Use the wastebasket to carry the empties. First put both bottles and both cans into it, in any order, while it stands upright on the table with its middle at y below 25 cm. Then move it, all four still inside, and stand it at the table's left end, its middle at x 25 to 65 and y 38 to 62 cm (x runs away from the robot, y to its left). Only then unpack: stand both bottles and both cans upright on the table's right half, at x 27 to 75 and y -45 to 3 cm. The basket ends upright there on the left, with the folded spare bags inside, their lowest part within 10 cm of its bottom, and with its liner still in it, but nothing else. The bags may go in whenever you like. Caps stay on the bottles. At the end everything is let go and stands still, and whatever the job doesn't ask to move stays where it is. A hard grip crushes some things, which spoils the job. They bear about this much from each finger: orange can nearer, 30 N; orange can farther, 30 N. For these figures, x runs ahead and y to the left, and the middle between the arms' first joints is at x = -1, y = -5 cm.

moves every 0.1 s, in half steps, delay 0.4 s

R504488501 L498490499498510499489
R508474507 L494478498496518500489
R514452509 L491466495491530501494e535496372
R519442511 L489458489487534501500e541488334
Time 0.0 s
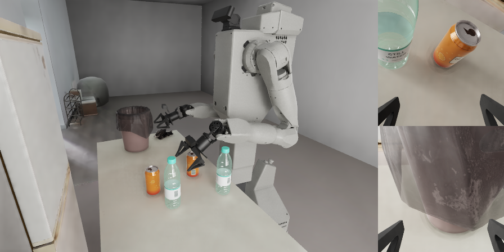C520 R449611566413534465463500593089e600603617 L495617453428564473441463572090e631606512

R520436514 L487452489485544501500e541476306
R521434512 L486444492483550500500e535464287
R517430511504496500460 L485440494483556500500e529448269
R512428509505492498460e476502540 L485434494481560499500e523428252
R502430507510486497475e449508556 L485430494480566497500e517406235
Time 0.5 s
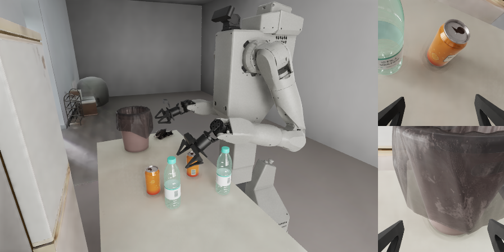C520 R452601567413534465463500593089e600603619 L495613453425563484454466582078e635605497

R492430505513480499500 L484426496478570496500e510382219
R482436502513480499500 L482422496478574496500e499356207
R478446500511480498500 L482418496476580495500e489326195
R475456497511480498500 L483416494475584497500e478296188
R472462500511482498500 L482414491474588496500e465266183
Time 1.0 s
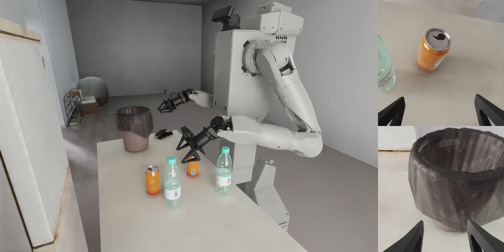C520 R455586569418540459455498589048e594603626 L492606453422562498475472592078e639600470

R468468499511480498500e358432679 L483414489472592496500e450238184
R461474502517478496500e337406699 L482412487470598495500e435216191
R451480501520474493500e315384702 L480412484469602492500e421204205
R439478498522470491500e302370691 L480412480467606492500e409202226
R428478498523466489500e291356680 L480414473464610493500e398212250
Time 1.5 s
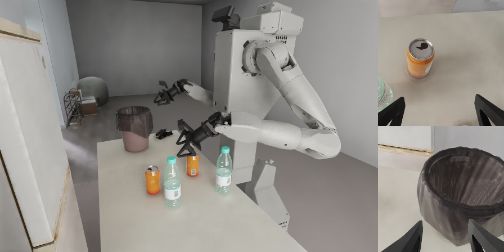C520 R450575568425544450443495582048e574603641 L490600454423562513498478597078e638588445

R419480499525464490500e285342669 L481416465462612492500e391230279
R410482500528464489500e283326657 L482420452460614492500e386258310
R403482502528462489500e282312647 L483424442458612493500e385288341
R398482504528462489500e283298634 L484432434459610491500e383322368
R393482507530460488500e288286621 L485440432457610490500e380350393
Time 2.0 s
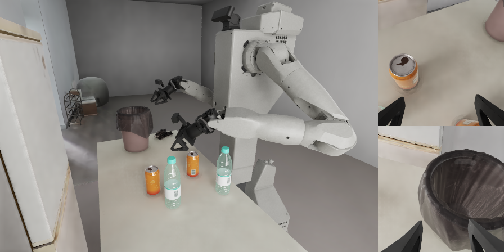C520 R446575566434550444433494574048e556593660 L486594459429563532528483595078e631573423

R389482510530460488500e293278606 L484448428457612490500e374376410
R384482514530460488500e302278590 L481454425455614489500e366398426
R379480521530462488500e313286571 L480460422453614489500e357418438
R376478528530464490500e329300551 L476468421453616489500e347434451
R373476531530464490500e341320530 L475476420451618488500e339448461
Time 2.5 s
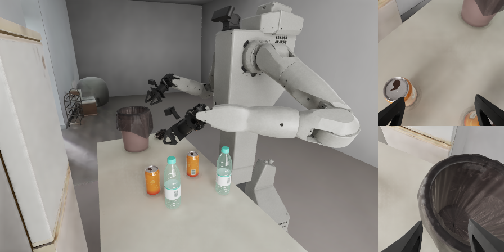C520 R438576562446558439421492561048e534578673 L481589461440564548557492582078e620560410

R372478533530462490500e351338515 L471484418449620487500e329458472
R368478534530462488500e357354500 L465492418449620487500e320466479
R365478535530460488500e360368486 L462498419447622487500e313470487
R360478537532460489500e361378473 L458504424447622487500e307472496
R356476536533458487500e361386460 L454508423447622488500e303470501
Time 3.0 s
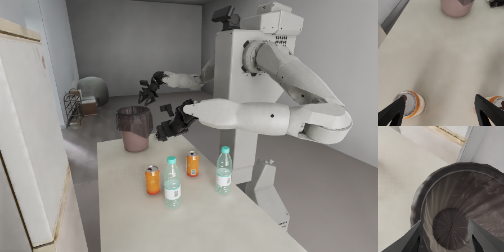C520 R430576558460565436412492547048e516563678 L478587459455568558579499562078e608556406

R370476539530462488500e378394467 L460506425451606488500e327464499
R366476537530460488500e376400455 L457508426450604490500e326462503
R363476536533458487500e374406444 L452510429450602490500e326458507
R361476533533456487500e372412432 L448516433452600492500e329458512
R358476532533454485500e369416421 L443522436455600494500e331456518
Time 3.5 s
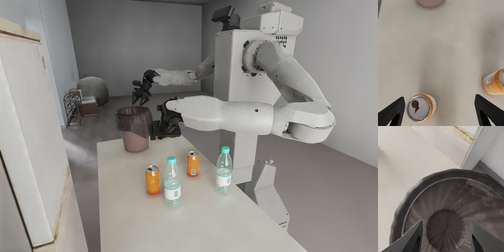C520 R422577557471570435406493535048e504555676 L474588456476574563595505531078e594555405

R356476529535452486500e367420409 L441536441459594495500e340458523
R358476526535450486500e365422398 L439550445461590496500e349460526
R366480522533452485500e372428396 L449560455468570499500e380464523
R376482524533456487500e382432400 L457560467477550500500e413470516
R386480523532460489500e392436406 L468548477485530501500e443474510
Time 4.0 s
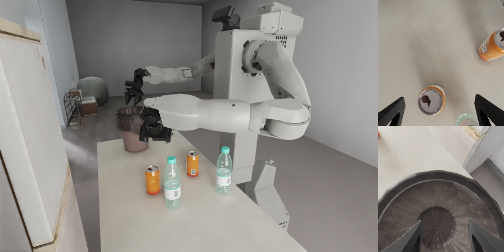C520 R412577557481576437403494522048e494550671 L470593451502583556599504491078e576552406

R400480522530464490500e406442413 L481524489495510502500
R414480519524470492500e419450425 L485506499
R427480517521476495500e436458437 L496512492
R446480514514484497500e453466455 L498510495e495478492
R465482508509492499500e474478473 L499510497e493472491
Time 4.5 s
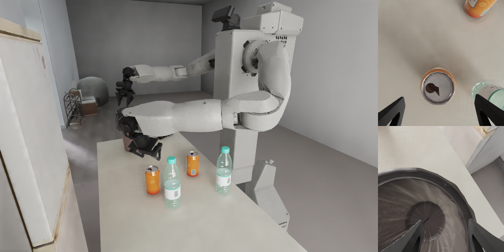C520 R401578558495581442400498506048e483545662 L464607447519590540591499459078e560548409

R482486502 L498504495
R499500502 L488492491
R502510507 L492500493
R501512509 L498506495e493482495
R499508508 L497502497e493482495
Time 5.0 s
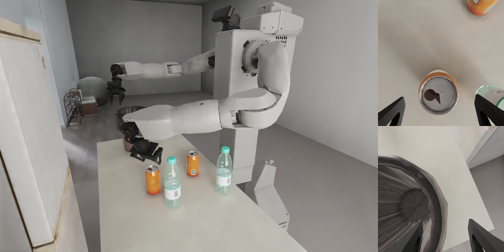C520 R391575558502586450400500496048e474540653 L464612447520589540591498459078e559546408

R499504508 L496492494
R500502506 L489484494
R500502506 L496490494
R499502508 L498494495
R498502506 L500496496
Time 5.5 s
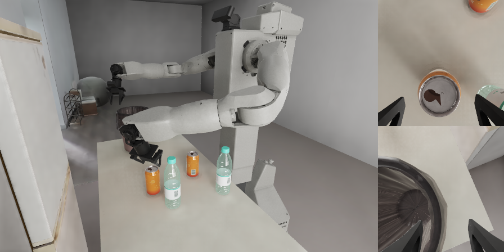C520 R391576558503586450400501496048e474540653 L464613447519590540591499459078e558544408

R499500504
hold
hold
hold
hold
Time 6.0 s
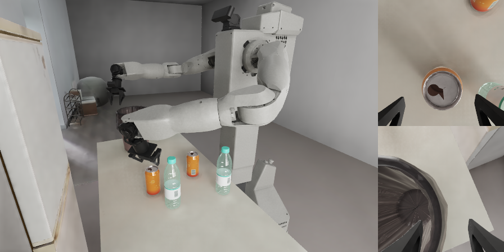C520 R392576558503586450400501495048e474540653 L463612446518590540591499459078e558544408

hold
R502520501 L502520501
R504538500 L502536501
R504536500 L501532503
R507534498 L505534504
R503528497 L504536506e492500504
R503528497 L504534508e490498503
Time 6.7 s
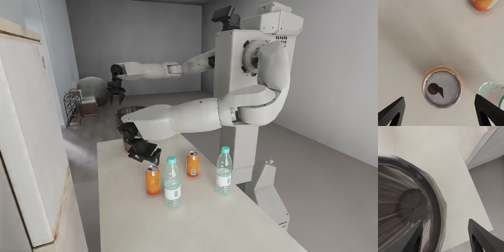C520 R391579559502586450400500496048e475541654 L462613445517590541592501460078e558544408

R503524499 L503524503
R503518499 L494508504
R503514497 L492508504
R502514494 L498516506
R502516494 L498518506
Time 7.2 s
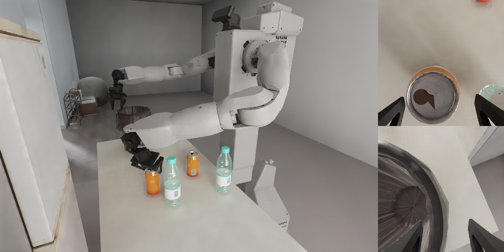C520 R392586560502587450400500496048e476543654 L466622445519590540591498459078e558545408

R504518495 L500518504
R503514497 L500516504e493496502
R501508496498500499495 L502512505498502499495e494494500
R500504496497500501495 L499504502498502499495
R501502496499500502492 L492494504501500503492
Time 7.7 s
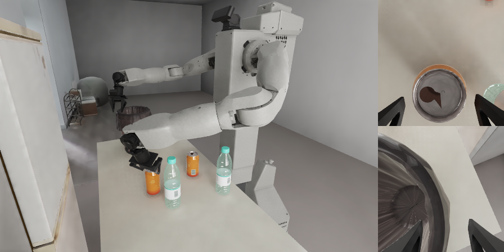C520 R392589560502587450400500496048e477544654 L463622445517590541592500460078e558545408

R501502496500500500492 L492494504501500503492
R501500496500500500492 L497500503500500500492
R501500498500500500492 L499502502500500500492
R501500498500500500492 L499502502500500500492
R498500499500500500492 L499502502500500500492
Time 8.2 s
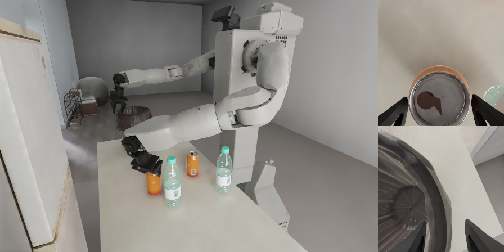C520 R393591560502587450400500496037e477545654 L465625445518590540591499459066e557545409

R501500498500500500492 L500502500500500500492
R501500498500500500492 L500500500500500500495
R500500500500500500492 L500500500500500500495
R499500502500500500492 L500502500500500500506
R499500502500500500493
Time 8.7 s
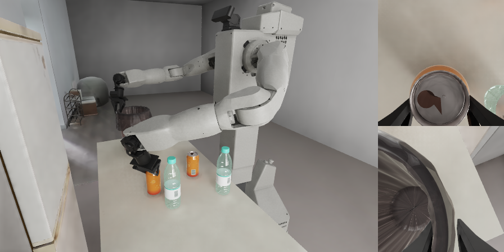C520 R393591559503586450400500496022e477545654 L464625445518590540591499459057e557545409

R499500502500500500495
R500500500500500500495
R500500500500500500506
hold
hold
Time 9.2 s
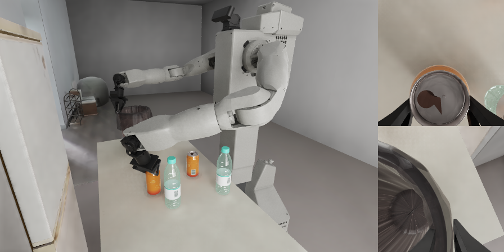C520 R393591559503586449400501496017e477545654 L464625445518590540591499459057e557545409

hold
R512500473500496500500 L500484500
R527500446500492500500 L500468500
R530500438500492500500 L501464498
R537502431499490497500 L499460497
R538500429499490497500 L501458492
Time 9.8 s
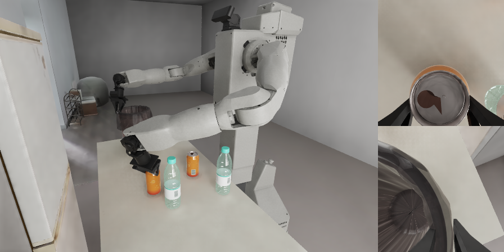C520 R393590559503586450400501495017e477546653 L464625445518590540591499459057e557544408

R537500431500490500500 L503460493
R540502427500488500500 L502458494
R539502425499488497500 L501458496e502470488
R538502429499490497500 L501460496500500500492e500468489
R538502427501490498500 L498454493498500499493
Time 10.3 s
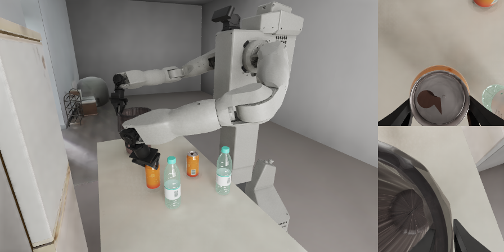C520 R400590544505587451401500488017e474548647 L464616446519590540591500458057e557541407

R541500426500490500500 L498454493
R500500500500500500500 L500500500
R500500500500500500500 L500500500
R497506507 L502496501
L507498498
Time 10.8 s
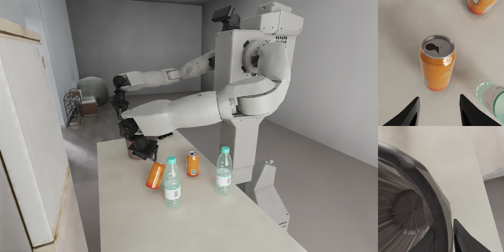C520 R408590528509587451402499480017e472549640 L464607447519590540591499458044e557537405

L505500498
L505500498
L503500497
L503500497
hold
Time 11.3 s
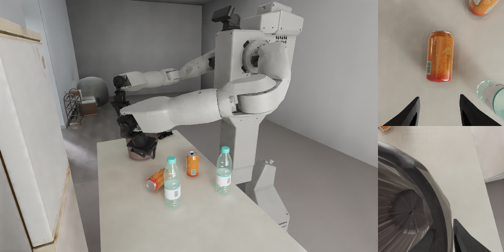C520 R408590528510587451402500480017e471550639 L463606447518590540591501458044e557536405

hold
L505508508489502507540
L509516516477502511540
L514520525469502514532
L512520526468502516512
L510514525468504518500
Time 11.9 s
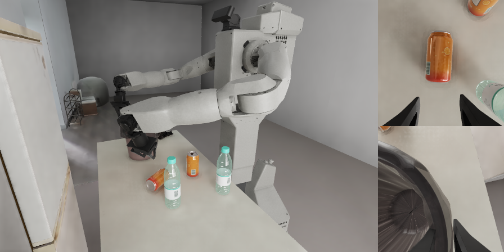C520 R408591528510587451402500480017e471550639 L463606447517591537591500458059e558536405

L511514523468504518500
L512516526468504518500
L512518526470502517500
L509518527470502517500e501530509
L509516527468504518500e497538514
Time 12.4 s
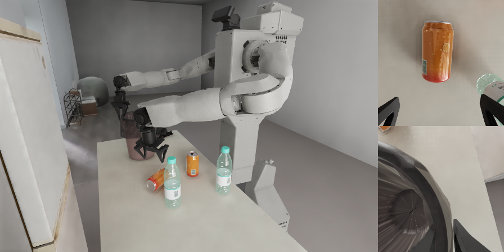C520 R408591528510587451402500480017e471550639 L467613453505600508590500457089e560536404

L514526535468504516500
L525536541470504512500
L518528537470504512500
L508516531474504514500e485540522
L501508526483504511500e495542519
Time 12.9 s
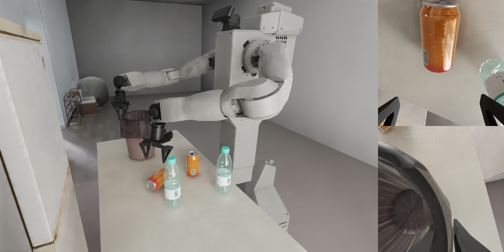C520 R408591528510587451402500480017e471550639 L468616456488597477590501456089e560539405

L507516522486502508500
L517522517485500505500
L509514516485502507500
L504508518487502506500e496532518
L498502512494502504500e506532513
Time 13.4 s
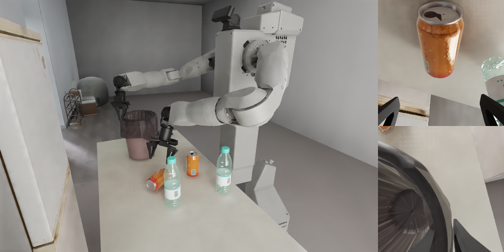C520 R408591528510587451402500480017e471550639 L471620461478588457589500455089e556546410

L505512515495502502500
L515518512489502502500
L507510511490502505500
L500504513e503520510
L498500506e509518505
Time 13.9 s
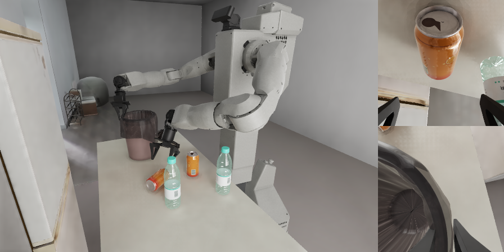C520 R408591528510587451402500480017e471550639 L472622463474582449589500454089e555551413

hold
L506506500
hold
hold
hold
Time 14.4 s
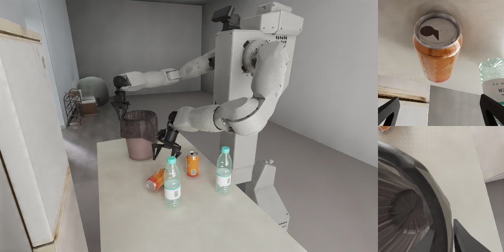C520 R408591528510587451402500480017e471550639 L472623465471579446589501454089e555554414

hold
L498532499
L496558499
L498554499
L505548504e517540517
L499538504e520540516
L500542504
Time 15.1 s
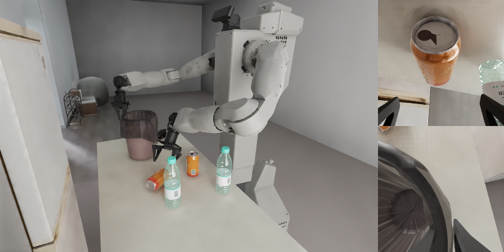C520 R408591528510587451402500480017e471550639 L472628464471578445589500453089e556556415

L507540503
L500526504501502498500
L497518503
L497514503e512520509
L497514503e514522509
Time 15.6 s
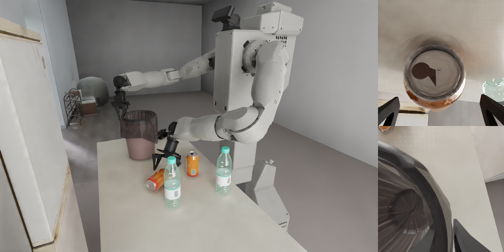C520 R408591528510587451402500480017e471550639 L472638464472579445589500454089e558563418

L505522504
L505522504
L499514502
L497506503501502503495
L497502503501502503495
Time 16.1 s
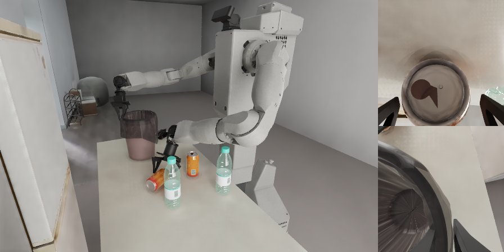C520 R408591528510587451402500480017e471550639 L472642464472579445589499453089e559566420

L499502502500500500491
L499500502500500500491
L499500502500500500491
L499500502500500500491
L499500502500500500491
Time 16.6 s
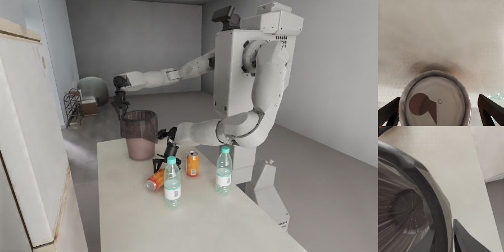C520 R408591528510587451402500480017e471550639 L472643464471579446588500453082e560567420

L499500502500500500491
L500500500500500500491
L500500500500500500491
L500500500500500500491
L500500500500500500491
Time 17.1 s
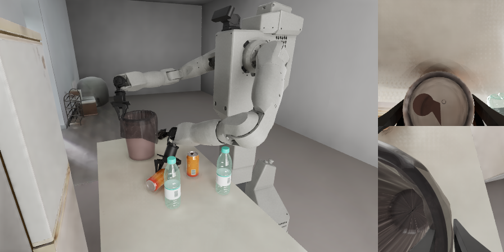C520 R408591528510587451402500480017e471550639 L472644464471579446588500453062e560567421

L500500500500500500495
L500500500500500500495
L500500500500500500495
L500500500500500500506
hold
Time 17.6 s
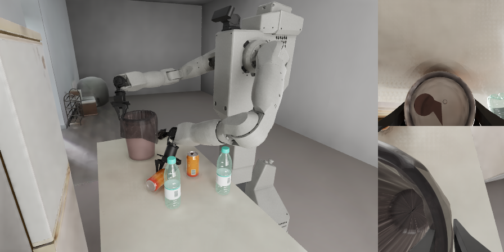C520 R408591528510587451402500480017e471550639 L472644464471579446588500453058e560567421

hold
L498488499513498494500
L496474500524496488500
L490464498532496484500
L491462490532496484500
L490464488532494484500
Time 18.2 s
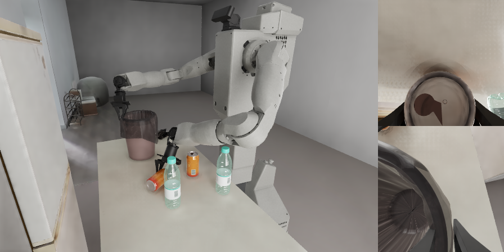C520 R408591528510587451402500480017e471550639 L472644465473581448588499452057e560566420

L490466488532494484500
L488472487533496485500
L487476482533494487500e503476482
L488478481531494486500e499476485
L485474477532494484500
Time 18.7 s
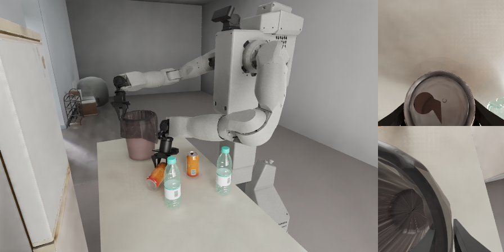C520 R408591528510587451402500480017e471550639 L471636468489596475590499455057e561563417

L482478478533494485500
L482482478533494487500
L488488476533494485500
L488490476533494485500
L486492475533494485500
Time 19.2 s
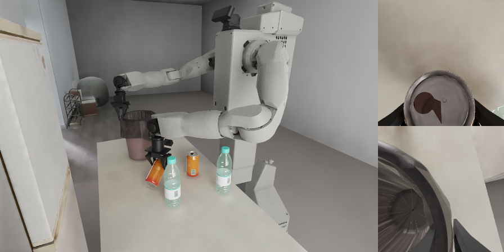C520 R408591528510587451402500480017e471550639 L467630466503600506591500459057e562560415

L487494478535494486500
L487498482535496486500e480496507
L487502482535496486500e473494509
L484502475533496487500
L476498474534494489500
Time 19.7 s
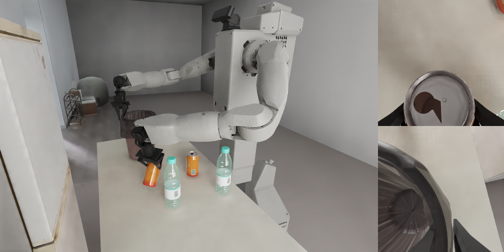C520 R408591528510587451402500480017e471550639 L464626459515592536593500463057e560559415

L477502476534494489500
L484508481535494487500e459500525
L486508486527496491500e461492519
L487504482517498494500
L490502488505500498534
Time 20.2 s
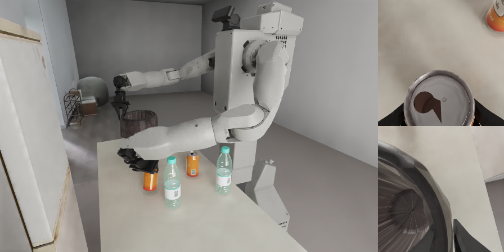C520 R408591528510587451402500480017e471550639 L461627453524573564594499467057e553560419

L494500500503498499534
L497498503502500501522
hold
hold
hold
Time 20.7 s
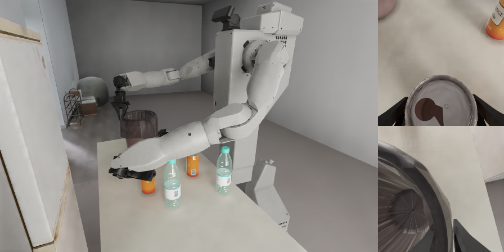C520 R408591528510587451402500480017e471550639 L459628451526562574595498469087e547561423

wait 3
L501492498496498500500
L500486496493496502500
L496464494483490504500e524452453
L498448482475484503500e537434437
L496436471467482507495
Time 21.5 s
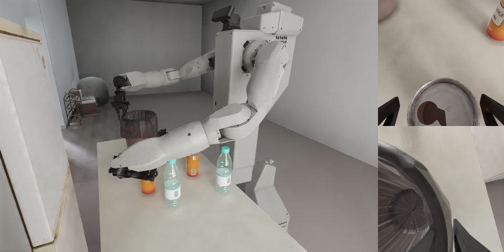C520 R408591528510587451402500480017e471550639 L459627452525562575595499468090e548559422

L486434474468478511495
L497454484469480508495
L502466490470480506500
L507480494473484503500
L504482495477488504500
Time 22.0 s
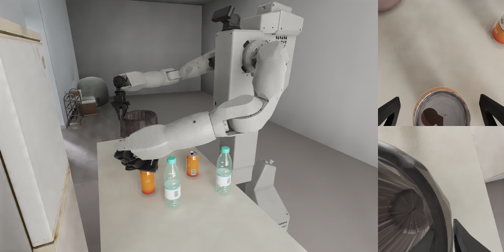C520 R408591528510587451402500480017e471550639 L457618451513577563598498482085e554551413

L501484496483490504500
L497482497488494504500
L499490491493496502500
L496496492
L498500495
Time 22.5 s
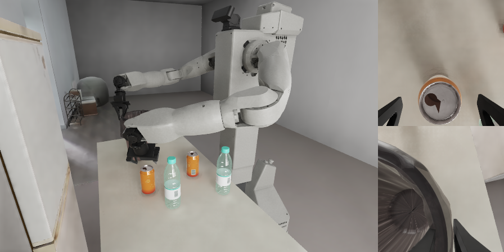C520 R408591528510587451402500480017e471550639 L458613451504588547600498495083e561544407

L498500495
L500500496
L499500497
hold
hold
hold
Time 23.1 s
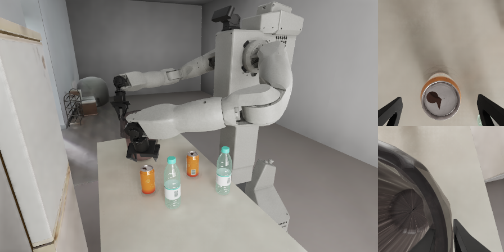C520 R408591528510587451402500480017e471550639 L458612451502589545600499497083e561543406

L502516490
L504536478
L507552481
L507558494
L509554505
L505542508
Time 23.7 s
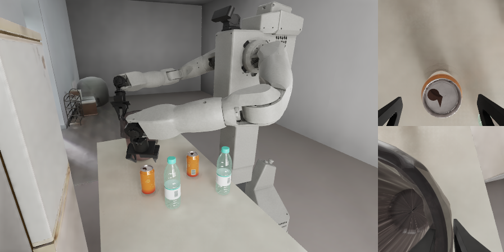C520 R408591528510587451402500480017e471550639 L457613448501590544600500498083e561543406

L501520509502502501495
L499508508502502501495
L498500506502502501492
L498500506500502500492
L500500506500500500492
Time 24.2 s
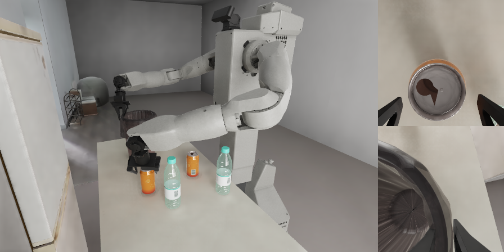C520 R408591528510587451402500480017e471550639 L459624445502590543600499499081e562546407

L500500506502500501492
L501500503502500501492
L499502502500500500492
L502502501500500500492
L501502503500500500492
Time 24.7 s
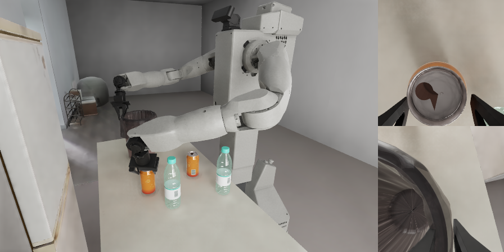C520 R408591528510587451402500480017e471550639 L459624445501590543600499498065e562547407

L502502501500500500492
L500500500500500500495
L500500500500500500495
R510500478500496500500 L500484500500500500506
R521500455500494500500 L500466500
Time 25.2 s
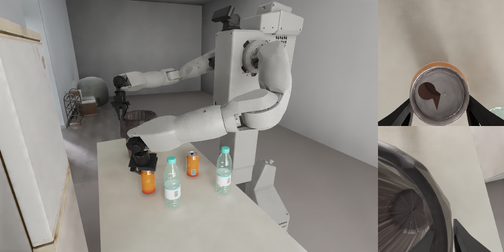C520 R408591528510587451402500480017e471550638 L459624446501590543600500498057e562547407

R535502434498490499500 L500448500
R543504426499488497500 L497440497
R540500427501490498500 L493434489
R537500431501490498500 L495436492
R537502431500488500500 L498438495
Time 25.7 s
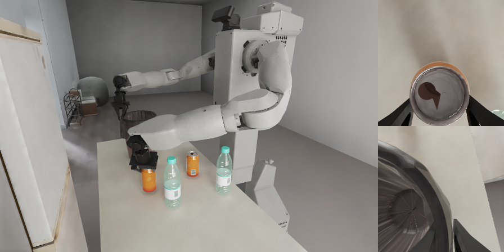C520 R411590522511587452403499477017e470550635 L460622448503590544600499496057e562546407

R536500432498490499500 L498442495
R539502431499490497500 L498438495e504488495
R537500431501490498500 L497436497e502486494
R535502434501490498500 L499444497
R531502447500492500500 L502450494
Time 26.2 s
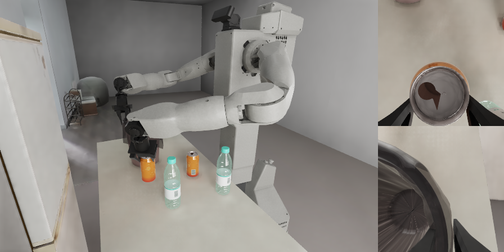C520 R420590504515587453405499469017e467552623 L459608447502590544600499497057e563541405

R523500462500494500500 L500446496
R509500482501498498533 L497440497
R501502496501500498533 L497436497
R499504504500500500521 L497436497
R499502504 L498438495
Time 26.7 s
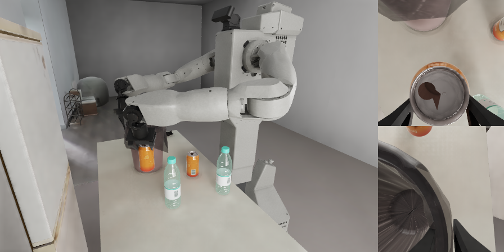C520 R428590490519586454408500461017e466553613 L459595447502590544600499497057e564537403

R496472505 L498440495
R496444505 L499438497
R500426522500502500540 L498438499e496460492
R499416536499502502540 L498438499e496458492
R501448560502504501526 L496432500
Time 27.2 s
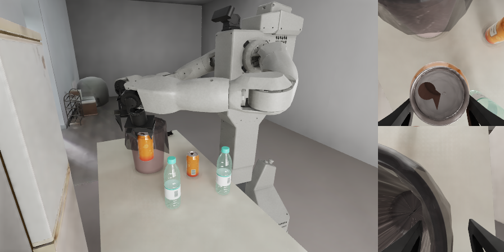C520 R429591489520587454408501461048e465552612 L459581447502590544600499497057e564532402

R500480573504506501506 L493430506
R506500579504506501500 L496440518
R512512581504504500500 L493442525
R513510580504504500500 L493450536e482464502
R510506581504506501500 L491456546e478462502
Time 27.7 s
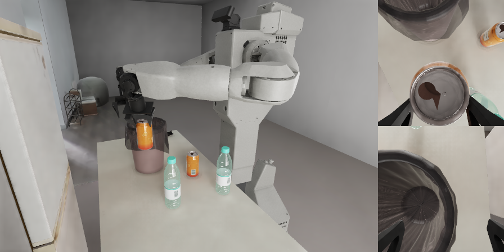C520 R429574498518587454407499463088e464547620 L458568448502590543600499497057e562525401

R509502578 L488454549
R509502578502504501500 L487458553
R509504578504506501500 L490476556
R510504576504506500500 L491482557
R510504576504506500500 L491486559e470478510
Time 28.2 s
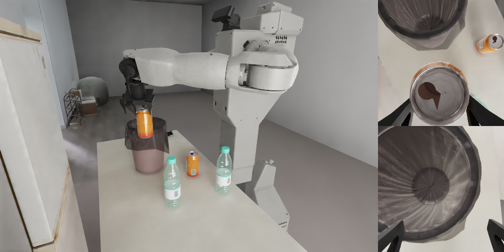C520 R433576518516588456406501466088e469545639 L457557457501590543600499498057e559519401

R509504578 L488488560e470476510
R509504578502504501500 L488484555
R509504578504506501500 L487480557
R509504578504506501500 L491486559
R510502574 L491490559
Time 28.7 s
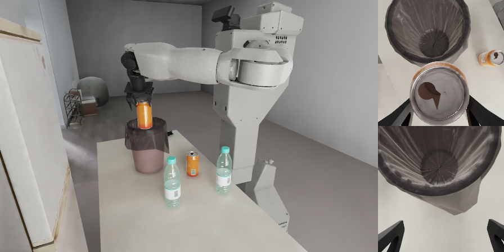C520 R436576534515589458405502469088e476543653 L455556469502590543600498498057e553518403

R509504578503504503500 L491490559
R511504579504504501500 L490488560
R512502577504504501500 L491488559e468482518
R510502576504506501500 L491488559e467482520
R512502577504506501500 L490484556
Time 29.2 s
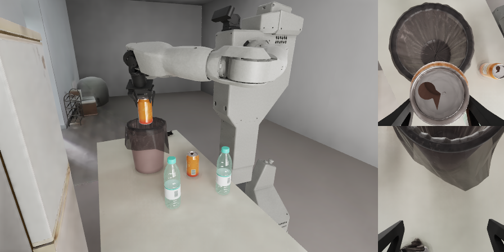C520 R438576552513590459404501473088e485537668 L453554482501590543600499499057e546516407

R512502577 L489486558
R511504579504504501500 L491492559
R509502578504504501500 L492494561
R512502577504504501500 L493496559
R508500569 L495510541
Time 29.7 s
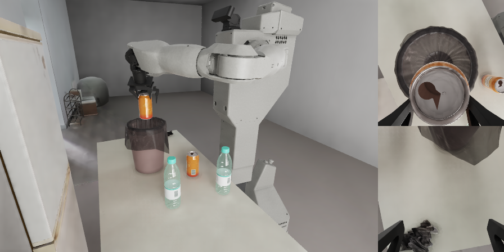C520 R441576570511591461403502476088e496529681 L451553496501590543600499499057e539515411

R508500559502504501500 L497520525
R506500545 L500524513
R506502536502502501500 L501522509
R505500527 L500516506
R502500522 L499512504
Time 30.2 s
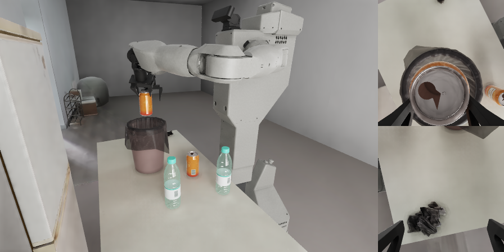C520 R444577587509592462402501480088e507520691 L449553508500590543600501497057e532515416

R504500518501502503500 L499510502
R502500518 L500510500
R506502517 L500510500
R504502518 L500510500
R503502516 L498510499
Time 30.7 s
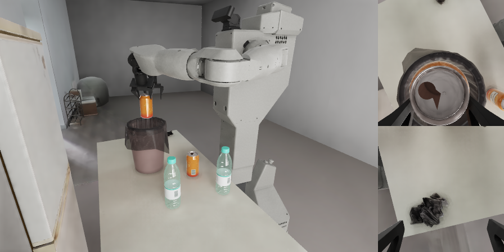C520 R444576593507592463402500481088e512515694 L449557509501590544600500498057e532518417

R501500509 L498506499e498492499
R500502504 Le498490499
hold
L498490499
L497488501
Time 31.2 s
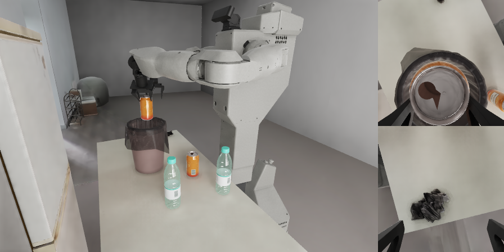C520 R445576596507593463402500482088e514513696 L449560509501590544600500499056e532518417

L498494499
hold
hold
hold
L503522493
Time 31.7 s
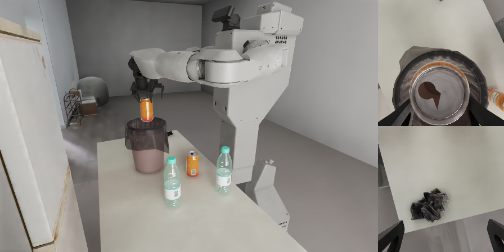C520 R445576597507593463402500481088e514512696 L449560509501590543600500498056e532518416

L504546484
L502566484
L505584487
L505588491
L504584495
L501576496
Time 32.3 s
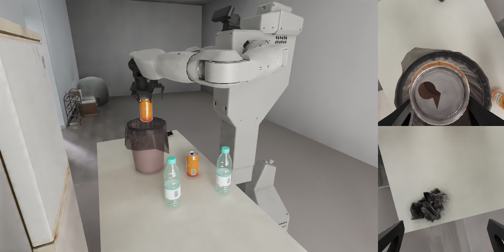C520 R445576597507593463402500481088e514512696 L449564509500590544600501497056e532520416

L501576496
L503580499
L504580500499500497500
L506580502e503552514
L502578505e504556517
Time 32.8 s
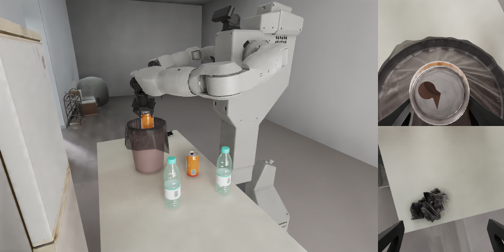C520 R445576597507593463402500481088e514512696 L449583507500590544600501498056e534529417

L504580506
L504572506
L504560506
L504548508
L502538505
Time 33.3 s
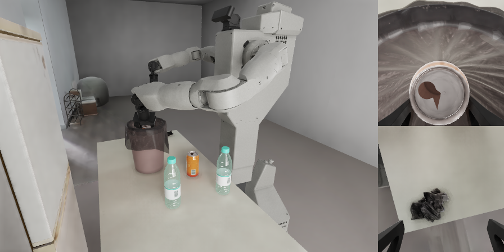C520 R445576597507593463402500481088e514512696 L449602506501590544600500498056e535538419

L501532503
L499528502e505526510
L501518503e505524508
L507520505
L506520502
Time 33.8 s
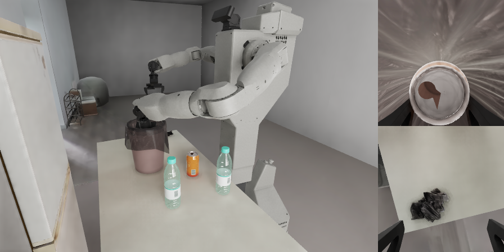C520 R445576597507593463402500481088e514512696 L450613507502590543600499498056e536544422

L503520503
L503522503
L504520501
L502514501498500499517
L502508501497500501517
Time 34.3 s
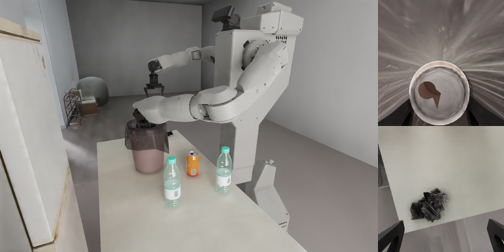C520 R445576597507593463402500481088e514512696 L449615508501590544600500498056e536547423

L500504500497500501511
L500504500
L502506501
L502506501
hold
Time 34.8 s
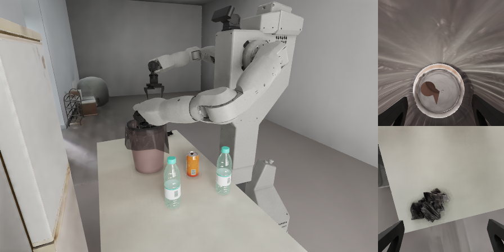C520 R445576597507593463402500481088e514512696 L449617508501590543600500498072e536548423

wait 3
L501472498
L501444496
L500410494
L489382485
L486366480
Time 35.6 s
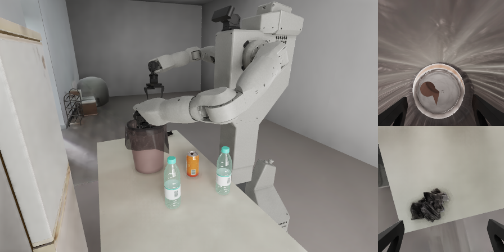C520 R445576597507593463402500481088e514512696 L449618508501591542600500498072e536546423

L491370479
L500390477499500502492
L505404470497500501492e510462478
L516440451496500500486e525474473
L524470436493502502491
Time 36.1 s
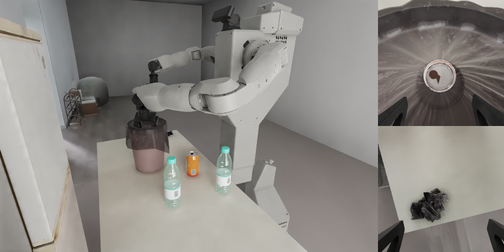C520 R445576597507593463402500481088e514512696 L450593507502591542600499497072e536538419

L531496424489502500500
L531500422489504500500
L530494426491504501500
L527490427492502504500
L528492425490502503500
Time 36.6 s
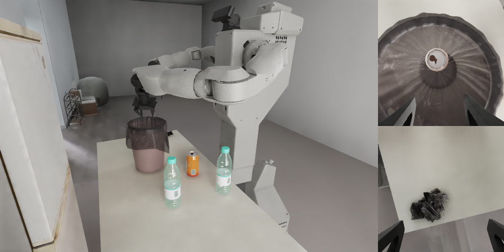C520 R445576597507593463402500481088e514512696 L454579496502592538600499495054e541530413

L530494426490502503500
L529496428490504503500
L531500428491504501500
L529500428491502501500
L529500428491502501500
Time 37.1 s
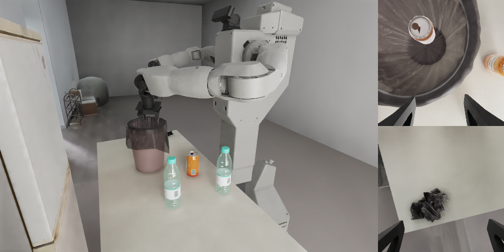C520 R445576597507593463402500481088e514512696 L461580479502595531600500492054e552526405

L532502427491504501500
L531504428493504502500
L531506428491502501500
L532506427491502501500
L531504430491502501500
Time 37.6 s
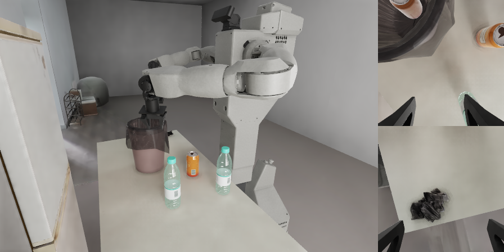C520 R445576597507593463402500481088e514512696 L469581463503597523599500488054e563523400

L531504430490502503500
L533506429490504503500
L532506431491504501500
L528504436493502502500
L522502446493502502500
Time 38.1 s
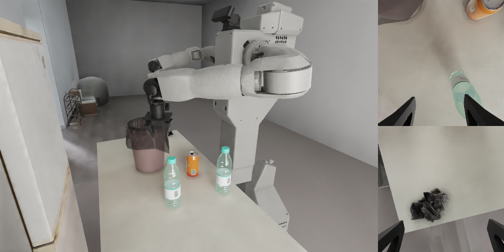C520 R445576597507593463402500481088e514512696 L476584446502599515599500485054e574521396

L519500456
L515500465496500500500
L512500473
L509500476
L506498483498502499500
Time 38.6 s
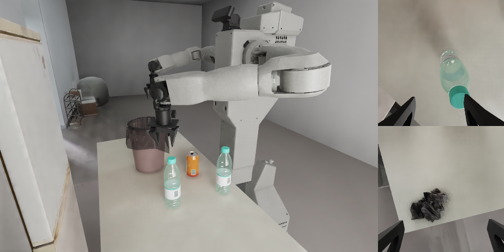C520 R445576597507593463402500481088e514512696 L483586432502600509598500482054e584520394

L506498485
L506498485
L507498481497500501500
L508498479
L506498483
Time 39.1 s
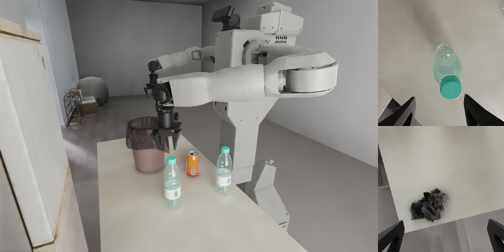C520 R445576597507593463402500481088e514512696 L485587429502600507598499480054e587520394

L504498491
L502498494
L501498496
L501496496
L499496497
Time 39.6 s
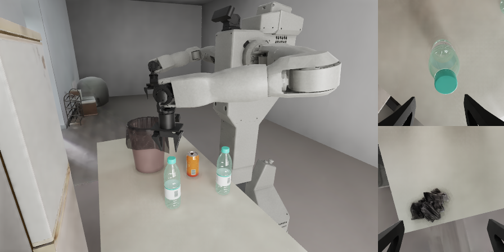C520 R445576597507593463402500481088e514512696 L486587426502600506598499480054e588519394

L499498497
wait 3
L506528502
L512558502
L516556502
L518550504
L506538500e503526503
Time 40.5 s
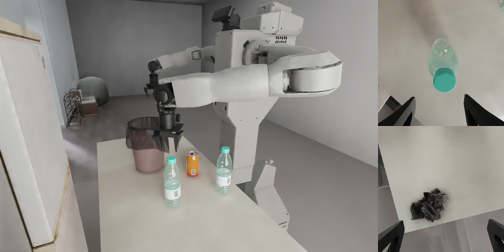C520 R445576597507593463402500481088e514512696 L485588425500600506598501480054e589520394

L500520500499500502494e503522503
L506516502501500498494
L511518504500500496488
L505510504501500498488
L503504503501500498488
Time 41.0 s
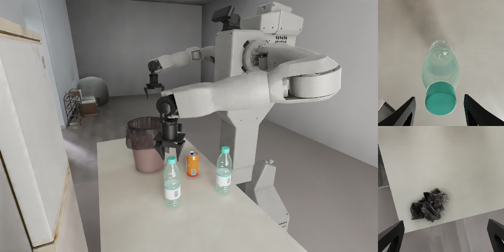C520 R445576597507593463402500481088e514512696 L486596424499600505598502481051e590523394

L503504503501500498488
L503504503501500498488
L504502501501500498488
L504502501500500500494
L502502501500500500494
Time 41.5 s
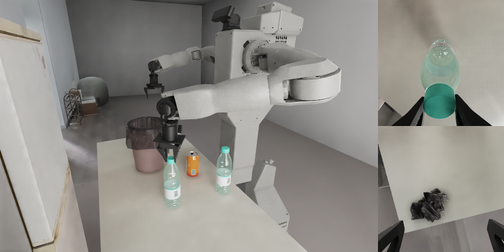C520 R445576597507593463402500481088e514512696 L488598425500600505598501481032e590524394

L499472502500500500494
L499442504500500500504
L489412524
L471386538
L462384556
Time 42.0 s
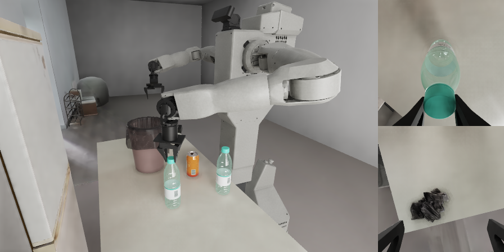C520 R445576597507593463402500481088e514512696 L488598425502600505598499480032e590523394

L462396567
L463402576
L464402574
L463398569
L461396569
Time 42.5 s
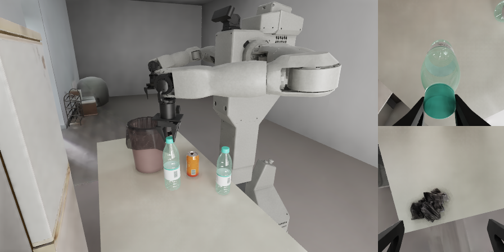C520 R445576597507593463402500481088e514512696 L485575434502600505598499482032e585519394

L464398572e433440513
L464400572e433430518
L464390574e430422523
L457378580e423418529
L456392582498502506500e426424532
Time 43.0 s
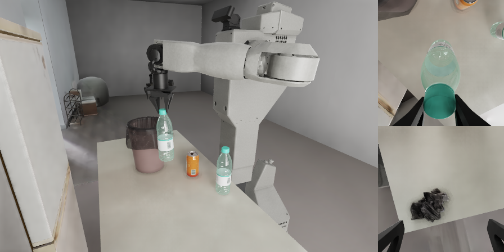C520 R445576597507593463402500481088e514512696 L477553451502600506598499481032e570511397

L463420576
L470454568
L470478568
L471482566e455444534
L471484570e456436537
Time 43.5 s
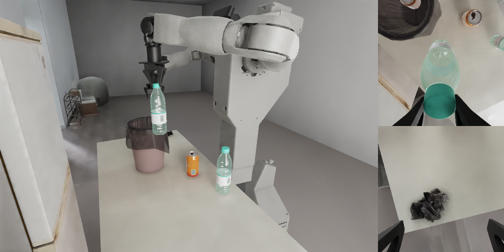C520 R445576597507593463402500481088e514512696 L469530468500600505598501481032e555497402

L466476573e452438542
L464466572500502506500
L479480545
L485504533
L487518529e483486517
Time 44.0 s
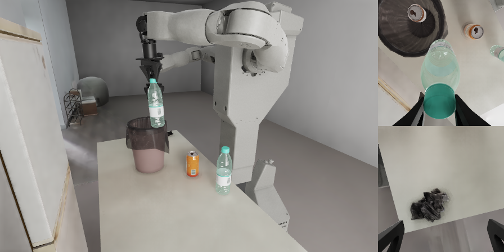C520 R445576597507593463402500481088e514512696 L463530484503600505598498481032e543488410

L485522529e480486518
L489512528
L488498525
L490498520
L495508509
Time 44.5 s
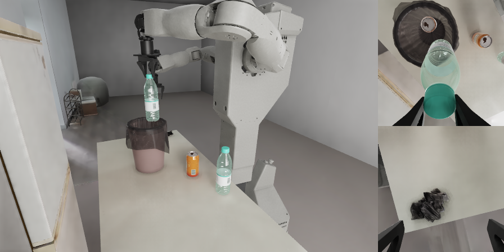C520 R445576597507593463402500481088e514512696 L459532492503600505598498481032e536484416

L497510503
L499512502
L499514502
L500514500
L500508500
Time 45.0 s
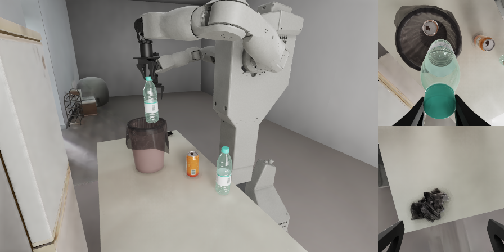C520 R445576597507593463402500481088e514512696 L457531496501600505598500480032e533483418

hold
hold
hold
hold
hold
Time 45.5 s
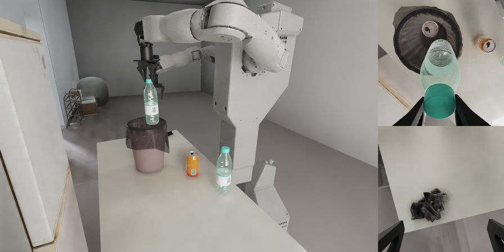C520 R445576597507593463402500481088e514512696 L457534497502600505598499480032e533485418

L499528491
L498556482
L501564481
L503572480
L500570483
L499568485e502560490
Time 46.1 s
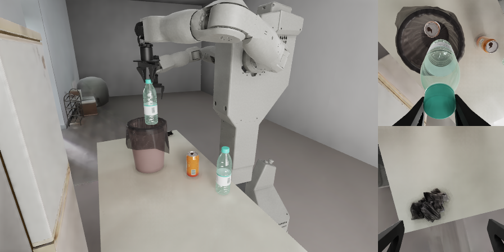C520 R445576597507593463402500481088e514512696 L456537497500600505598501480032e533487417

L500570487e501566492
L504582491
L505570491
L504550495
L501536496e501542498
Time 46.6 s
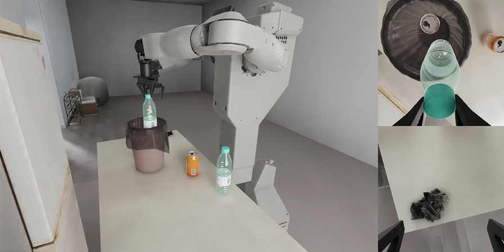C520 R445576597507593463402500481088e514512696 L455554492500600505598501481032e534497415

L498534499e500546500
L502542501
L509570499
L507578505
L503562503e500556504
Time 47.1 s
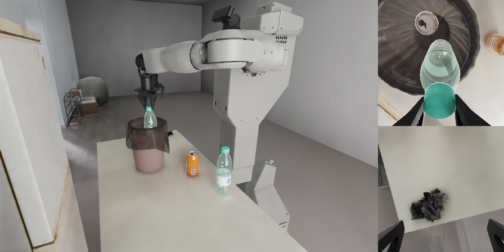C520 R445576597507593463402500481088e514512696 L455565492499600505598502480032e534507414

L502558505e502558507
L505560508
L508560507
L502534505
L502526505e500534506
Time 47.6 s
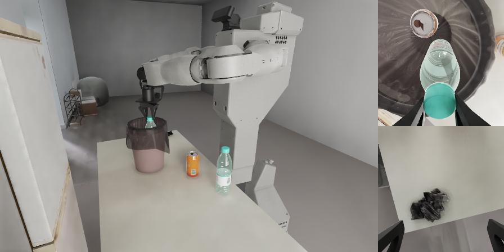C520 R445576597507593463402500481088e514512696 L456581492500600506598501481032e534517415

L500524504e502536507
L504530508
L508528507
L504520508
L500516504
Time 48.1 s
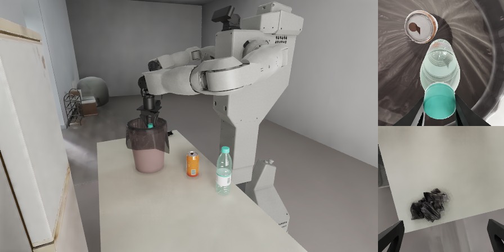C520 R445576597507593463402500481088e514512696 L456589493499600505598502481032e534525416

L499516504
L500516504e502524507
L500512504e502524507
L505510504501500498515
L503504503499500497515
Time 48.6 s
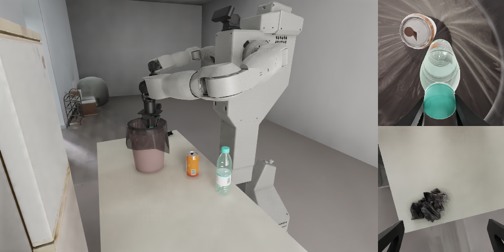C520 R445576597507593463402500481088e514512696 L457594494501600506598500480032e534529417

L502502501498500499511
hold
hold
hold
hold
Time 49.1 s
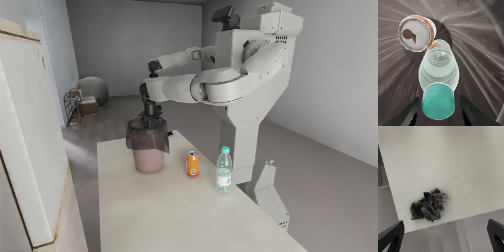C520 R445576597507593463402500481088e514512696 L457596495502600506598500481046e535531417

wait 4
L498470499
L498440499
L512418492502500501509
L523408485501500503509
L544440468500500500505
L555470457
L564494456
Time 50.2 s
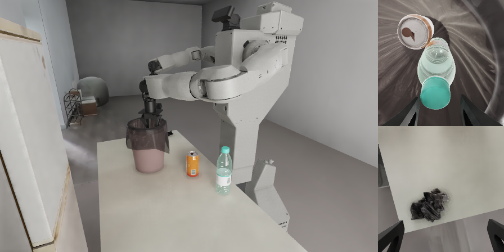C520 R445576597507593463402500481088e514512696 L458588496502600505598499479050e536528416

L569506458e567486457
L569506460e569486460
L567504457
L559496458
L559498458
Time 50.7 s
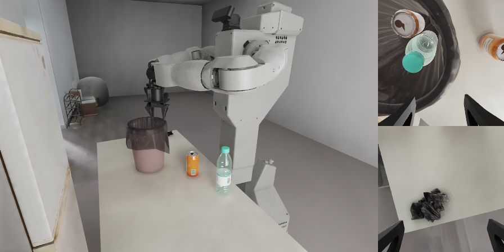C520 R445576597507593463402500481088e514512696 L471579488501600505598500479054e546522408

L564504460
L564506460
L563508457
L563510457
L564512460
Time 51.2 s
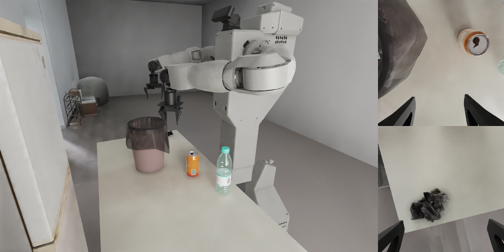C520 R445576597507593463402500481088e514512696 L487580479502600505598499480054e563520400

L566512461
L567510459e594508488
L564510460e595508493
L570516462
L572516461
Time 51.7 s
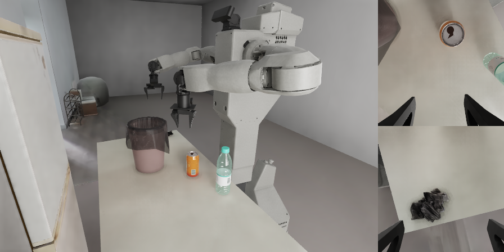C520 R445576597507593463402500481088e514512696 L502581469501600505598500480054e582519395

L566510461
L565510458
L568510461
L566510461
L560510465
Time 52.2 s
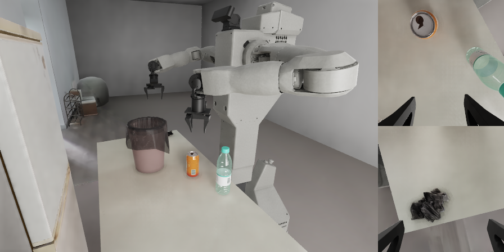C520 R445576597507593463402500481088e514512696 L517583460501600505598500480054e603519394

L552508470
L541506477
L532506482
L526506486
L524504488
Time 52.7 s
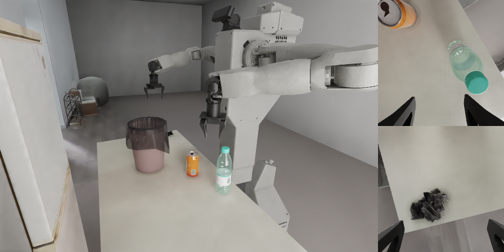C520 R445576597507593463402500481088e514512696 L531585452501600505598500480054e623515396

L514502492
L511502493
L513504494
L517504494
L518504492
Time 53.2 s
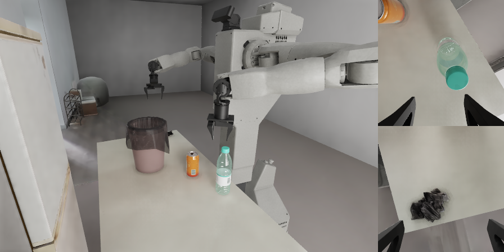C520 R445576597507593463402500481088e514512696 L537586448501600505598500481054e632513398

L515502493
L510502497
L504502500
hold
hold
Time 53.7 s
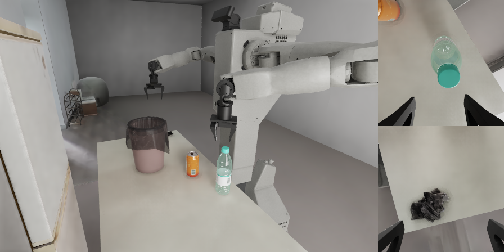C520 R445576597507593463402500481088e514512696 L540586446501600505598500480054e635513399

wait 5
L509528505
L515558510
L522556515
L512540509
L497530501
L496518500499498502494
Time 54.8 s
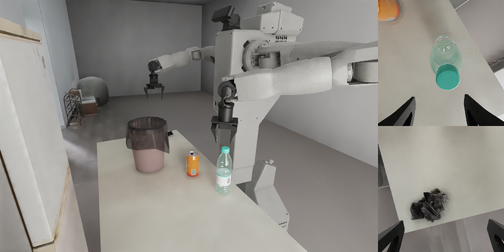C520 R445576597507593463402500481088e514512696 L541592447500600505598501479054e636513400

L497506501500498500494
L502502501500500500488
L500500500500500500488
L500500500500500500488
L499500502500500500488
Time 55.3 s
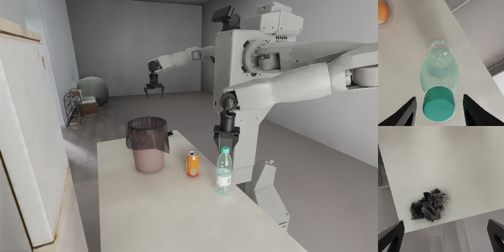C520 R445576597507593463402500481088e514512696 L543599448501600505598500480048e636513400

L500500500500500500488
L500500500500500500488
L500500500500500500494
L500500500500500500494
L499472502500500500494
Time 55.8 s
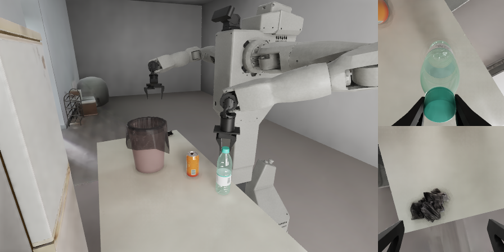C520 R445576597507593463402500481088e514512696 L543599448501600505598500480032e636513400

L497444501500500500504
L472416513e481488493
L444404519e451498482
L432406539e412514471
L423418552
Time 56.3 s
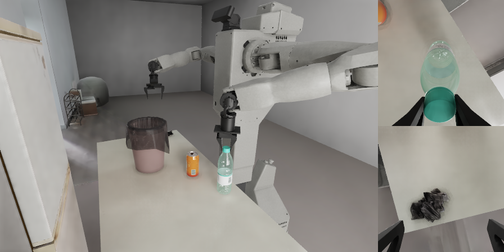C520 R445576597507593463402500481088e514512696 L544595449503600506598498480032e634514399

L417424550
L414420540
L410416541
L413418544
L412420546
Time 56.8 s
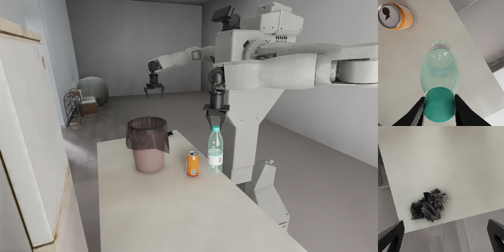C520 R445576597507593463402500481088e514512696 L529574456503600505598498481032e618515395

L410418545
L410416547
L409416549e377448516
L408414551e383424520
L400404550e383404527
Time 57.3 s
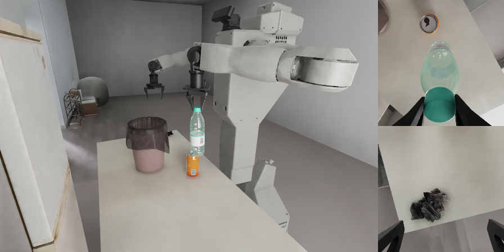C520 R445576597507593463402500481088e514512696 L509555464502600505598499481032e591515394

L396400549e385402534
L394400550e387404539
L399412554e394410543
L406426550e407420544
L415448545e420434542
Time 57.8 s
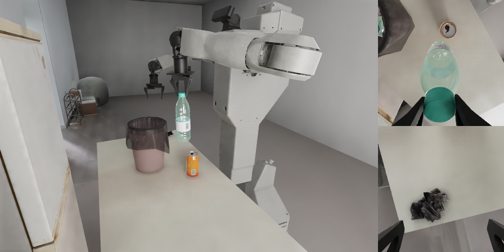C520 R445576597507593463402500481088e514512696 L493542472503600505598498481033e568506397

L427468541
L437480536
L437488536e447458540
L435492535e448452542
L435484535
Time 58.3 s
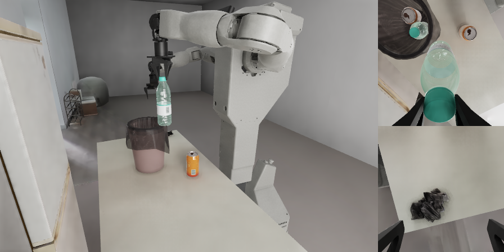C520 R445576597507593463402500481088e514512696 L472528482500600504598500481033e549491406

L433474541
L432484539
L437492536e450476547
L463496525e474476531
L474506518
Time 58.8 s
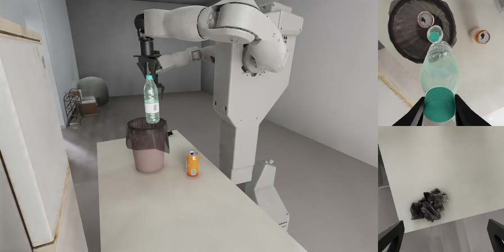C520 R445576597507593463402500481088e514512696 L457527490501600505598500481033e536485415

L473508520
L471512515
L476514512
L482516514
L487512512
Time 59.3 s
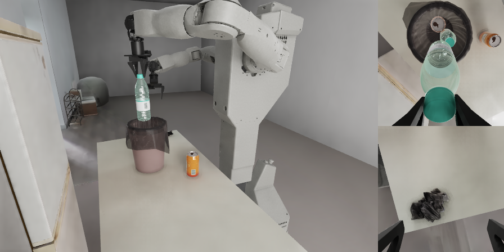C520 R445576597507593463402500481088e514512696 L446528495501600504598500481033e528482423

L491510507
L497512503
L500514500
L500516500
L498512499
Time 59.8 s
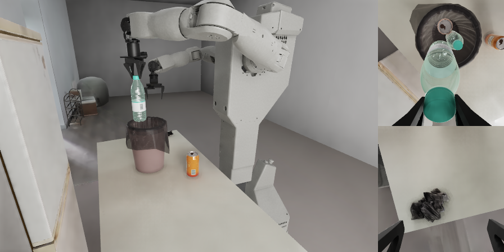C520 R445576597507593463402500481088e514512696 L442531498501600505598500481033e524484425

L499506502
hold
hold
hold
L494528493
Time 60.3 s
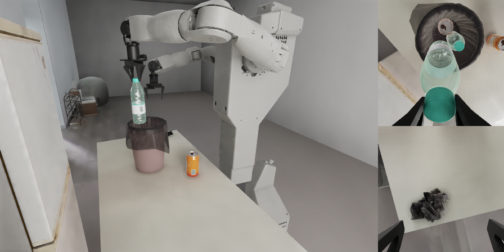C520 R445576597507593463402500481088e514512696 L442534497501600505598500481033e524485425

L491558490
L495566490
L500572494
L497570497
L497566497e495558496
L499570497e495566496
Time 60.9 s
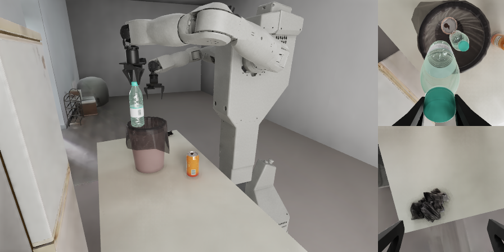C520 R445576597507593463402500481088e514512696 L440542497501600505598500481033e523489425

L503582499
L503570497
L503548497
L501534498e501538498
L498530499e501540498
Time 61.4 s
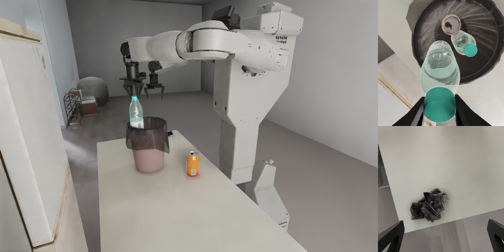C520 R445576597507593463402500481088e514512696 L439558496500600505598501480033e522500425

L502538501
L505564498
L504578500
L504564500e503554503
L504558501e505556504
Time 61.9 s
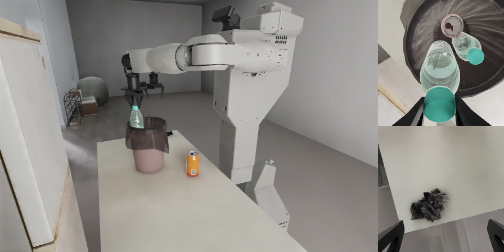C520 R445576597507593463402500481088e514512696 L439568497500600505598501480033e522510425

L503556503
L504552501
L502534501
L501524503e503532503
L501522503e505534504
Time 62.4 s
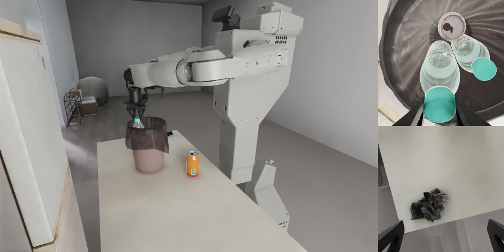C520 R445576597507593463402500481088e514512696 L440585496501600505598500480033e523520425

L502524505
L504528501
L502520501
L499514504
L499512504
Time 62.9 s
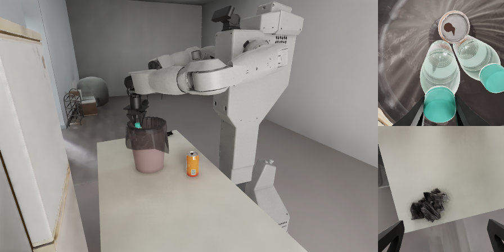C520 R445576597507593463402500481088e514512696 L440591496500600505598501481033e524526425

L500514504e502522505
L501512503e503522503
L503510503501500498515
L502504501501500498515
L499500502500500500510
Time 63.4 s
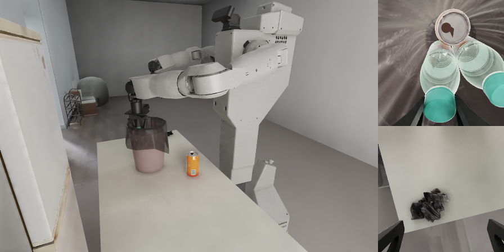C520 R445576597507593463402500481088e514512696 L441595496500600504598500481033e524529426

L499498502
hold
hold
hold
hold
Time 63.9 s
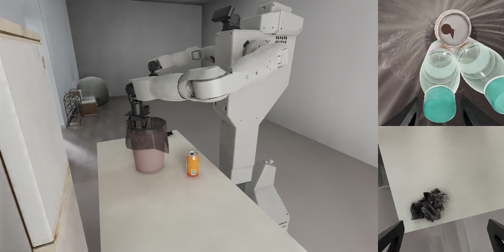C520 R445576597507593463402500481088e514512696 L441597496501600505598500481046e525530426

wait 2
L500472500
L500442500
L511420493504500501533
L523406489506498502533
L549436478506496500519
L560470471506494500500
L571496471509494499500
L574510474510494497500e564496449
L576508475510494497500e567494453
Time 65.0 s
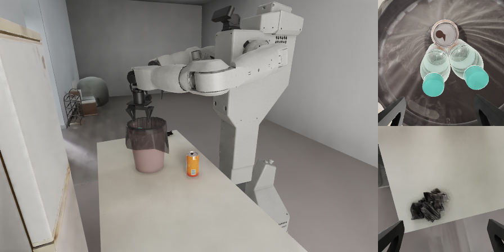C520 R445576597507593463402500481088e514512696 L445579497500600508598501480078e528525422

L574502472510494497500
L565494475510494502500
L566500473509494499500
L574508474510494497500
L573510476510494497500
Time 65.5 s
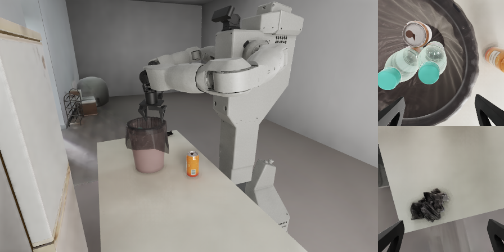C520 R445576597507593463402500481088e514512696 L464580492503599516599500483078e542524410

L570520477510494497500
L566526478511492498500
L565530480511494498500
L561544480510494497500
L551556483510494497500
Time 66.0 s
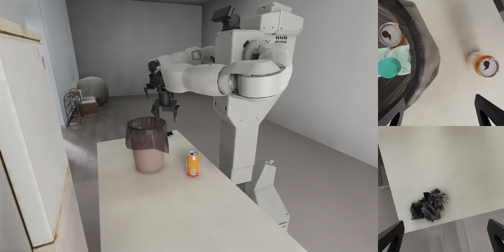C520 R445576597507593463402500481088e514512696 L480580487502597524599501487078e560526402

L548558486510494497500
L547562488510494497500
L545564487510496495500
L543564488510496495500
L538556491510496497500
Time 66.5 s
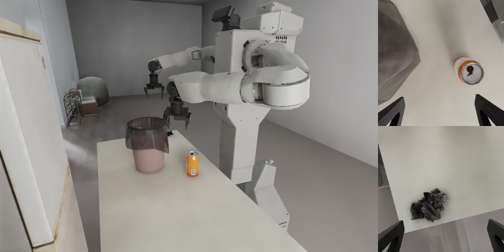C520 R445576597507593463402500481088e514512696 L492590483500595532600502492078e576530398

L531548490507496498500
L526538493505496498500
L519530494505496498500
L515524495
L513520494504498500500
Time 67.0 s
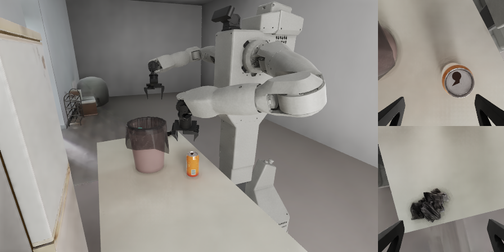C520 R445576597507593463402500481088e514512696 L502604482501592539600501495078e586533397

L510514495
L508512495
L508514495
L510514497503498499500
L512516496
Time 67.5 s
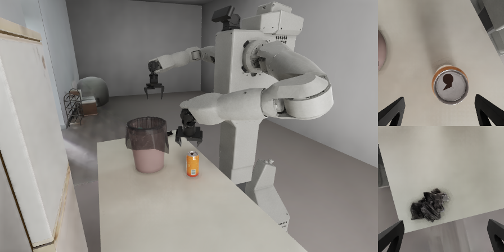C520 R445576597507593463402500481088e514512696 L505609481501591542600501496078e590535397

L508514495
L506508496
L501502496e510508502
hold
L504506500
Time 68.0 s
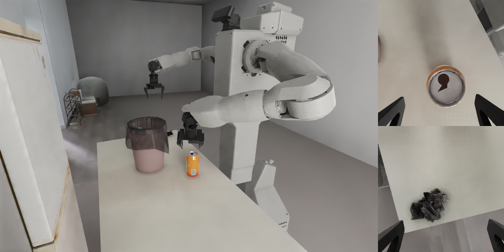C520 R445576597507593463402500481088e514512696 L507612481502590543600500496078e592535397

L507508498
hold
L497496497
hold
hold
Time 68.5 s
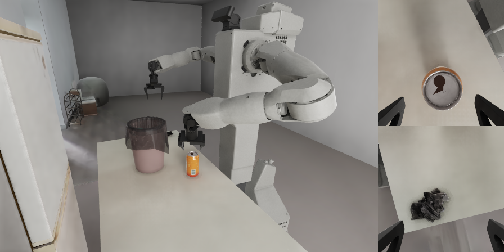C520 R445576597507593463402500481088e514512696 L509613481503590544600498496078e593536397

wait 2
L501518503
L503538503
L504550506
L507552509503500499500
L507542511
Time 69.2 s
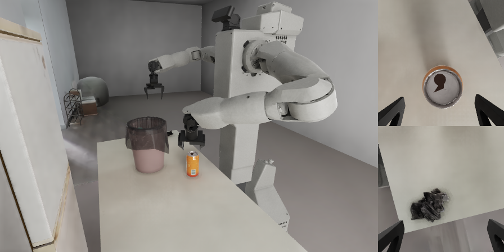C520 R445576597507593463402500481088e514512696 L507613480501590544600500497078e593537397

L504532508
L502518505500500500495
L500508504500500500495
L500502504500500500492
L500500504500500500492
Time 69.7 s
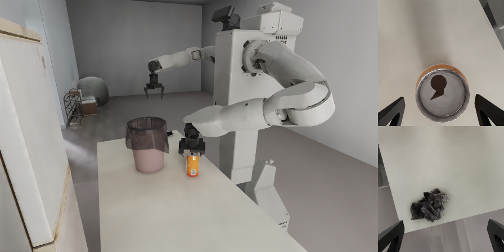C520 R445576597507593463402500481088e514512696 L508623480501590544600500498078e593539398

L500500504500500500492
L499502504500500500492
L499502502500500500492
L501500503500500500492
L502500501500500500492
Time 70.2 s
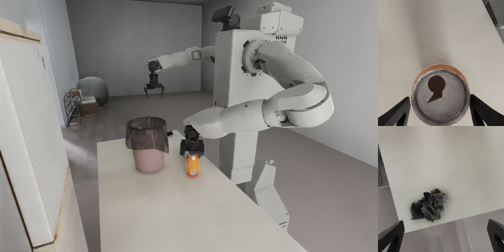C520 R445576597507593463402500481088e514512696 L508624480501590544600500498063e593540398

L501502498500500500495
L501502498500500500495
L500470500500500500506
L499440502
L488406508
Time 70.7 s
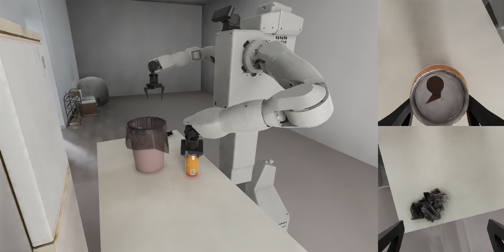C520 R445576597507593463402500481088e514512696 L508624481501590544600500498057e592540398

L466382504
L456376509e480482497
L458380516e470488499
L463390520
L471396525
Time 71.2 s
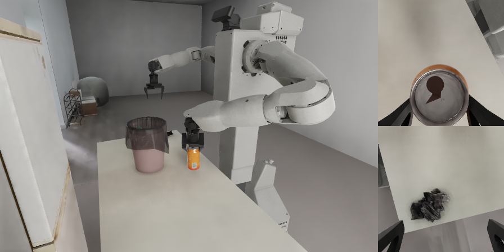C520 R445576597507593463402500481088e514512696 L507610483502590544600499498057e591537397

L460384526
L452376520
L453380523
L455384524
L447404527e426482515
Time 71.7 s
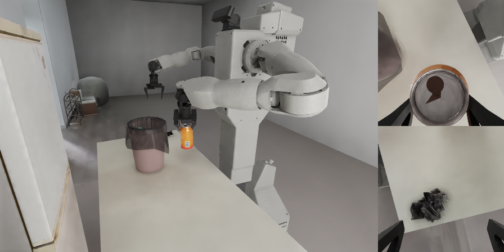C520 R445576597507593463402500481088e514512696 L498582486502590544600498499057e583532397

L439422531e422484520
L437454536
L438476539
L437484538
L435492537
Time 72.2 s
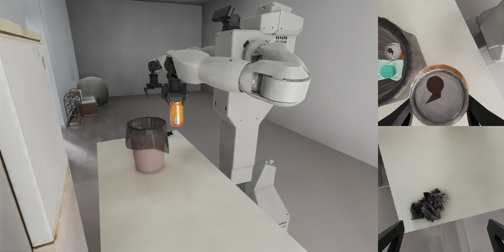C520 R445576597507593463402500481088e514512696 L485556492500590544600501499057e567527399

L433492537
L432492539e432480532
L435494537e434476533
L435496537
L433500537
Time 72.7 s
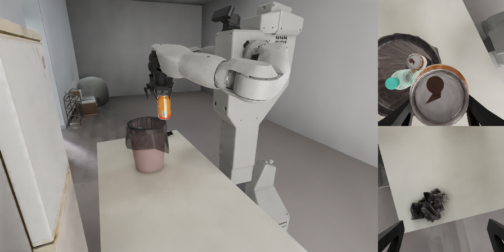C520 R445576597507593463402500481088e514512696 L469554500501590544600500499057e550526407

L437510536
L457536529
L473556520
L482564513
L493576506
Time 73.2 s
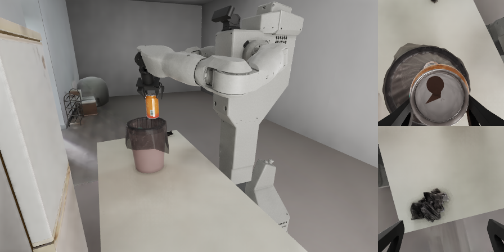C520 R445576597507593463402500481088e514512696 L454556508501590544600499499057e536525414

L497576501
L501570503
L502564501
L500554500
L500542500
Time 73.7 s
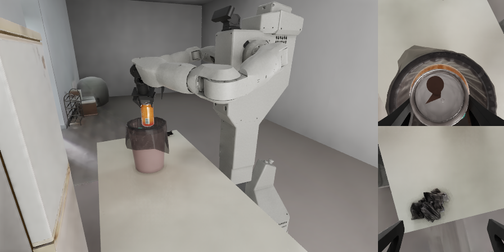C520 R445576597507593463402500481088e514512696 L449571511500590544600500498057e532531419

L499532502
L499526502
L499520502
L499512502
L499510502
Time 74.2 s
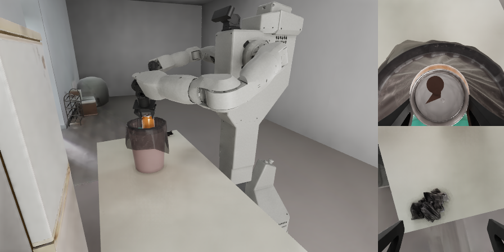C520 R445576597507593463402500481088e514512696 L449585510501590544600500499057e534538420

L497510501
L499514502
L499516502
L499514502
L499506502500502500522
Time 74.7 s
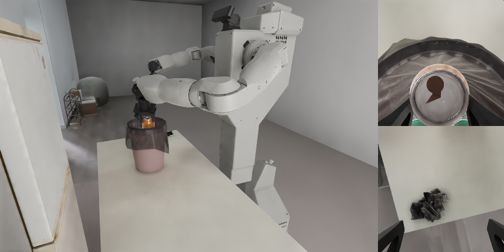C520 R445576597507593463402500481088e514512696 L449588511500590544600500499057e534540420

L499500502500502500522
L499498502502500501514
hold
hold
hold
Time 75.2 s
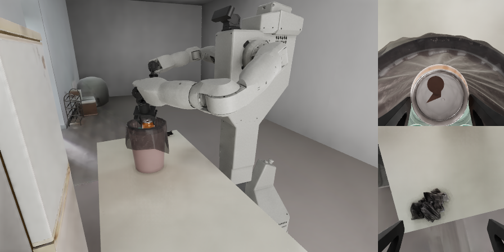C520 R445576597507593463402500481088e514512696 L449591511501590544600500498077e535541421

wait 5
L501472498
L500444500
L517432494496500500492
L528424487490500503492
L550454476487500501485
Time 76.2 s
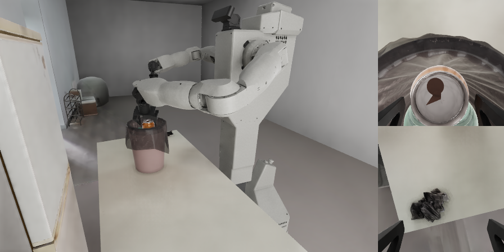C520 R445576597507593463402500481088e514512696 L449591511501590544600500498077e535540420

L557484472485500501485
L539500481489500500487
L538508484492498499500
L536504484491498501500
L539500487491500501500
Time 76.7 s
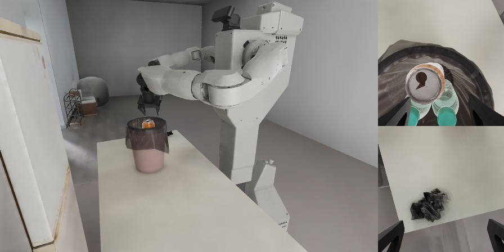C520 R445576597507593463402500481088e514512696 L458577509500593537600501497055e537533416

L530504483491498501500
L520498486493498502500
L517496489
L512498492
L510500491496500500500
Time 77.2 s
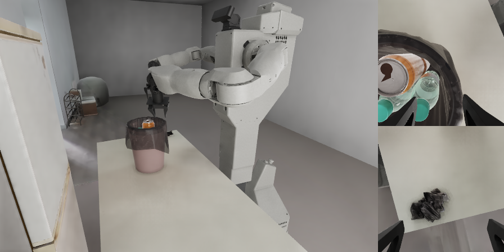C520 R445576597507593463402500481088e514512696 L468580506501595531600499497051e542531412

L512502492e505482493
L515500493496500500500
L512494492
L507494494497498501500
L502496494
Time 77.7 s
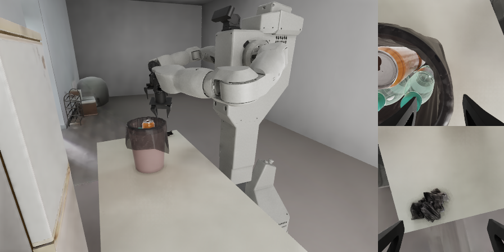C520 R445576597507593463402500481088e514512696 L471581505501596528600500496051e544530410

L499496497
hold
hold
hold
hold
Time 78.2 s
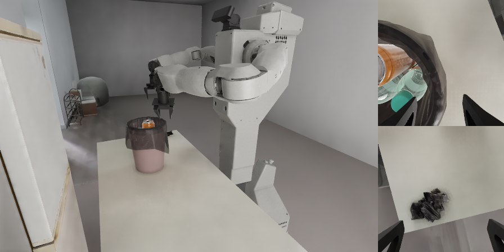C520 R445576597507593463402500481088e514512696 L473581504501596526600500497051e546529409

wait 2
L501518498
L501538496
L502550494
L508560495
L506552496
L501538496
L501520498501500498494
L500508500500500500494
L499502502500500500488
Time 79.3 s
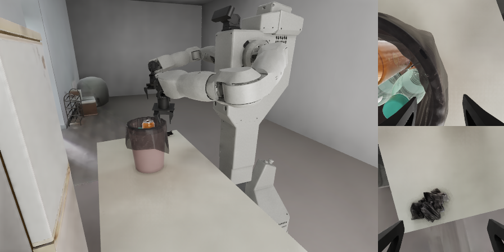C520 R445576597507593463402500481088e514512696 L473590503500597526600500498051e547531409

L499502502500500500488
L499502502500500500488
L499502502500500500488
L499502502500500500488
L500502500500500500488
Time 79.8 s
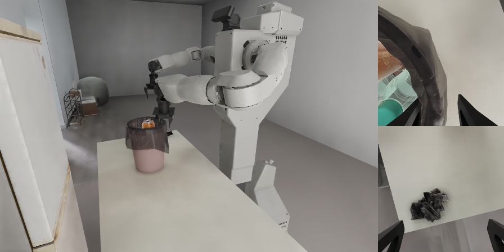C520 R445576597507593463402500481088e514512696 L474592502501597526600500498033e547533409

L500502500500500500489
L500502500500500500494
L500502500500500500494
L507502481500498500494
L515500461500496500504
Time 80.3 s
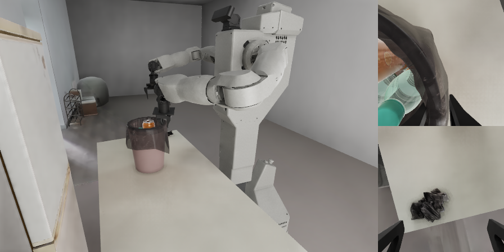C520 R445576597507593463402500481088e514512696 L474592502501597526600500498021e548533409

L524500436500492500500
L528500425498490499500
L526502424498490499500
L527500427500492500500
L530500426500492500500
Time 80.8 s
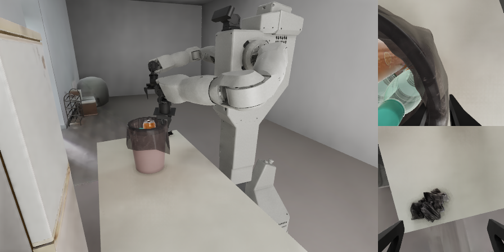C520 R445576597507593463402500481088e514512696 L476592497500596526600500499021e553532407

L529500428501490498500
L527500427501490498500
L527500427500492500500
L529500428500492500500
L529500428498490499500
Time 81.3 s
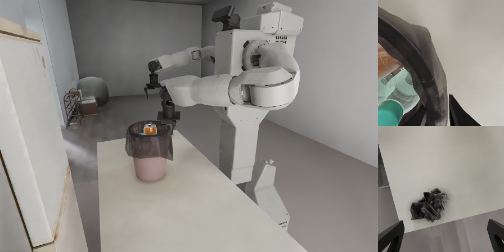C520 R445576597507593463402500481088e514512696 L482592480498597526600500506020e568529400

L529500428499490497500
L529500430501492498500
L529500428500492500500
L531500424500490500500
L530500426500490500500e562496495
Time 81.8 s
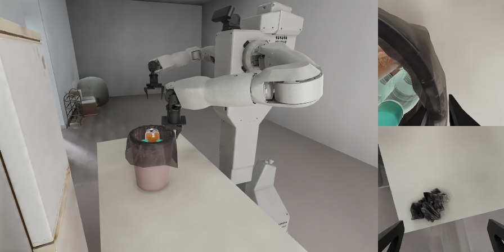C520 R445576597507593463402500481088e514512696 L488593463497597525599500513020e584526396

L528500425501490498500e558496498
L532506427499490497500
L532508431499490497500
L531500430500490500500
L528498425500490500504
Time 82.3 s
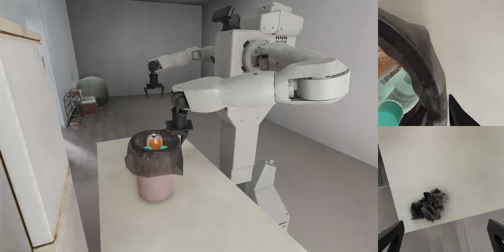C520 R445576597507593463402500481088e514512696 L494592446494596526598501519020e598523394

L529498428500492500500
L529500428500492500500
L530500426500490500500
L529498428499490497500
L529500428499490497500
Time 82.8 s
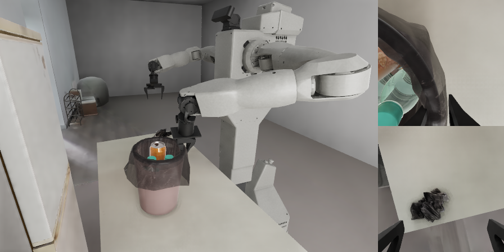C520 R445576597507593463402500481088e514512696 L501592430493596525597500525020e609521394

L529500428500492500500
L531500428500490500500
L529500434498490499500
L523498445498492499500
L518498458
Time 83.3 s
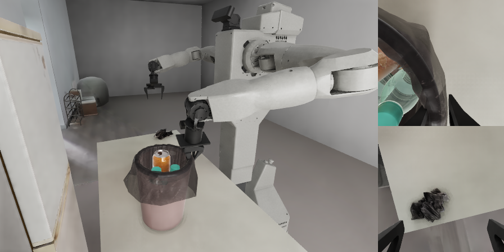C520 R445576597507593463402500481088e514512696 L507592413491596525595500531020e618518395

L515498467500496500500
L512498475
L510498480
L508498484
L508498486502498501500
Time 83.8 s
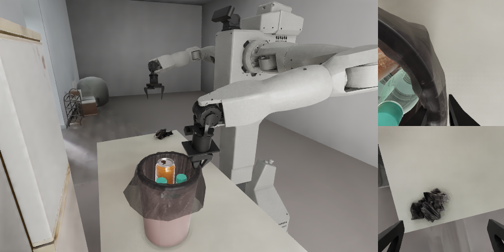C520 R445576597507593463402500481088e514512696 L512592401490597524593501536020e623516396

L506498483
L509500482500496500500
L509500482
L507498488
L503498493500498500540
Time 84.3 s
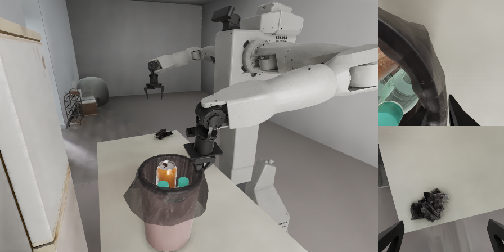C520 R445576597507593463402500481088e514512696 L513592397490596524593501537020e624515396

L501498496500498500540
L501498498500500500531
L501498498500500500511
hold
hold
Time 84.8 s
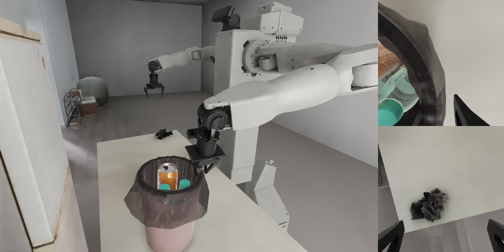C520 R445576597507593463402500481088e514512696 L514592395489597524592501538051e625515396

hold
hold
hold
hold
hold
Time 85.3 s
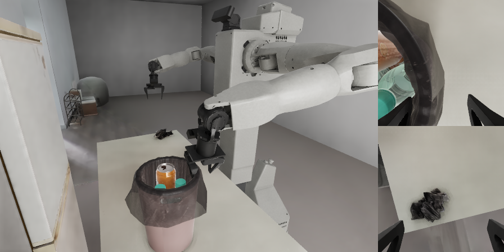C520 R445576597507593463402500481088e514512696 L514592395489597524592501539061e625515396

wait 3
L500472500
L500446500
L479428499503502503517
L453420499506502507517
L437444502511504506510
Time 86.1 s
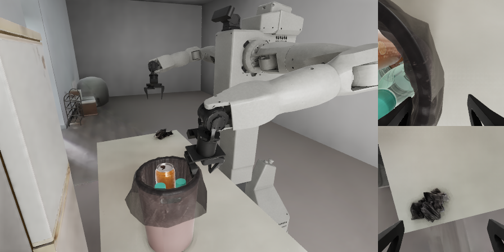C520 R445576597507593463402500481088e514512696 L516592395491597525592499538061e624515396

L428466509512506507500
L425480512513506505500
L429484512513506505500
L450490507507504505500
L460498509505504504500
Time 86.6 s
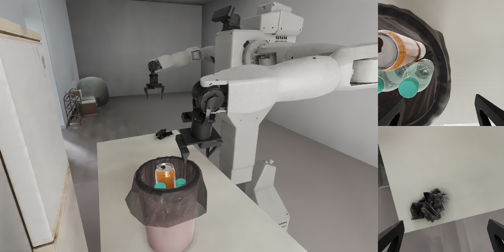C520 R445576597507593463402500481088e514512696 L506576393488595530593500538078e620515395

L459502508507506503500
L460504504507504503500
L464504506506502502500
L470502512506504502500
L476502508505504504500
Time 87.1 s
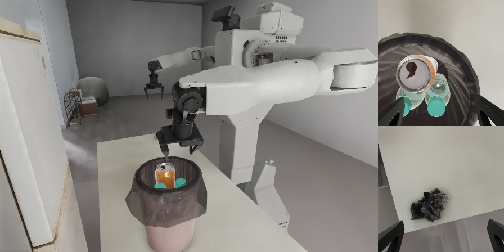C520 R445576597507593463402500481088e514512696 L496576395488592538594499534078e609518394

L485506505
L492512504
L495514502
L496518505
L496514505
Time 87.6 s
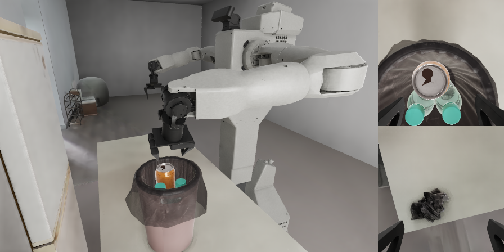C520 R445576597507593463402500481088e514512696 L490577395487590541595499532078e603519393

L496508505
L496504505
L496504505
L496502505
L496504505
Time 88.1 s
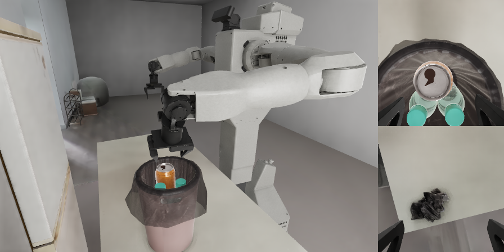C520 R445576597507593463402500481088e514512696 L489578395486590541595500533078e603520393

L497502503
hold
hold
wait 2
L489520507500496500500
L479538511500492500500
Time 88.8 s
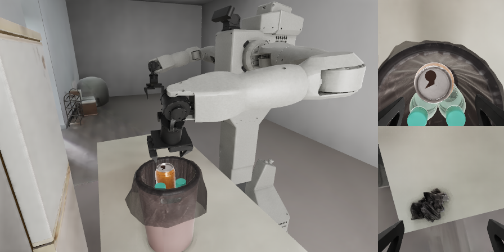C520 R445576597507593463402500481088e514512696 L489579395486590541595500532078e602520393

L484554513
L494560511
L499548502
L503536499
L501518498499500497495
L501504498498500499495
L498498499500500500492
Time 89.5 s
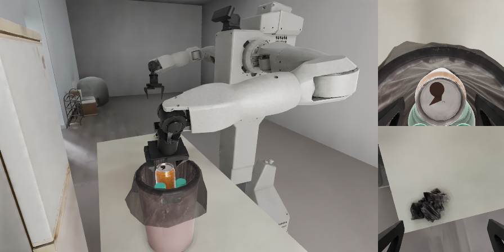C520 R445576597507593463402500481088e514512696 L485590397484590541594500535078e599523394

L501498498500500500492
L501498498500500500492
L500498500500500500492
L500498500500500500492
L501498498500500500492
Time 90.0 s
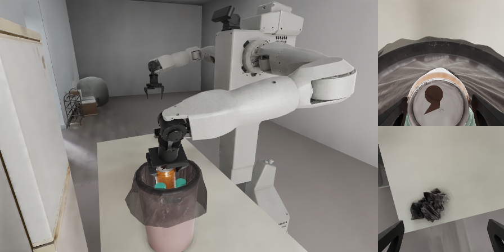C520 R445576597507593463402500481089e514512696 L486593397485590541593499535066e599524394

L501498498500500500492
L500498500500500500495
L500498500500500500495
L500470500500500500506
L500442500
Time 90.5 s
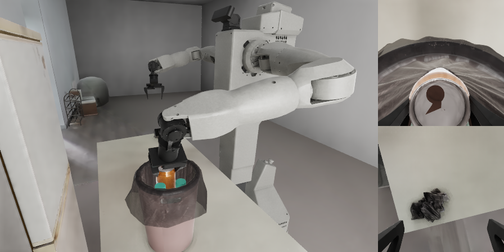C520 R445576597507593463402500481089e514512696 L486593397485590541593499535058e599524394

L496406499
L494378493
L496370494
L497376501
L495402526499502502500
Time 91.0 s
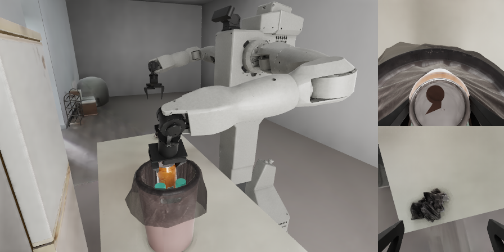C520 R445576597507593463402500481089e514512696 L486585399487590542594497534058e599522394

L491424546
L491456565500506500500
L493480570500508500500
L492494572500508500500
L488500577500506500500
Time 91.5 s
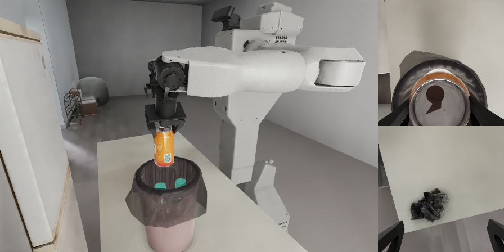C520 R445576597507593463402500481089e514512696 L485557402485590541594500534058e600516393

L488506577500506500500
L490510577500508500500
L490512573500508500500
L490526571500506500500
L491536569503506499500
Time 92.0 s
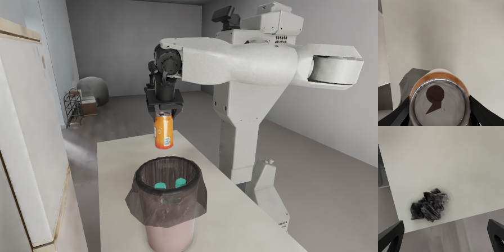C520 R445576597507593463402500481089e514512696 L483554419487590541596500529058e597516393

L496542567503508499500
L496548562501508498500
L495550560501506498500
L493550559501506498500
L495552558501506498500e474534507
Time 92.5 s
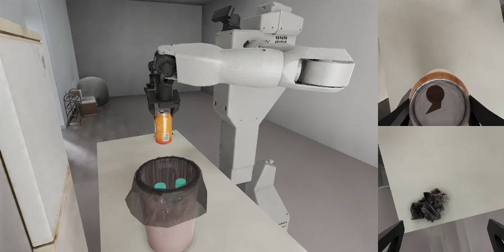C520 R445576597507593463402500481089e514512696 L480559436489590542597501523058e592518393

L493554557500508500500e473536509
L495560560500506500500
L498560561501506498500
L496554561501508498500
L494550555498508499500
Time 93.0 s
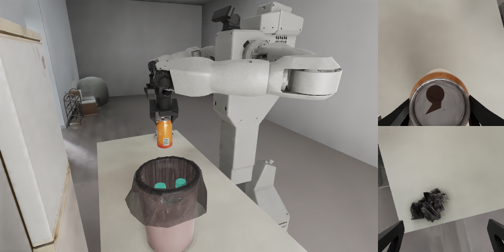C520 R445576597507593463402500481089e514512696 L478570449491590543598501518058e587523395

L493550559500506500500
L494552562501506498500
L495554558501506498500
L495554558500508500500
L495552558500508500500
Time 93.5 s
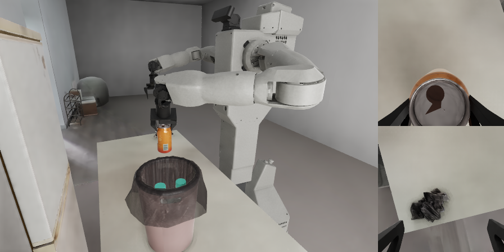C520 R445576597507593463402500481089e514512696 L477583463494590543599501513058e580530397

L495550558501506498500
L495552560501506498500
L493552557500506500500e467544526
L493552557500506500500e469544527
L499556559501506498500
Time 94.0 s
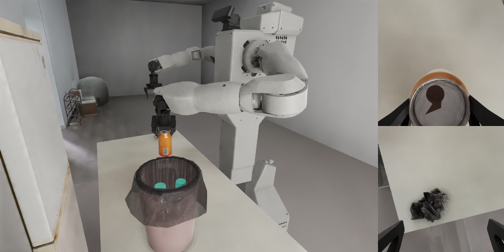C520 R445576597507593463402500481089e514512696 L476596479497590544600500506058e571538401

L495556558500506500500
L491550557500506500500
L497532535
L497532525
L497538520500502500500
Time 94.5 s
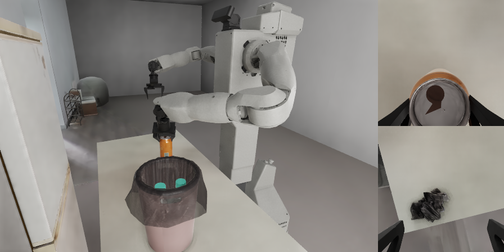C520 R445576597507593463402500481089e514512696 L474608490499590544600500501058e565545406

L498542516
L501536515
L501528520
L499522515500502500500
L499514508
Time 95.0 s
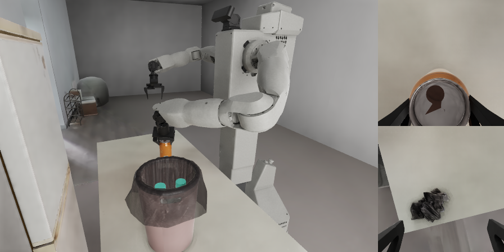C520 R445576597507593463402500481089e514512696 L473616496500590544600500500058e560550410

L499512504
L499514502
L499518502
L501520503
L503518503
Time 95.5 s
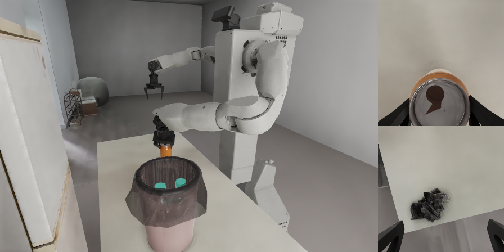C520 R445576597507593463402500481089e514512696 L473620499501590544600499499058e558552412

L501512503499502502521
L499506502499502502521
L499502502500500500513
hold
hold
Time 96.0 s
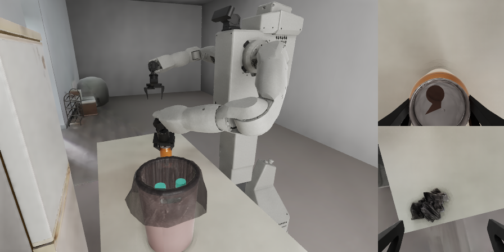C520 R445576597507593463402500481089e514512696 L473623499501590544600499499065e558553412

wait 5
L501472498
L501442496
L505426470497504501492
L497420439494506504492
L495436417492506505485
L501454419492506504485
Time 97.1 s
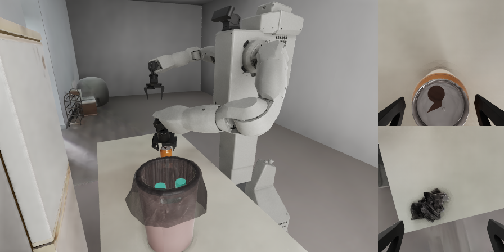C520 R445576597507593463402500481089e514512696 L475621501503590544600498497077e559552411

L502462426492506504487
L505464429493508502500
L506464427493508502500
L502464426492506504500
L502464426492506504500e532480482
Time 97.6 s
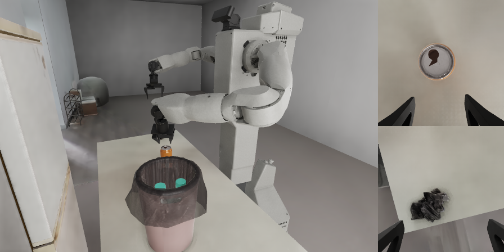C520 R445576597507593463402500481089e514512696 L474607485503592540600501491052e563543405

L505464425492506504500e532482484
L503464429492506504500
L510468427493506502500
L509468426493506502500
L505464425493506502500
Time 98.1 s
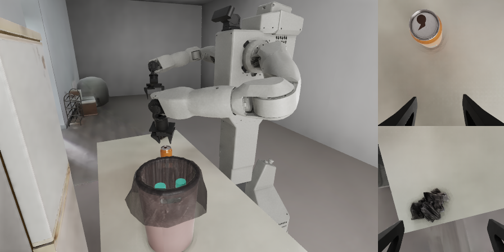C520 R445576597507593463402500481089e514512696 L475598469503594534599503484051e569536401

L503462424492506504500
L502462426492506504500
L504462427492506504500
L505462425492506504500
L507464426490506503500
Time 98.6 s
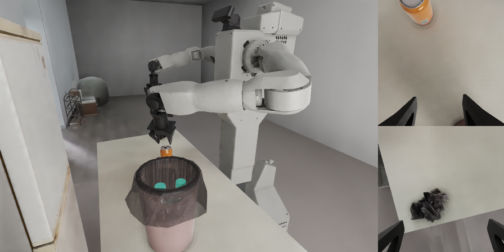C520 R445576597507593463402500481089e514512696 L478592453505596529597502477051e576531398

L505464425490506503500
L507466426493508502500
L505468423493506502500
L505472423492506504500
L507476424492506504500
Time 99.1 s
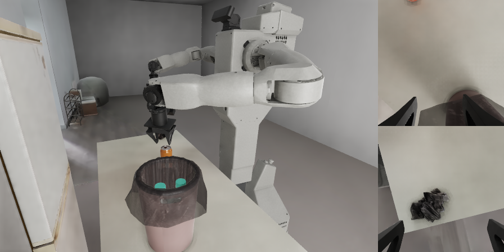C520 R445576597507593463402500481089e514512696 L480585436505597522595502470051e581526396

L508478422493506502500
L508478422493506502500e515474495
L506478421492506504500e515474495
L505470419492506504500
L502470420492506505500
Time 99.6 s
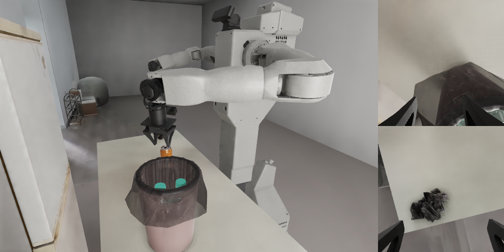C520 R445576597507593463402500481089e514512696 L481579418505598517593501463051e585523395

L508480422492506504500
L508482422493506502500
L509482424493506502500
L505484453495504502500
L506496462496502500500
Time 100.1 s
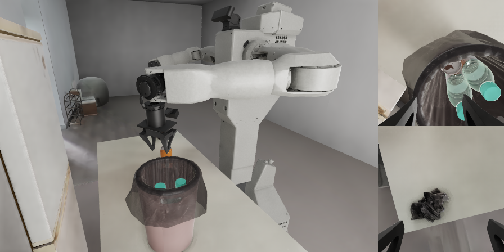C520 R445576597507593463402500481089e514512696 L482576400504599511590501456051e588519394

L503508463496504500500e503486499
L505512459e503484499
L503502465495502502500
L495490473496502505500
L499494480
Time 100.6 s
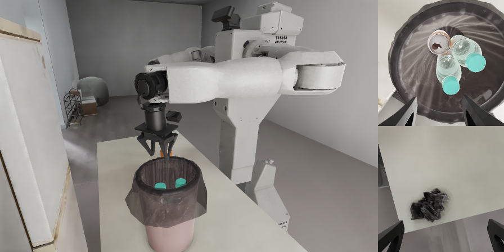C520 R445576597507593463402500481089e514512696 L484575387504600507588500453051e589518394

L500504489
L500510494
L501512498
L501510498
L503512499
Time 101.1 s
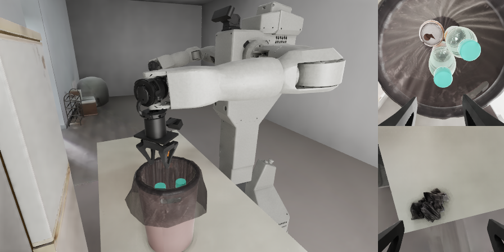C520 R445576597507593463402500481089e514512696 L484577382503600505587500452051e589517393

L503508497
L503504497
hold
hold
hold
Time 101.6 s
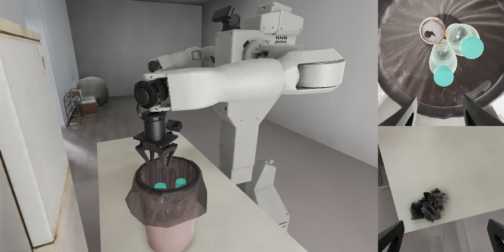C520 R445576597507593463402500481089e514512696 L484579381502600505588501452051e589517393

L503522497
L501542496
L508556496
L508554496
L502540501
L499528502
L499522502
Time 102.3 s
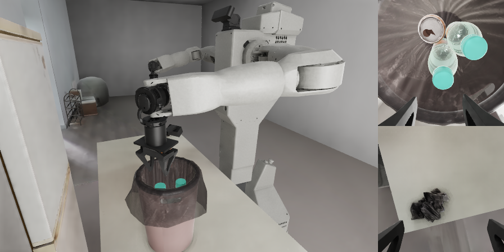C520 R445576597507593463402500481089e514512696 L484585380502600505588501452051e589519394

L500518500
L500514500
L500514500
L498516499
L500516500
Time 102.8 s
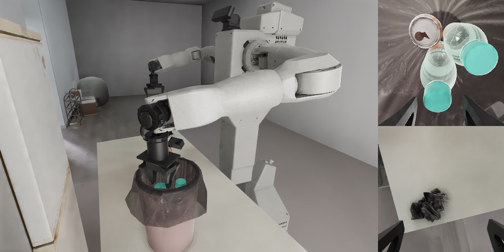C520 R445576597507593463402500481089e514512696 L485593380502600505588500452051e589521394

L501514503
L499508502500502500494
L497502501500502500494
L497500501500500500488
L499500502500500500488
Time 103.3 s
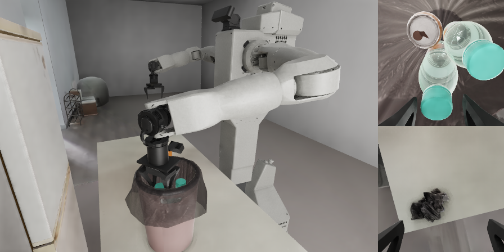C520 R445576597507593463402500481089e514512696 L485596379502600505588500452051e589522394

L499500502500500500488
L499500502500500500488
L500500500500500500494
L499500502500500500494
L499500502500500500494
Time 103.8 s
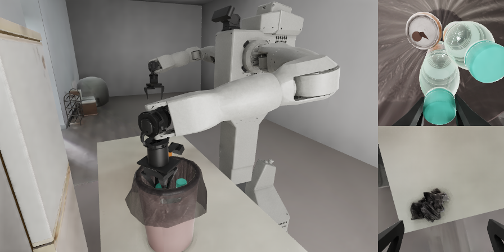C520 R445576597507593463402500481089e514512696 L485597379502600505587501451033e589522394

L500500500500500500504
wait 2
L495478496
L492458493
L490444492
L486430491
L489428494
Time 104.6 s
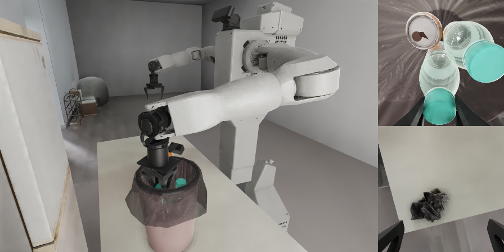C520 R445576597507593463402500481089e514512696 L485597379503600505587500451032e588521394

L493432495
L497434497
L496432499
L497424497
L498418495
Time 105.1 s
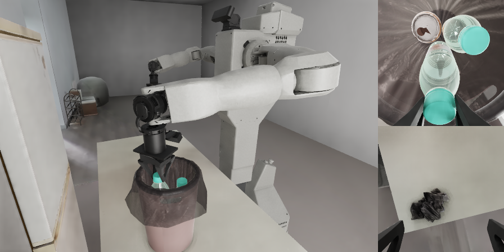C520 R445576597507593463402500481089e514512696 L483584379504600505587499451032e588519394

L504398495
L508380496499500508500
L522374498500500517500
L537376497500498522500
L553386494500496522500
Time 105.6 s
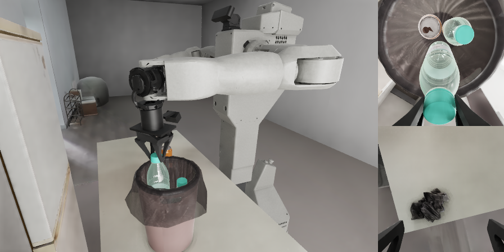C520 R445576597507593463402500481089e514512696 L484566379505600505587498451032e589514393

L556388493500498522500e577472501
L523418517501496513500
L494432545501494509500e504478500
L480460548
L468482552499500502500
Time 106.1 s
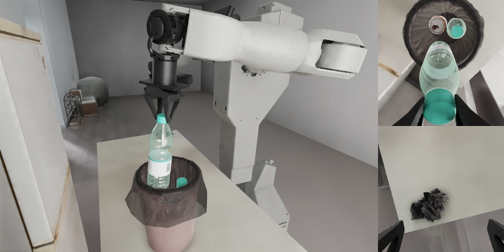C520 R445576597507593463402500481089e514512696 L491538379489599506586513451032e598508393

L462492554501496498500
L460496562
L458496567499498497500
L456496565499496497500
L458496561501496498500
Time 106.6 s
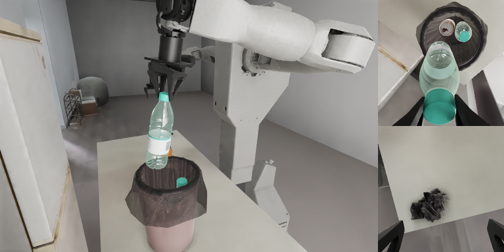C520 R445576597507593463402500481089e514512696 L488530389486599506588515456032e599505393

L458498561501496498500e456476505
L457500563499496497500e455474506
L457488563498496499500
L453486568499498502500
L456500565500496500500
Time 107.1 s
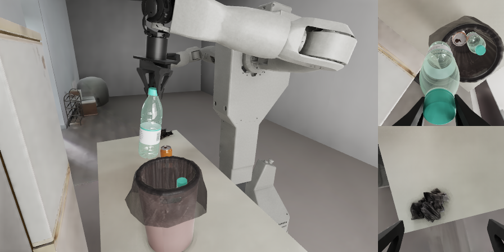C520 R445576597507593463402500481089e514512696 L477531405489599506590513459032e588502393

L460514560
L462526556499496497500
L464536555500496496500
L468542552
L468546550501498496500
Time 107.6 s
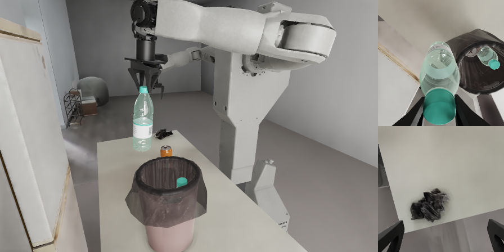C520 R445576597507593463402500481089e514512696 L467531420490599505592511463032e576499395

L469546548501496498500
L469546548499496497500
L469546548499496497500
L466546549501496498500
L469546548501496496500
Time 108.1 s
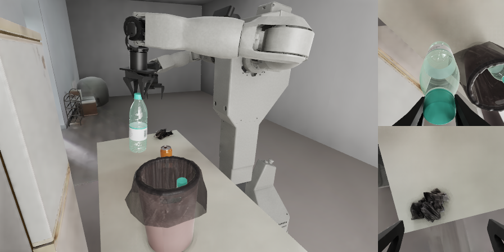C520 R445576597507593463402500481089e514512696 L459541433492600505594509466032e565500398

L470548546
L467548547499496497500
L469546548
L468546550501498498500e453534523
L468546550501496496500e454538525
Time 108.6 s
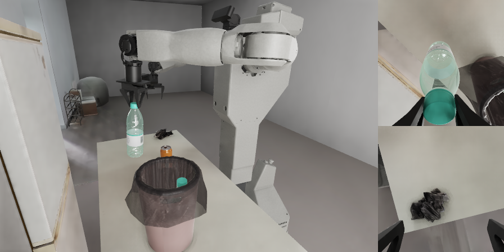C520 R445576597507593463402500481089e514512696 L451552444495600505595507469032e555504402

L471554549501496496500
L473554550500496496500
L468546550
L467544547501496498500
L469546548501496498500
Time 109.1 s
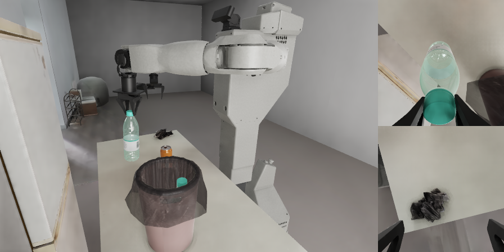C520 R445576597507593463402500481089e514512696 L444564456496600505596505473032e544510408

L469548548500496496500
L471548549e457540540
L468548552501498498500e459544542
L472554551501496496500
L473554548500496496500
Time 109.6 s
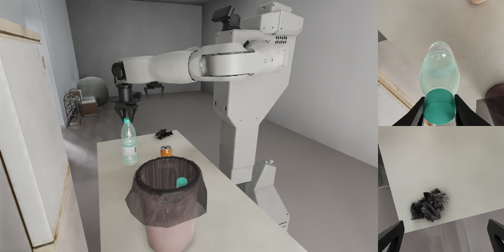C520 R445576597507593463402500481089e514512696 L436575467499600505597503476032e533515415

L484528532
L489528524
L489532517500498500500
L488534510
L491532512e492530516
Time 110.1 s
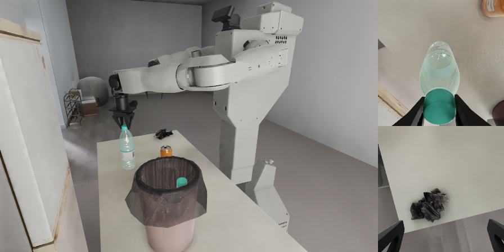C520 R445576597507593463402500481089e514512696 L429587479501600505598500478032e524523424

L491524512501498498500e494530517
L497524514
L500514506
L499508502
L499510497
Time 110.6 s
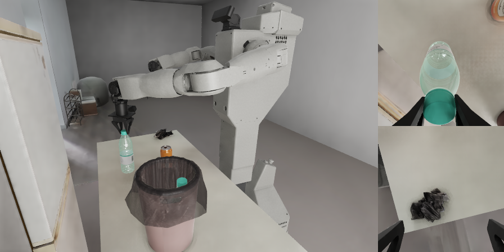C520 R445576597507593463402500481089e514512696 L427594481500600504598500480032e522527428

L496512499
L496514499
L500514500
L500506500500500500523
L498500499499500502523
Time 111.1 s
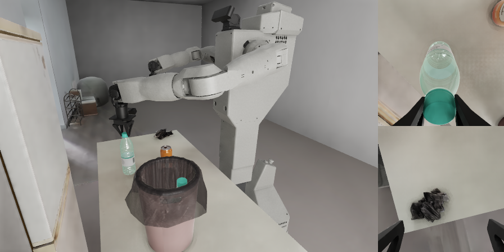C520 R445576597507593463402500481089e514512696 L427597482502600505598499480032e521530429

L498498499499500502515
hold
hold
hold
hold
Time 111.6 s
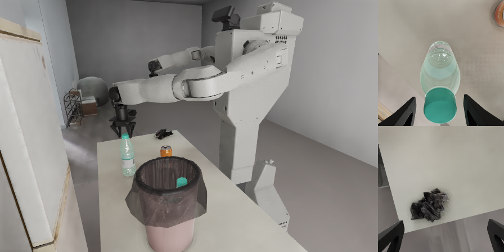C520 R445576597507593463402500481089e514512696 L427599483501600505598500480054e521530430

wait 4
L501472496
L502444494
L518444475
L526448448
L538464433500500500500
L546480430
L546486434
L549490439501502498500
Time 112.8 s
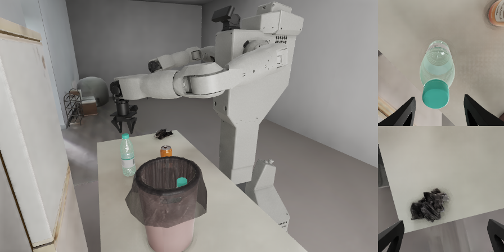C520 R445576597507593463402500481089e514512696 L429590481500600505598501478054e524527426

L547490439
L547488437
L545488438501500498500
L545486438
L547486439501502498500
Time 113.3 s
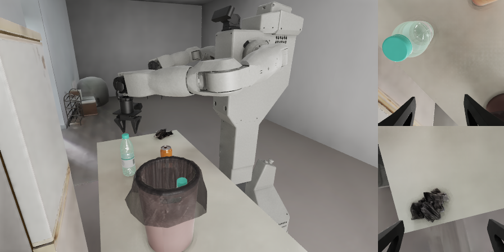C520 R445576597507593463402500481089e514512696 L440586465500600505597501477054e536524414

L546486440
L545486438500502500500
L545486438
L545488438
L545486436501500498500
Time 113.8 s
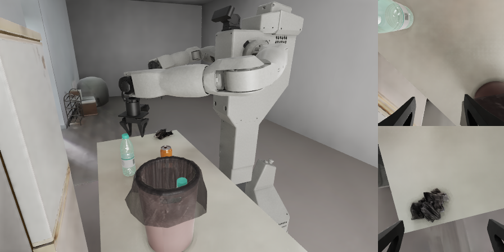C520 R445576597507593463402500481089e514512696 L451584451501600505597500476054e549522406

L547486437
L546486440501502498500
L546486440
L546484440
L544484440500500500500
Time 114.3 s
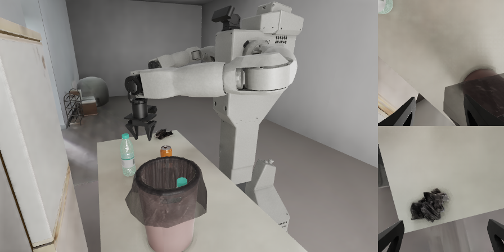C520 R445576597507593463402500481089e514512696 L461582436502600505596499474054e563520400

L545484438
L547486439500502500500
L546486440
L547486439
L545484438502500501500
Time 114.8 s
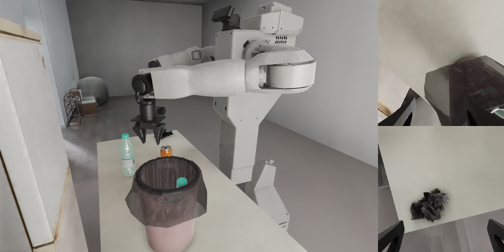C520 R445576597507593463402500481089e514512696 L472579422502600504596499472054e576518396

L543484442502502501500
L546486440
L546486440
L547486439501500498500
L547486437500502500500
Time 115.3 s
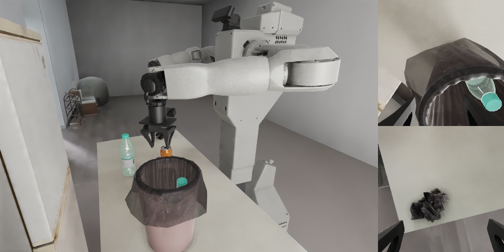C520 R445576597507593463402500481089e514512696 L483576408502600505595500469054e589516393

L543486442
L527490463
L521504472
L521512474
L521516474501502498500
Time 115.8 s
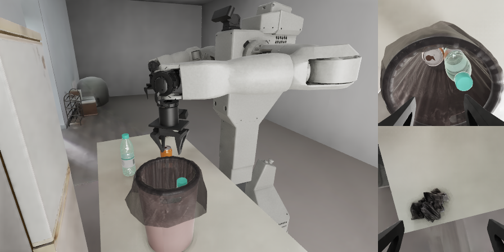C520 R445576597507593463402500481089e514512696 L493574394502600505594499467054e599515393

L517514477
L519514477
L515514484
L507514492
L503516497
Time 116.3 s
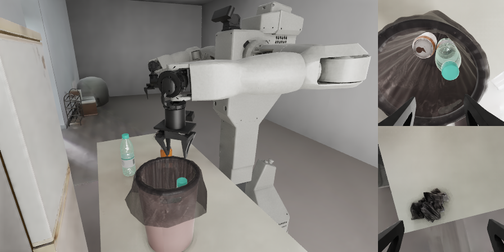C520 R445576597507593463402500481089e514512696 L497574388501600505594500466054e604515393

L504518500
L504520500
L503516499
L503510499
L503504499
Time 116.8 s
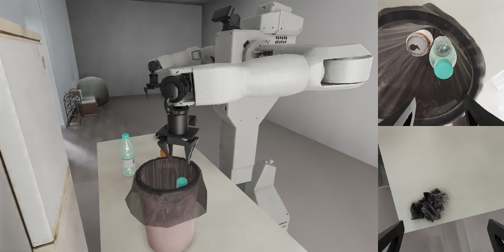C520 R445576597507593463402500481089e514512696 L498577386502600505594500467054e605515393

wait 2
L502524501500494500500
L504546501500488500500
L510558502501486498500
L510554502501488498500
L504538501500488500500
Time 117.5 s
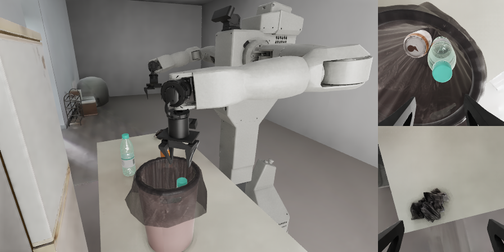C520 R445576597507593463402500481089e514512696 L498579386501600505595501468054e605516393

L504530501500490500500
L502522501500494500500
L503516499498496499500
L501514498498494499500
L499516502
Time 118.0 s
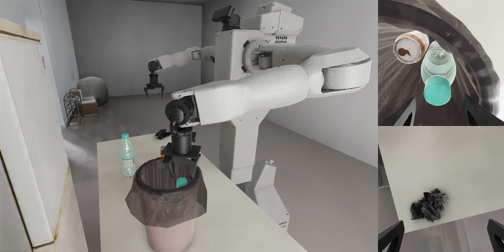C520 R445576597507593463402500481089e514512696 L500592386501600506598500478054e606517393

L500518504501496498500e499514502
L501518503e499516502
L506520502501496498500
L507518503501496498494
L504508501501498498494
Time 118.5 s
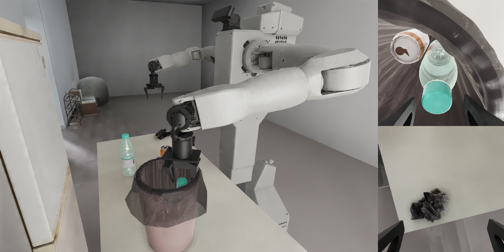C520 R445576597507593463402500481089e514512696 L500595386500600505598500482054e606518393

L502502501500498500488
L500502500500500500488
L502500501500500500488
L500500500500500500488
L500500500500500500488
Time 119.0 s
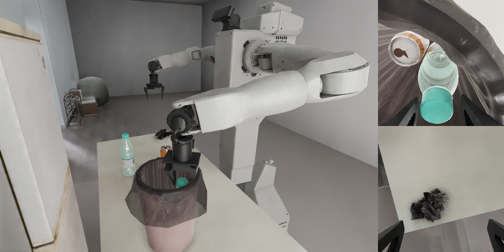C520 R445576597507593463402500481089e514512696 L500597386500600505599501483043e606520394

L500500500500500500488
L502500501500500500494
L500500500500500500494
L500500500500500500494
L500500500500500500504
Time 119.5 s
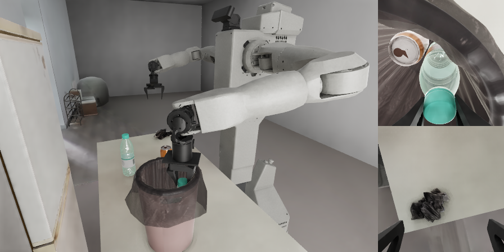C520 R445576597507593463402500481089e514512696 L500597386500600505599500484033e606520394

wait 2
L496476494
L491450490
L491428490
L488410491
L488408493
L495412496
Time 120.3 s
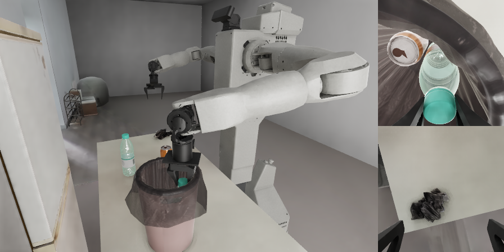C520 R445576597507593463402500481089e514512696 L501595386502600505599498484033e606519394

L497408497
L494400498
L494386500500500506500
L496376500501500509500
L499372504500500517500
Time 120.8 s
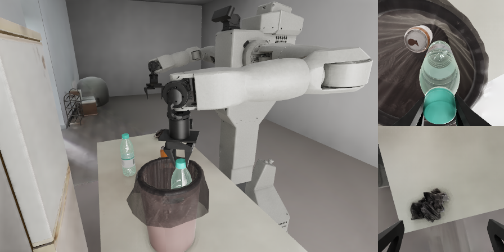C520 R445576597507593463402500481089e514512696 L500575385503600505599498484033e606516393

L500372506500498523500
L505378508502498524500
L506382507502498522500
L491424529500500513500
L476464553
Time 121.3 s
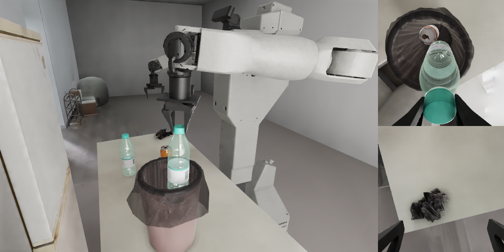C520 R445576597507593463402500481089e514512696 L498546386493600506598508483033e607511393

L470490562501502498500
L465500570
L466496568500502496500
L468496569
L463496569499504497500
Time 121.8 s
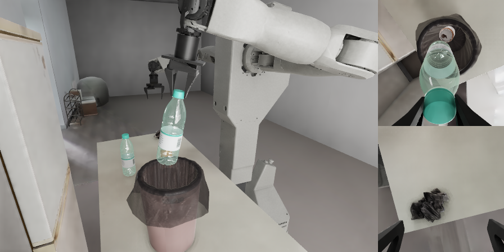C520 R445576597507593463402500481089e514512696 L496529394483598507597518485033e608508393

L463496569
L464494568499502497500
L466500568
L466504568499502497500
L468508567
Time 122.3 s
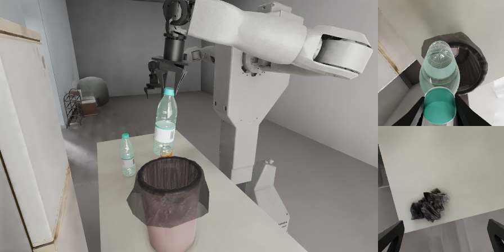C520 R445576597507593463402500481089e514512696 L488530410487599507598514484033e598508393

L467518565499502497500
L468528563e457482505
L469534559499502497500e459480506
L472530558
L467522560499502502500
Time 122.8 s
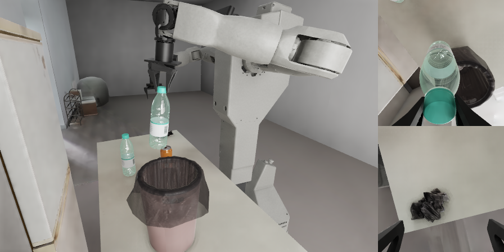C520 R445576597507593463402500481089e514512696 L481532426490599507598511484033e586508393

L471530555
L473542554499502497500
L477552555e458492510
L474550557e457490512
L475536555499502497500
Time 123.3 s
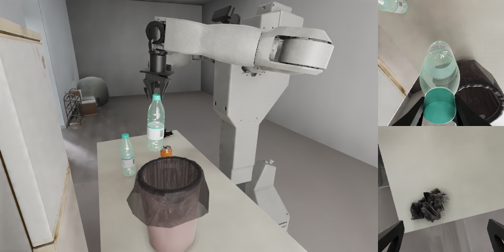C520 R445576597507593463402500481089e514512696 L473541440491599506598510483033e576506395

L468522556
L471536555501502498500
L473546554
L476552553
L476550553499502497500
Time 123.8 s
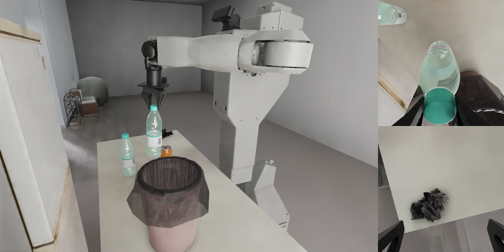C520 R445576597507593463402500481089e514512696 L468554453494600506598507482033e566507398

L475546555
L471544555501502498500
L475544555
L475548555500502496500
L475548555
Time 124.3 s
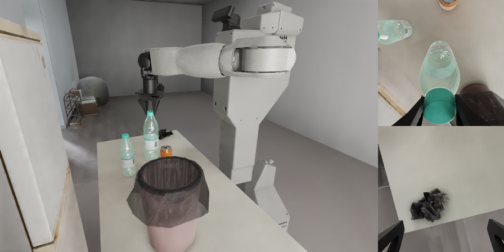C520 R445576597507593463402500481089e514512696 L462566465496600505598505482033e554511402

L473546556e451540533
L475546555501502498500e455544534
L477554555
L478552554500500496500
L485528535
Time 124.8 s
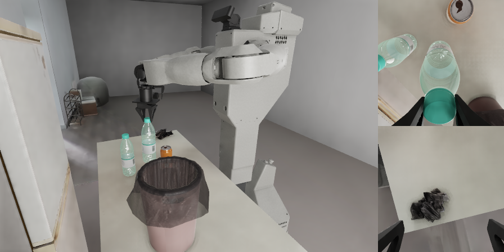C520 R445576597507593463402500481089e514512696 L456578477498600505598503481033e542516409

L488526525
L489532519
L488534515e489534517
L492530514e492536516
L499528521
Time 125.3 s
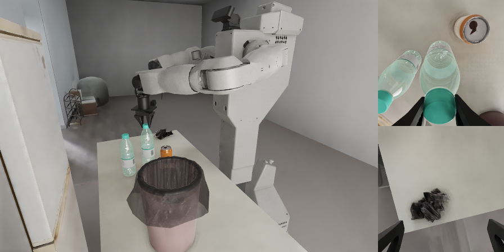C520 R445576597507593463402500481089e514512696 L452588489501600505598500479033e534524416

L498520516
L495510507
L495508502
L494508500
L496510500
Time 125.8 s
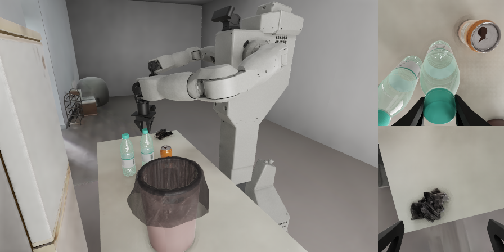C520 R445576597507593463402500481089e514512696 L451596491502600505598499480033e533530418

L497514501
L499512502e500520506
L497506501500500500523e500516506
L500504504501500498523
L499498502501500498515
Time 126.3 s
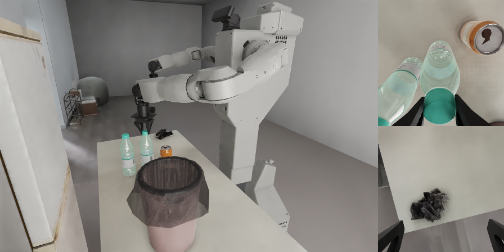C520 R445576597507593463402500481089e514512696 L450598491501600505598500481033e532531419

L499496502
hold
hold
hold
hold
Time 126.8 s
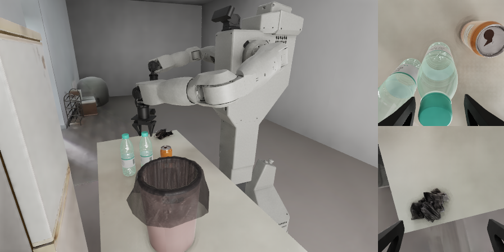C520 R445576597507593463402500481089e515512696 L450600491501600505598500481054e533533419

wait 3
R501510503500504500500 L501470498
R504518508500508500500 L502442494
R506530513501510498500 L506440468503496503519
R507534515501512498500 L512450445507492505519
R506534513500512500500 L524472424506490500510
R508536514503512499500 L528486419505488498500
R507536515503512499500 L531492424507490498500
R506536513500512500500 L532494431506492500500
R507534515501512498500 L529492428506490500500e563484462
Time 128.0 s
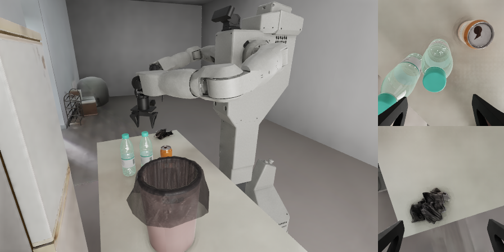C520 R445583599504592462401499490089e517511697 L451587484499600509599502484072e538528414

R507534515501512498500 L530494426508490501500e565484465
R504534512500512500500 L528490425506490500500
R505536515500512500500 L527486423506488500500
R507536515501512498500 L526486426508490501500
R507534515501512498500 L529490428508490501500
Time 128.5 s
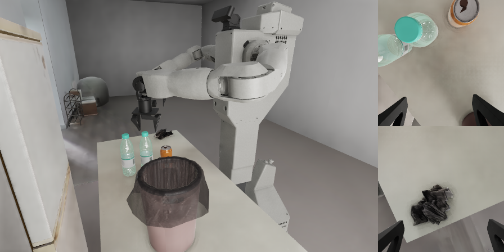C520 R447591602500592462400500500089e519510698 L459586468501599515600501491072e552526405

R505534515502512501500 L530492426506488500500
R503536516502514501500 L530492426506490500500
R505536515501512498500 L529494428506490500500
R508536514501512498500 L529492428506488500500
R503534514500512500500 L532492427509488499500
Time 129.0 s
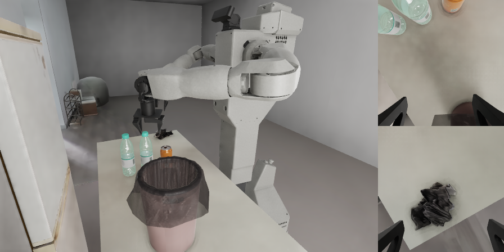C520 R448600605496592462401500510089e520510699 L465581450498598521600502499072e566524399

R506534513501512498500 L532492427509490499500
R505536515500512500500 L531494424506490500500
R504536512500512500500 L532494427506490500500
R507536511501512498500 L531492430507490498500
R505534510500516500500 L531492428507490498500
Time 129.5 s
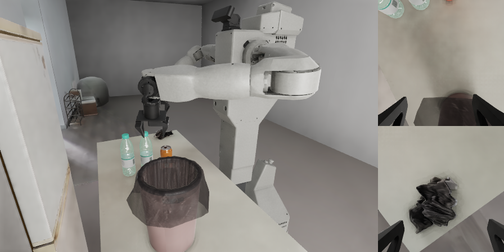C520 R449608608492593463402500522089e521510699 L471578434496596528600502506072e579522395

R504534508500518500500 L529492428506490500500
R508534507501516498500 L531492428506490500500
R504530501500518500500 L532492427507488498500
R502524501500520500500 L532492427509488499500
R504522500499518497500 L531492428508490501500
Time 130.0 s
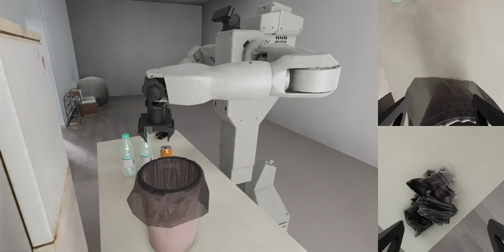C520 R450617612487593465406500535089e521511699 L478575418494594534599502514072e589520394

R503518499501516498500 L531494430506490500500
R503516499500514500500 L527498440504490500500
R501510496500510500500 L521500456504494500500
R503510497501508498500 L516512468504496500500
R502506494 L512522475
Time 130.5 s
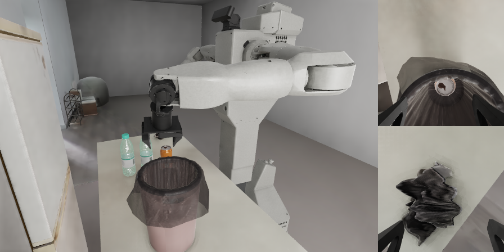C520 R450622613481593467413500550089e521513699 L484572401490591539598501522072e596519393

R501506496500504500500 L512524479503496499500
R503506499500506500500 L509520482
R503506497 L507514488
R503504497 L505516491
R501504496500502500500 L504518495
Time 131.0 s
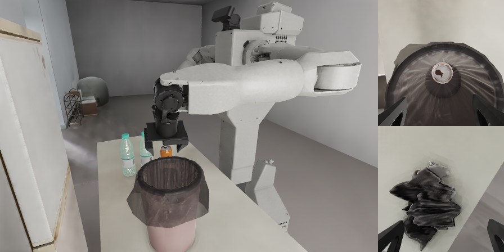C520 R449624613479593469417500556089e520514699 L487573393489590542597500525072e599519393

R501506498 L505522498
R503506497498502499500 L504522500
R503504497 L504520500
L503512499
L503508499
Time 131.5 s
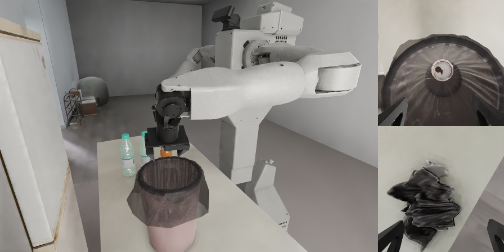C520 R449625613478593470419500558089e520514699 L488576391488590542597500526072e599519393

L503506499
L501504498
L503506499
L503506499
L503504499
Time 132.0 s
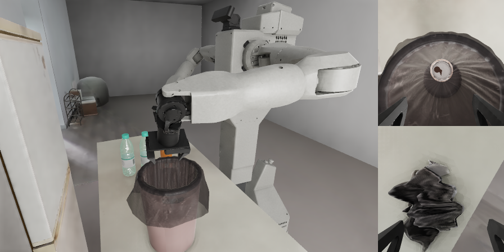C520 R450625613478593469419500559089e520514698 L488578391488590542597500526072e599520393

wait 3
R500510500500502500500 L501524503500500500510
R500520500 L502548507502500501510
R503528499 L505570510503500497506
R502530501 L507578511
R500526500500502500500 L501568513
R500526500 L499566515
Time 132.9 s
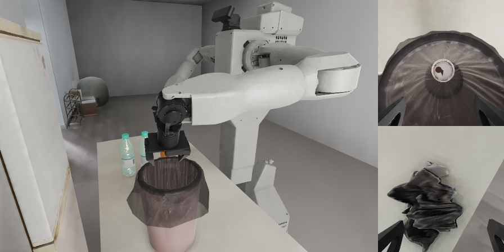C520 R450627613478592469420500559089e520515698 L488582391487590542596502526081e599521393

R501528498 L498570510502500501500
R501526498 L501570509
R502528501 L504570508
R500526500502502501500 L499564508
R499524502 L495554507
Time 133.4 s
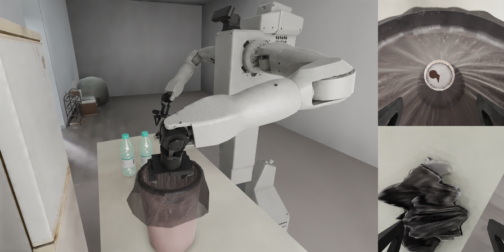C520 R450634613478592469421501561089e518519697 L489599393487589543596501527081e598525394

R501514496 L498532506
R501516498 L499524504
R499520502 L496524500
R499516502 L496518500e494518504
R502516501 L495516507e496518505
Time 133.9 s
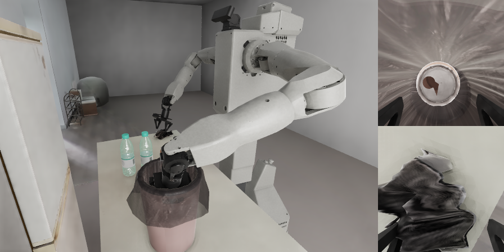C520 R451639612477593470421501561089e517522696 L489614394488589544596499527081e595529395

R498514499 L501522509
R498516499 L505526508
R500510500 L500514504
R500508500 L499512504
R499510502500502500500 L497512503
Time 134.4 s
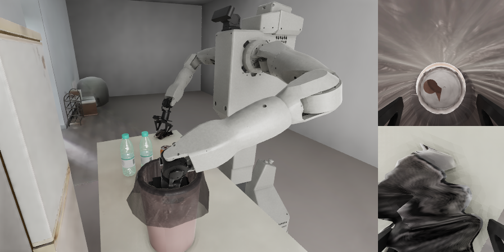C520 R451643613477593470421501562089e516524695 L488618395487589544596500528081e594532396

R499512502 L498516506
R501512503 L500518506
R501508503502500501495 L504514506501502498495
R503508503503500499495 L506514507501502498495
R502506505503500499491 L506514507501502498491
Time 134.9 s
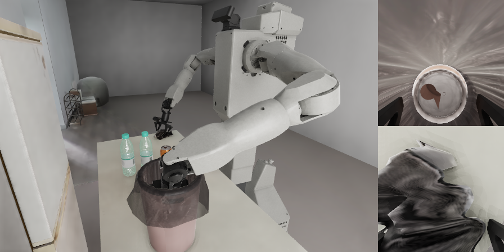C520 R450645612477592470421501562089e515526695 L488620395487589543596501528081e593533396

R502506507503500499491 L506514507501502498491
R504506508503500499491 L505512508501500498491
R506506507503500499491 L506514507501500498491
R507506505503500499491 L506514507501500498491
R507506505501500498491 L506514507501500496491
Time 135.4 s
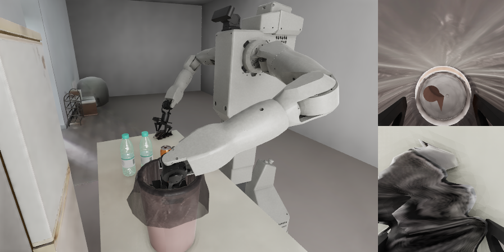C520 R450646611477592469422501562078e515526694 L487620395487589543596501527068e593533396

R509508505501500498491 L508512507501502496491
R509506505501498498495 L508514507501502496491
R509506505503498497495 L508514507501500496495
R507506505503500499495 L506512507501502498495
R506506507503500499505 L508514507499502497495
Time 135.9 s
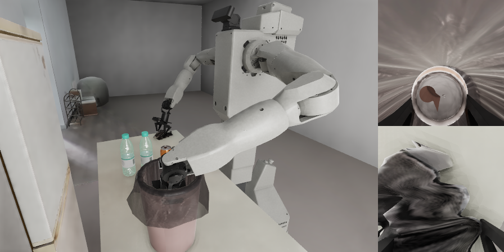C520 R449645612476592469422500562071e515526694 L487620395486589543596502528054e593533396

R507506505 L508514507501502496506
R507506505 L509514505
R507506505 L508512507
R507506505 L508514507
R507506505 L508514507
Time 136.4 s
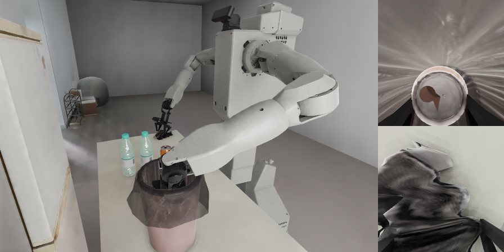C520 R450645612476592469422500562071e515526694 L487620395486589543596502527054e593533396

R507506505 L508514507
R507506505 L508514507
R507494505 L509500505
R507482505 L509486504
R504462506 L510472497
R498444506 L503460493
R491432501497500501500 L500442489
R485424494 L499426487
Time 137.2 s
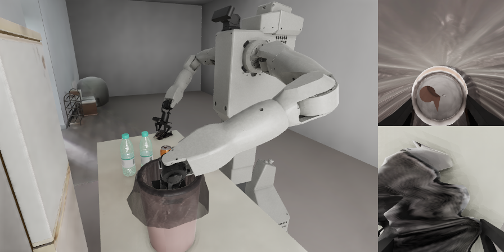C520 R451645611477592470421501562071e515525695 L488620395488589544597500526054e593533396

R486426482493492502500 L496416488
R489432472489488500500 L496416488
R488446470489488500500 L498418493
R488456470489488500500 L498418495
R489464472491490501500 L498420495
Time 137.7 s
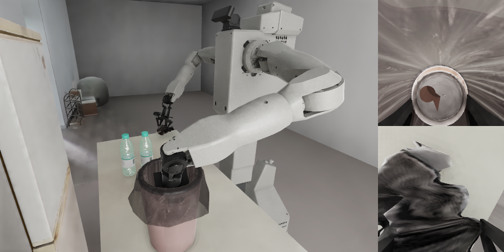C520 R453632611480593468420504560071e518519697 L489608395490589545597498525054e596529395

R488468474490490503500 L496420494
R488470474490490503500 L498418495
R488472476491490501500 L497416497
R487478482493494502500 L497440497
R488478481493494502500 L499440497
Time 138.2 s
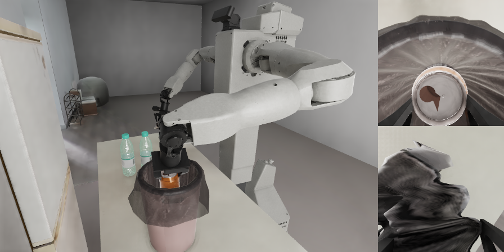C520 R452624604485590458415510551071e519516698 L489590394490589544597498525054e599524394

R489478479491492501500 L501430498
R489476472490490503500 L501420498
R487480478492494504500 L495438496
R489480477493494502500 L496436500
R490478475491490501500 L501432509
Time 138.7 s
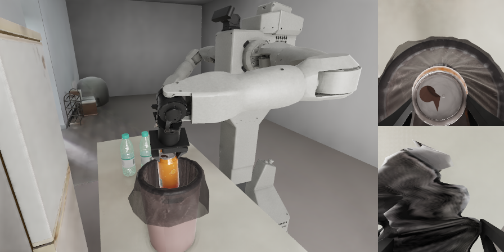C520 R452620600490587453412514545071e518516697 L490575393491589544597498525054e600520393

R487476472489490500500 L502428511
R487474467487488501500 L501442532499502502500
R488472463487486501500 L500458556
R488470459487486501500 L505480572499506502500
R486470456485486501500 L506492575500506500500
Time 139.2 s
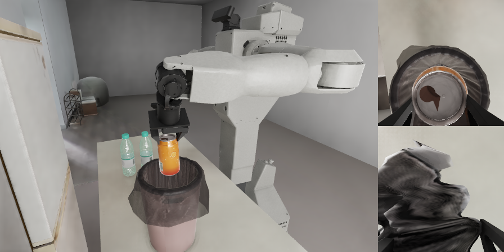C520 R451617595494584446409517538070e516518696 L489560394490589544597498525054e600517393

R488470459485484501500 L507494571500504500500
R488470459485484501500 L506496570500504500500
R486470458485486501500 L507496573500506500500
R486470458487486501500 L507498573
R490470460487486501500 L507502573502504501500
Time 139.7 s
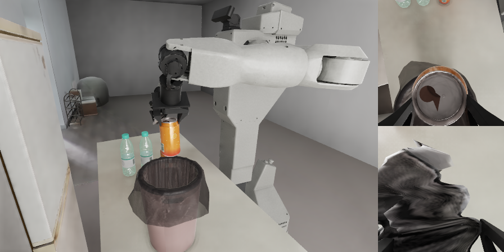C520 R451612587502578437406522524070e513521694 L489554411490589544598500522054e602516393

R490468460485484501500 L507508571500506500500
R490470460485484501500 L507512571
R488470459487486501500 L505516572501506498500
R488470457485486501500 L506522570501506498500
R488468459485486501500e482532480 L504526570501506498500
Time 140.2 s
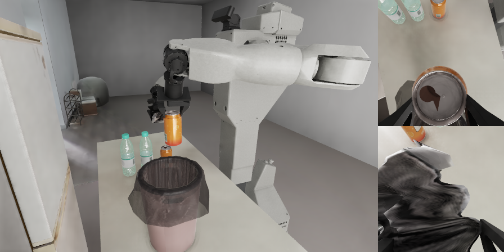C520 R450607578512570429404526509070e509526691 L491554428491589544598501518054e602516393

R489470462485484501500e482534478 L507528573501506498500
R496476460485484499500 L505530572500506500500
R501488462488484498500 L506530570500506500500
R500480460486484497500 L506532569501506498500
R493472461485486499500 L506532570501506498500
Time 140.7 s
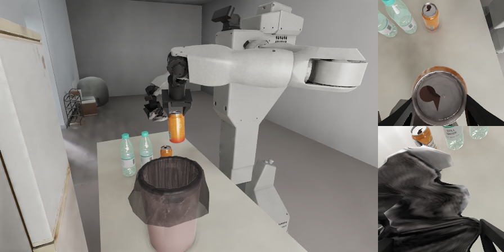C520 R446598568521560423403525494070e504532687 L492559445493589544599500514054e600517393

R489470462485486501500 L504530570500506500500
R490468460485484501500 L506530570500506500500
R488468459485484501500 L506530569500506500500
R490468460485486501500 L506530569501506498500e467534509
R490468460485486501500 L506530570501506498500e464538510
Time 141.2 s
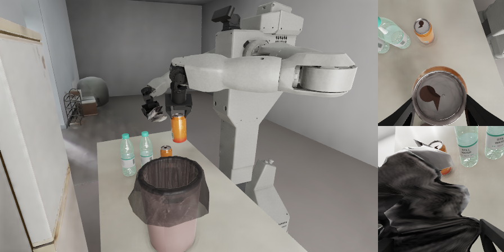C520 R448596560534551421407528479070e499539681 L493567462495589545599500510054e595521394

R491468460485486501500 L506536575501506498500
R490468460485486501500 L509538574501508498500
R491468460485484501500 L507532571500508500500
R491468460485484501500 L504530570
R491466460485486501500 L506528570500506500500
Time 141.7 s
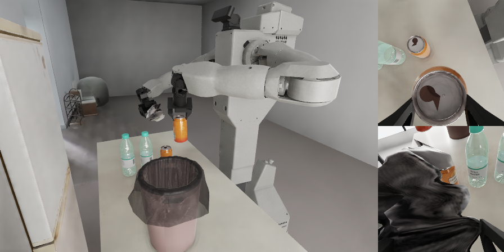C520 R446591551544542421411527464070e493545673 L494574478497589545600500506054e587527395

R491466460485486501500 L506534569501508498500
R491466462485484501500 L505540566501506498500
R490468460485486501500e477528453 L504542563500504500500
R490468458485486501500e478528451 L505552549
R494470459485484501500 L504562536500504500500
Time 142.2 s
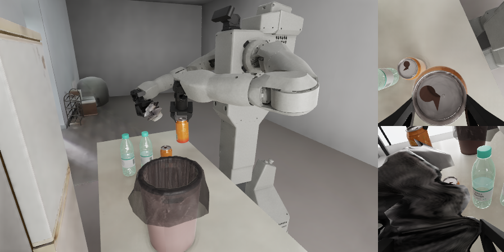C520 R446586543555532423417523450070e487550664 L495583495500589545600500501054e578534398

R497476463485484499500 L505566527
R495474462485486499500 L501570515
R493470463485486501500 L501570509
R493468463485486501500 L501572503
R494472470489488500500 L502566501
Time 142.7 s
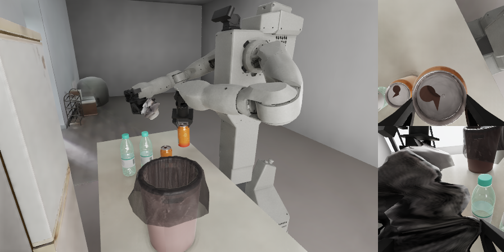C520 R444580534565522428424517437070e482555653 L496597505500589545600500499054e572542402

R496478477491492501500 L501554503
R494480483493494502500 L499542502
R493484489493494502500e484484485 L499532502
R495484492495496502500e484480492 L499526502
R491480495497496503500 L499522502
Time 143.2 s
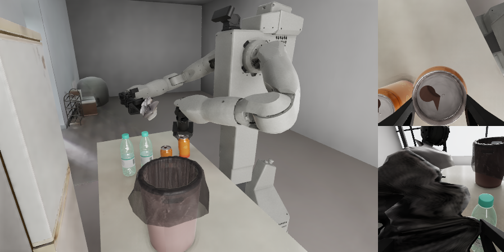C520 R444576526573515433432512428070e478558643 L497613506501589545600500499054e572549405

R491480496 L499514502
R493486495495498502500 L499512502
R496486492495498502500 L497512501
R498484493496496500500e488484493 L497514501
R496484494496496500500e486480492 L499516502e504516508
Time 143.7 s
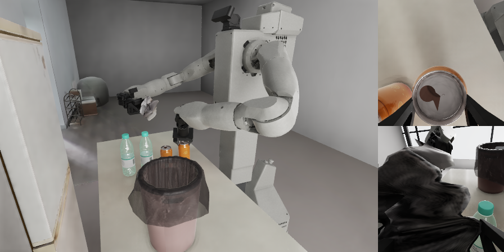C520 R443575524575513435434511426070e475557640 L497620506501589545600500499054e572552406

R491482495494498504500 L499514502e504516508
R491482496 L503510503501502498526
R496490499 L500506500501502498526
R498490499 L500504500500500500516
R497490501
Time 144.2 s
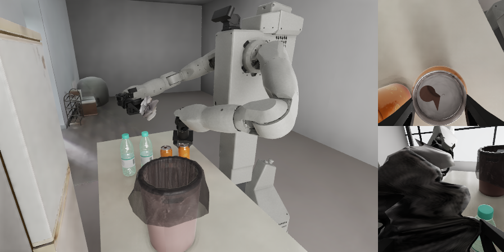C520 R444574523576511436436509424070e474555638 L496622506500589545600501499054e572553407

R496492500
R497494501
hold
hold
hold
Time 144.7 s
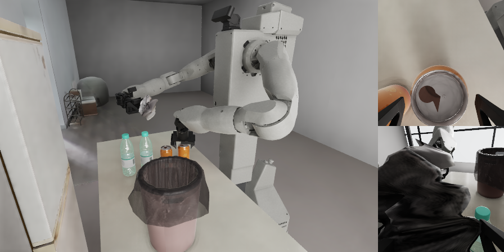C520 R443573522576511436435508424070e473555638 L496623506501589546600500498078e573554407

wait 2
R500500500500500500490 L500470500
L501442498
L499426491503506503507
L486420475503510510507
Re493484502 L487426467503512510500
Re490482503 L493456478502506505500
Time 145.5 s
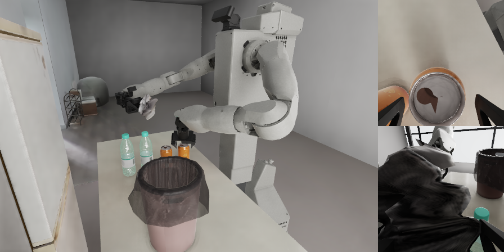C520 R443573522576511436435508424070e473555638 L498620508503589546600499497078e573553407

R509498488 L491456478505510508500
R521500478 L492446469508520512500
R534510477 L494444464508520512500
R538510474 L486440456505516515500
R544516469 L484434458507518515500
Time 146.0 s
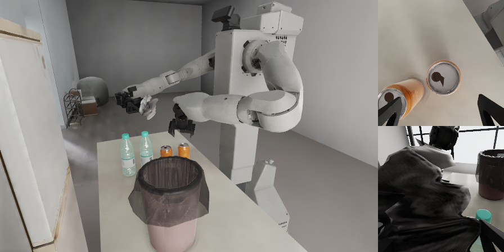C520 R443572521576510436436507424070e472553638 L494604503499587549599507488084e575545403

R543516471 L491444462508518514500e523482489
R544514469 L489444462508518514500e522484491
R544512468 L491444460508520514500
R542512469 L496456464507518509500
R544514469 L491448462507516511500
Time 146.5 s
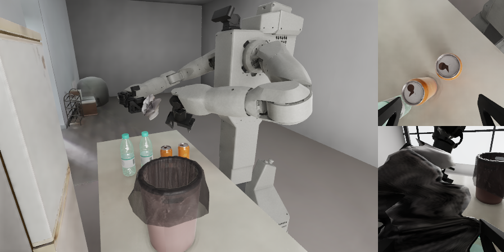C520 R451572515576511436435505424070e473554638 L493589495499583555593521471084e579539399

R547514466 L486436458508518514500
R544514469 L487438461507518515500
R544512469 L486442463508518514500
R547514466 L487440465508520514500
R543512471 L488444470508516514500
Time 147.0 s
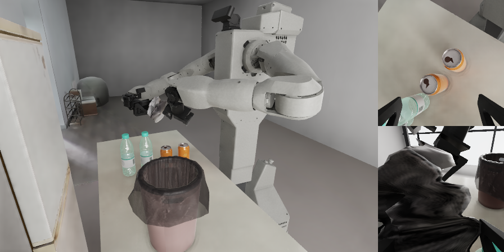C520 R459573507576511435435505424069e473556636 L491577487501579561584533456084e583535397

R551514466 L485448490505512510500
R556516459 L484450509504510508500
R558514460 L484468530502506505500e469512508
R554514465 L487484546e464520510
R536512477 L497514548
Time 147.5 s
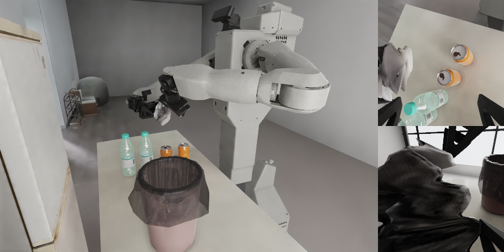C520 R468574500575511435435505425069e474559633 L488563479502575566572545447084e583531397

R522510487 L504538540
R513508494 L504528523
R510508497 L502518518
R506510500 L500516517
R506510500 L499516519
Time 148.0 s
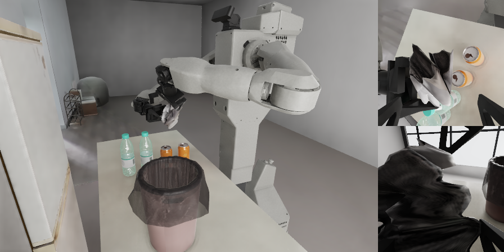C520 R478575492576510436435505424069e474562629 L485561487501575567569547446084e578533398

R506510500 L502514518
R504506500 L502510511
L503510510
L500510511
L502512511
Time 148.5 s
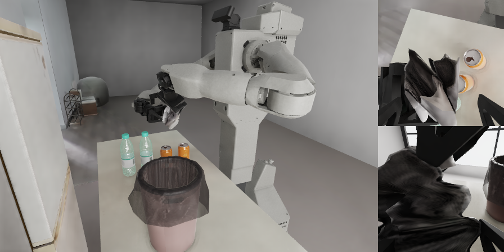C520 R479577492576511436435506424069e474562629 L485564491501574567569548446084e577535399

L501512513
L501510509
L502504507501500498492
L501502503501500498492
L501500503500500500485
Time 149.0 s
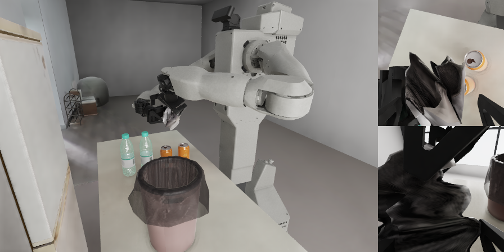C520 R479577492576511436435507424069e474562629 L485567493501575567569547446084e576536399

L501500503500500500485
L501500503500500500485
L500500500500500500485
L500500500500500500485
L500500500500500500485
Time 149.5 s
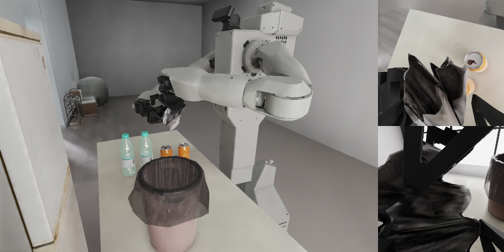C520 R479577492576511436435507424069e474562629 L485567494501574567569547446060e576537400

L500500500500500500485
L499500502500500500485
L497498503502498501485
L497498503502498501485
L497498503502500501492
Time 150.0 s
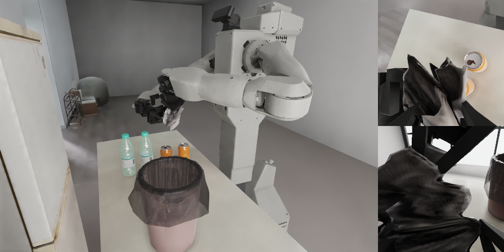C520 R479577492576511436435507424069e474562629 L486568493502575566570546445032e576537400

L497498501502500501492
L499498502502500501492
hold
hold
hold
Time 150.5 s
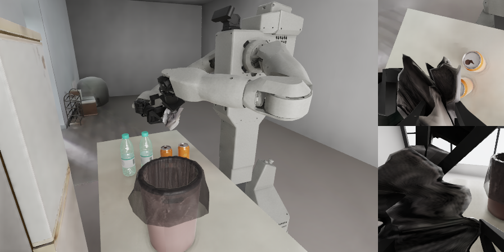C520 R478578493576511436435507424069e474562629 L486568493502575566570546445027e576537400

R501498498500498500521
R501498498500498500521
R503498499501498498514
L496498499
L496498499
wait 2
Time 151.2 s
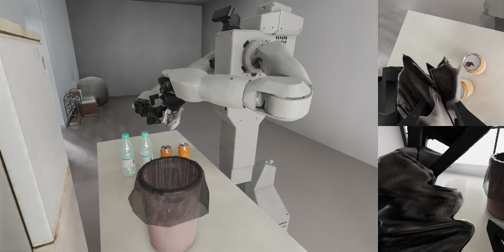C520 R478578492576511436435507424088e474562629 L486569494503575567570546445027e576537400

hold
R487500512 L518500475498498499490
R472498524 L539500453499496497490
R467500526 L542500445497494497490
R458498527 L531496435493490491490
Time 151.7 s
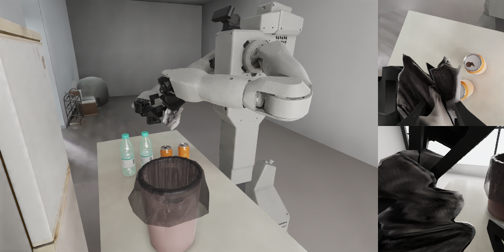C520 R478577492576511436436507424088e474562629 L486568494503574567570547446027e578536399

R453496534 L519486432492488488490
R451496533500506504500 L512478434491486490490
R454492536500506504500 L508474428491484490490
R459492542502506505500 L508472422489482489490
R461494541502506505500 L507474426489482489490
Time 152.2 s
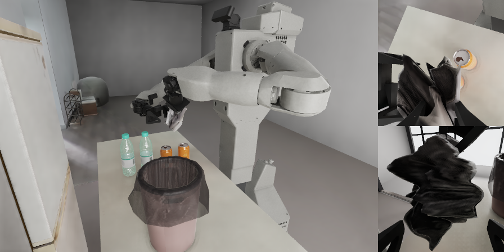C520 R475577497579510439438509422088e474560631 L491566483500575566575544450027e587532396

R464492544504506506500e510490536 L508472428491484490490
R470490546504506508500e511490538 L508472428492484488490
R474492546506508507500 L508474428492484488490
R477498549508508507500 L507472430492484488490
R478500552508508507500 L508472428492484488490
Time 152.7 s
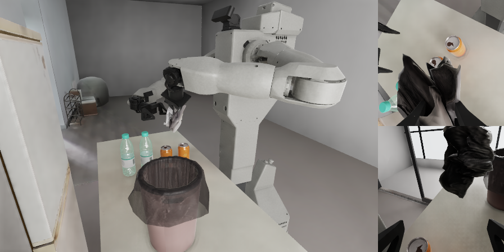C520 R468575506577513437436508424088e474557638 L491559467496579561584536459027e593526395

R477494549506508507500 L507472430492484488490
R475494548507508509500 L508476428492482488490
R477494549507508509500 L509480426492482488490
R478490547507510509500 L510482429492484488490
R475490548507510509500 L510486427492484488490
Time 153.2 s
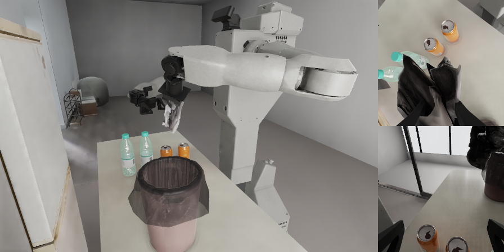C520 R465573516574519435433508426088e477553647 L490552450494583555592526471027e597522394

R477490549507508509500e521482542 L509490424492482488490
R476490547507508509500e519484539 L509496424492482488490
R480492548506508507500 L509498424492484488490
R485500552508508507500 L509500424492484488490
R483498551508508507500 L509500426493484489490
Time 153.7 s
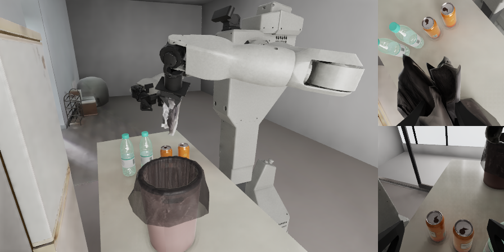C520 R462571527569529434429508430088e480547656 L490547433492587549597518485027e599519393

R480494552507508509500 L510498427494484487490
R478492552507508509500 L511500425492482486490
R479492550507508509500 L508500428492484488490
R480492542506508507500 L509498437493486489490
R484492532504506506500 L509500448495488490490
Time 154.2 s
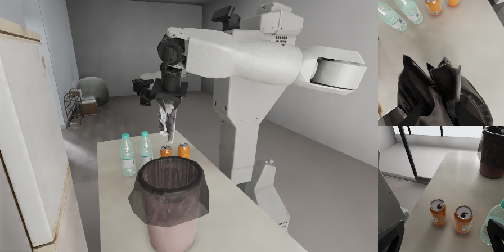C520 R460569537565535432426507433088e484543665 L489546414491590543599510499027e600518393

R486494527504506506500 L508502460497492490490
R487494523502504505500 L509502471497494490490
R486494520502504505500 L508502478498494493490e498484499
R485496518503504503500 L507502481498496493490e501482498
R489496513 L508494486
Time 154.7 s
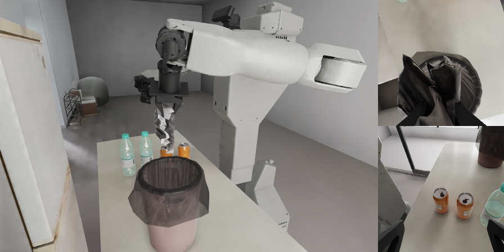C520 R458568545561541432423507436088e487538671 L490545398491593536599505512027e599517393

R489496511 L505484487499498497490
R489496511 L507490488
R489496513500504504500 L509500486500498496490
R488494515500504504500 L511504487498496493490
R489494513 L511504489498498493490
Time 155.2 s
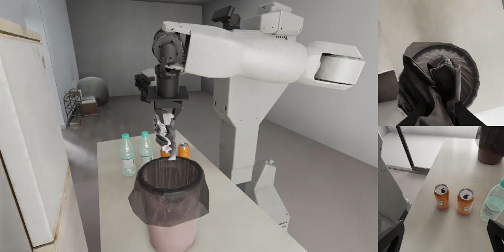C520 R457568548560543432423507437088e489537673 L489546393492594534599502516027e598515393

R488498508 L510502495e503488499
R489498507 L508502501e503488499
R489498507 L508494501
R492498504 L506488502
R495498502 L508496501
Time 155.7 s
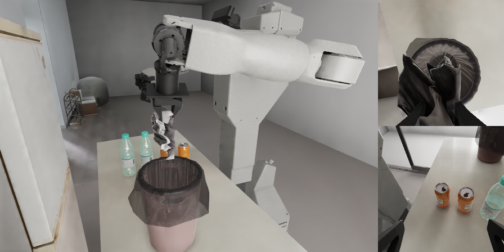C520 R457567549559543432422507437088e489536674 L490547390493594533598500519027e598514393

L508500501
L507500503
L504500501
hold
hold
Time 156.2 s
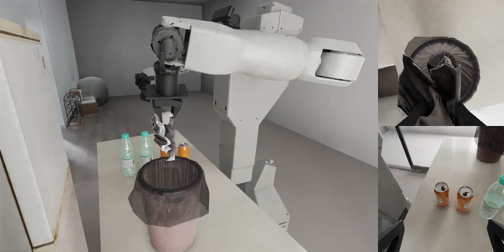C520 R456567550558544432422507438088e489535674 L490546390494594533598500519027e598513393

hold
L502524507
L502546511
L502568511
L507582505
L507584503
L504580500
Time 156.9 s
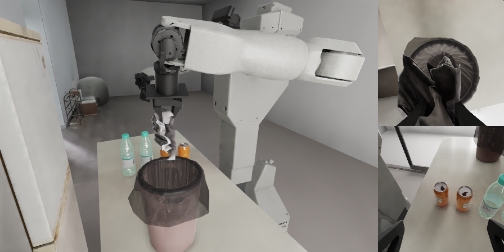C520 R456567550558544431422507438088e490535674 L489548392493594533598501518027e598514393

L504574500
L504576500
L504578500
L505576498
L505578498
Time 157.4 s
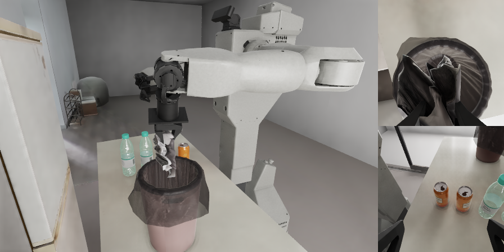C520 R456567550558544431422507438088e490535674 L489566393493594534598500519027e600517393

L503580499
L501578503
L501578503
L501578503
L502576501
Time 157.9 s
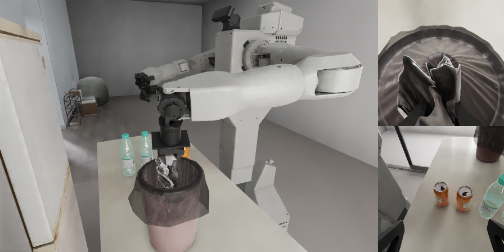C520 R456567550558544431422507438088e490535674 L490584392493594533598501519027e600521394

L503570503
L501560503
L502548501
L502538501
L502532501
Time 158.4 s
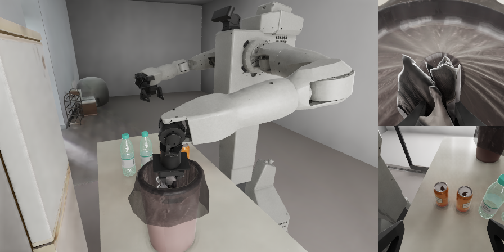C520 R456567550558544431422507438088e490535674 L490601392493594534598500519027e598525394

L500528500
L502520501
L501518503
L500518500
L502522501
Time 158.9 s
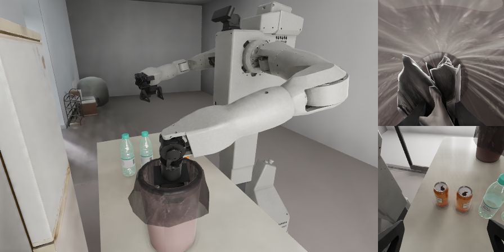C520 R456567550558544431422507438088e490535674 L490609392493594534598500519027e596527395

L503524503
L501520503
L502514501500500500533
L500508500500500500533
L502506501500500500522
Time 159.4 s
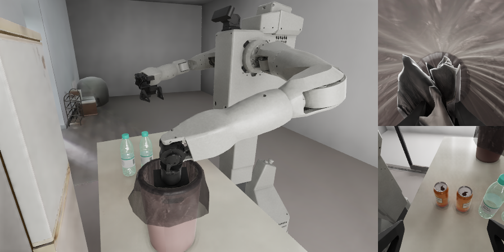C520 R456567550558544431422507438088e490535674 L490612392493594534598500519027e595528395

L502506501
L502506501
L502506501
L502504501
hold
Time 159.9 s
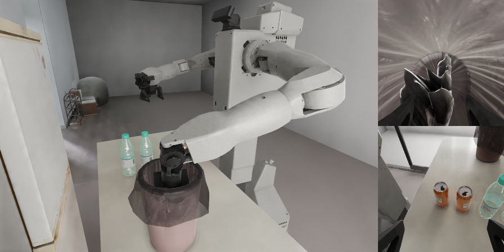C520 R456567550558544431422507438088e490535674 L490613392493594534598500519058e595529395

hold
hold
hold
L500490500
L500480500
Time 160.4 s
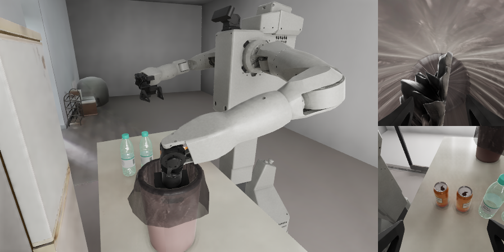C520 R456567550558544431422507438088e490535674 L491614392493594534598500519058e596528395

L501442498
L500408500
L493378491
L491368490
L496374492
L499378497
L499394497
L499408497
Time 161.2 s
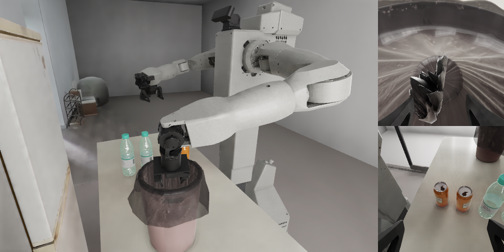C520 R456567550558544431422507438088e490535674 L490594393495594534598499518058e598524394

L501434498
L501452498
L503478499
L501490498
L502496501
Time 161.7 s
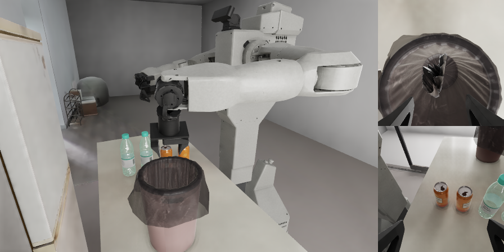C520 R456567550558544431422507438088e490535674 L490570393494594533598500518058e599519393

L502496501
hold
hold
hold
hold
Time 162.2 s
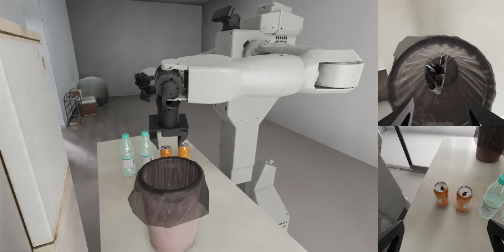C520 R456567550558544431422507438088e490535674 L490568392494594533598500518058e599518393

hold
hold
hold
hold
hold
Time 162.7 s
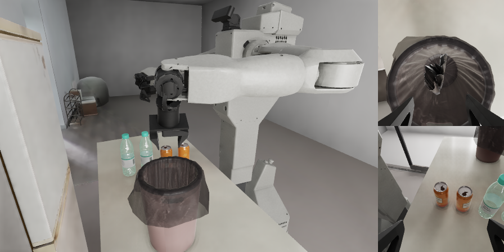C520 R456567550558544431422507438088e490535674 L490567393494594533598500518058e600518393

hold
hold
hold
hold
hold
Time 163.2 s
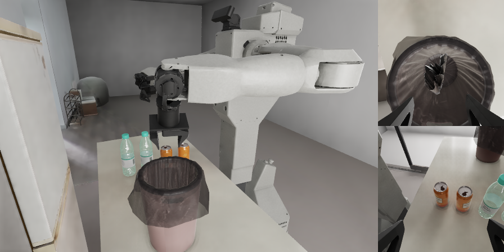C520 R456567550558544431422507438088e490535674 L490567392494594533598500518058e600517393

done
